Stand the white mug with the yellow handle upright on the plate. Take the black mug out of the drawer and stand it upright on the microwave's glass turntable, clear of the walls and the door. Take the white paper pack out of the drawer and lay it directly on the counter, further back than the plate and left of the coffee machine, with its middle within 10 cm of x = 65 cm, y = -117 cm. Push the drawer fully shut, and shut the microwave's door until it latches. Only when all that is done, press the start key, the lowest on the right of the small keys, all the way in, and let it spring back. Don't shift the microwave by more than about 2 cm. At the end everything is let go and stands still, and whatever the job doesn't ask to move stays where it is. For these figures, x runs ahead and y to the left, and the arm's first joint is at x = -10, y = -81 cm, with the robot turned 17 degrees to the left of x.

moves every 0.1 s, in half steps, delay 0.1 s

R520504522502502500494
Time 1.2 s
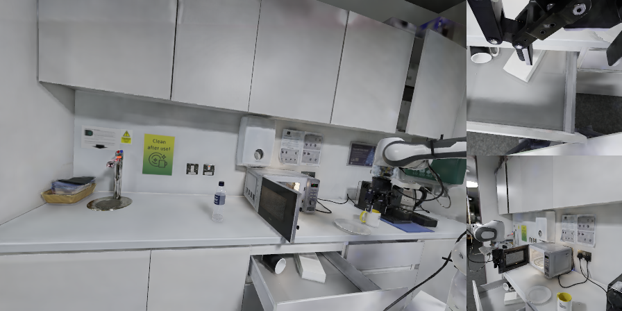C506 R671569440494600495406493468087e713493331

R542508544502504500494
R560512564504506498495
R557508560
R560506566504504496494
R561504572504502496494
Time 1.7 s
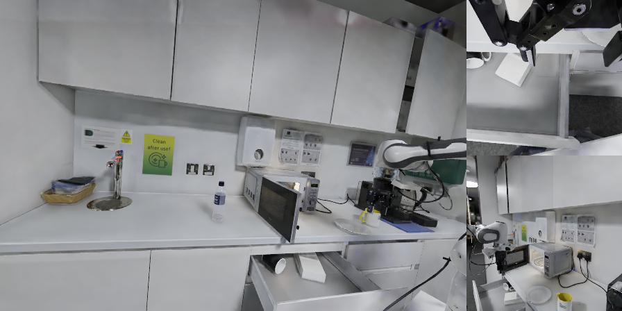C506 R676571445493600496405492471081e712492333

R571506581506504497500
R560504568
R562504570504502496495
R565504575504502496495
R572506583504504496495
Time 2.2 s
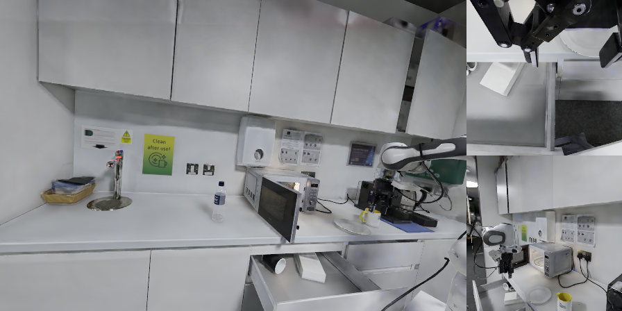C506 R686573456493600499404493474072e709488340

R562504568504502496500
R564506570505502494494
R565506575505504494494
R573506581505504494495
R564504568505502494500
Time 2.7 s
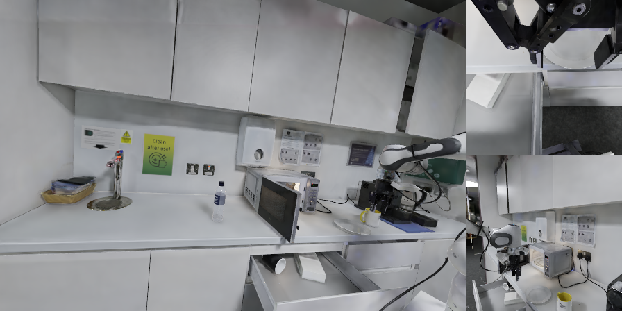C506 R696575467493600501403494477064e707485349

R566506571505502494494
R569506575505502494494
R574506582505504494495
R564504566504502496500
R564506570504504496494
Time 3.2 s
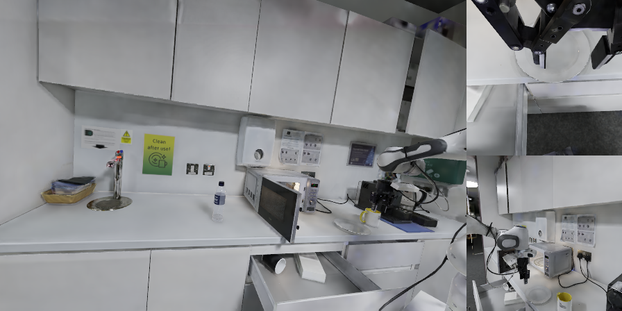C506 R707577478495600503402495480058e705483359

R563506574504504498494
R569506581504504498494
R556504570
R557506572504504498500
R559506578506504501500
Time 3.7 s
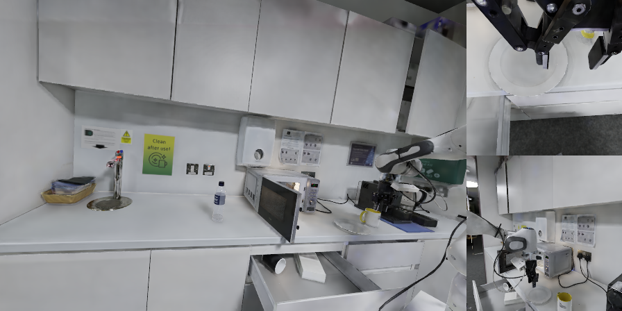C506 R718579488497600505401498483051e703483370

R566506585506506501500
R558504570504504500500
R559506572504504498500
R561506578506504499500
R568508585506504499500
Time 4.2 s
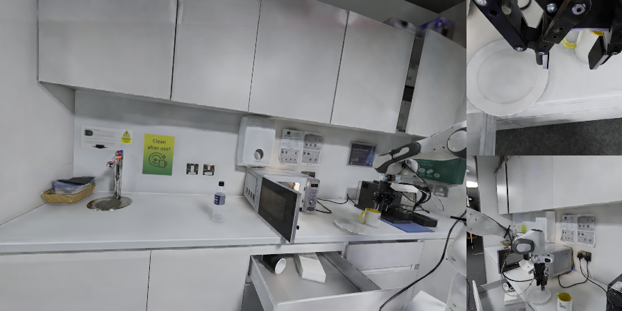C506 R727581498497600507401498487051e700484382

R559506572506502499500
R563506574504504498500
R565506579506504499500
R570506585506504499500
R559506572
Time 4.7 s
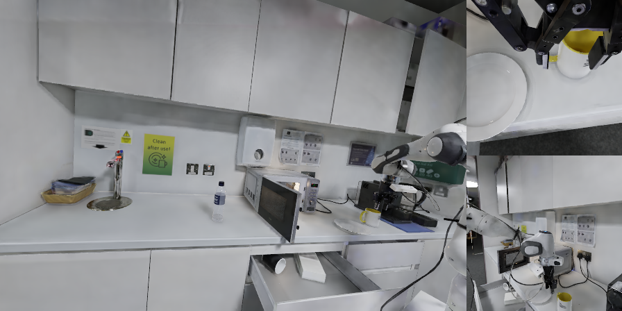C506 R737583509497599510400498490051e698487394

R561508574504502498500
R563508576504504498500
R570506583504504498500
R558504568
R544522561502502500500
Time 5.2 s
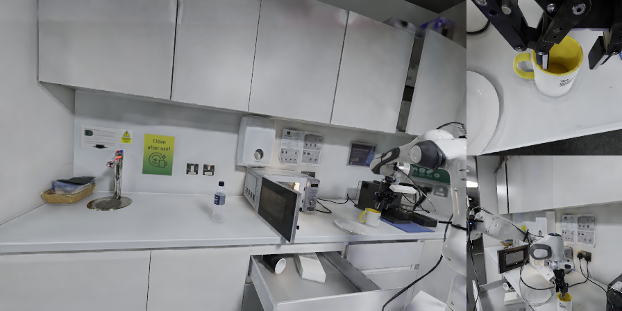C506 R748585520499599513400500494051e698492406

R529536551
R522542546
R518540542
R515526536
R511520529
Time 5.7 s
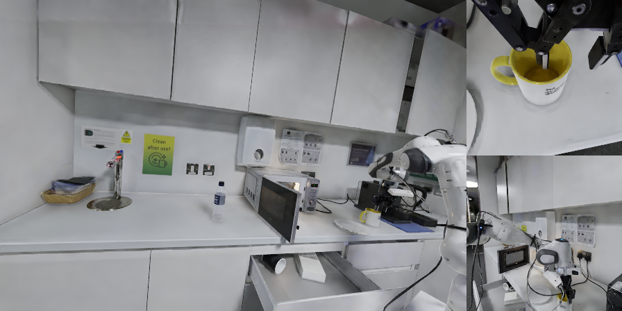C506 R753593526499599511400500495051e698498416

R508516523506498501500
R506514521506498501500
R504514517506498501500
R505514515506498501500
R503514514506498501500
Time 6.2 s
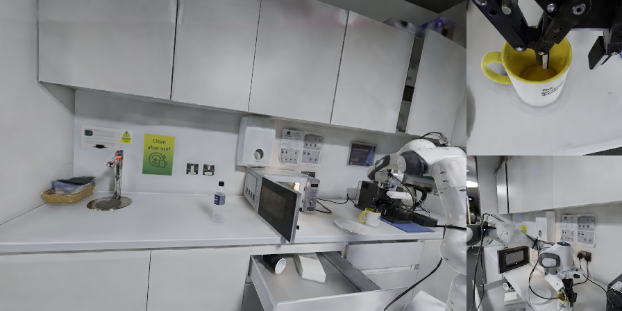C506 R754597528500599511400501495051e699501419

R503516512506498503500
R501512510506498503500
R501508510506498503500
R501502508506498503500
R501498508506498503500
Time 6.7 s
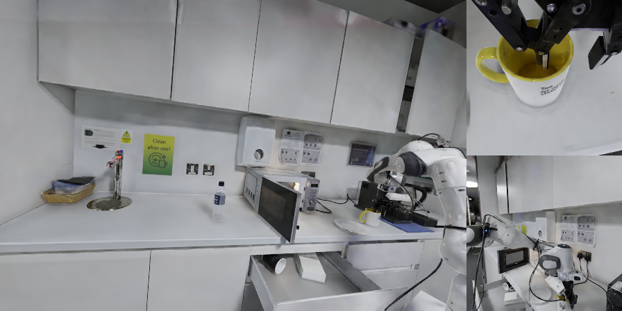C506 R754600529500599511400501495051e699502420

R501496508506498503500
R501496508506500503500
R501498506
hold
hold
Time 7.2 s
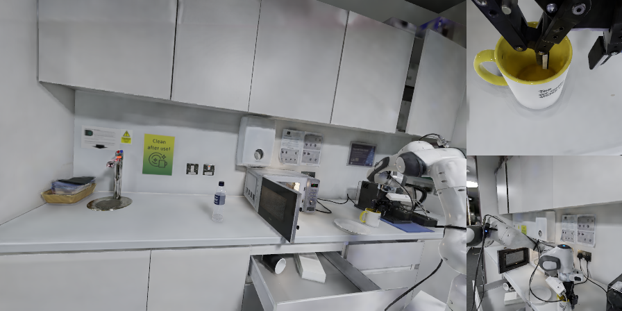C506 R754600530499599513400500495051e699502420

hold
R496498498
R498498498
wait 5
R498498498500500500460
R498498498500500500460
R498500498500500500460
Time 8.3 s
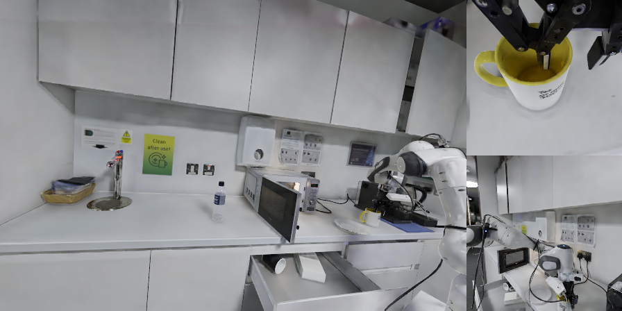C506 R754599530499599514400500495049e699502420

R500500500500500500461
R500500500500500498471
R500500502500498498482
R500500500500500498492
R500500500500500500494
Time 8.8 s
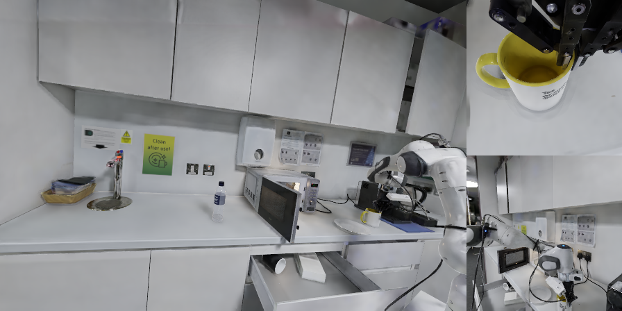C506 R754599530499599514400500495006e699501419

R500500500500500500494
R500500500500500500494
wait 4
R490458495
R481414490
R454414477
R433424461
R417450448
R435472449494504499494
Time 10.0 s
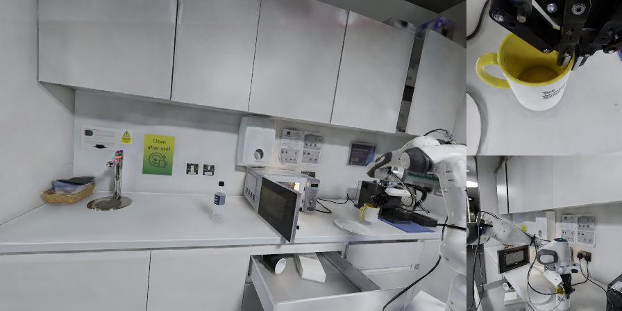C506 R749591530499599516400500493006e698498415

R435484449496504500494
R439486450498506498494
R431486449498506498494
R446482459500506498494
R442480458500506498494
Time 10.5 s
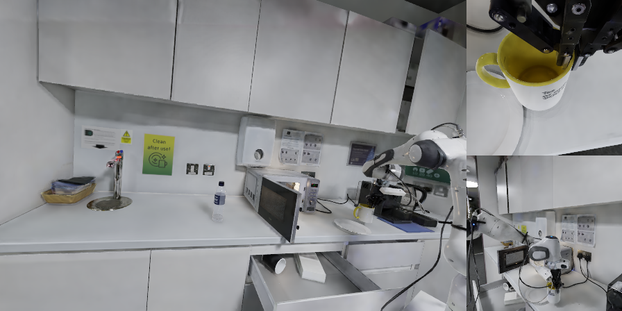C506 R733590521498599513400499492006e695491404

R440478458502506498494
R430480455502506498494
R443480464502506498494
R439480462502506498494
R443480464502506498494
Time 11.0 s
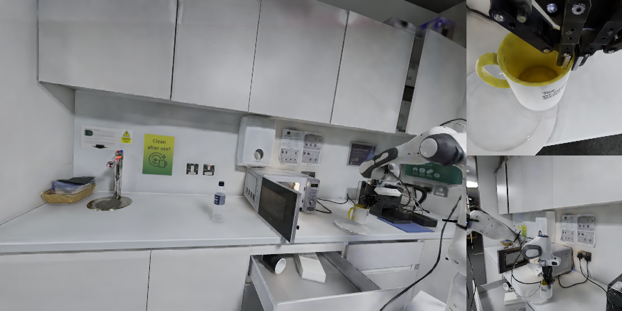C506 R720590514498599513400499492006e695487395

R445480465502506498494
R449480469502506498494
R466480477502508498494
R479488484502508496494
R491498491502508496494
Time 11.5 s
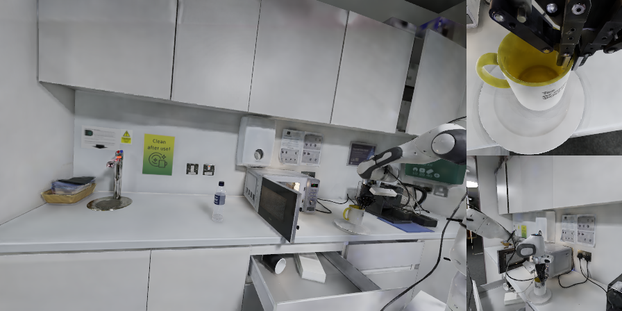C506 R709590509498599513400499492006e695485389

R496504496502506496494
R500504498502506496494
R500502500502506496494
R500500502502506498494
R500498504502508498494
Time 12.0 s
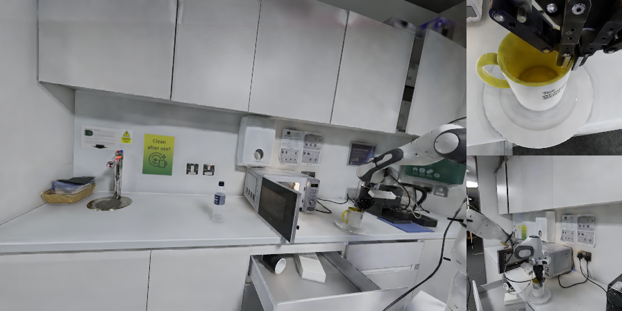C506 R706593506498599513400499492006e695485387

R500498504502508498494
R501494506502508498494
R505490507502506498494
R507486509502506498494
R509484509502506498494
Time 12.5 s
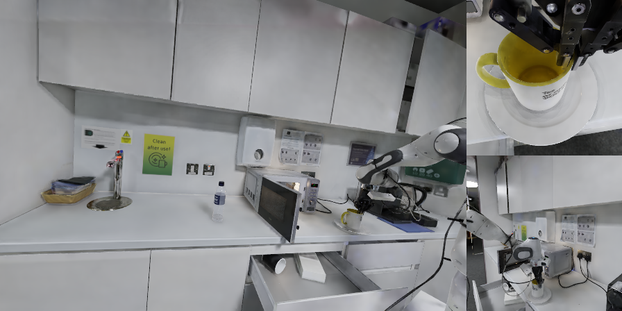C506 R705595505498599513400499492006e695485387

R509482511502506498494
R507482511500506498494
R507484509500506498494
R507486509
R508490505
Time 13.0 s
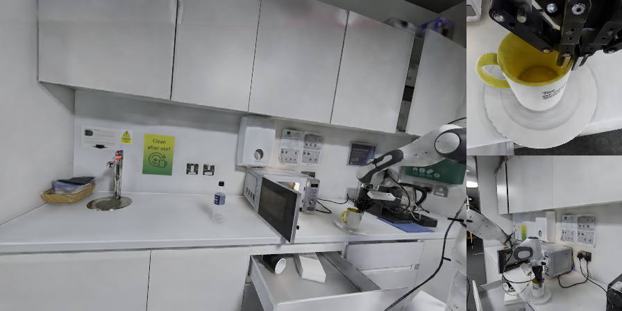C506 R705594506498599514400499494006e695485387

R506496503
R504500498
R504502496
R502502498
hold
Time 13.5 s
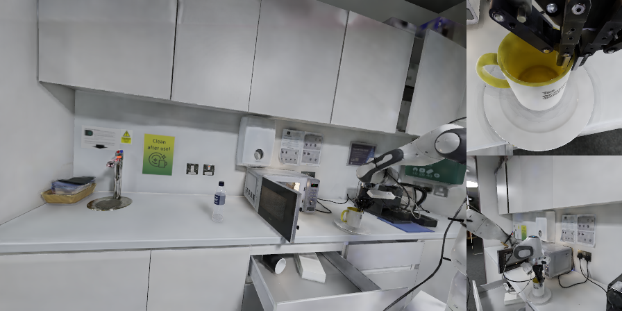C506 R705593506499599514400500495006e695485387

hold
hold
hold
hold
hold
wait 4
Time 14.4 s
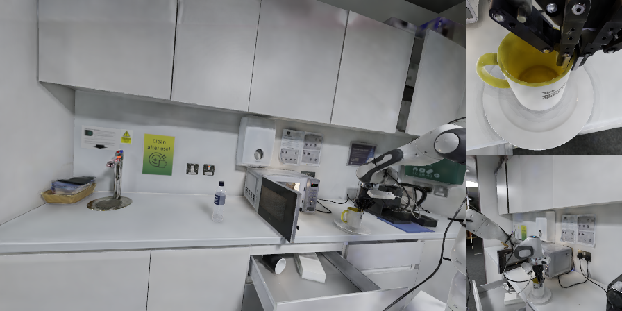C506 R706593506499599514400500495006e695485387

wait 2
R500508500
R500514500
R502518500
R502522500
R502524500
R502524502
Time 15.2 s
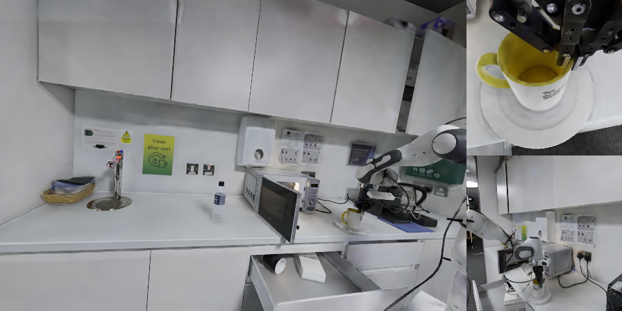C506 R706595506500599512400500495006e695485388

R502520502
R500514502
R498510502
R498506502506498503494
R498504502506498503494
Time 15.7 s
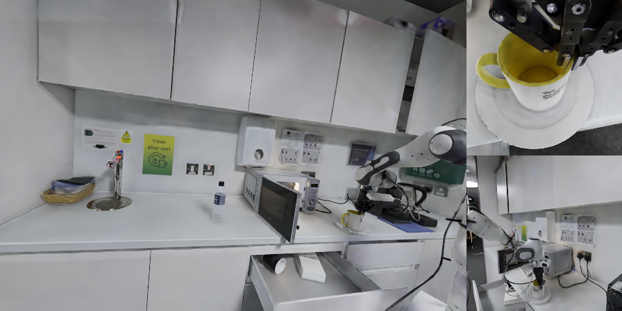C506 R706597506501599511400501495006e694485390

R496504498
R496504496
R496502496
R497502494
R497502494
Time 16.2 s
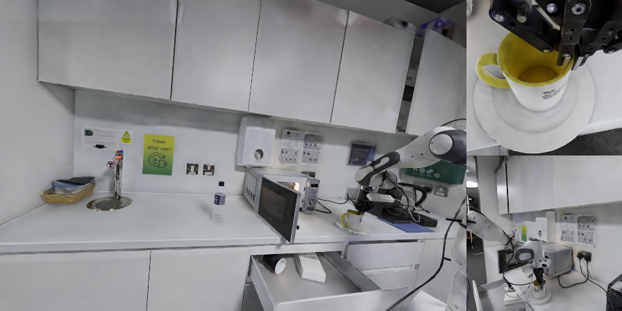C506 R707598507500599514400501495006e694485390

R497500494
R497500494
R498500496
hold
hold
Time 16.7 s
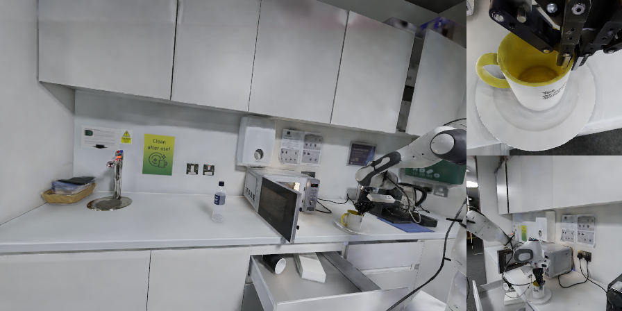C506 R706598506500599514400500494006e695485389

hold
hold
R498500500500500500539
R498500500500500500539
R498500500500500500537
R500502500498502500528
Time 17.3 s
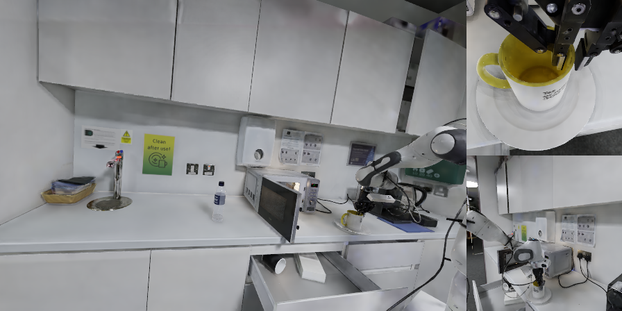C506 R706598506499599514400500494022e695485389

R500504500498502500518
R500504500498502500508
hold
hold
hold
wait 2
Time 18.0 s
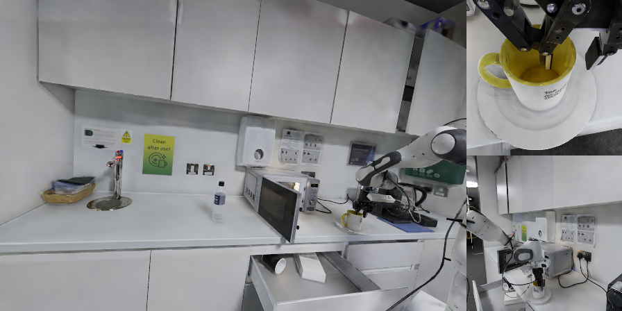C506 R706598506499599514400500494045e695485389

hold
hold
R500452498
R501404492
R476394482502506500500
R455400468506510499500
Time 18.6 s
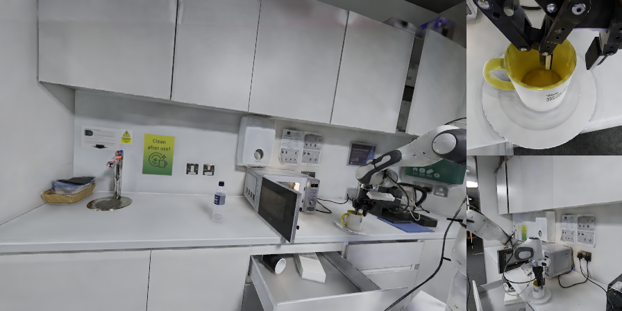C506 R705595506499599513400499495045e695485388

R436424456506514497500
R452456459504510496500
R446476457504510496500
R444486454505514494500
R433488449507516495500
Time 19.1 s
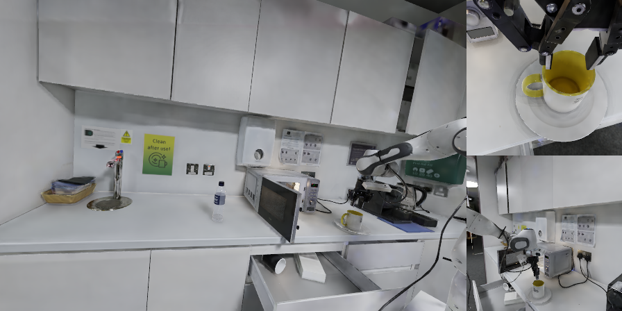C506 R694582502499599515400498504045e698483377

R444488456507512495500
R442490454508512497500
R442494452510512497500
R433500447513514495500
R446500457513510495500
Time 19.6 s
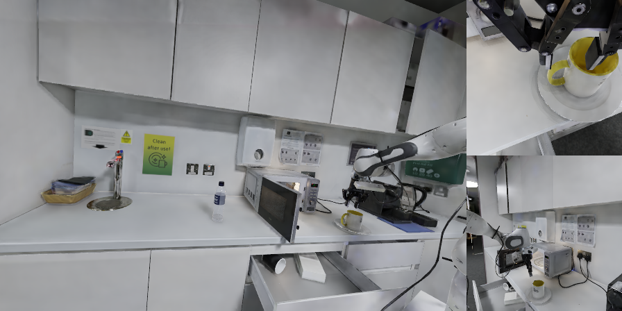C506 R682581495501599516401499513045e698482371

R446508455515508495500
R446516453517506496500
R441522448518506496500
R452518455516504498500
R454524453516502498494
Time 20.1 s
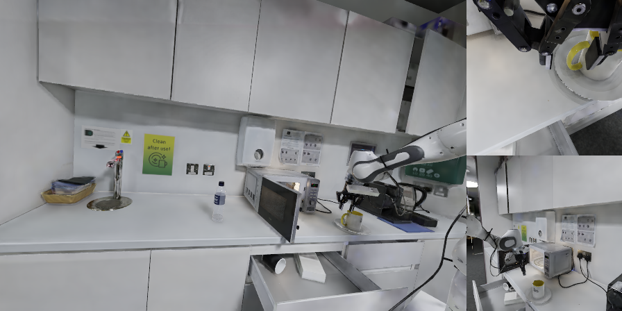C506 R668584487505598521402500520045e698482365

R456532452518502496494
R451540447520502496500
R460534454518500496500
R462536452518498496500
R462538454518498496500
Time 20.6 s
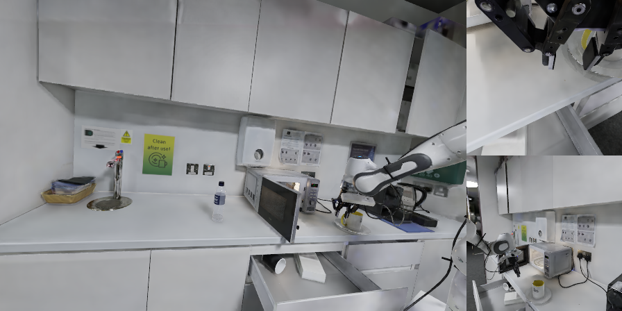C506 R659590479507596527403500522038e697482361

R457544450520498496500
R468534459518498498500
R468536457518498498495
R466538457520498498495
R458544452520498496500
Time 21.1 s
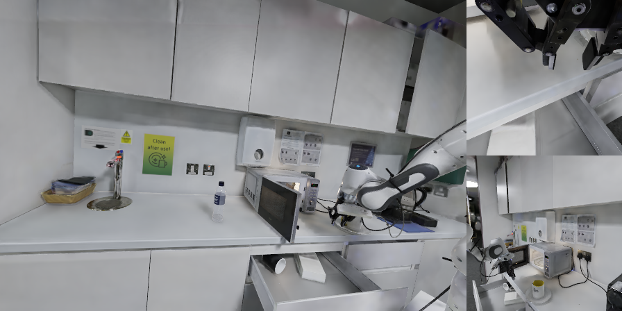C506 R650599471509593534403501523038e695483359

R466536459516498498500
R462540460516496498500
R457544466518494498500
R449554463518492498500
R457548470514492499500
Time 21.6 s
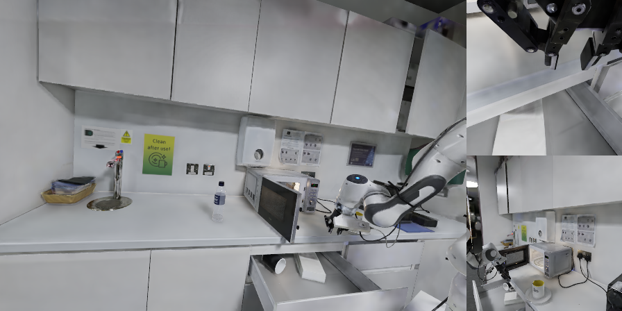C506 R641607462512589545403501523033e690483358

R452552473512490501500
R446556479512486503500
R436562480512482503500
R443552486508484503500
R434556494506482505500
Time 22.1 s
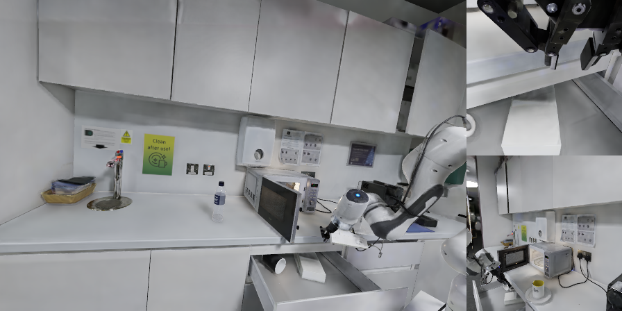C506 R633617456510584554402501517033e683483363

R426558501508478505500
R419566502508474503500
R433558504506478503500
R429562505504476502500
R427566509506474503500
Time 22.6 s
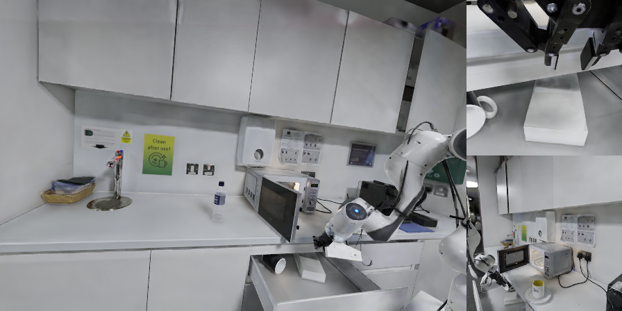C506 R622626455503580560400500505033e679485379

R419572508508470503500
R431562503506476503500
R426566501504474502500
R424568501506472503500
R419570502508468503500
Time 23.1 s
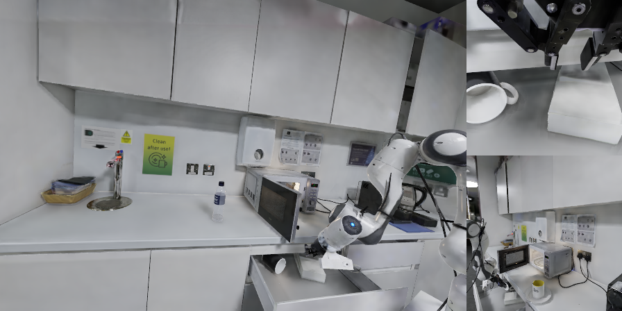C506 R613635456495578563400499493033e677490396

R432562499506474501500
R440560500504476500500
R448554501504478500500
R454546502504480500500
R462542502504482500500
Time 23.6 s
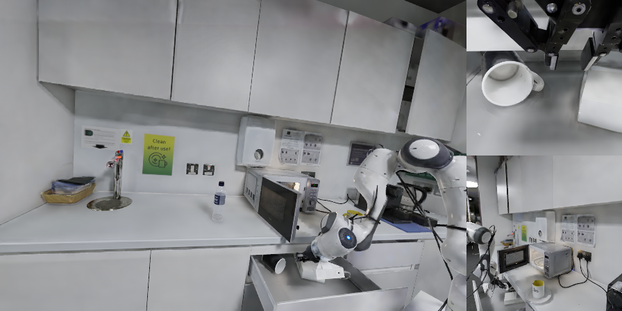C506 R601645457484574565403499478033e672499411

R466536501504484500500
R472530499504486500500
R476524500504486500500
R478522500504486500500
R480520500504488500500
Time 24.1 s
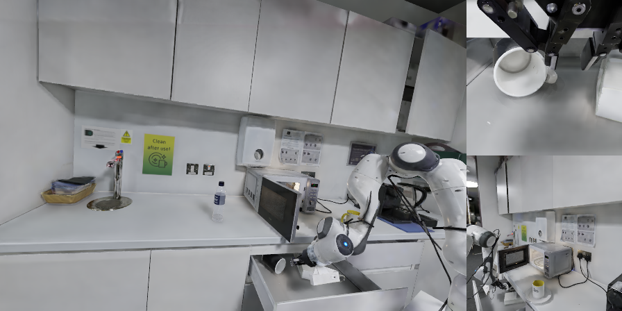C506 R596650457480573565404499471033e670504417

R482520498504488500500
R484518498504490500500
R488514497502490500500
R492510497502492498500
R496506498502492498500
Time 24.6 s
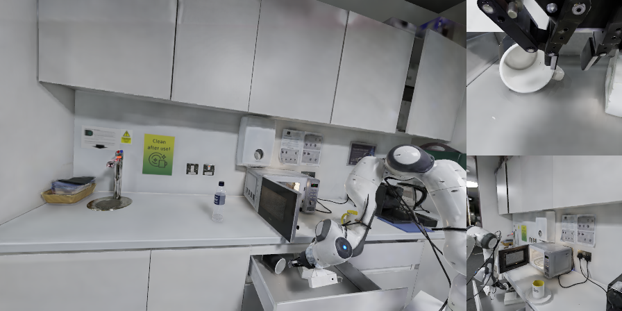C506 R593652457478572565405499469033e669506419

R496506498502492498500
R498504498502492498500
R498504498
hold
hold
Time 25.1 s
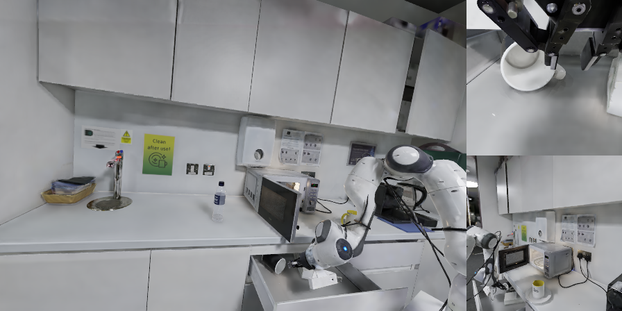C506 R593652457477572566406500466033e668506419

hold
hold
hold
R493510509506492505500
R484518521511482507500
R488520521512484505500
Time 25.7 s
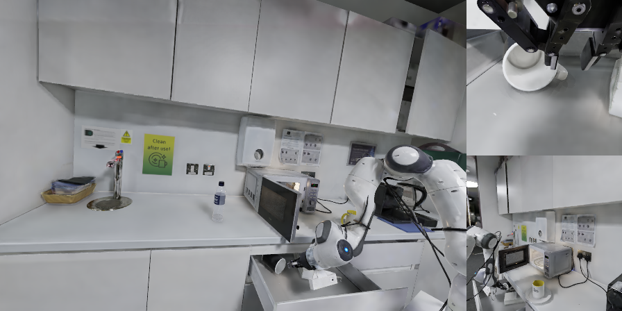C506 R592653458474570566407500463033e668507419

R488524525510488505500
R484520525510490505500e508536539
R479516526510490505500e512536539
R484514523508494503500
R488510521
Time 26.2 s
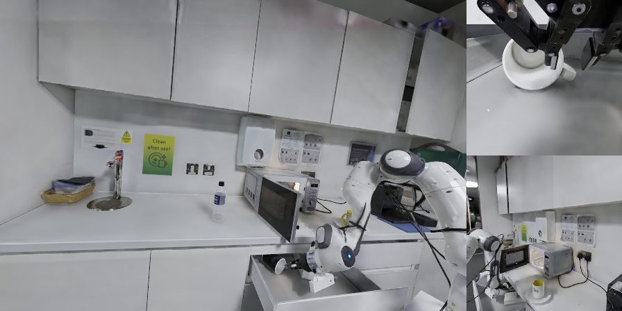C506 R590656461465566567411500454033e668511423

R488506519
R486502521
R486502521e516520524
R488502521e518522526
R492502517
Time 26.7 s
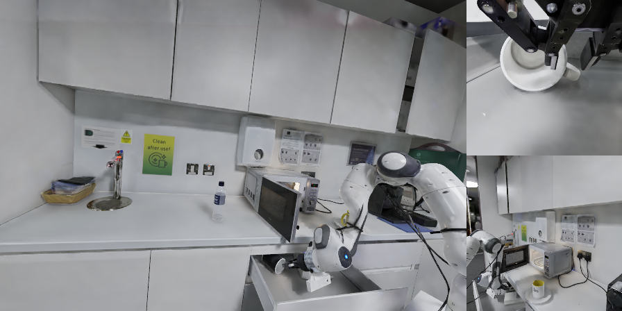C506 R588657464464565567411499453033e668514426

R497502512
R497500508
R497498506
R498496504
R498496504
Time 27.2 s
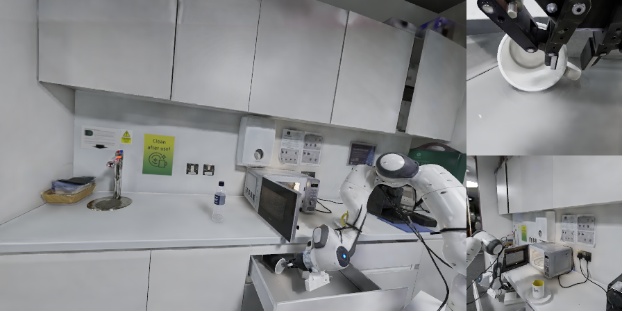C506 R587658466464565567411499454033e669515427

R500498504
hold
hold
hold
hold
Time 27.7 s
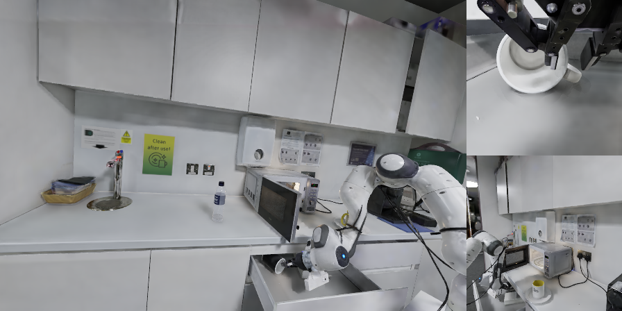C506 R587658466464564568412500453033e670516429

hold
hold
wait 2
R500498500500500500466
R500498500500500500466
R500498500500500500469
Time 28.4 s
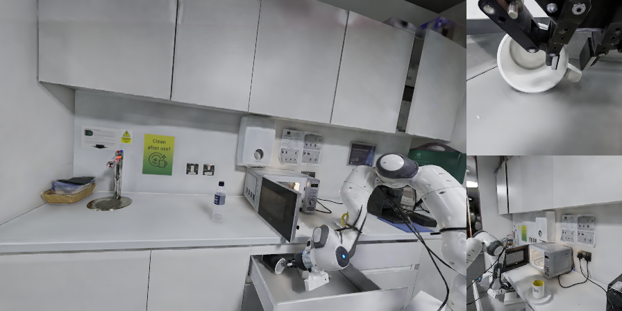C506 R587658466464564568412500453026e670516429

R500498500500500500480
R502498500500500500490
R500498500500500500492
R500498500500500500492
R500498500500500500492
R500498500
R500498500
R500498500
R500498500
R509492471488504495492
R518484443477508490492
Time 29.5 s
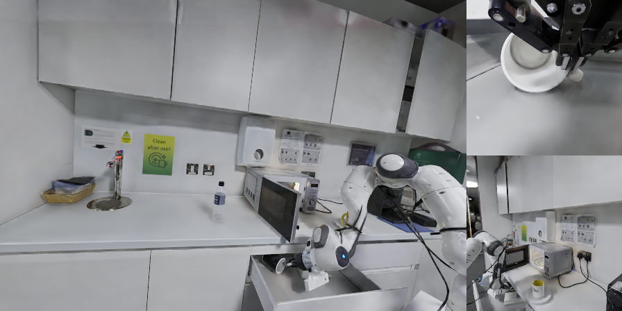C506 R587658466464564568412500453008e670516428

R520482438475506488493
R527474424469504485493
R536468419466502483493
R540458423458504480493
R543450432454504477493
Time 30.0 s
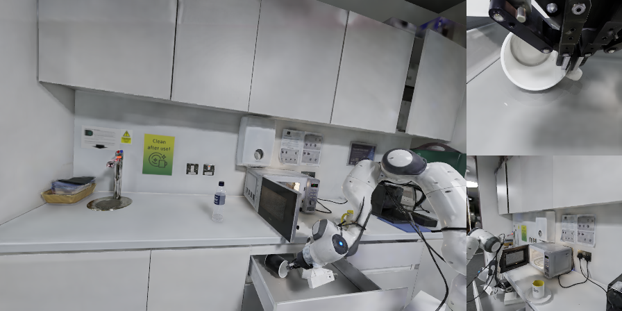C506 R589655455474579556409500458007e671510423

R558436441454504477493
R571424449456504480493
R583418456464504482493
R573430471477502488493
R575432473481502488493
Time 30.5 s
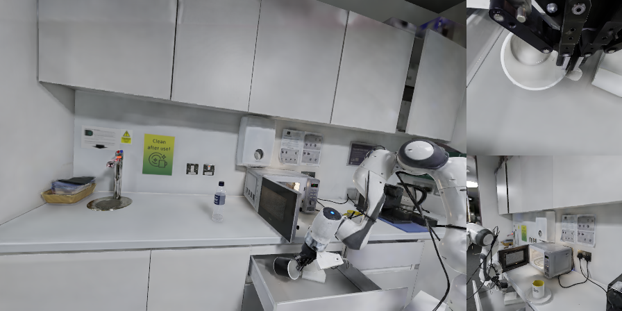C506 R596647444487594530408499462007e676500414

R565448476485502489493
R568440480487494489493
R563448488493490491493
R583434496493480489493
R600422506499468488493
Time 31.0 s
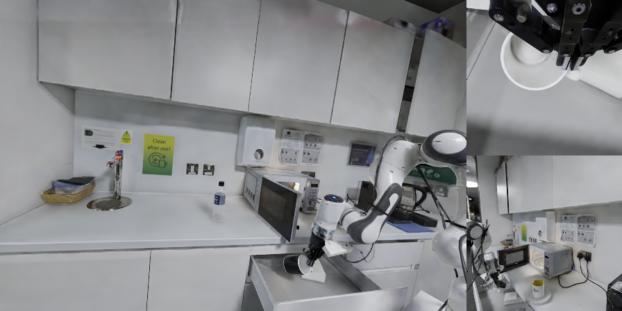C506 R607636440493598516408500462007e682490398

R615408513501454486493e447466216
R624390522506440484493e464478207
R606394524509446489493e477486243
R606374524511438491493e504496249
R588358521511432493493e526506269
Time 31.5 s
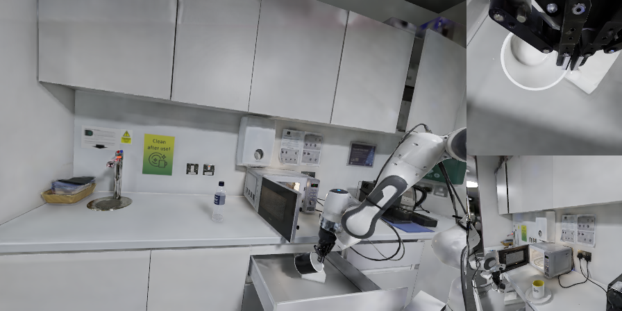C506 R618631440498599510413503451007e677485378

R573354515511428493493e544514295
R556358507511428491493e553518326
R542372500509432491493
R535390495507438489493
R533402495503442488493
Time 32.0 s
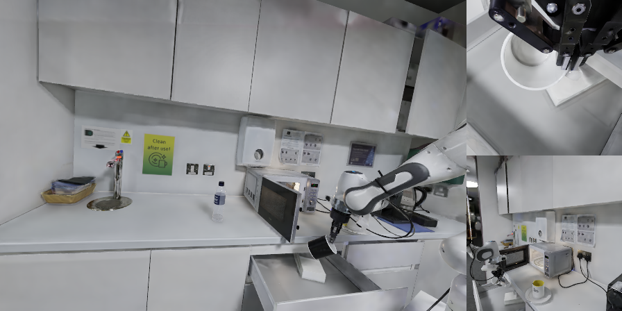C506 R630607445498599515442511419007e683486346

R530410501503444488493
R527412507503444486493
R523420516504444482493
R520426524506444480493
R514450519504460484493
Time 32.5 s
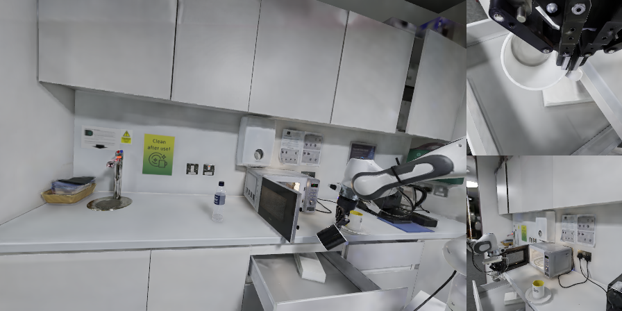C506 R634591445498598518474517405007e690489335

R511472513501476488493
R509488507499488492493
R510494505497494494493
R510494505497496494493
R510494505497496494493
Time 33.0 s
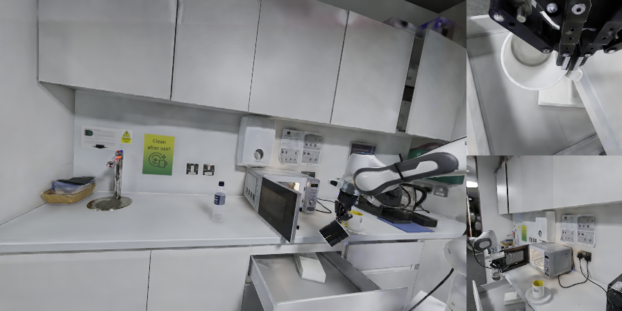C506 R635587447499598520487520403007e691489333

R505494507
R501496506
R498500504
R498502504
hold
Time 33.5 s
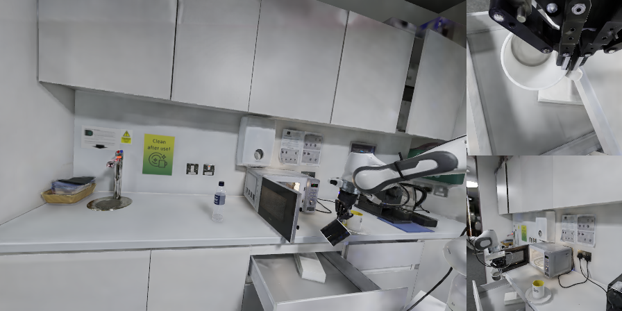C506 R636586447501598519489519402007e692489334

hold
hold
hold
R501488512505486494493
R500478524507472489493
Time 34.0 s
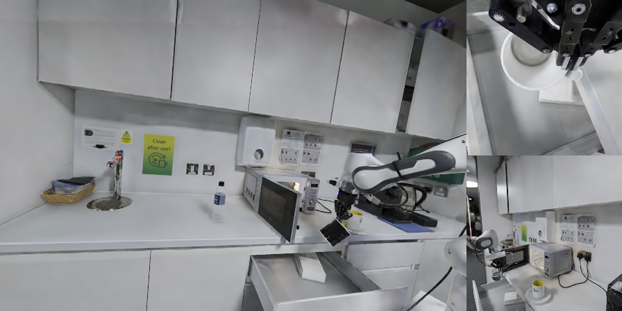C506 R635587447501598519490519402007e691489335

R496476538510460485493
R492478545512454481493
R487486553512452479493
R482492559514452479493
R478496562514450481493
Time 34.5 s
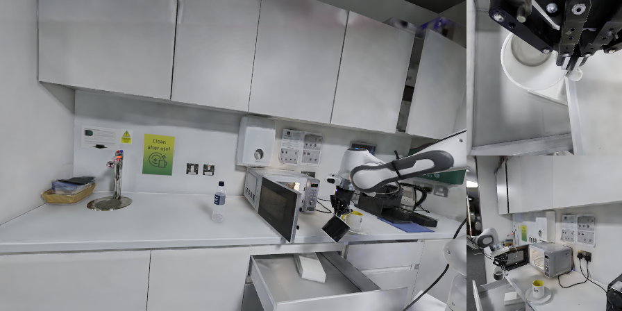C506 R635582454507596526517524405007e691488338

R474500562514450479493
R472500562514450479493
R470498559516450479493
R470498559516450479493
R470498557516450479493
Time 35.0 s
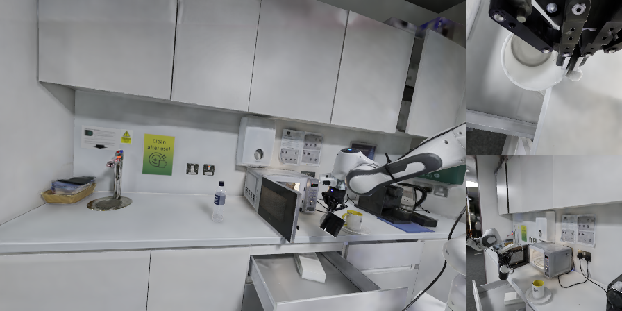C506 R633581465511592537549527417007e688485345

R470498557516450479493
R470496557516448479493
R470496557514448479493
R469496555514448479493
R469496555514448479493
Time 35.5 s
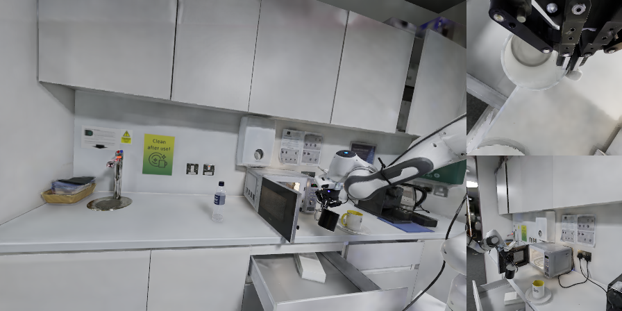C506 R630580476511587548575524439007e686484352

R467496555516448481493
R465498555514448481493
R465498553514448481493
R465498553514448481493
R463496551514448481493
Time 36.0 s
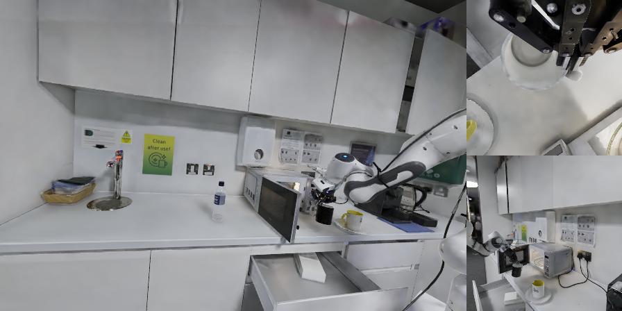C506 R628578486507581558593516467007e684483359

R460498556514448479493
R456500562514448479493
R449514569512462483493
R443528575509478489493
R438536576505490494493
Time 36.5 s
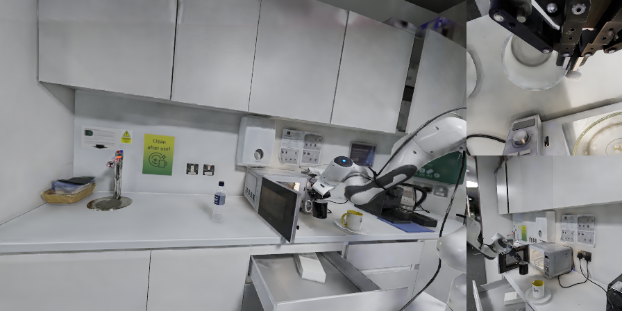C506 R625578498503574567600501494007e683483370

R442532559
R445532551500504504493
R448528541501510506493
R451524531501512506493
R454522524501512508493
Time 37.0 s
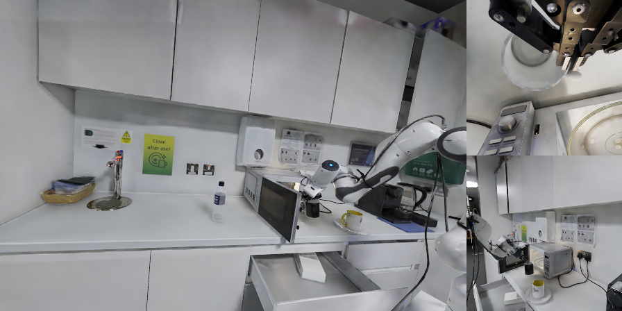C506 R621584510506573568600497494007e683485387

R456518516499510508493
R459514510501508506493
R459512506501506506493
R460512502501506506493
R460512500501506506493
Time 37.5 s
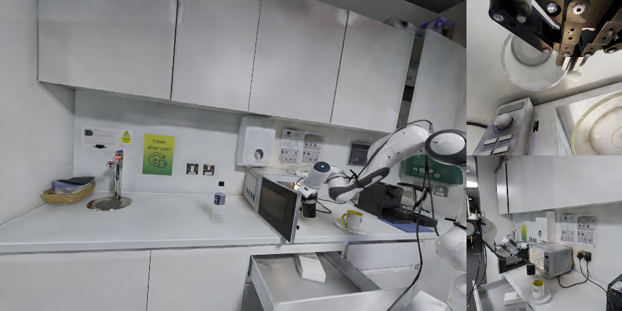C506 R619587516510573567599498487007e683488395

R462510500499506506493
R462508496499504506493
R465504491
R467502487
R469502483
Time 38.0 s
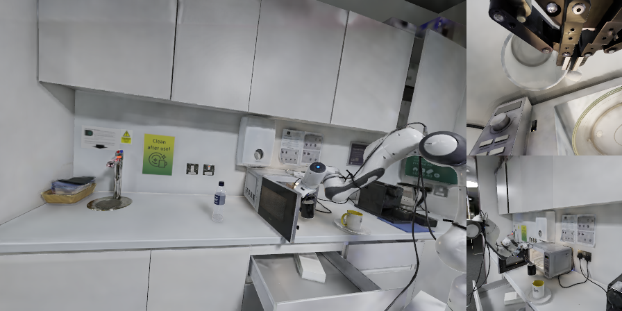C506 R617588519512574567599498484007e682490399

R472500481
R472500479
R476500482
R485500487
R497500492
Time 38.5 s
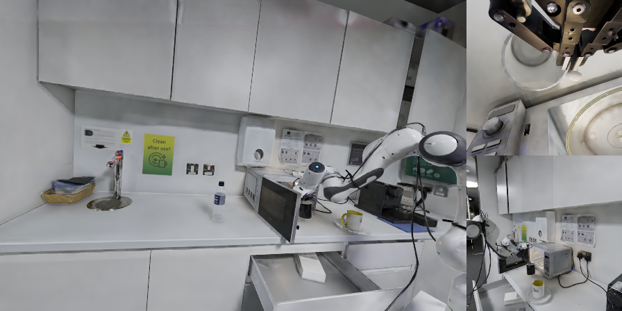C506 R614588517511574567599500484007e682490400

R504500496
R506500499
R506500499
R506500499
R506500499
R506500499
R504498498
R504498500
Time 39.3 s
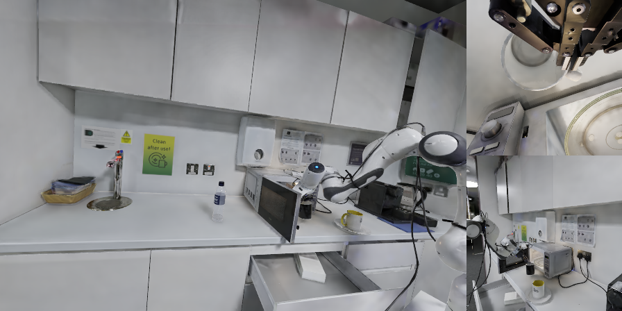C506 R613589516510574567599500484007e682490400

hold
hold
hold
hold
hold
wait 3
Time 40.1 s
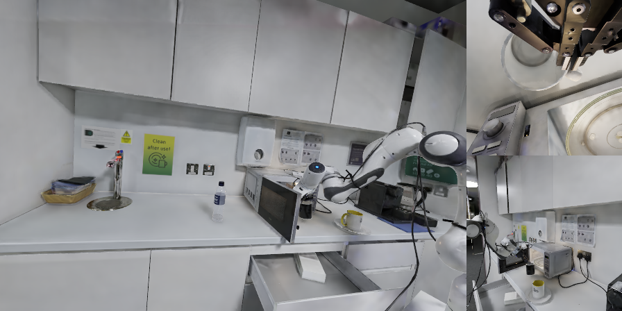C506 R614588516511574567599500484007e682490399

hold
R498512500499500512493
R498520500500500522493
R500526500499500526493
R504522498498500520493
R502520498499500512493
R496516500499500508493
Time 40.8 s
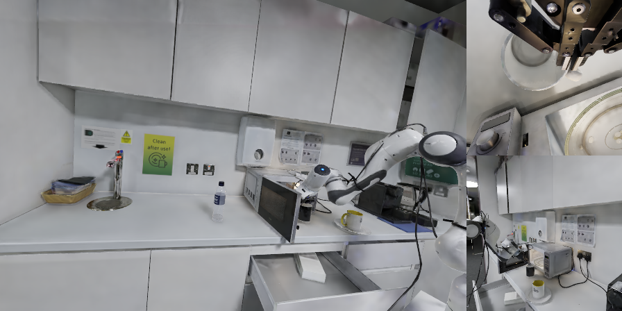C506 R614591516503574567598510484007e683490400

R492518499
R492520501
R492520503
R491518505
R489514505
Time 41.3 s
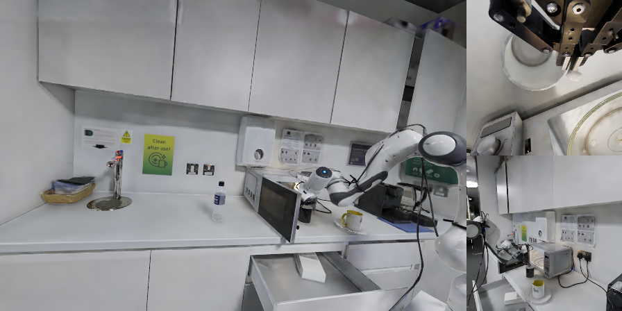C506 R615594515502574567598512484007e684490400

R489512505
R487510505
R487508505
R489508507
R489508507
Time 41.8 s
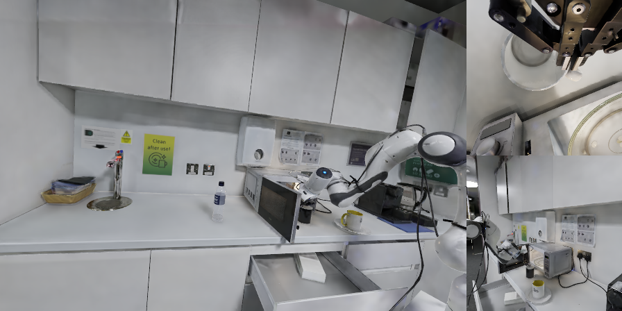C506 R615594515501574567598513484007e684490401

R489508505
R491508505
R496508502
R498508500
R500508498
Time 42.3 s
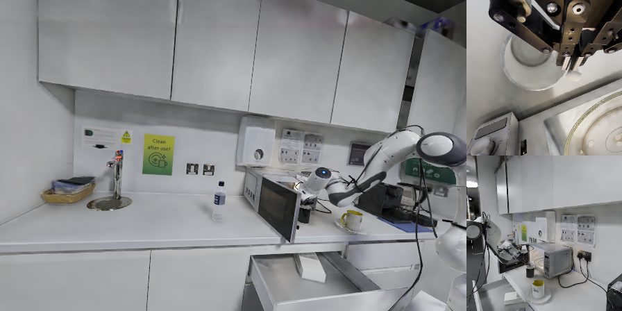C506 R613594516500574567598514484007e683491402

R502508498
R502508498
R502508498
R502508498
R502508498
R502508498
R502508498
R502508498498500500529
R502508498498500500529
R502508498498500500529
R502504498498500500526
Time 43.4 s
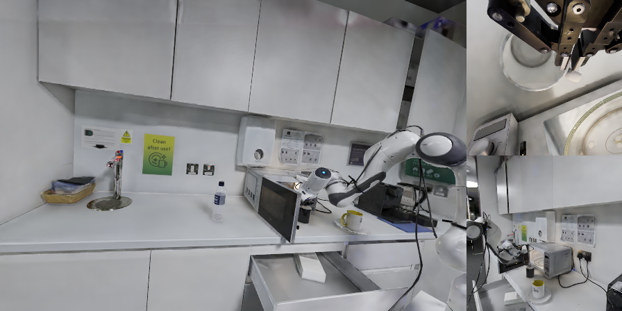C506 R613596516500575566598514484015e683491402

R500490500502500500516
R498478502504500500506
R498476502
R500480500
R502484498
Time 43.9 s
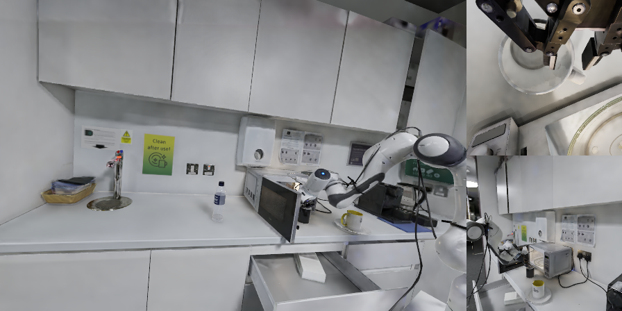C506 R613597517500575566598514484036e684492404

R502488496
R503496494
R503502494
R503506492
R504482474
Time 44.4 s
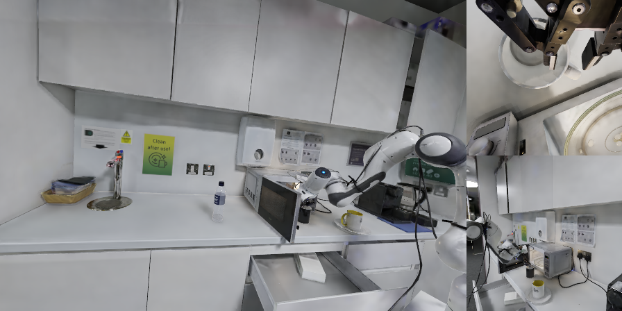C506 R613595517500574567598514484036e683491401

R504454458
R520450440513496493523
R541454426527490487523
R560478419538486482540
R572496419544484480536
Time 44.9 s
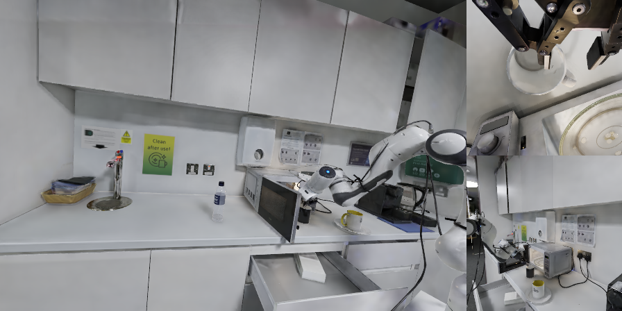C506 R614589510500569572599512489053e683487393

R571508429546484482530
R564512438548484485520
R545522468549484489510
R521528488551484493500
R502522502538486498500
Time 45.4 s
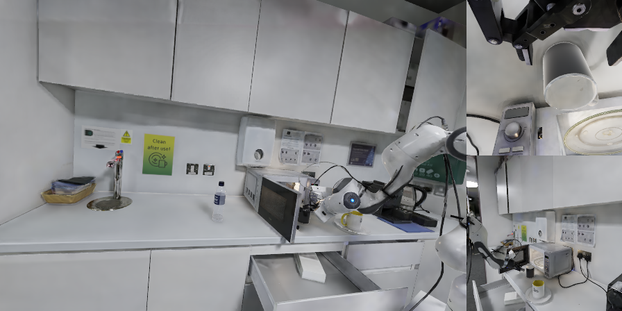C506 R626594498497547588600501502088e682484380

R487524513528488503500
R478524524522490504500
R475524528520490506500
R473526528516492506500
R476526524514492505500
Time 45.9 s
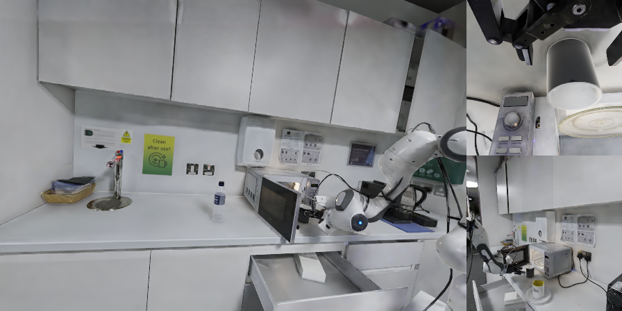C506 R628598499492532595600499509088e681485385

R476522522512492505500
R476518520512492505500
R476516520512494505500
R478514520512494505500
R480512516508496505500
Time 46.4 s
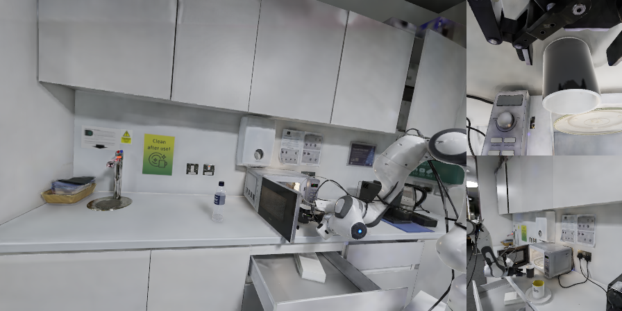C506 R626601501488526596599498513087e681487393

R483508514506498505500
R485502513504498504500
R483498512504498504500
R483496512504498504500
R483496512504498504500
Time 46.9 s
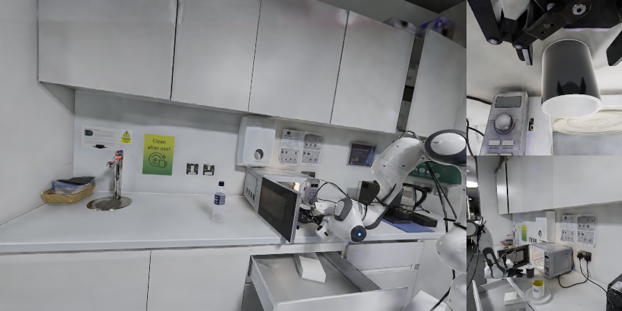C506 R626603501488525596599498513087e681488395

R485498513504498504500
R489500511
R495504508
R500504504
hold
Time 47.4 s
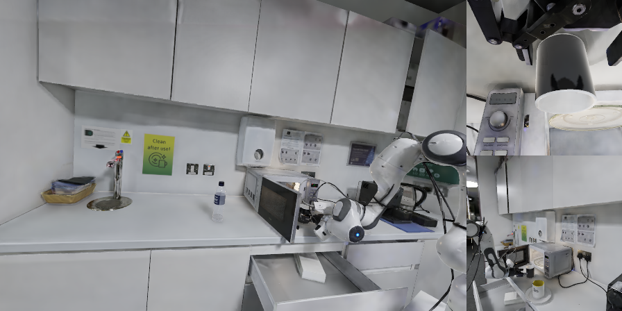C506 R624603503486523596599500514087e681489397

hold
hold
R500496498
R500496498
R500496498
R502496498
R502496500
R502496500
R502496498
R500496498
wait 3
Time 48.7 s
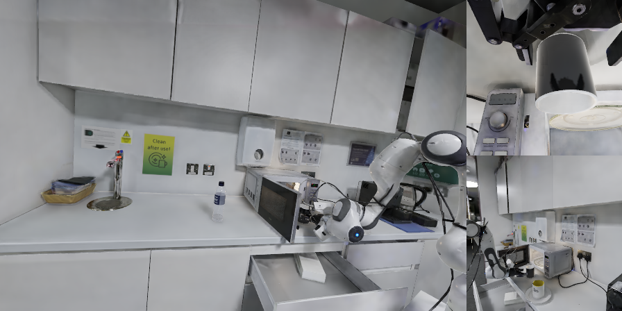C506 R624603503486523596599500514087e681489398

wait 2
R502502498
R502502498
R500506516
R499508534
R495510548
R491512555
R487518553
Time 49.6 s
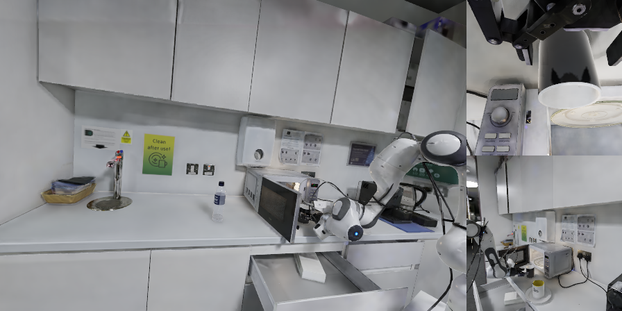C506 R624601506487521597599500514087e681490398

R486522541
R488524537
R489522535494498495500
R491520535496498496500
R491520535496498496500
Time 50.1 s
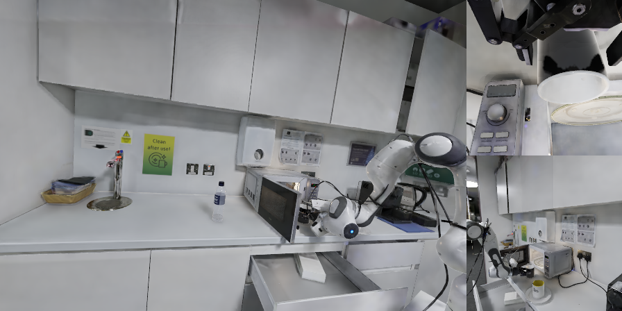C506 R623602511486521597599502514087e682491402

R491520535496498496500
R491522535494500495500
R491520529494500495500
R494520524496498496500
R494518518496498496500
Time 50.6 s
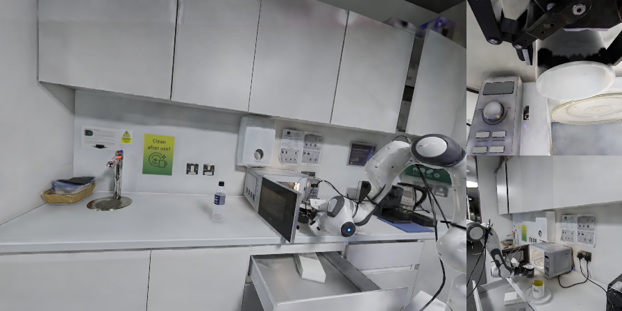C506 R623602515486521597599502514087e682493405

R496518516497498494500
R497516514496500496500
R497516514496500496500
R497516514
R499512510
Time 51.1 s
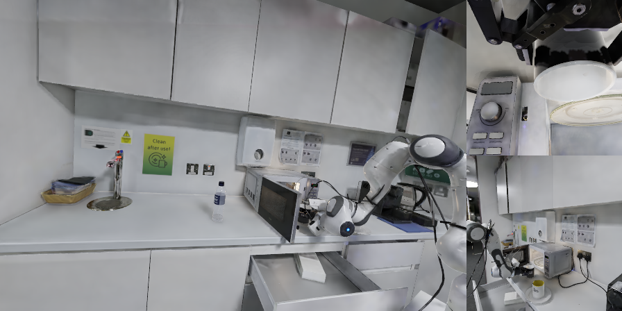C506 R622603516486522597599501514087e682493406

R499508506
hold
hold
R498496496
R498496496
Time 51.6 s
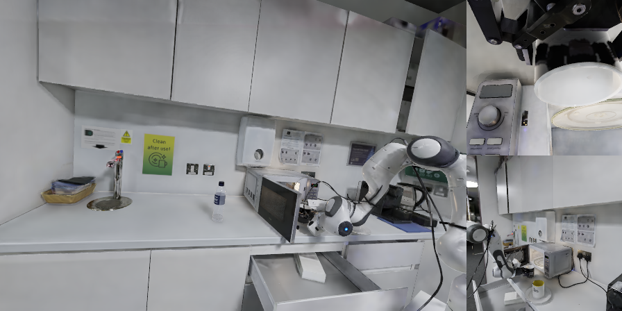C506 R622605517487523596599500514087e683494408

R498496496
R500496496
R502496498
R502496498
R502496498
R502496498
R502496498
R502496498500500498460
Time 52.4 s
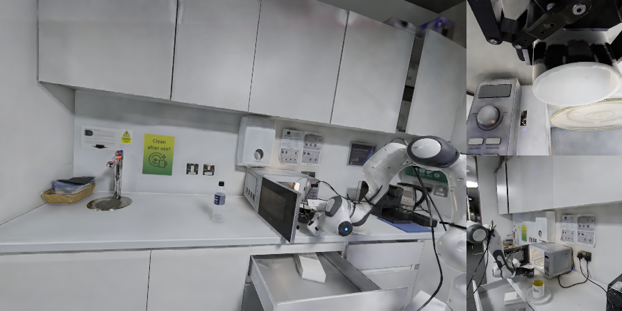C506 R622605517486523596599501514087e683494408

R502496498500500498460
R502498496500500500460
R502498496500500500460
R502498496500500500460
R502498498500500500460
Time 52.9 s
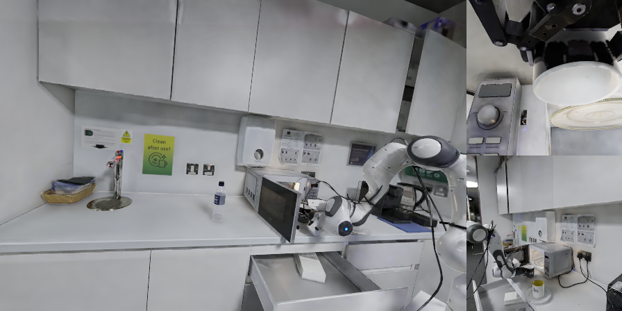C506 R622604517486523596599500514081e683494408

hold
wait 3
R490454515
R483412531
R451390550502498500490
R421382565504496500490
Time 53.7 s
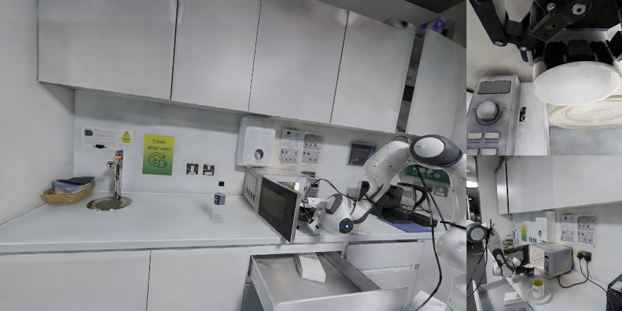C506 R621600518485524596599500515081e683493406

R401416563502494500490
R394458558500494502490
R394492554500496502490
R419512546
R424522557496500502490
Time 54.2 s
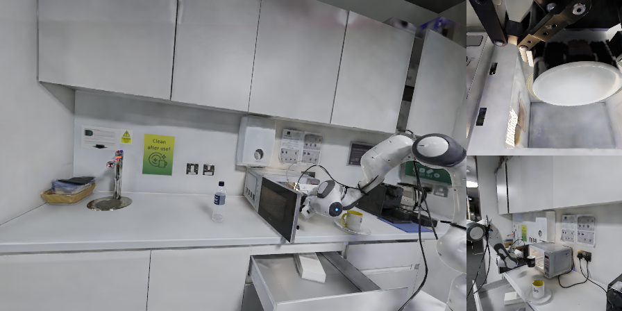C506 R606586525480522596598499521081e681493405

R427520571498500502490
R422514581498500502490
R428514596
R437518606
R452520606
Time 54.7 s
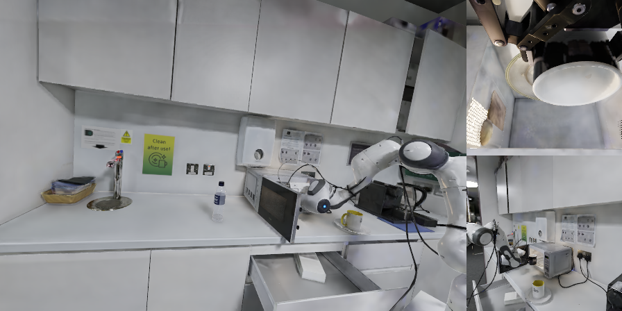C506 R595586534477522595597500524081e679500415

R461522613
R465524611
R466522605
R470522581e469564549
R473522570e468560541
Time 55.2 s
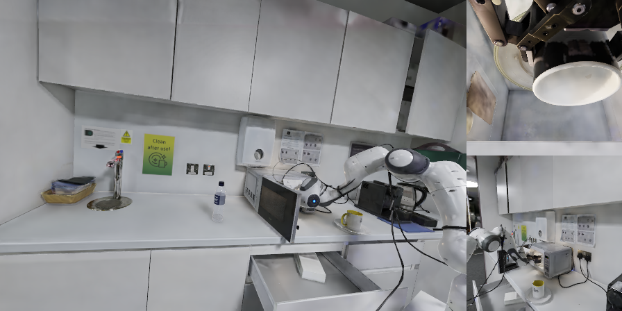C506 R590587549477522595597500523081e678509425

R474520562
R474516558
R479516554
R481520548
R484522545
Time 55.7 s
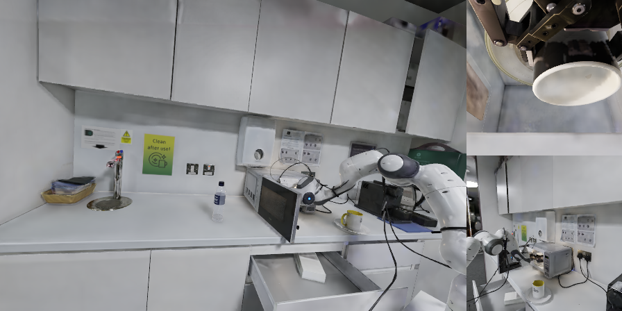C506 R588587557477522595597500523081e675515430

R486522541
R486522539
R486520539
R487520533
R487520527
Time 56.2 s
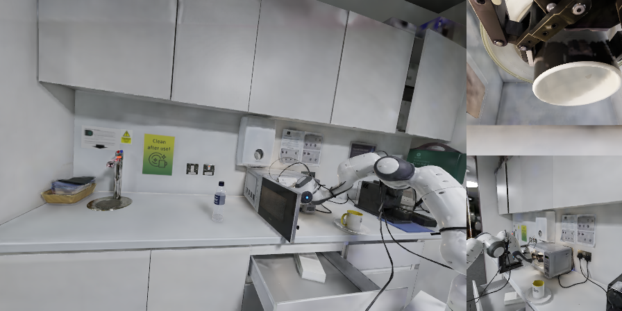C506 R587587561477522595597500523081e675518432

R490520521
R490520519
R492520517
R492518515
R495514512
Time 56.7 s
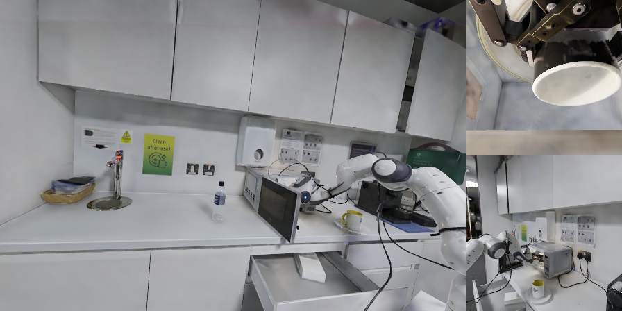C506 R586588563478523595597500523081e674521433

R497506508
hold
R502496500
R502494498
R502496496
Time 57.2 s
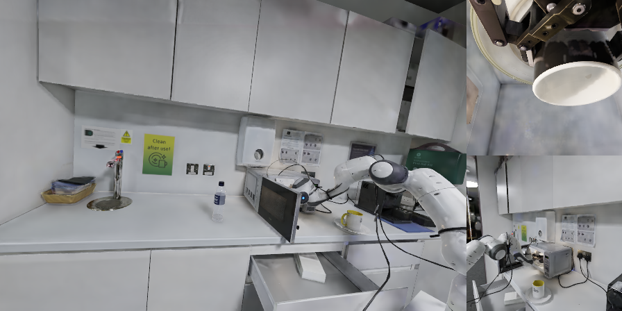C506 R585590565479523595598500522081e672523434

R503498494
R503498494
R503498494
R503498494
R503498494
R502498496
R502504496
R502510496
R502514496
R502518496
R504520498
R504520500
R502516502
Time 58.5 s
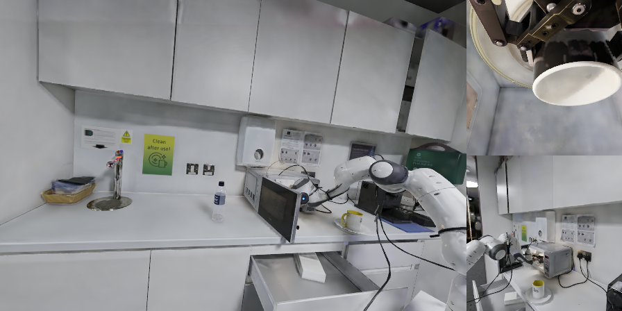C506 R585592564479524595598500522081e672523434

R502510504
R500508504
R500508504
R500506504
R500506504
R500506504
R500506504
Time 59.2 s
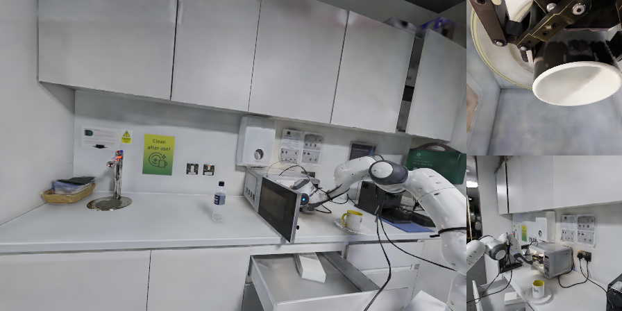C506 R585593564479524595598500522081e672523434

R498506502
R498506502
R498506500
R498506500
R498506500
R498506500
R498506500
R498506500
R498506500
R498506500500498500514
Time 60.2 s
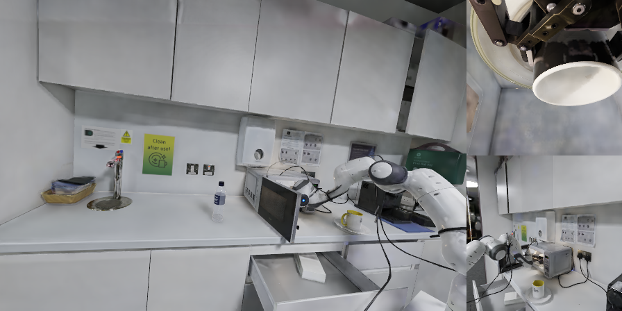C506 R586593564479522595598500522081e672524435

R498506500500498500507
R498506500498498500507
hold
R500494502
R500486502
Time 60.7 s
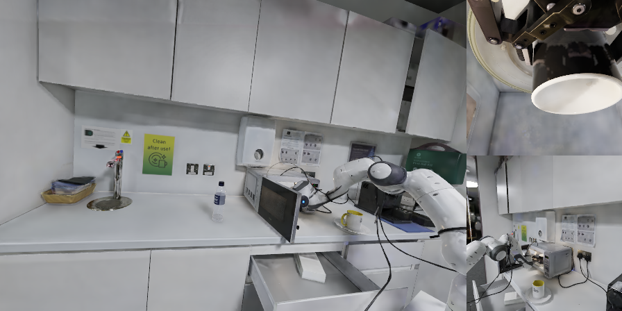C506 R585595564478523595598500522088e672525435

R500486500
R500492498
R502496496
R502498496
R504498496
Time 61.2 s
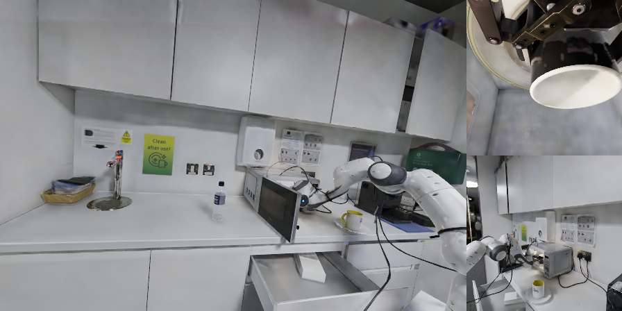C506 R585594565478523595597501522088e672525435

R511492469
R518488439
R520488434
R528484416
R537480405
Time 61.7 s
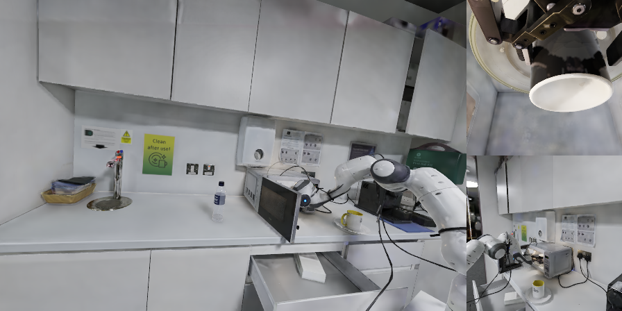C506 R585593560477524594597500524088e673521433

R539482411
R551478408500504500500
R561474407498504500500
R569472406496504500500
R576468403494506497500
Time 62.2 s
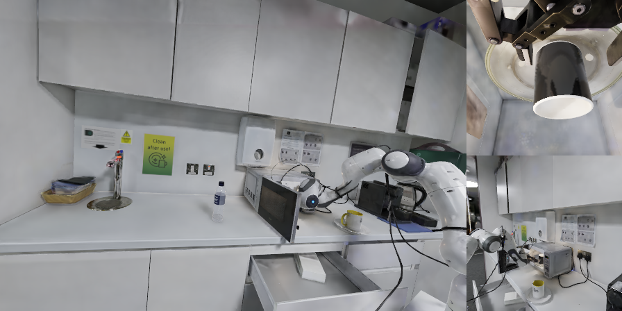C506 R589591546476526593597500525088e676509424

R578468401492506497500e518412399
R580470399490506499500
R564476422492506501500
R564468424492508501480
R560464421488510499480
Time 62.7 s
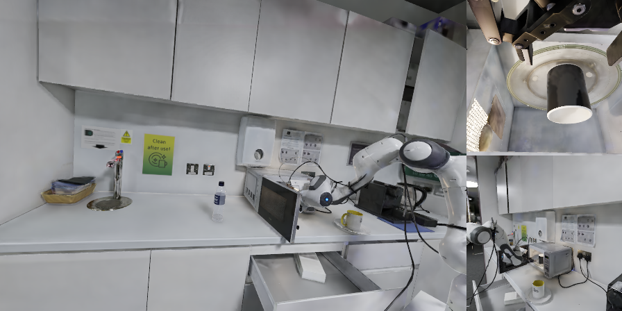C506 R598586532476531592597499526086e679497411

R560458415486510499483
R551464433490510499493
R548444420488510497483
R547430406482514494482
R545410392476516494460
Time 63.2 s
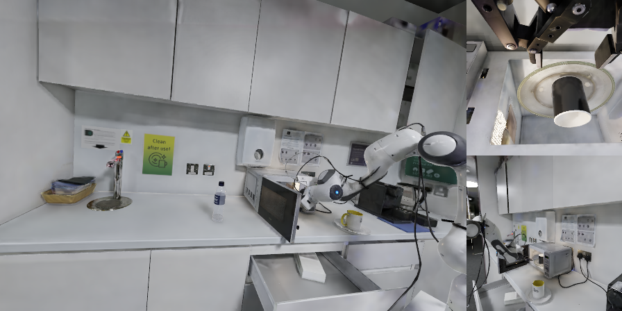C506 R604580520479540589597502522060e681489397

R543394386477516492468
R539414411485512492473
R542424416487512493460
R542454436489510493466
R541454432485512492476
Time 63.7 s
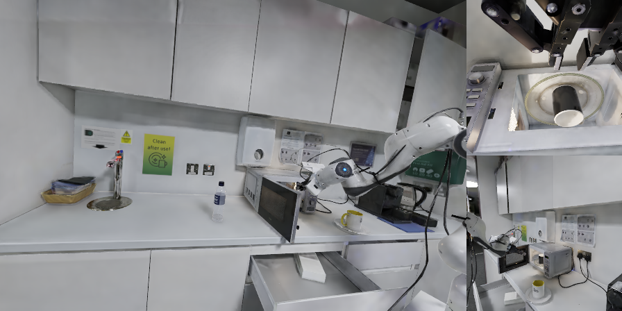C506 R606563504485551584599503516019e683483374

R536464443486510495486
R529450426482510494500
R528464438486508495500
R530450420481512492500
R516456413481514492500
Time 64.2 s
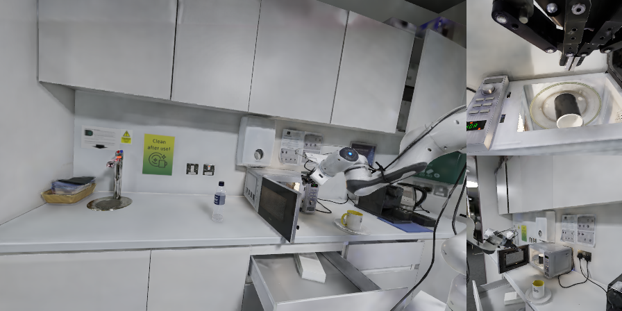C506 R608553494489559580599503511000e686483359

R501460406479514492500
R487468402481512492500
R470482413483512492500
R457492424484510494500
R444500432484510494500
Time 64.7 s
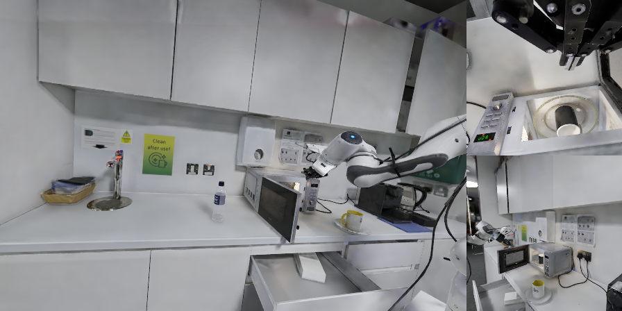C506 R604544478495565576600502505000e692484349

R458508454486510497500
R452510455486512497500
R444514454486512499500
R431514445486514499500
R446516457488512499500
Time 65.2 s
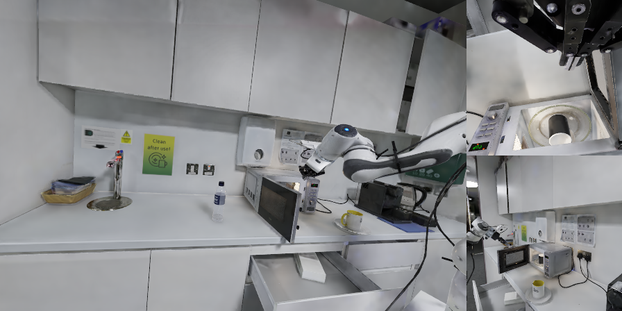C506 R596541469498567574600501502000e691484349

R442514454486512499500
R440512452486512499500
R431510445486514499500
R444512454486512499500
R440520458486512499500
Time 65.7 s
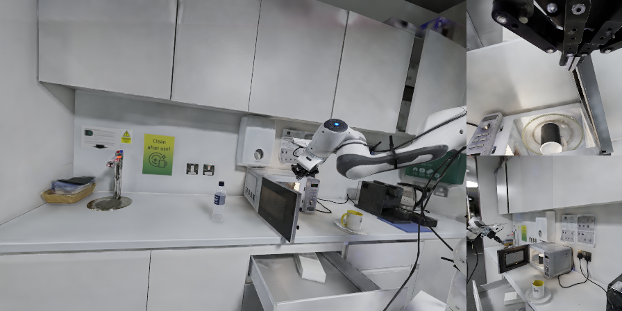C506 R583540459501569572600501498000e687484353

R433526461486514499500
R422530458486516499500
R439526470490514499500
R450548481492512499500
R463570492492512497500
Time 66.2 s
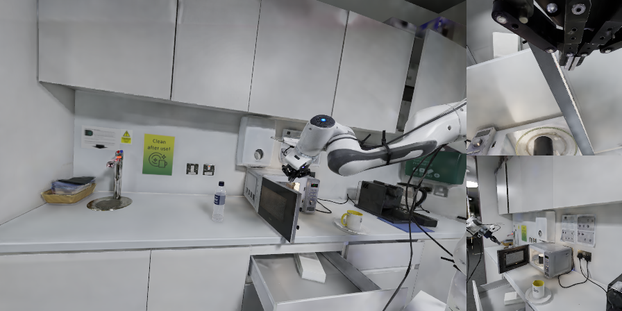C506 R572543451503572569600502494000e681484361

R469582493492512497500
R482582496494510495500
R492572497496508496500
R502560500496508496500
R508550499498506496500
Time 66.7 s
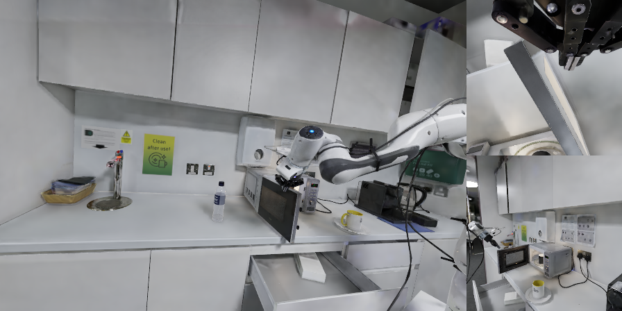C506 R567555450505574567600502490000e676484369

R512544497500506496500
R512538497
R511536495
R508534497
R506534497
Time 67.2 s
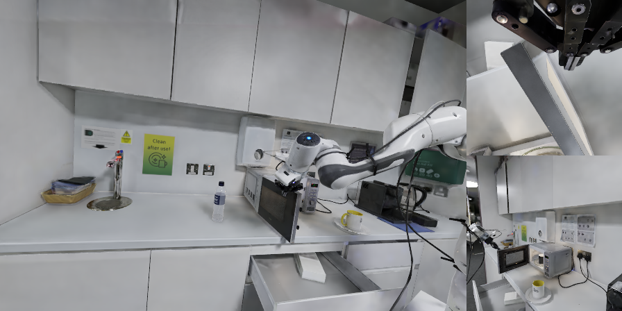C506 R568560451507574566599500489000e675485371

R506536497
R506530497
R504524496
R504518498
R504516498
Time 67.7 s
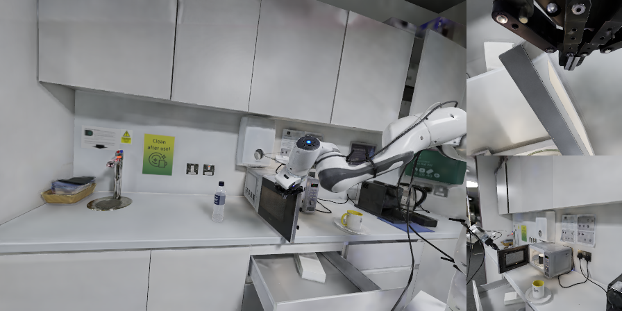C506 R568563451507574567599500489000e675485372

R504516498
R504516498
R504514496
R502510496
R502504498
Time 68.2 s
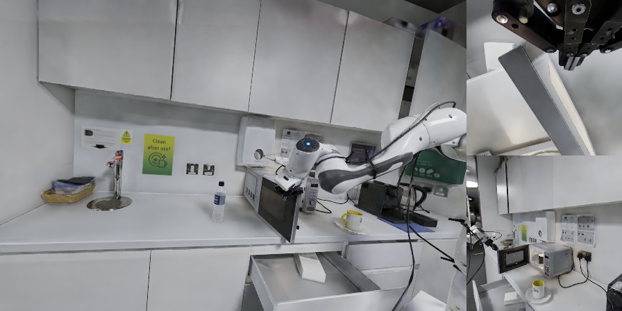C506 R568564450508574567599500488000e675485372

hold
hold
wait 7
R529498511
R556498522
R583498530
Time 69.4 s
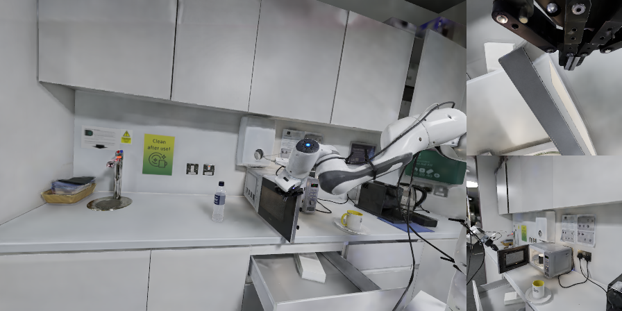C506 R570565451509574567599500487000e675485372

R574498523
R582496524
R586498526
R593498531498494502500
R576500523
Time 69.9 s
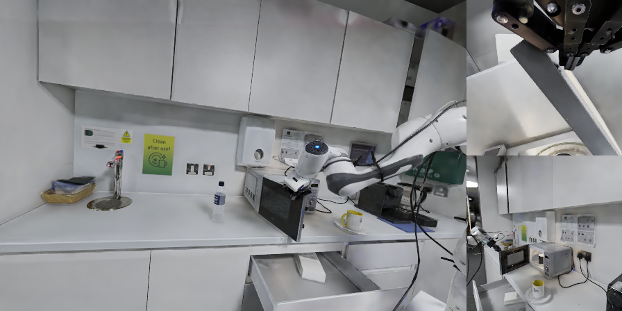C506 R581565457510573567599499486000e680484366

R578500528
R577500532
R583502540498496502500
R567502533
R567502537
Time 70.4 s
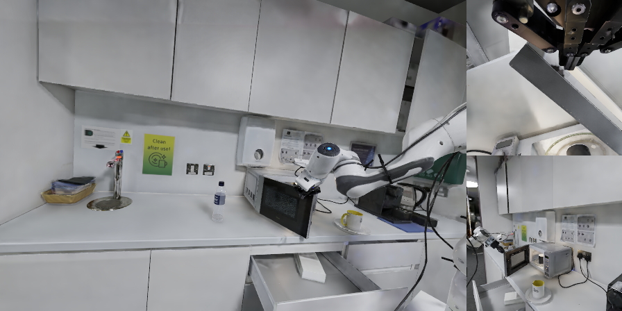C506 R596564465510573568599500486000e685483358

R564500542498494502500
R569500551500494502500
R556500542500494502500
R555500550500494500500
R555498556502494500500
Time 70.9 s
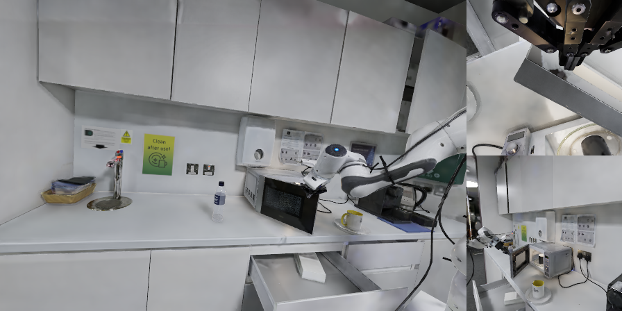C506 R608565474510573568599500485000e688483356

R558498568502492498500
R547498557502494498500
R544500563502494500500
R540504568500492500500
R540506580500492500500
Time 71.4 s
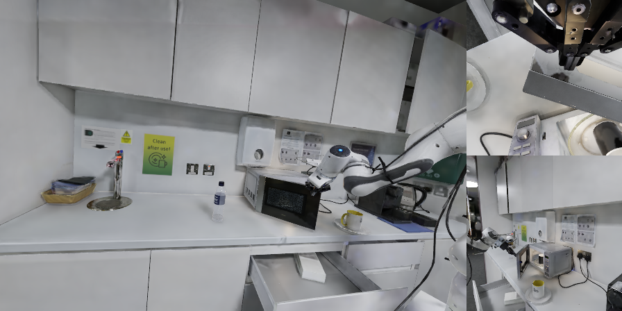C506 R618564484511572569599500485000e689483358

R532506567500492500500
R525504575500494500500
R520502584500494500500
R521500596500494500500
R514500584500492500500
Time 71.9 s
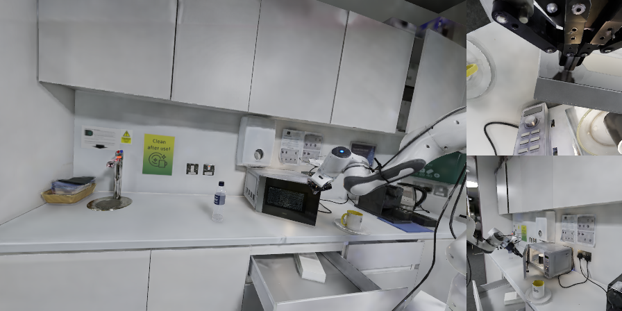C506 R626564496511571569599500485000e688483363

R511502590500492500500
R507502595502492500500
R508500605502494500500
R503500589502494500500
R503502595502490500500
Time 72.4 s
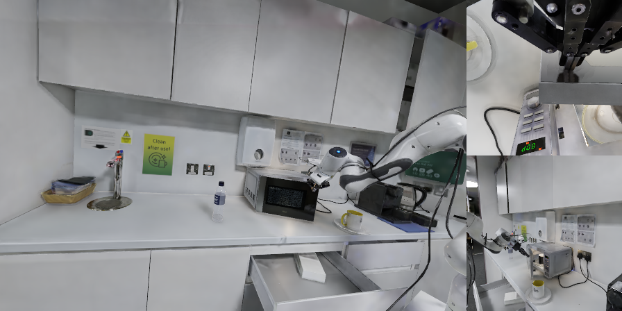C506 R630565510511571570599500485000e686483373

R501502599502488500500
R503500597502486500500
R504500605506482501500
R502502603506478501500
R500502586506480501500
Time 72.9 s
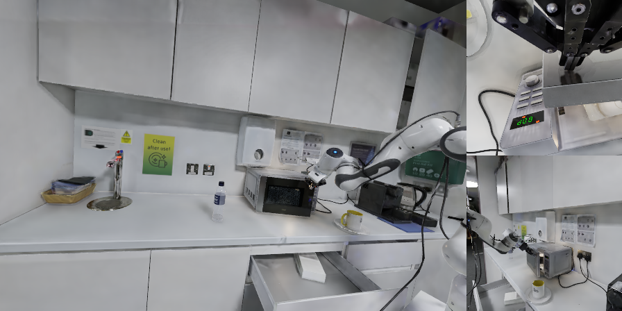C506 R632565524508569572599500489000e685485384

R496502578504484500500
R489500567504486500500
R487496553504488500500
R487496549504490500500
R490496545502492500500
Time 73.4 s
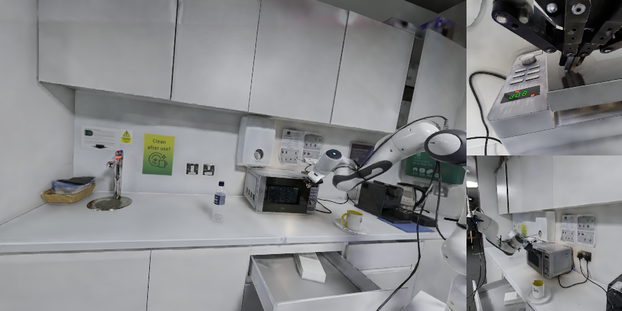C506 R632566535504568573600500495000e685487393

R490496543502494500500
R490494541502494500500
R490494543502494500500
R489494547502494500500
R487494549502494502500
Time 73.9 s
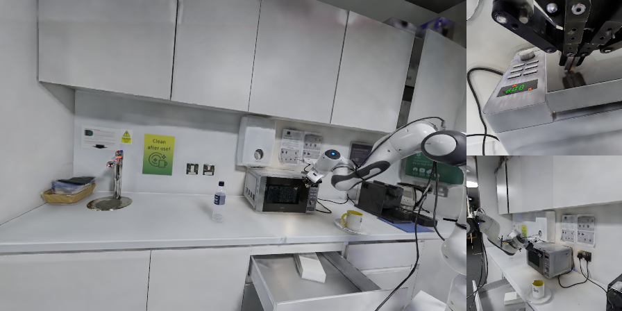C506 R632566537503568573600499496000e684488395

R487494553
R487494547
R490494543
R490494537
R491494535
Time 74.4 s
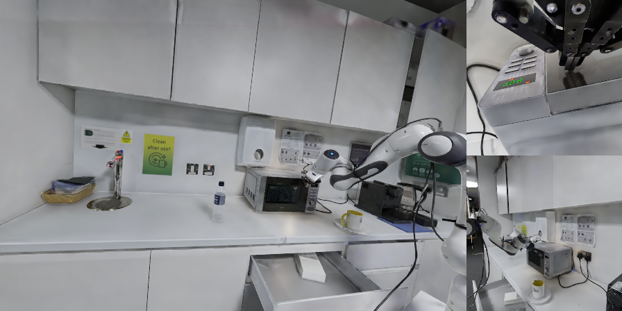C506 R631566539503568574600499496000e684488396

R491494535
R491494535
R491494535
R491494535
R491494535
R491494535
R491494535
R491494535
R491494535
R495490506
R500486478
R505482448
R505482448
R505488426500498502514
R507496408498500502509
R506504392498502504507
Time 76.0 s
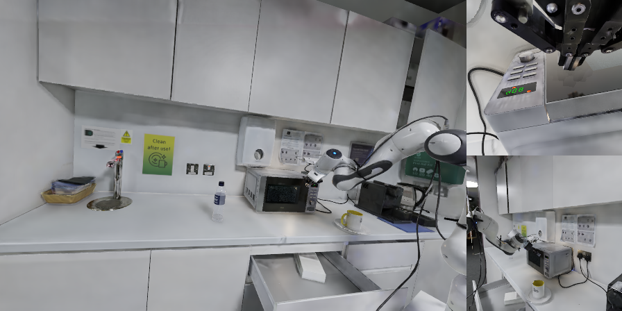C506 R631564533503567574600499498007e685487391

R508504412
R507510410496504504517
R503520410496506504517
R497530401494508503514
R498524419494508503500
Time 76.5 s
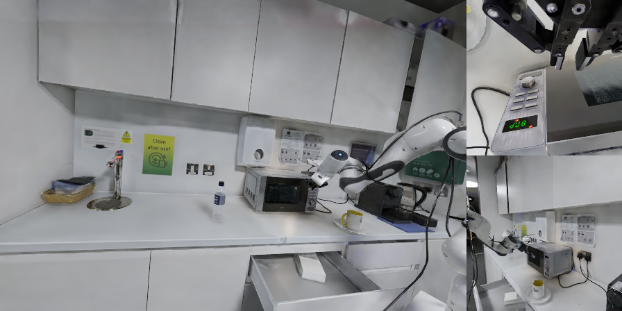C506 R631567519503569573600499496023e686484381

R500522416494510501515
R500522414494510503515
R497528401492512503513
R500522420494510503500
R500522418494510503515
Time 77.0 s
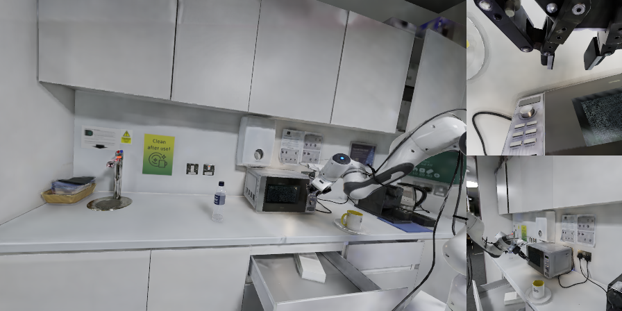C506 R629572507505571570600500493041e686483374

R500524414494512503515
R499530403492512503513
R500522422494510503500
R500522420494510503515
R500524416494510503515
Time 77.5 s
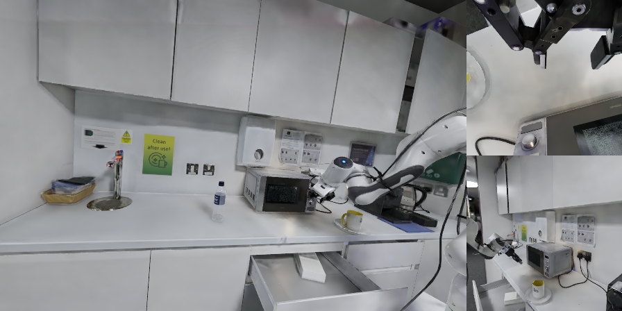C506 R627578492508574567599500488057e687483365

R499530405492512503513
R499522424494510501500
R500522420494510501500
R500524418494510503500
R497530405492512503500
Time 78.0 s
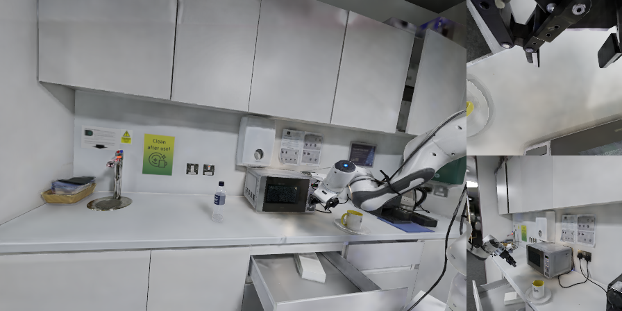C506 R625583479511576564599499484071e688483359

R499522426494508503500
R499528426496508504500
R499534426496510504500
R498546415494512503500
R498536434496510502500
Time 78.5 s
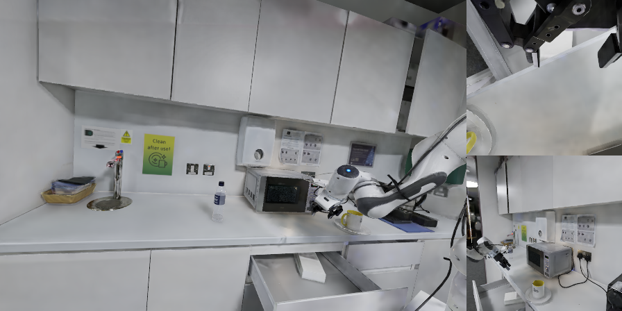C506 R623589465513579561598500479071e690483354

R499546444496508502500
R501560452498508502500
R499576452498508502500
R497562466498506502500
R496570482500504502500
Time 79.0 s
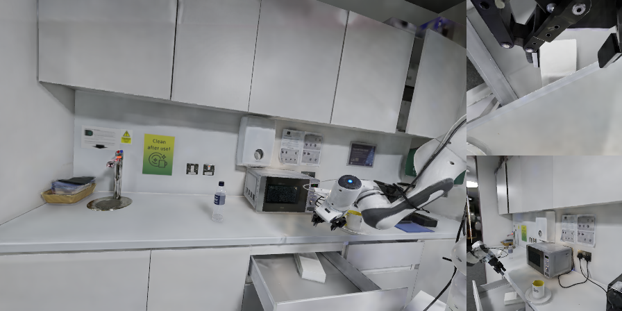C506 R623599455516579559597499475071e688483354

R494580497500504502500
R494596501500504502500
R490582501
R484586502496502504500
R479588506497502506500
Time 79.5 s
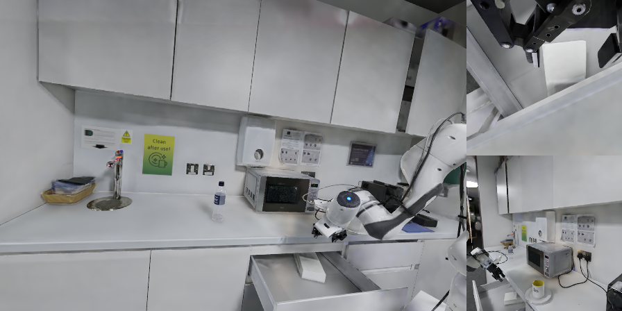C506 R624612453519578560596498473071e683483363

R477598510500502504500
R481580508
R479584510498502500500
R476588516502502498500
R476596518504500496500
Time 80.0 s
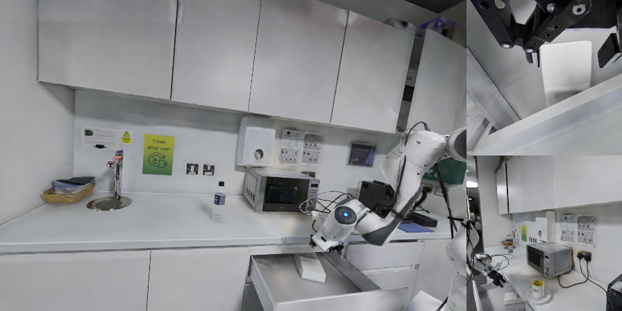C506 R624625454519576562596498473071e677486380

R469600529509496487500
R464596537512492477500
R463576531510492481500
R465566533510490479500e437568590
R470552535512490477500e441564569
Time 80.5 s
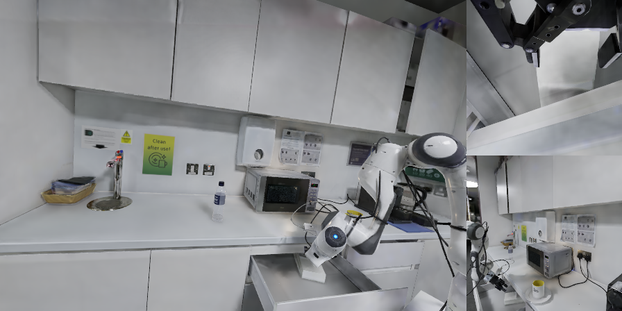C506 R621638459524568570597490477071e669494401

R474540538514490475500
R479532526508492483500
R482528522506492482500
R488524523504492484500
R490520523506492482500
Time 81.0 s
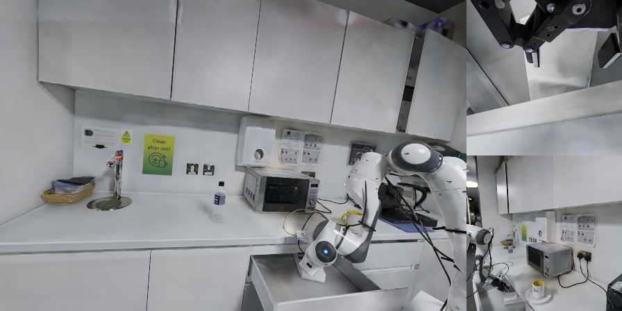C506 R618644464527558577596481480071e661503409

R490520521504492482500
R490522519504494482500
R490522517504494484500
R490522517504494484500
R493518511501494488500
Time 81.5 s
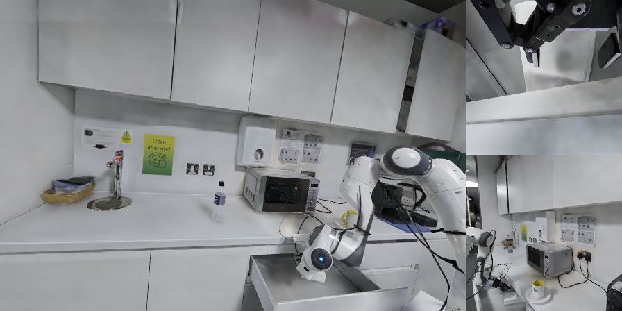C506 R616645467529553580595476482071e657507412

R495514508499496490500
R498510504497498494500
R498506504497498494500
R500506504497498494500
R500506502497498494500
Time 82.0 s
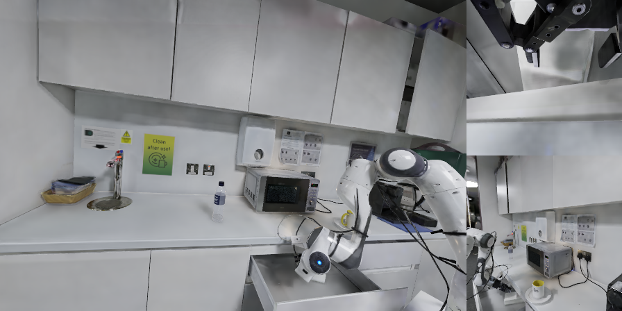C506 R615647468529550581595473483071e655509413

R500506502
R500506500
R500504500
hold
hold
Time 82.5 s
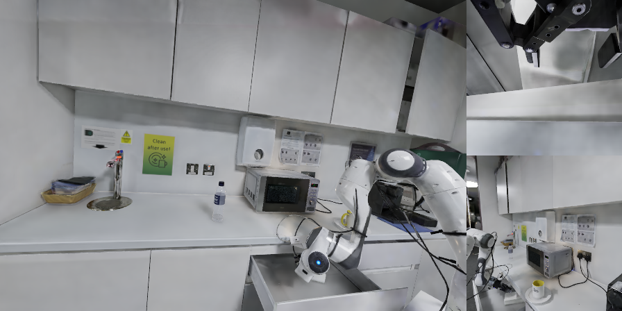C506 R615647469529550581594470484071e655510414

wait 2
R503518510
R506534525
R506546525
R504554520
R501554510
R498550504
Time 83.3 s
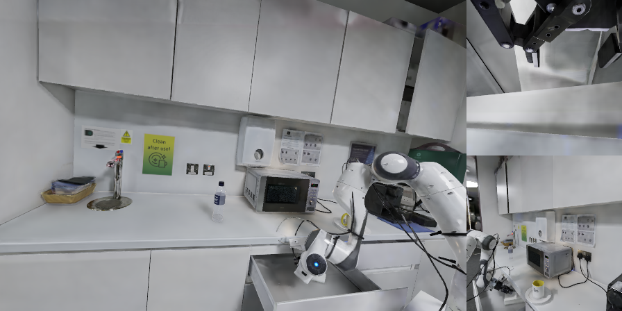C506 R617653472531550581594469484071e654513417

R496534502501498506500
R494518501503498506500
R508512483489500509500
R522514464473502511500
R535516445461502512500
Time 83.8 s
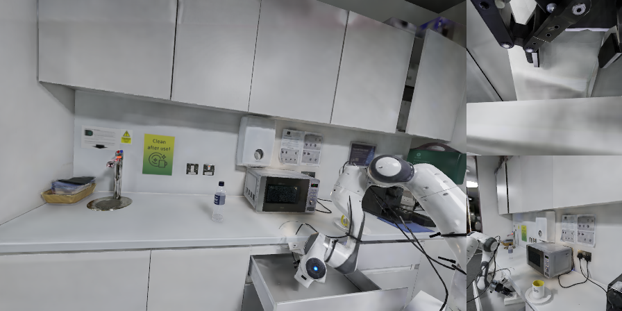C506 R618657472531551580593468485071e653516419

R551516427448504513500
R565516410443506511500
R574518401441508508500
R576518395441508506500
R576518395443508505500
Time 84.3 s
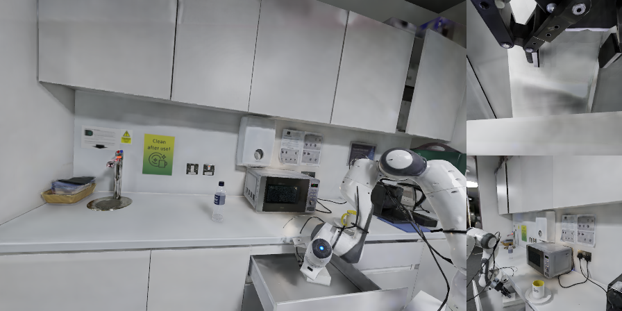C506 R621657467528570566595470492071e662509418

R563516414457506504500
R558516415462506502500
R554516419462504502500
R552516419462504502500
R545514430470504501500
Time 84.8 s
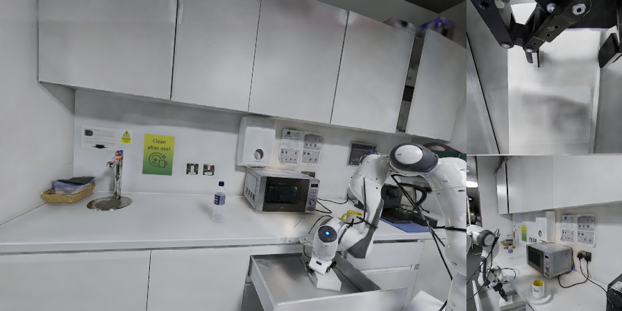C506 R629658457527585546595470499071e671503415

R543514434472506501500
R540514436474506501500
R538514437476504502500
R538514439476504502500e517490494
R538514439476504502500
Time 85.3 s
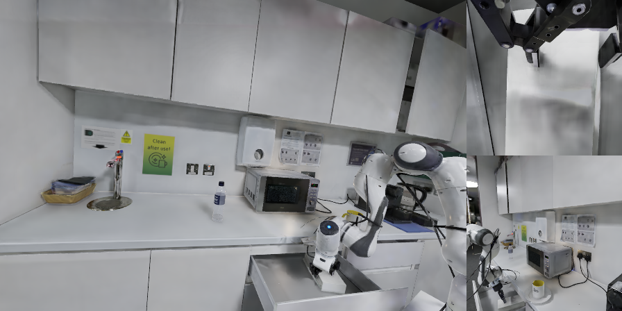C506 R632659452527589536595470502071e674501415

R538514439476506500500
R538514441478506500500
R535514447482506500500
R531514453486504501500
R528514457488504501500
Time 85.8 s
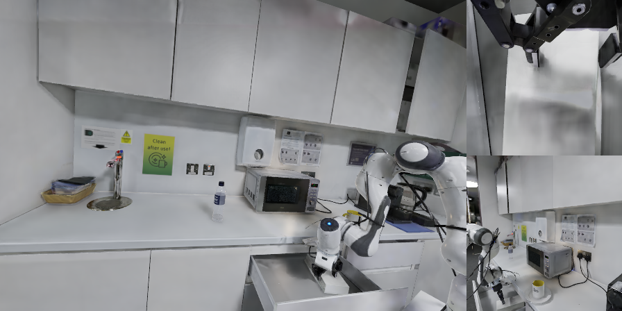C506 R634659449528592529595470504071e675500414

R528514459488504501500
R528512459490504501500
R528512459490506501500
R528514459490506501500
R526514458490506501500
R526512460490506501500
R526512460490506501500
R526512460490506501500
R526514460490506501500
R526514460490506501500
R526514460490506501500
R500500500500500500500
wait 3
R489482513
R477462528504500500500
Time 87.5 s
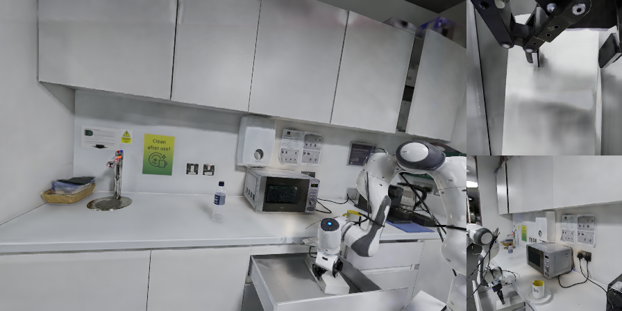C506 R634659449528592529595470505071e675500414

R481462548520498502500
R492468562534496501500
R506484561542496500500
R513498555544498502500
R510518537532500503500
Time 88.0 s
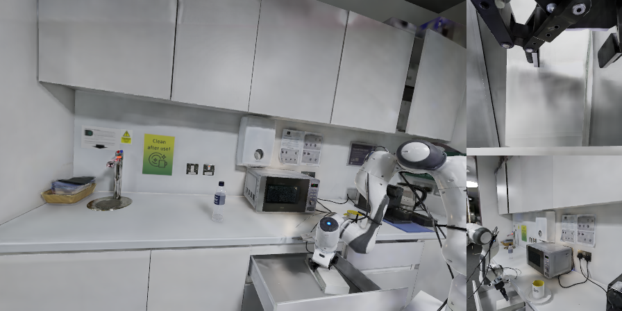C506 R632655458526588540595470504071e674499413

R508534519518502504500
R505532507510502503500
R502524504506504503500
R513514485496504502500
R527510468488506503500
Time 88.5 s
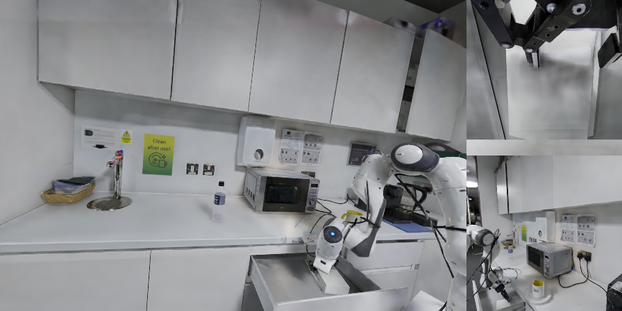C506 R634658462526583550595469502071e672502415

R541510450480506502500
R555510433474508503500
R566512418466510501500
R575512407464510501500
R562512422470508501500
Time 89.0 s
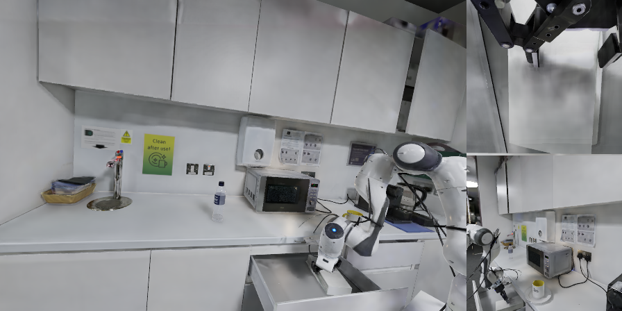C506 R637658458526587542595470503071e674500414

R560512421470508501500
R556512423468510499500
R553512425468510499500
R545512434474508499500
R540512438476506502500
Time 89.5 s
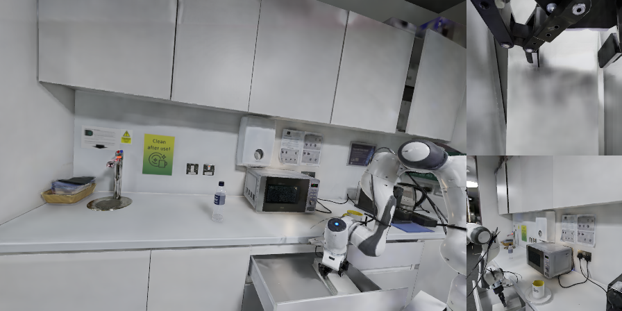C506 R643659451528592529595470504071e678498413

R538510439478506502500
R538510437478508500500
R538512437478508500500
R536512439478506500500
R536512439478506500500
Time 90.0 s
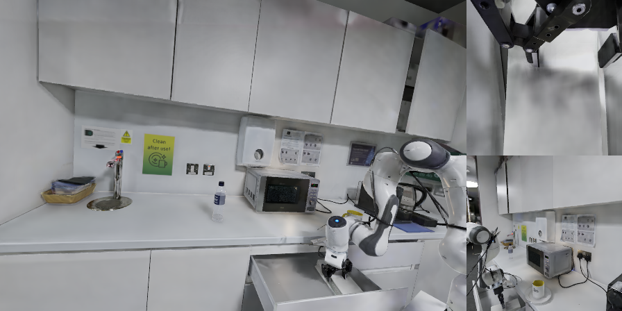C506 R646659448528594520595470505071e680497412

R534510441480506502500
R529510445484506502500
R527510448486506501500
R525510452488506501500
R523510454490504501500
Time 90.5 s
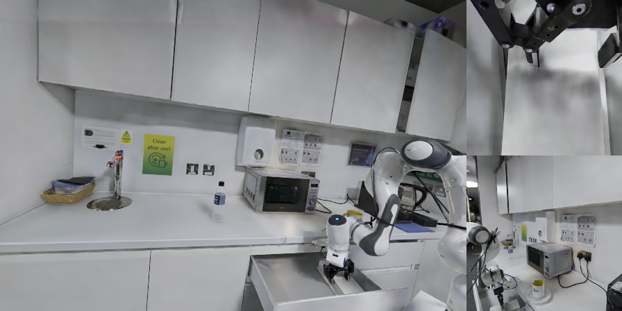C506 R648659446529595515595470506071e681497412

R522510456490504501500
R520510456490504501500
R520510456490504501500
R520510456490504501500
R520510456490504501500
R520510456490504501500
R520510456490504501500
R520510456490506501500
R520510456490506501500
R520510456490504501500
R500500500500500500500
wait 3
R490492503502492498509
R477484506504486496509
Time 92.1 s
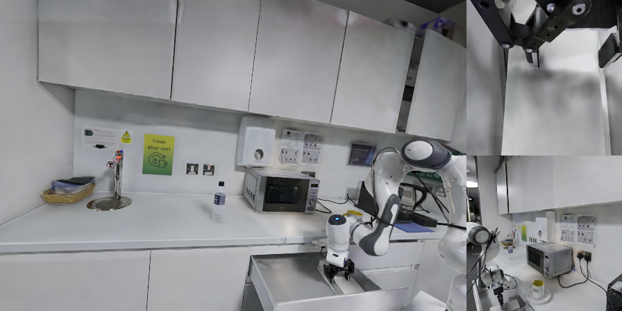C506 R648659446529595515595470506072e681497412

R481490508507474495507
R491500505511464491500
R522502506509470491500
R546504506507482495500
R544504504502494496500
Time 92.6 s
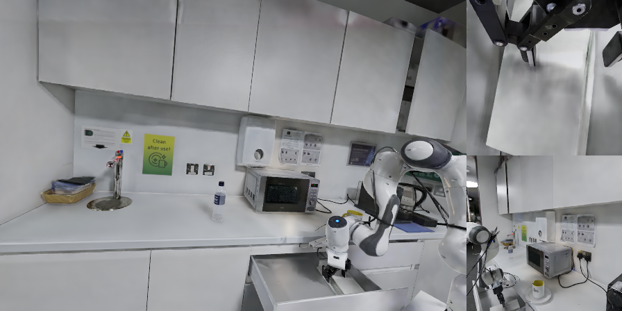C506 R645658448528593522593467520080e680497412

R550502503
R544500498
R546500498
R539500494
R537498494
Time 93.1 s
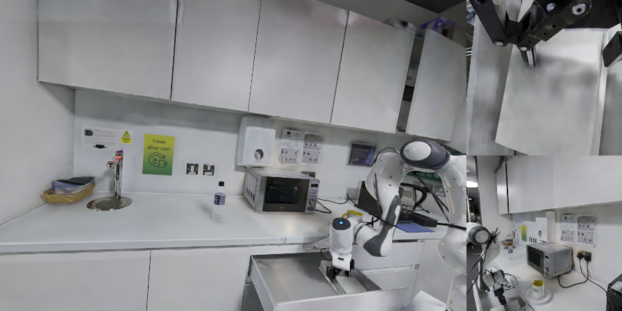C506 R652659450530592524591465522080e681497412

R533496493
R535496493
R535494495
R539494496
R541494496
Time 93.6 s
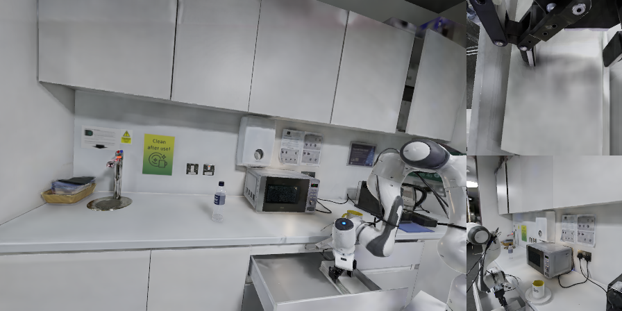C506 R655660451529593524591465522080e683497413

R537494494
R531492491
R525492490
R523492490
R523492490
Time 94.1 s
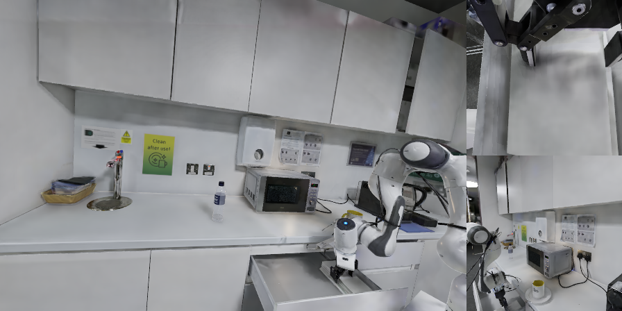C506 R657660452529593524591466522080e684497413

R523492490
R523492490
R521494490
R519496490
R517498492
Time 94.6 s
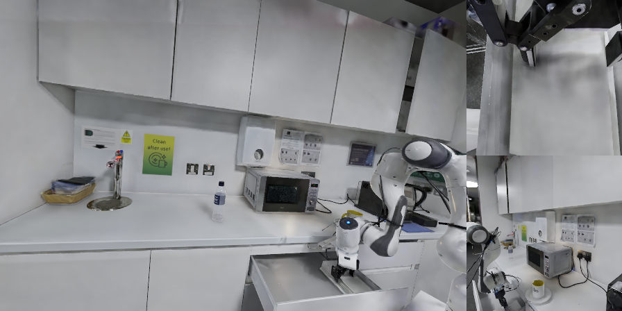C506 R658659451527593524592467522081e685496412

R517500494
R517502494
R517502496
R517504496
R517504496
R517504496
R517504496
R517504496
R517504496
R517504496
R519490494
R523478492
R525466492
R527456493
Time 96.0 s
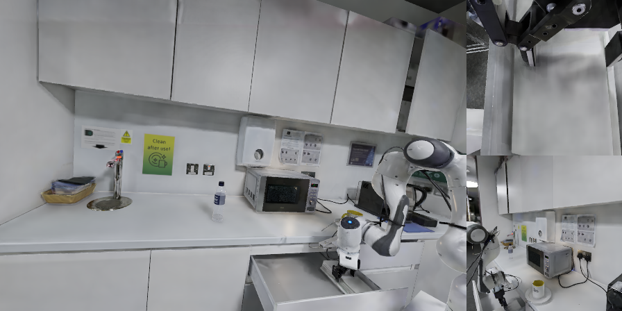C506 R659658451527593525592468522081e685495409

R531452495
R530452497
R530452499
R530454501
R532452503
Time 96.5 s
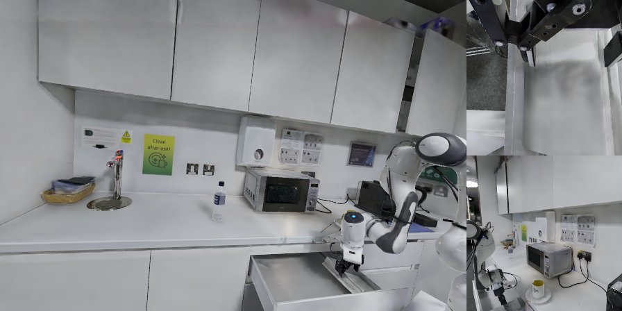C506 R661651450527593525592468521081e686490400

R534452505
R539452508
R543454510501500494500
R549456511501500494500
R555460513499500492500
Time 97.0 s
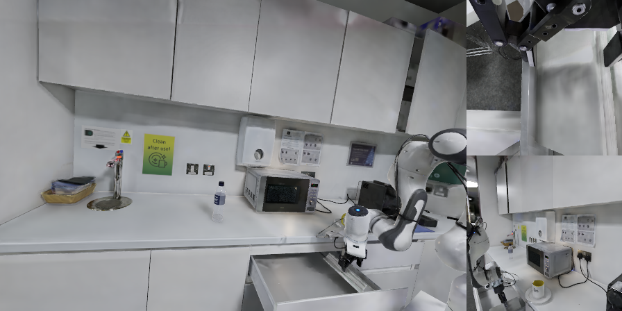C506 R664644450526593525593469521081e686486390

R559466514499500492500
R561472514499500492500
R561480514497502492500
R551488509497502492500
R536496505495500493500
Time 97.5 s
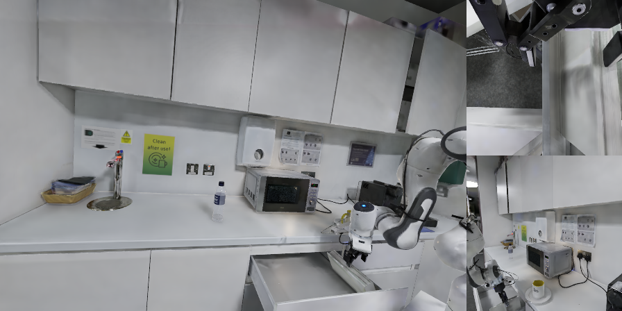C506 R671638452527593527592467520081e686484381

R524500502494500495500
R516502504494498497500
R510502505494498499500
R502502504494496499500
R493502505496496500500
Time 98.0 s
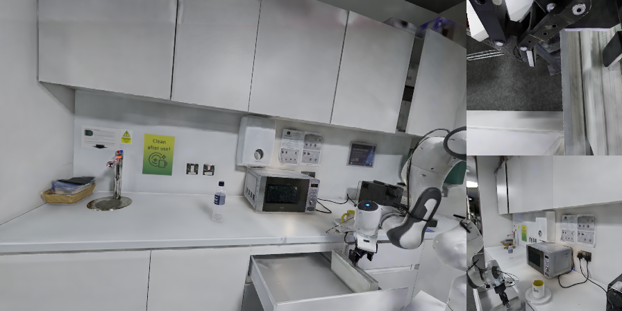C506 R677637453530592526592465519080e687483379

R485502505
R481502506
R479502508
R479502508
R479502508
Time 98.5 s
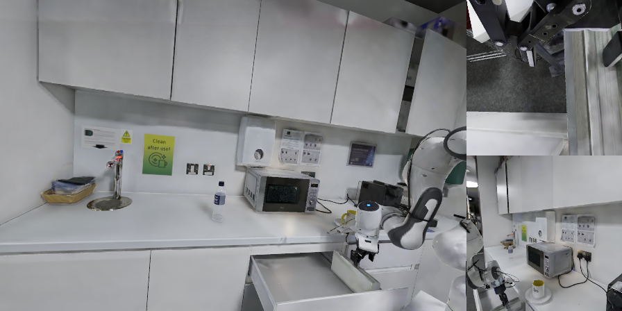C506 R679637452530592525592465519080e687483378

R479502508
R481502508
R487502509
R493502507
R500502504
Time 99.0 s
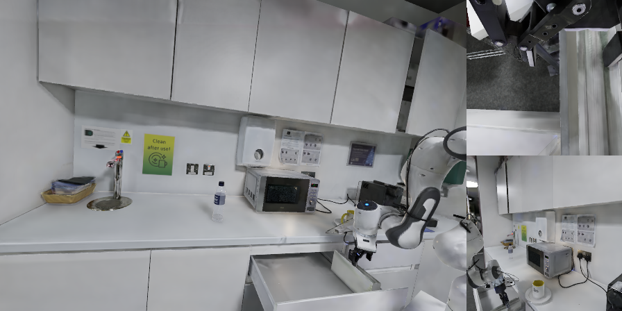C506 R676637453529592525591466521080e687483379

hold
hold
hold
hold
R484482498498500504507
R466464497495500508507
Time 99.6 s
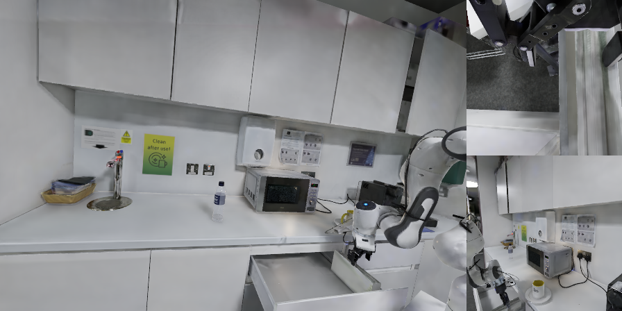C506 R676637453529593524592466521081e687484380

R446474499493500513506
R442486500494500518500
R462496500497500512500
R482518502499500508500
R491532505499500506500
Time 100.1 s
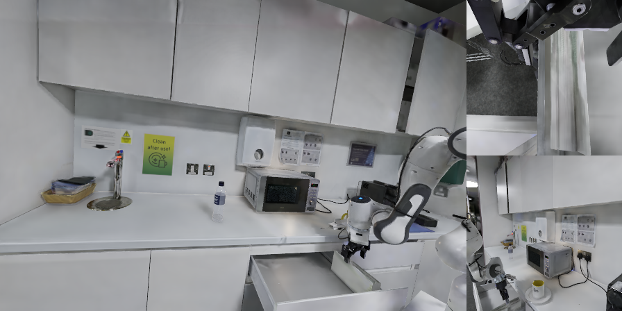C506 R667635452523596519594473522088e686483378

R495540506501500506500
R495534508501502506500
R495532508501502508500
R495528510501502508500
R495524510503502506500
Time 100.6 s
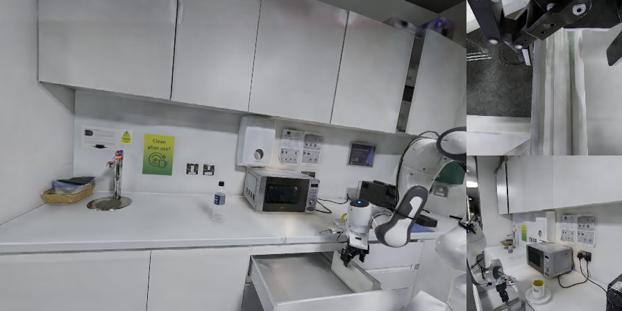C506 R667640452523596518593473523088e686484385

R497524508503504506500
R495524508503504506500
R497522506503502506500
R497520506503502506500
R497514506503502506500
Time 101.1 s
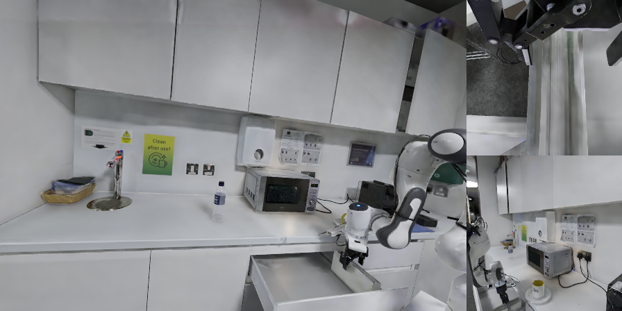C506 R667644452523596518594474523088e687486391

R497508506503502506500
R497502506503502506500
R497500506503502506500
R497500506503502506500
R500500504504502504500
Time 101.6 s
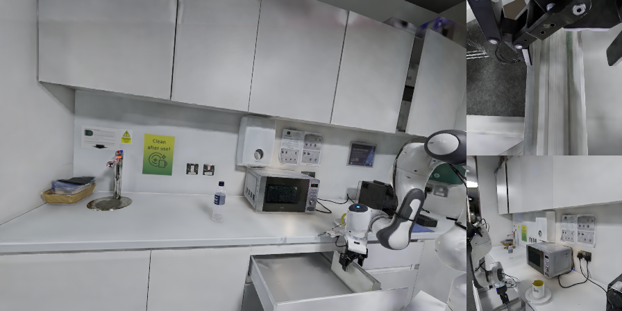C506 R666646452522596518594474523088e688487394

hold
hold
hold
hold
hold
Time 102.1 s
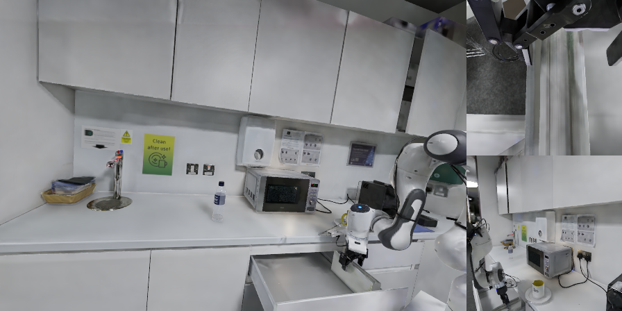C506 R666646453520596519594476522088e688487394

hold
R500500498500500500460
R500500498500500500460
R500500498500500500460
R500500498500500500460
R500500498500500500460
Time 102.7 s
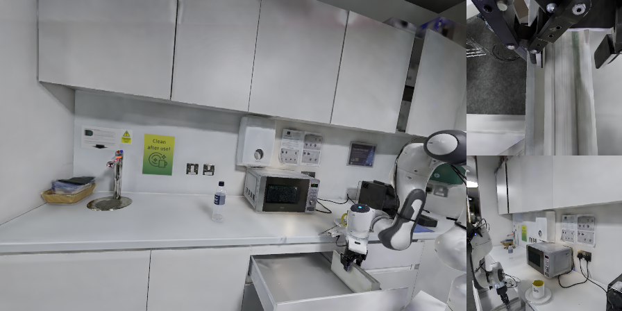C506 R666646453520596519594476522059e688487394

R498500498500500500460
R502500498500500500460
R502500498500500500460
R502500498500500500460
hold
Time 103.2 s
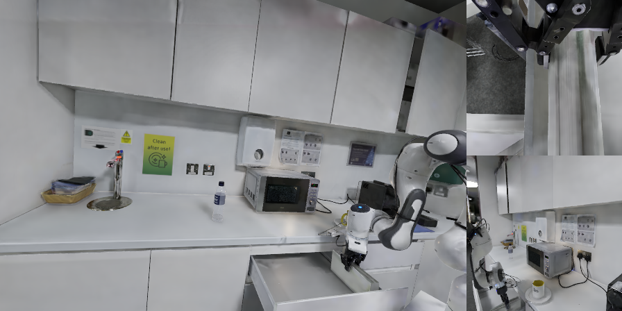C506 R666646453520596519595476522049e688487394

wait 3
R493484491
R481468484
R481450464
R487432450500498498460
R494438459502496496460
R502446476507494495460
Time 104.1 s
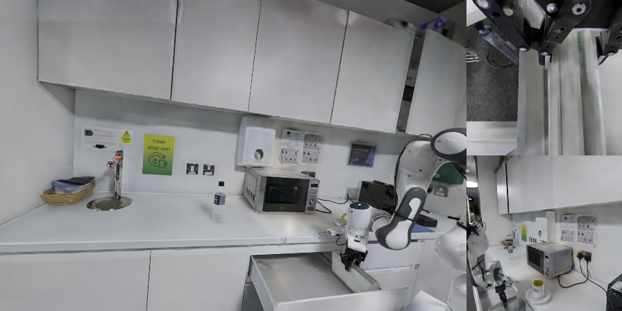C506 R663643449519597515596478520046e686485388

R507462491507494495460
R508474497504496496490
R504482500
R500486502
R498488502
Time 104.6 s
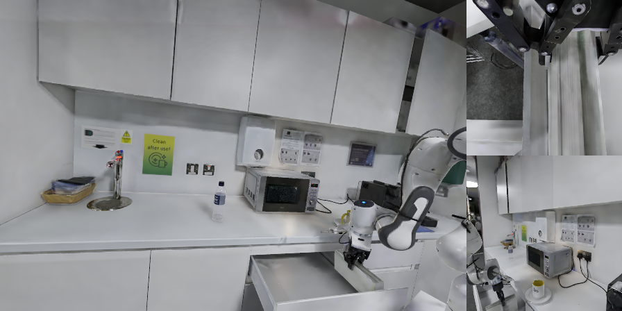C506 R664638446520596518595477521046e685483378

R498490502
R500494500
hold
hold
hold
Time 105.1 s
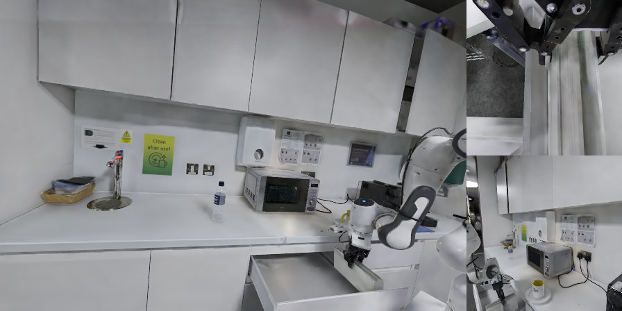C506 R664637447520596519595476522046e685483375

hold
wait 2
R500454500
R500406502
R502360502e562504319
R504326504506496501490
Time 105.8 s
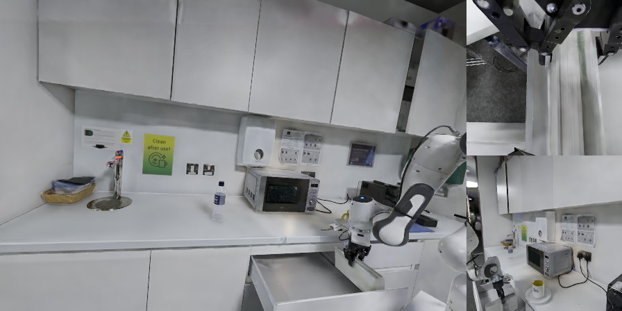C506 R664632446521597515595476521046e686483369

R504314502508496501490
R506316501508496503490
R508322501506498503490e610542380
R510328503e606540418
R519336516502514502490
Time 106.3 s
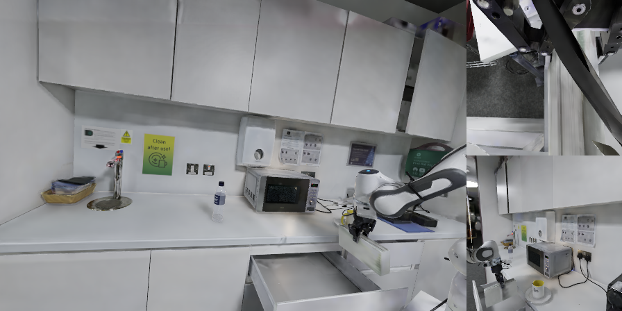C506 R664601446521596518595476522046e700487339

R531342531502528498490
R544352548502542496490e515496515
R549360557502554496490e496482538
R558372570502560498490
R563382580502562498490
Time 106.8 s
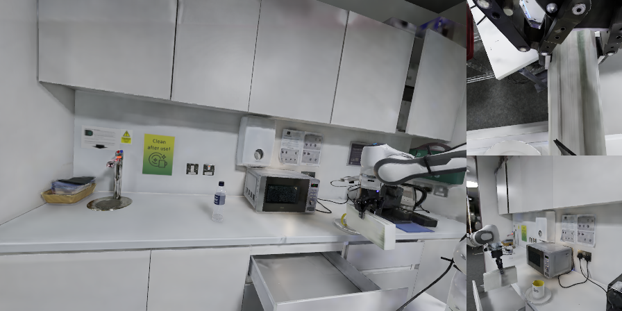C506 R668573448520597514598479505046e710491332

R569410593504560498490
R575432600506556501490
R575454598506550501490
R577472598508544503490
R581484598508542505490
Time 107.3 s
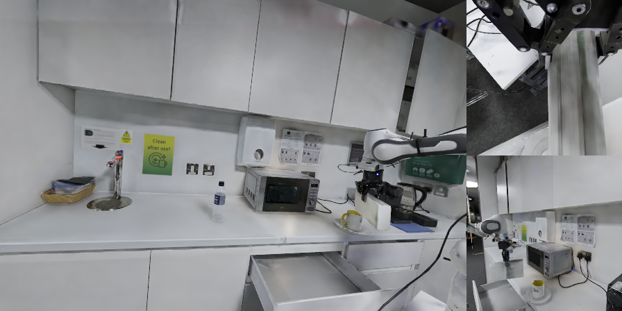C506 R677559459519598511596484476046e706488338

R582490604511540507490
R568494591512532505490
R568498591512532505490
R567498593513532507490
R575498602513536509490
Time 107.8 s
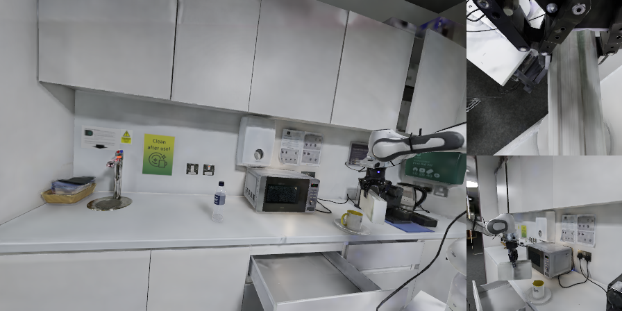C506 R688557470514598512591492459046e704486344

R566500589511530507490
R568500591511532509490
R567502595511534509490
R575500602513536511490
R566502587511530507490
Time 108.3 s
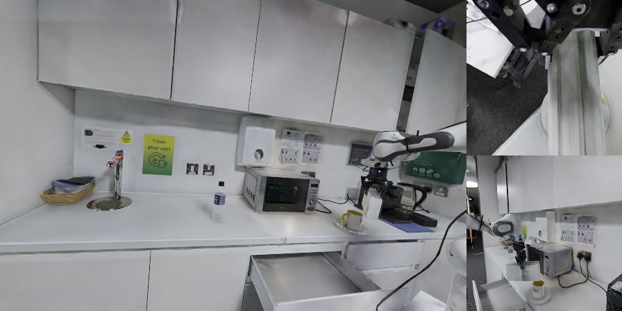C506 R698558482509598516584501446046e702484351

R570502589511532509490
R571502593511534509490
R581502600513536511490
R572502587511530507490
R576504590511532507490
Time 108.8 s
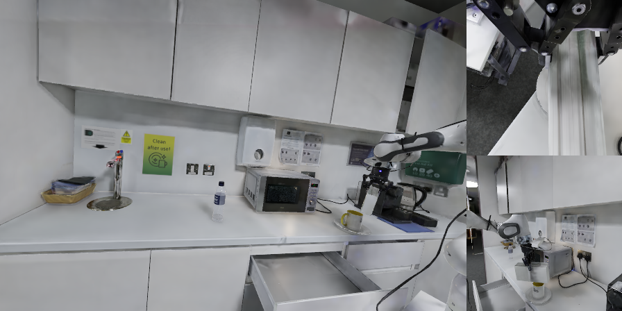C506 R707558493504598521574511434046e702483359

R578504592511534509490
R583504600513536511490
R576504586509530507490
R578506590511532507490
R577508596511534507490
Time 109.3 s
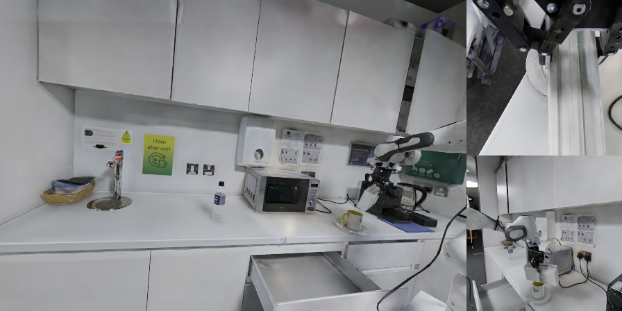C506 R716558504499596527563521425046e701482368

R585510603515536510490
R576510588512530505490
R574518592514532503490
R571524597516532504490
R572528605518536506490
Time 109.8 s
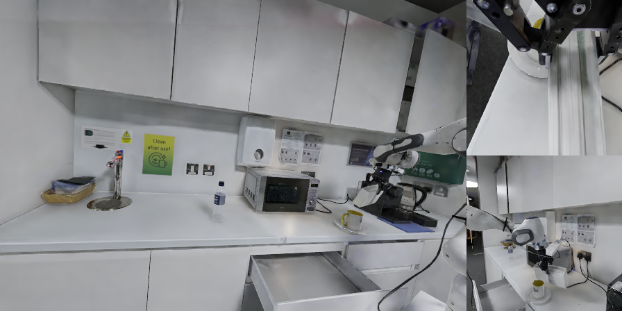C506 R724559517497594535549532419046e700483378

R564524585514530503490
R562532588516530504490
R557536594520532504490
R558542602524534504490
R553536579516528500490
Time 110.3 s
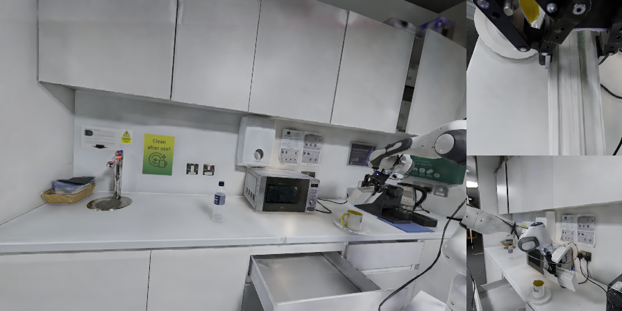C506 R730564530496589545535544417046e698485388

R550542581516528500490
R546544587520528500490
R543550599526532501490
R538542580520526500490
R538548582520524498490
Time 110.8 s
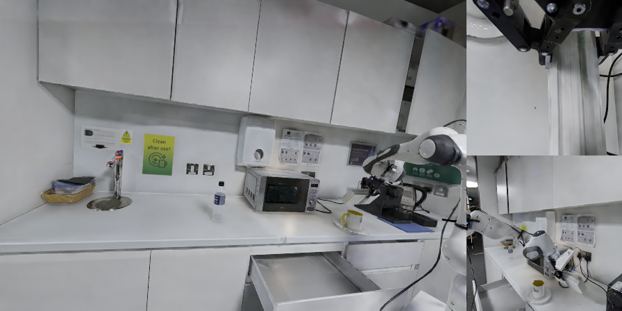C506 R732571542500583556522555419046e696489399

R542548588522526500490
R543552599526528499490
R542544580520522498490
R542550582520522496490
R544550589522522498490
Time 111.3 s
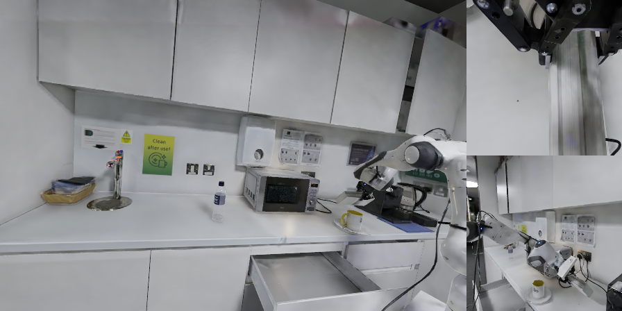C506 R733579554506575565509565424046e695495411

R545552597526524499490
R542544580522520498490
R543552571518518496490
R543552558515516495490
R541546550513512495490
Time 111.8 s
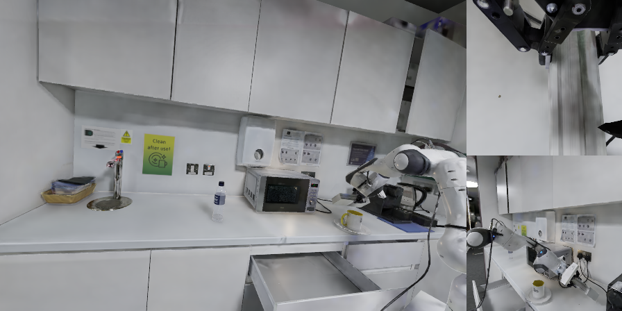C506 R734587565511568573500573432046e696503421

R539546538511510495490
R538542528507508495490
R538538522505506494490
R536526518505506494490
R535522515504504496490
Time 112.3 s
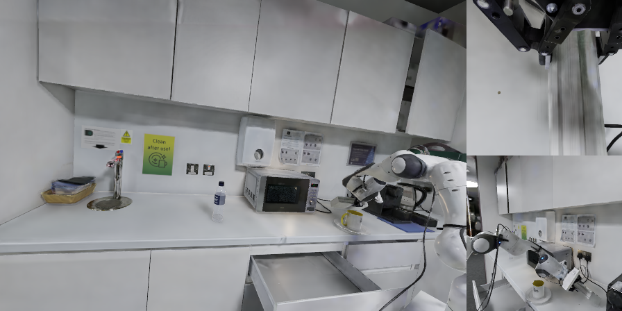C506 R735594569514566574498575434046e699508427

R533522513504504496490
R533524513505504494490
R535528511505506494490
R533530511503506494490
R533526511502506496490
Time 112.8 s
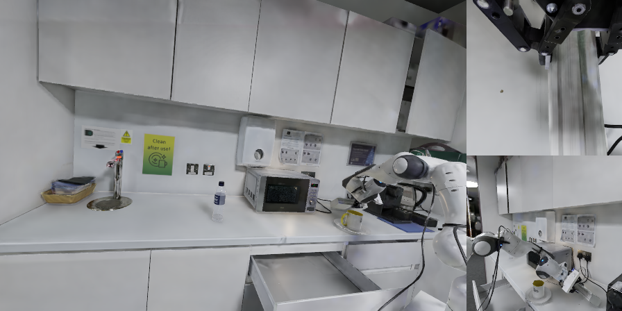C506 R735597569513565575498576435046e702510428

R533520511503506494490e521522516
R533514511502504496490
R531514509502506496490
R532516505502506498490
R528514503502506496490
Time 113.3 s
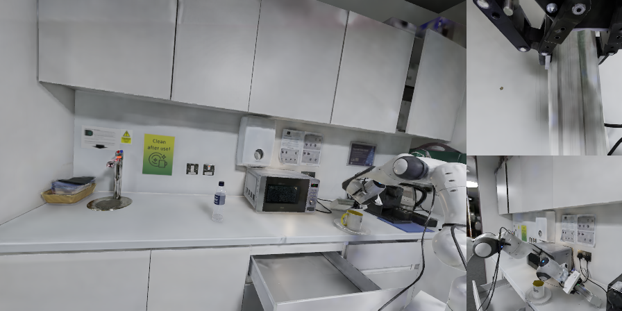C506 R736598570513565575499576435046e703511429

R524514502
R516514502
R510512501
R506512501
R504510500
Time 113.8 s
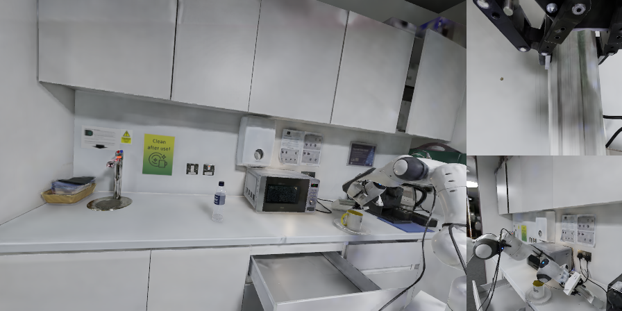C506 R739599570516564575498577436046e705512430

R504508500
R502508500
R502508500
R502508500
R500508498
R500506498
R500506498
R500506498
R500506498
R500506498
R500506498
R500506498
R500506498500500500540
R500506498500500500540
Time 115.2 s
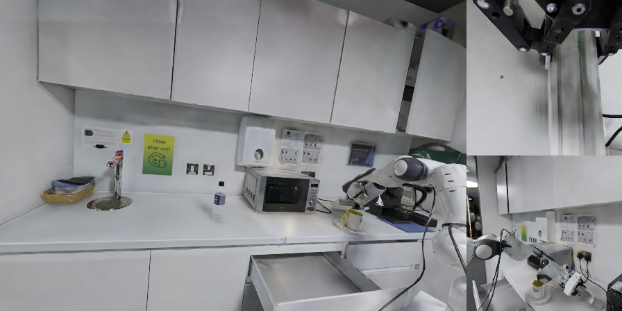C506 R739599571517563575498577436046e705513430

R500506498500500500540
R498498500500500500534
R493476505502498500525
R491464507504498500515
R491464507504498500505
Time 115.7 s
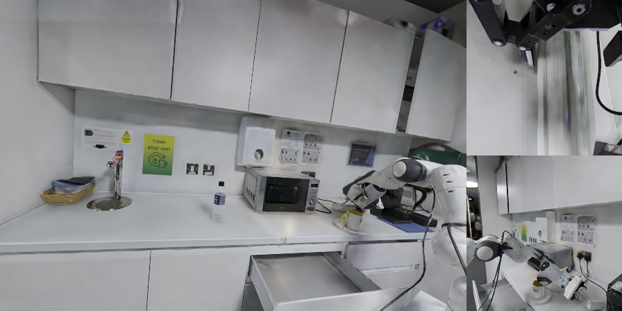C506 R740605570517565574497575434082e705515431

R490474501
R492486497
R494498495
R497506492
R497510492
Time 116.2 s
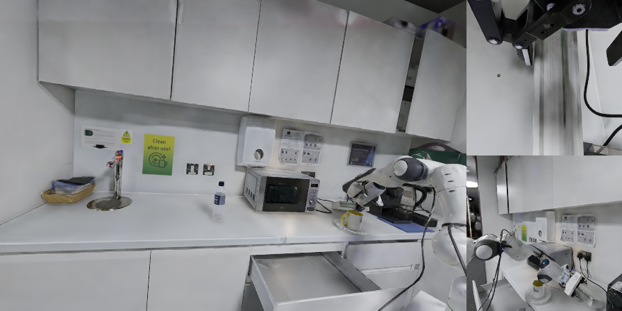C506 R739599572517563576498577436088e705513430

R497508492
R499506494
R499518486
R500530476
R501540464
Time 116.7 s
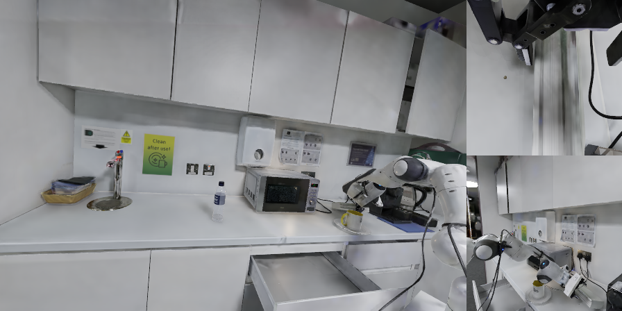C506 R738601570515564575498576435088e706513430

R508542459
R509530445
R509518433
R507476424
R506434420
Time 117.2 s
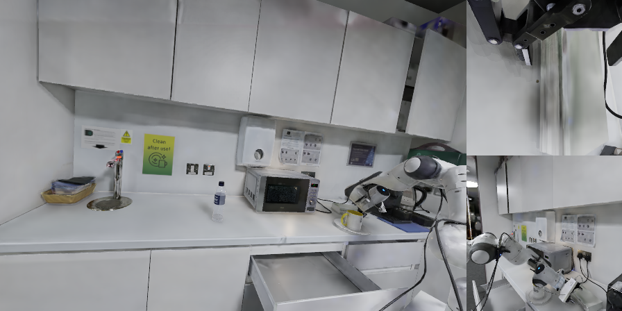C506 R738607561515565575497576435088e714511426

R504390420
R502362420
R498398436
R499440452
R501482468498506504500
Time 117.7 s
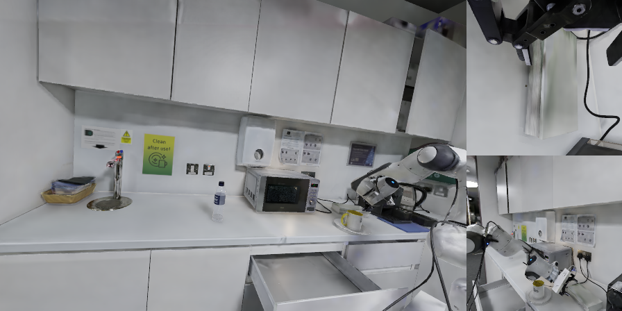C506 R738589551515563576501577436088e712499414

R508506483497506506500
R511512493499508506500
R510508499499508506500
R508504503502506504500
R504500504
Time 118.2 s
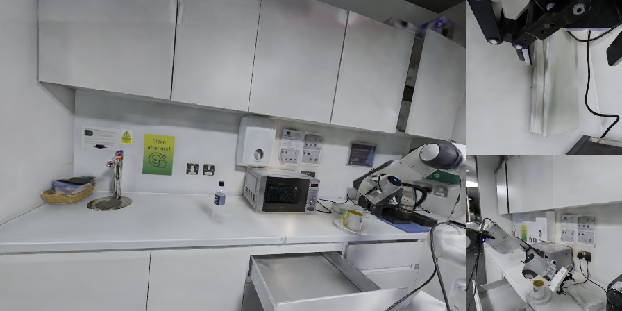C506 R738588547516564575499576435088e710496410

R499498506
R499498506
R499498506
R499498506
R499498506
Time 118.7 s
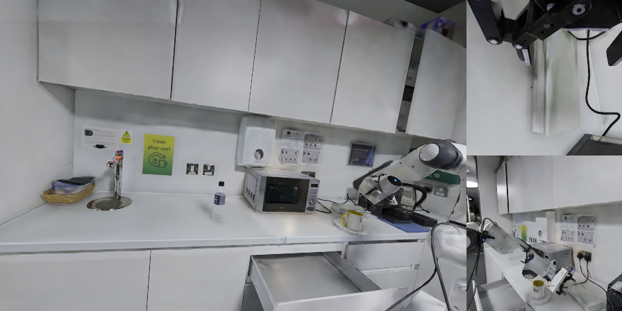C506 R738589547516564575497576435088e710496410

R503498506
R506498505
R506500505
R504500504
hold
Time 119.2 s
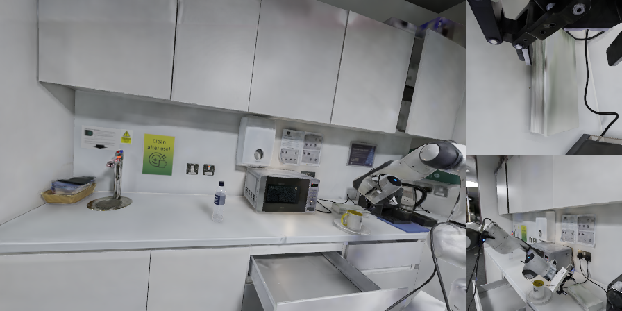C506 R738588548516564575497577436087e710496410

hold
hold
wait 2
R486454503
R477428506
R471414505
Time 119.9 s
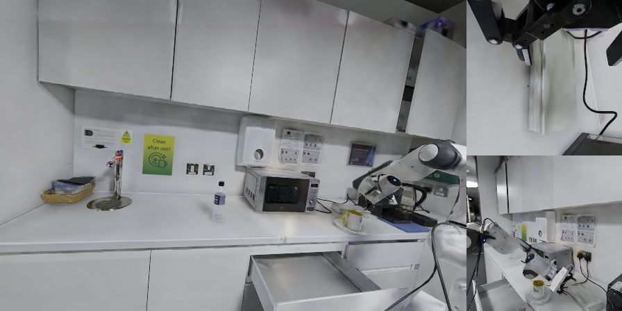C506 R739587549517563575498577436087e708496411

R450392497498492500489
R457412488498494504489
R448406481494490501492
R437430470488478495494
R422452456485470489494
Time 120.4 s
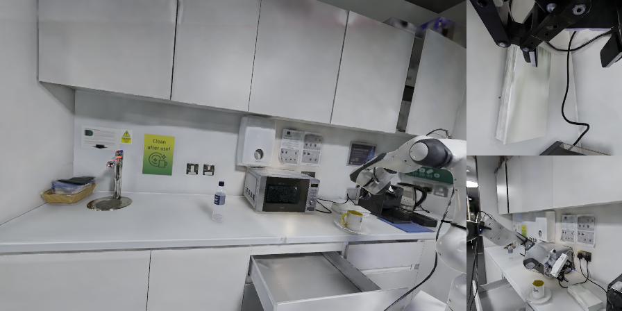C506 R731570553516562577506577436076e695492406

R436476452487474493494
R435496445485472492494
R431508441481466486494
R421514440480458482486
R414514437480452478491
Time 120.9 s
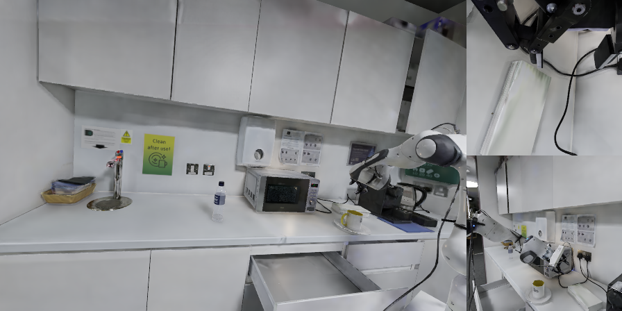C506 R718565550508566575526571435063e693489399

R410514435480450478483
R412514435482450478490
R412514435482450478482
R414514435482450476490
R414514435480450476485
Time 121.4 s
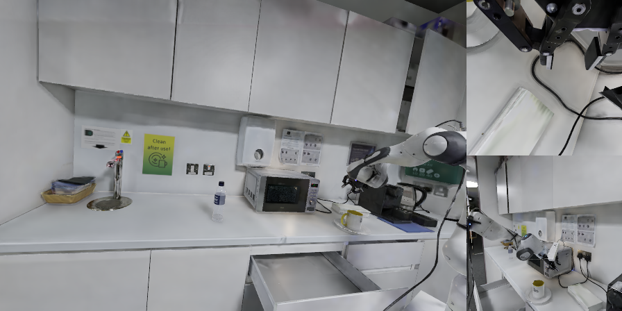C506 R701568544497572569555559441039e692487393

R414514435480450476493
R416512436480450476485
R418512436482450476491
R418514436482452476493
R416514434482454476500
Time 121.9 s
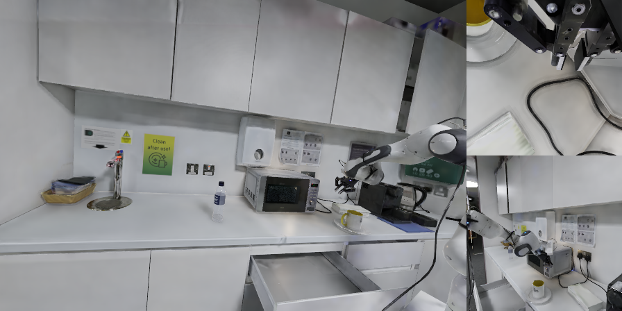C506 R684570538489580559580542457018e691485390

R441510442486466483500
R443510442485468485500
R442512438484468482500
R444512438486470483500
R434512433485472485496
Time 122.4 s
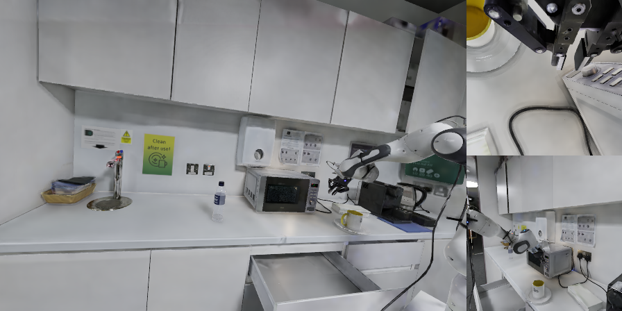C506 R669573531487585551592529474018e690485388

R432512431485474487500
R431514425483474484500
R452510437487482489500
R454510433489486491500
R453512427489490491500
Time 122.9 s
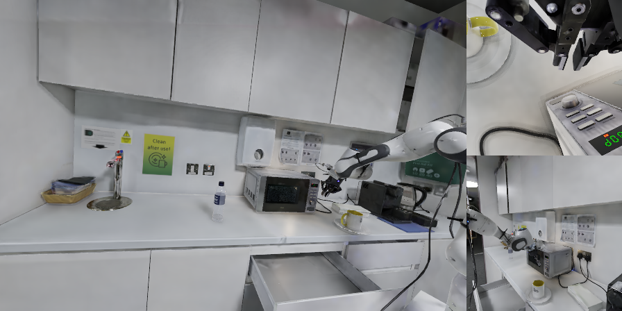C506 R655576524487589543597520489014e689485386

R446516418487492491500
R457512428489496493500
R459512424488502495500
R459514422488504495500
R454516413488506495500
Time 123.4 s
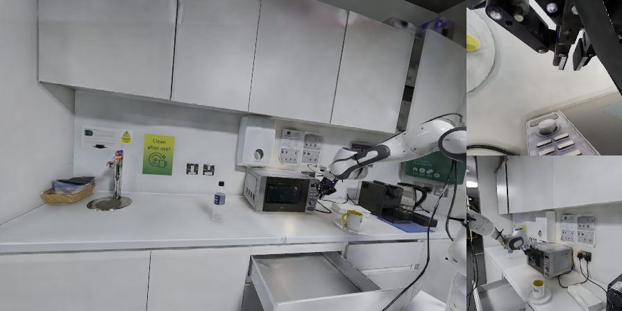C506 R643578515488592539599515495014e687484384

R465512424490506497500
R465512422492510497492
R466512418492512497492
R460516412490514497494
R471512423492512497500
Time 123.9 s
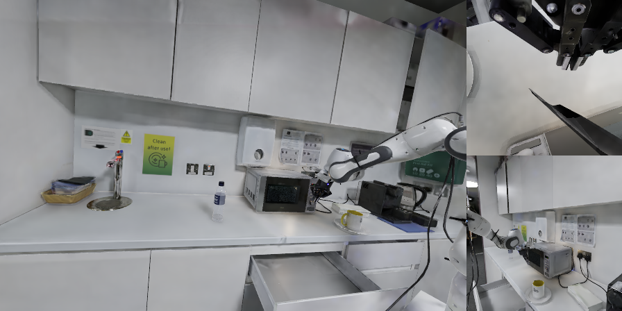C506 R632581505490593535599514493006e686484381

R471512423492512497500
R469512423492512497500
R462516416492514495500
R475512427492512495500
R473512427494512495493
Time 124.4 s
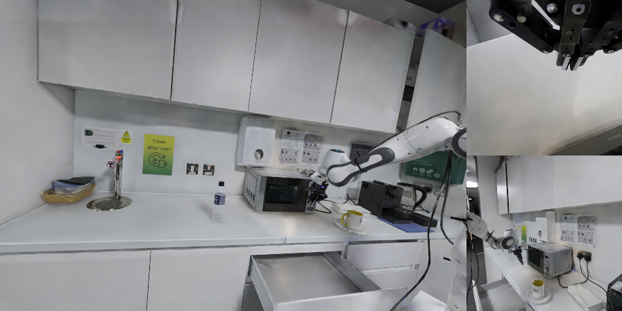C506 R621584494491594533598513489006e685483378

R471512425494512495493
R466514420492514495495
R476512431494512495500
R474512431494512495500
R475514429494514495500
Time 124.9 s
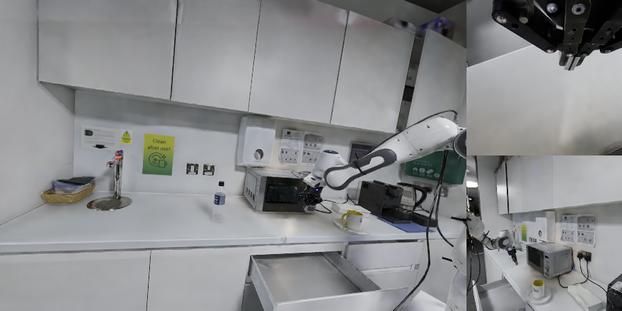C506 R610587484493595530598512485000e684483377

R465516422492514495500
R476512435494512495500
R476514433494510495500
R478518432495510493500
R473524423495510493500
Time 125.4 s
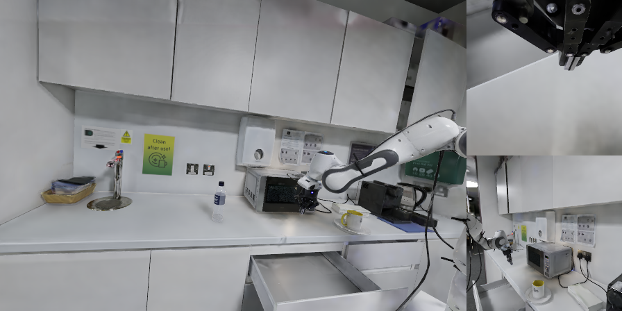C506 R601589473494596528598512481000e682484376

R482520438495508493500
R482522434495506493500
R485524430495506493500
R482528420493504493500
R490524433495504493500
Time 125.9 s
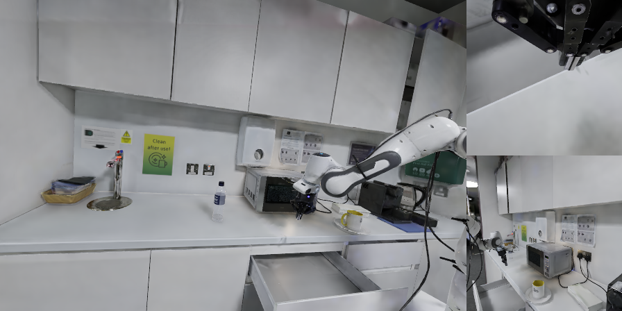C506 R592593461495597525598510481000e681484375

R495526429495502493500
R497526423495502493500
R496530413493500493500
R503524428495500493500
R506524422493498493500
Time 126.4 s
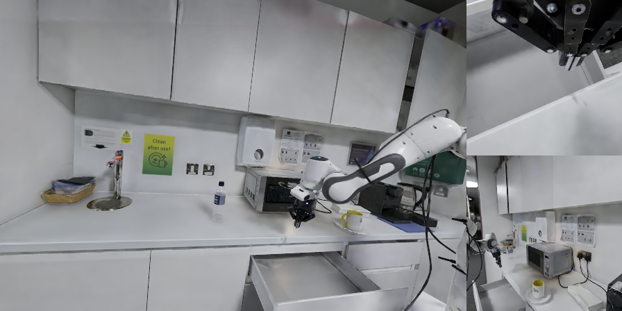C506 R587597448496597522598508484000e679484373

R510526419492496495500
R511530407492494495500
R513522423492498495500
R516520419494496495500e520496476
R518520417494494497500
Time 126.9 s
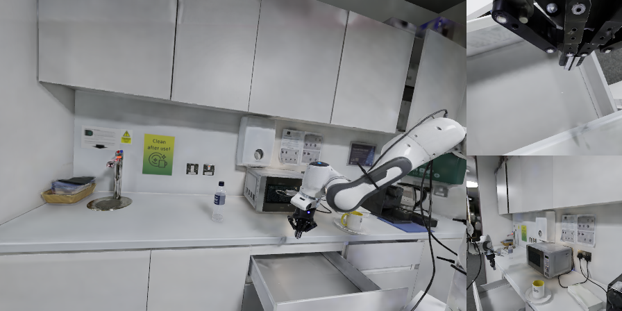C506 R584603434497598518599505491000e679484372

R519522409494492497500
R521518426494494497500
R522514436496496500500
R521510448496498500500
R521510452496498500500
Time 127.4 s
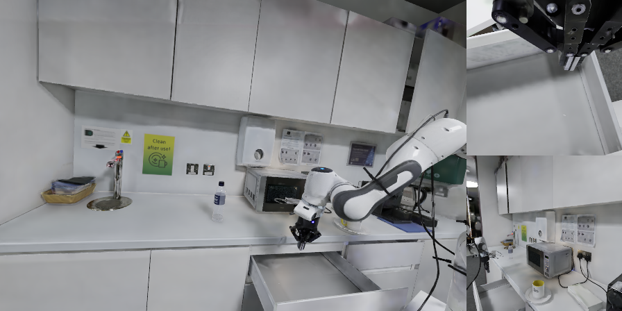C506 R583607420498599515600502498000e679484370

R520508456
R520506460496498502500
R519504466
R521502470
R521502474498500500500
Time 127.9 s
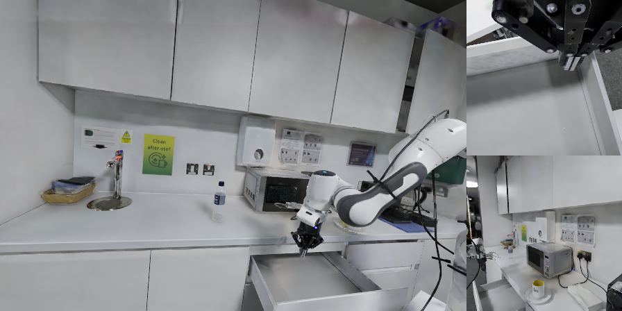C506 R582609414498599513600502501000e679484369

R521500474
R519502474498498500500
R520500478
R520498484
R521496488
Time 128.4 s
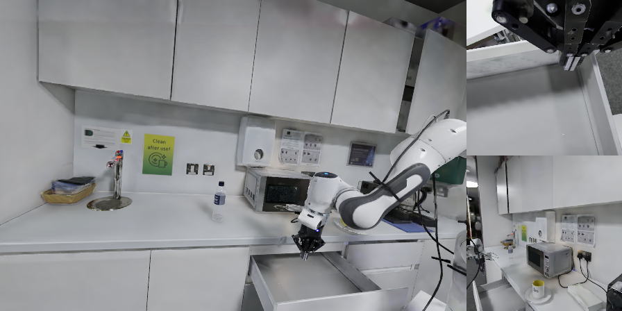C506 R582610410498599513600502504000e679484368

R521496492
R521496492
R521496492
R519496494
R514496497
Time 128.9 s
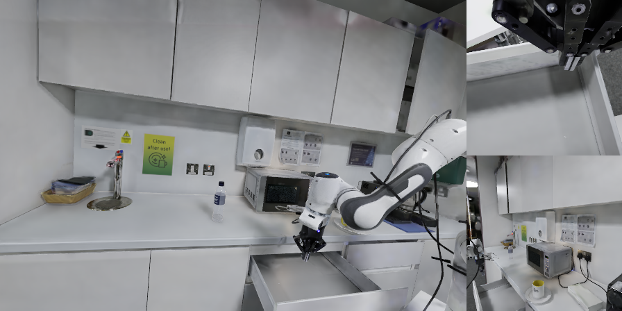C506 R583611410498599512600502503000e680483368

R508496499
hold
hold
hold
R498504502
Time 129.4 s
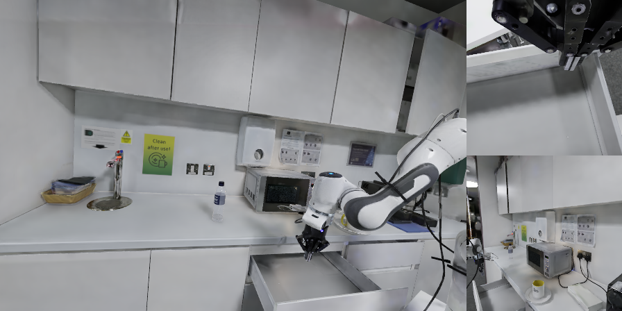C506 R585610409497599513600502503000e682483366

R498504502
R496504502
R496504500
R496504500
R496504500
R496502500
hold
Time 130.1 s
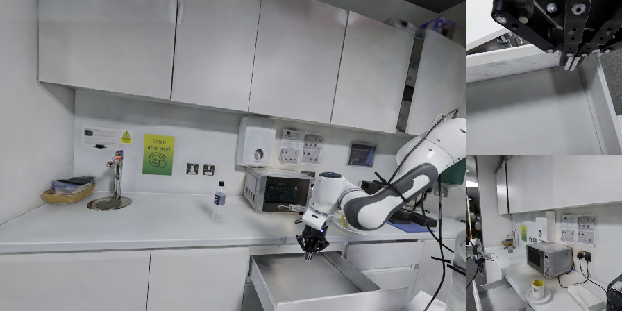C506 R585610409497599513600502503000e682483366

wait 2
R496498502
R495508473498496500500
R493518445496490498500
R494526419494486497500
R497524429496488498500
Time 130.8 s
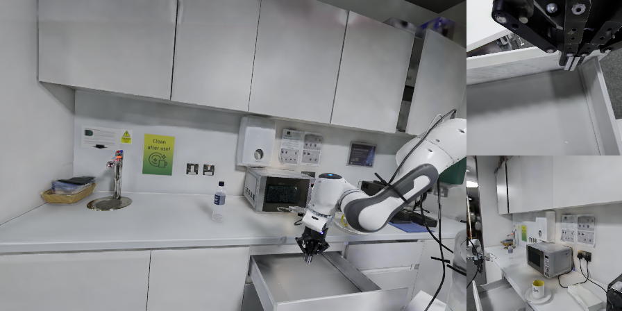C506 R584611407498599512600502504000e681483366

R499526426496486498500
R501528424496486498500
R502532414494484497500
R505526430496488498500
R504538434496488500500
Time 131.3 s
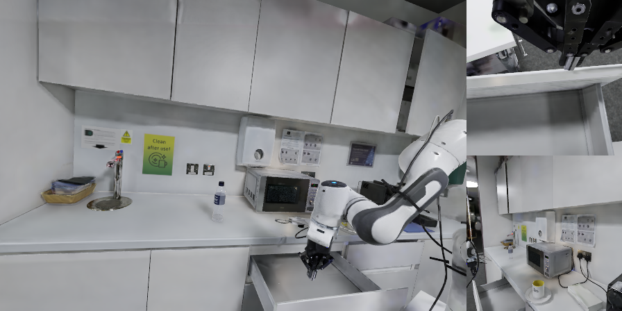C506 R582616390499600508599500515000e679484366

R504550438496490500500
R504556438496490498500
R504574454496494498500
R503588472
R503578488
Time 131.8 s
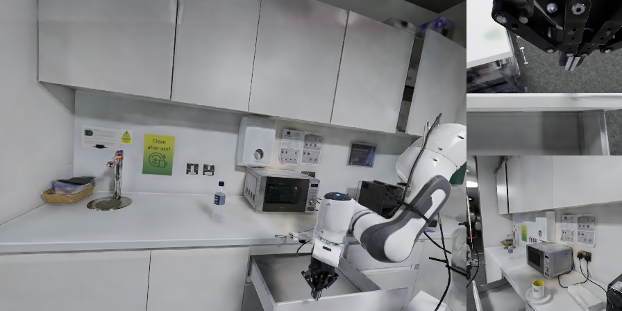C506 R582624380499600504597500523000e674485369

R504586496
R504590504
R503574508
R496550526
R488524543
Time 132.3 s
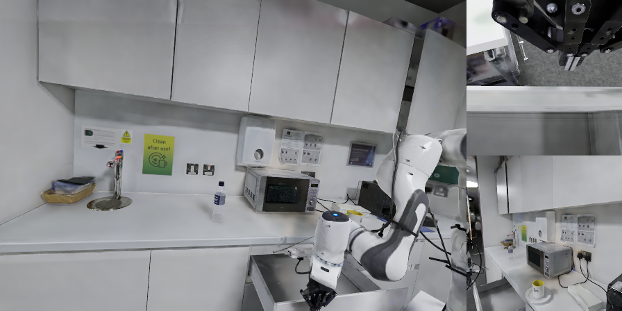C506 R583638379499600504597500523000e663489377

R478504564
R475494576506500503500
R477494588514500503500
R476496602522500502500
R478496600522504502500
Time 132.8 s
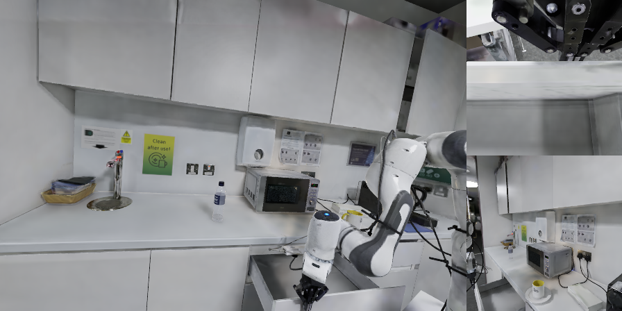C506 R580641389499600505597500522000e659492382

R476494606526508504500
R475494608530510505500
R479494596530510505500
R478492600530510505500
R476492604532510503500
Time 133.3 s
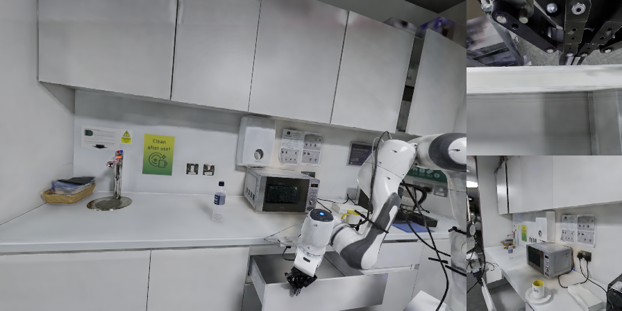C506 R576642405496598520598500520000e657494384

R478492598530510503500
R476490604532512503500
R475490612534512503500
R478490604532512505500
R475488610534512505500
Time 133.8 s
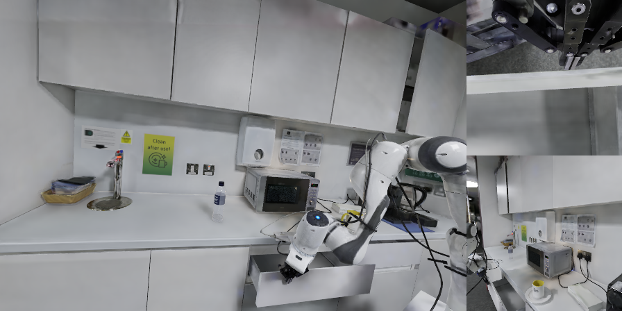C506 R573642420495594534599499517000e653496386

R475488614536512505500
R478486606534512505500
R475486612532512505500
R473486612530510505500
R477486592526508504500
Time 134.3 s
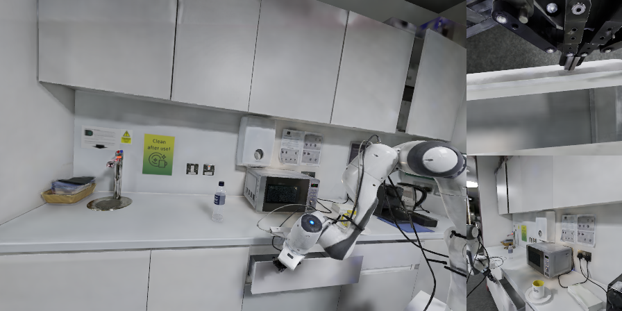C506 R570642435495587549599499512000e649500388

R480486586520508504500
R480486578514506503500
R486488559510504503500
R486486559510502503500
R486486557508502503500
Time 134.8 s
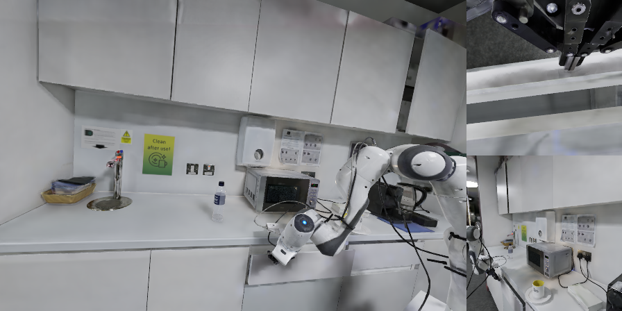C506 R567642446496584554600499509000e646503390

R487486553508500503500
R487486553506500503500
R487486549506500501500
R489488547
R490488545
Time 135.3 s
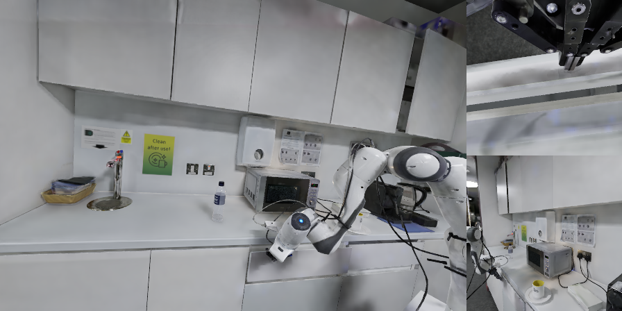C506 R566642450496583555600499508000e645504391

R490488545
R490488545
R490488539
R493488533
R493488527
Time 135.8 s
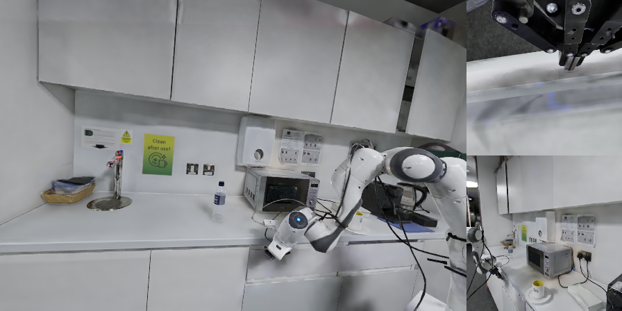C506 R565642454496583556600499509000e644505393

R494488524
R494488522
R494488522
R496488520
R496490518
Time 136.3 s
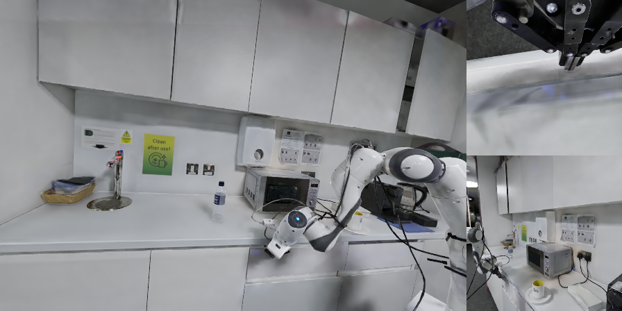C506 R565641455496583556600499508000e644505393

R497492514
R497492514
R497492514
R497492514
R497492514
R497492514
R497492514
R497492514
R497492514
R497492514
R511476491
R525462470
R539448448
R541450448
R565424450
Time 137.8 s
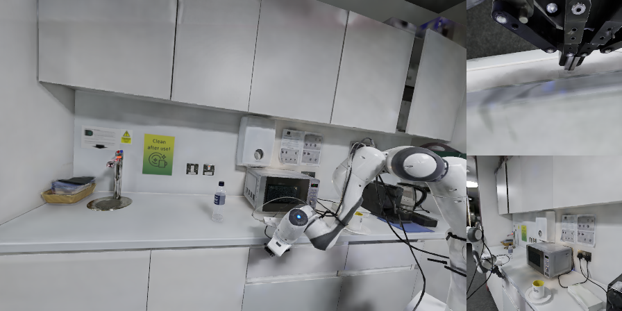C506 R565639455495582556600500509000e645504393

R584402460
R599378477
R610364488
R615362497
R619366499
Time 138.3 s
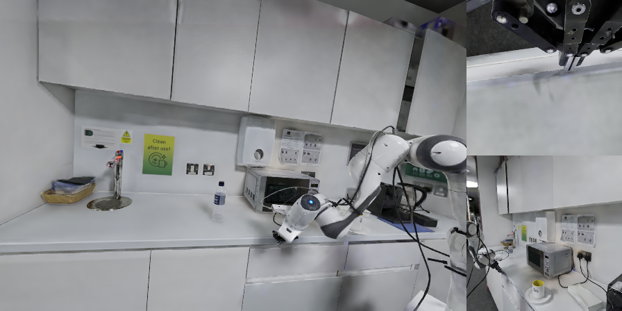C506 R573620456494581558600501509000e660493386

R623382512502502498500
R628398522504502498500
R624430524504504498500
R612454523504504498500
R598472522504502498500
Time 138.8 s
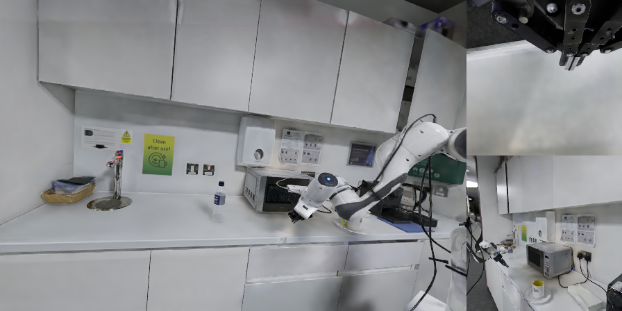C506 R589598466495579561600500508000e678485379

R568490505
R561494510504498500500
R563494516506498501500
R570490527508500503500
R557494514506500505500
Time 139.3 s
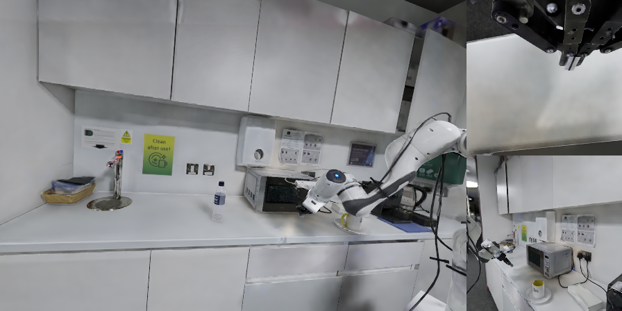C506 R604592477497575566600498506000e685483376

R557492514506500505500
R559492516506502505500
R564488522507502507500
R551494511505502507500
R553494511505502509500
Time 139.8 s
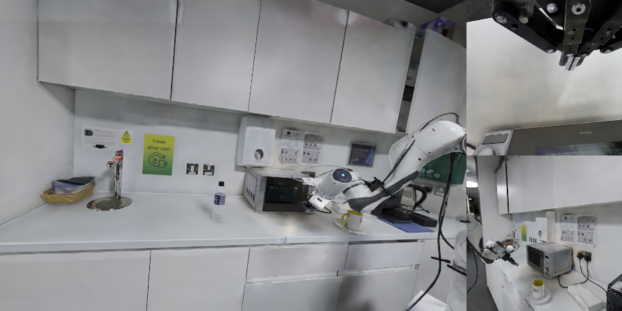C506 R615588487498571570600496506000e689483376

R553494515505502507500
R560490524507502507500
R545496512503502508500
R545492516505502509500
R544488522507502509500
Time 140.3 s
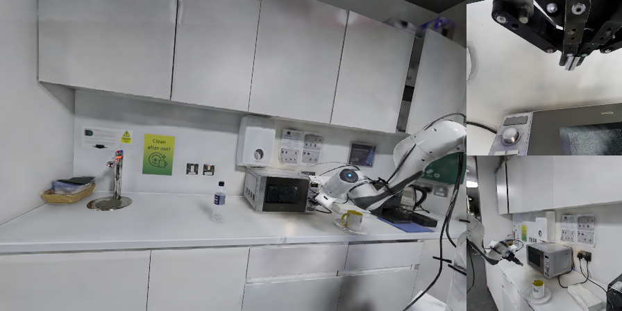C506 R626585496499567574600496505000e691483376

R551484533509502509500
R538492522505502509500
R538492526505502509500
R537494530505502509500
R542492540507502509500
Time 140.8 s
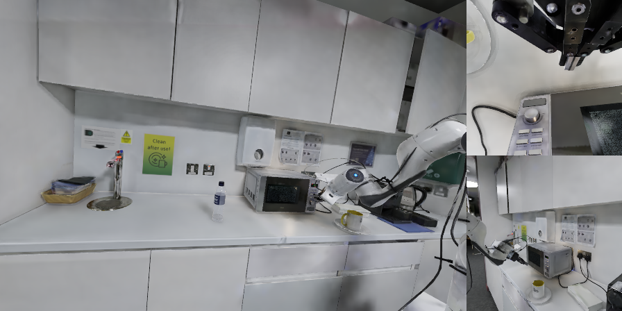C506 R636580505500562578600496503000e693483377

R530500527503502508500
R527510537503500508500
R524518546501500508500
R526522559503500508500
R516524546499500508500
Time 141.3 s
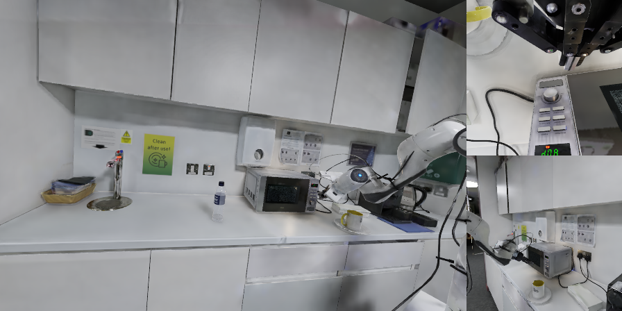C506 R646577514500558582600497502000e692483380

R507534551499500508500
R501544556497500508500
R500548564497498508500
R495546554495498508500
R491546547495498508500
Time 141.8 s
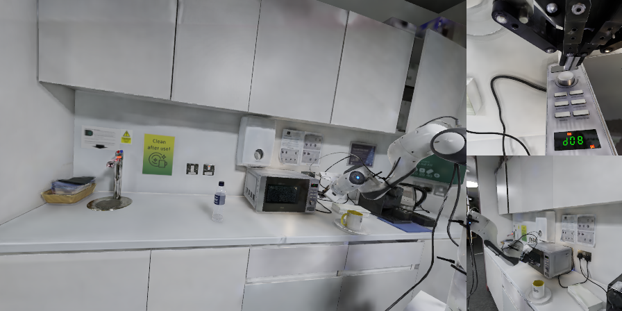C506 R652579526501556583600496501000e688486389

R488542541495500510500
R487538533495500510500
R487534527495498510500
R486532521495498510500
R485528515495498510500
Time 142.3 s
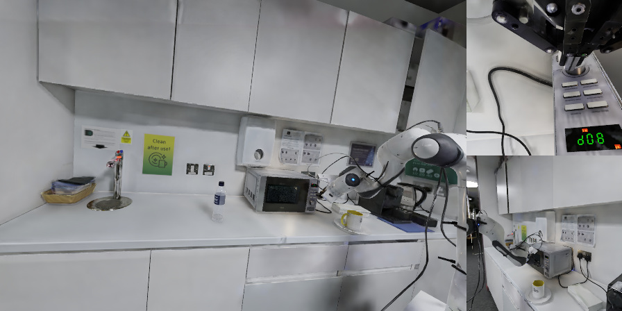C506 R654584536501556583600496501000e683489398

R483526508495500510500
R481524506495500508500
R480524504495498508500
R482524504495498510500
R480522498495498510500
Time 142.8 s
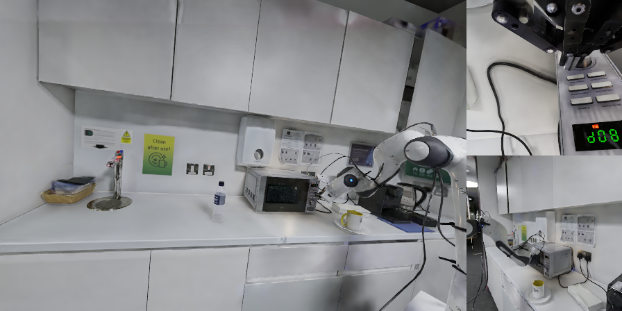C506 R655585540501556583600496501000e682491402

R480520494495500510500
R477518488495500510500
R477518486495500510500
R477516484495500510500
R477516484495500510500
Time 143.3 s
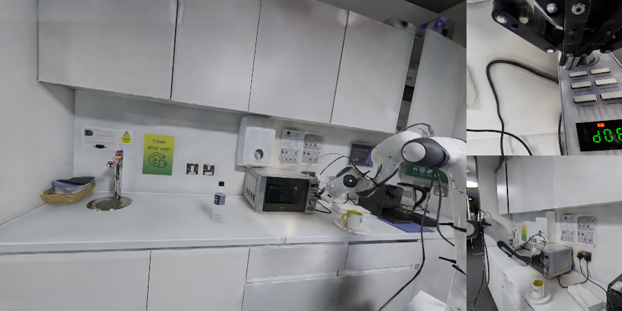C506 R655586541501556583600496502000e681492404

R481514486495500508500
R489510489
R497506494
R500502496
hold
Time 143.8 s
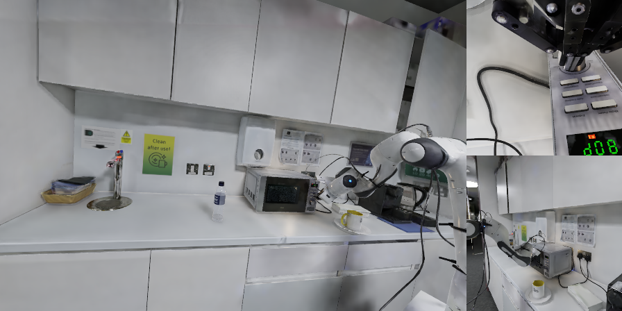C506 R652588540499558582600500502000e681492404

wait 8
R499496506
R499496514
R498494520
R497494526
R495496532
R493500529
R493502529
R493504531
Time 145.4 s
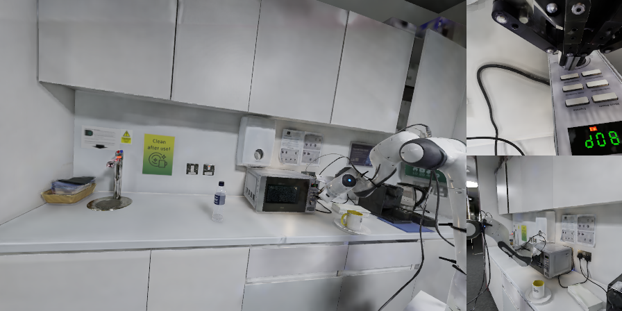C506 R652587541499558582600501501000e680493405

R493502527
R494502524
R494502520
R496502518
R496502516
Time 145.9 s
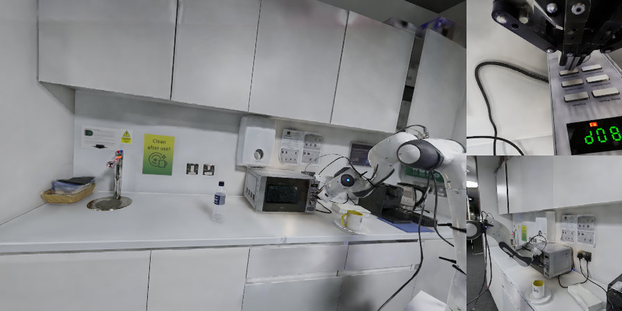C506 R652588543499558582600501501000e680494406

R497502514
R497502512
R497500510
R497500510
R497500510
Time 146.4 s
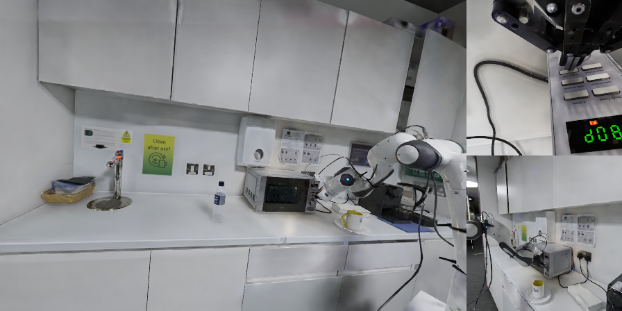C506 R652588544498559581600500502000e680494407

R497500510
R497500510
R497500510
R497500510
R497500510
R497500510
R504492484
R510486457
R514464421502500498540
R517442385502500498540
R520418357504500498540
R520428377504502500540
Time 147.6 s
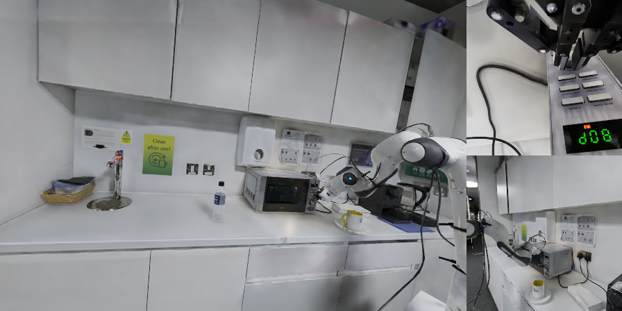C506 R652585539497559581600500503017e682492402

R523426366502504500540
R522454396500504498540
R520478418500504498540
R516496439500504496537
R512506457500504496527
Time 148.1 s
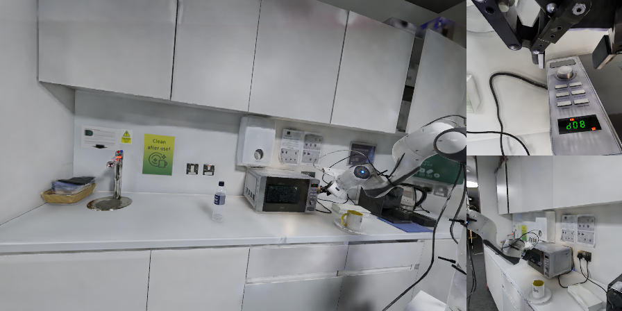C506 R653573525496558582600501504065e691485386

R507508467500504496518
R505506470500504498508
R504502474
R506498480
R505496488
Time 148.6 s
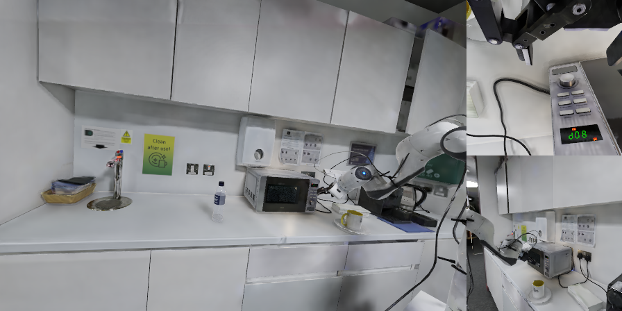C506 R654574521498558582600500502087e692484383

R503496494
hold
R500502504
R499504506
R497504506
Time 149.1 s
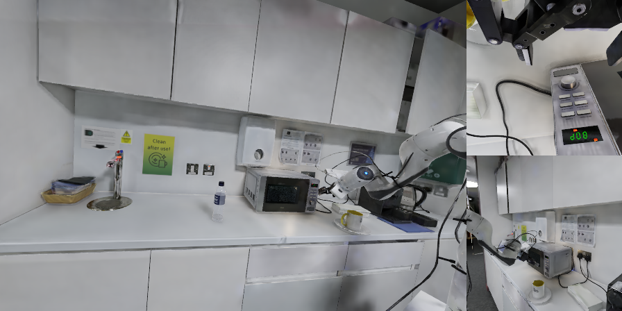C506 R655574520499558582600500501087e693483381

R497504506
R497504506
R497504506
R497502506
R497502506
R497500506
R497498506
R497498506
R498498504
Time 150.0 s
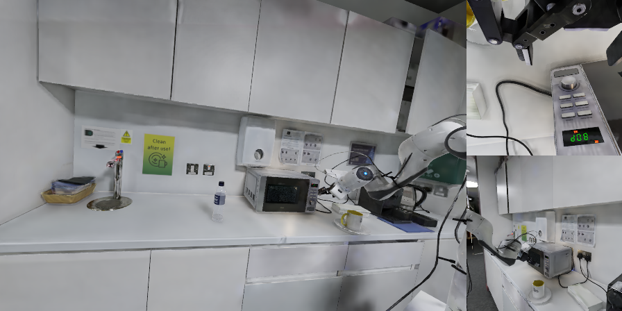C506 R655574520499558582600500501087e693483382

hold
hold
hold
hold
hold
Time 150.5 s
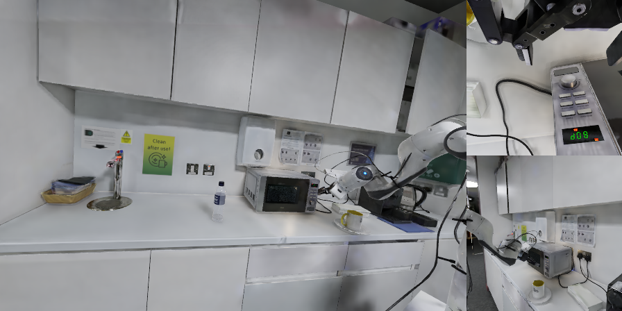C506 R655574521499558582600499501087e693484382

hold
hold
hold
hold
hold
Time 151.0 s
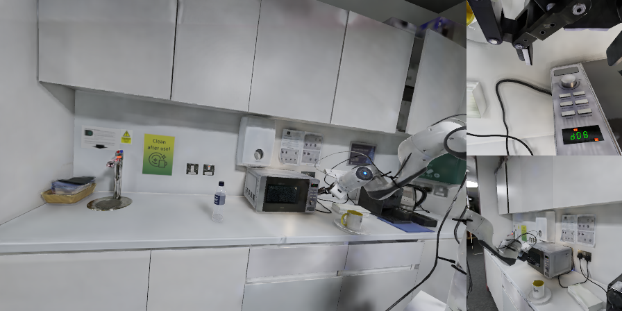C506 R655574521499558582600499501087e693484382

hold
hold
hold
hold
hold
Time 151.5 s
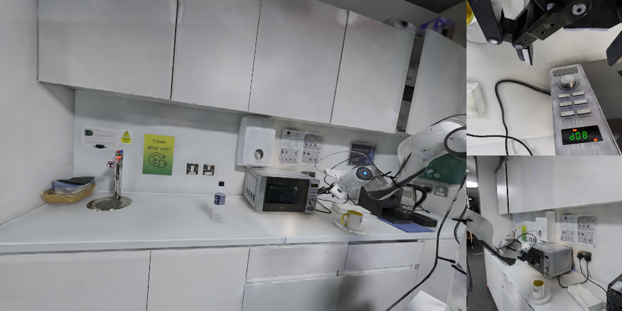C506 R655574520499558582600500501087e693484382

done
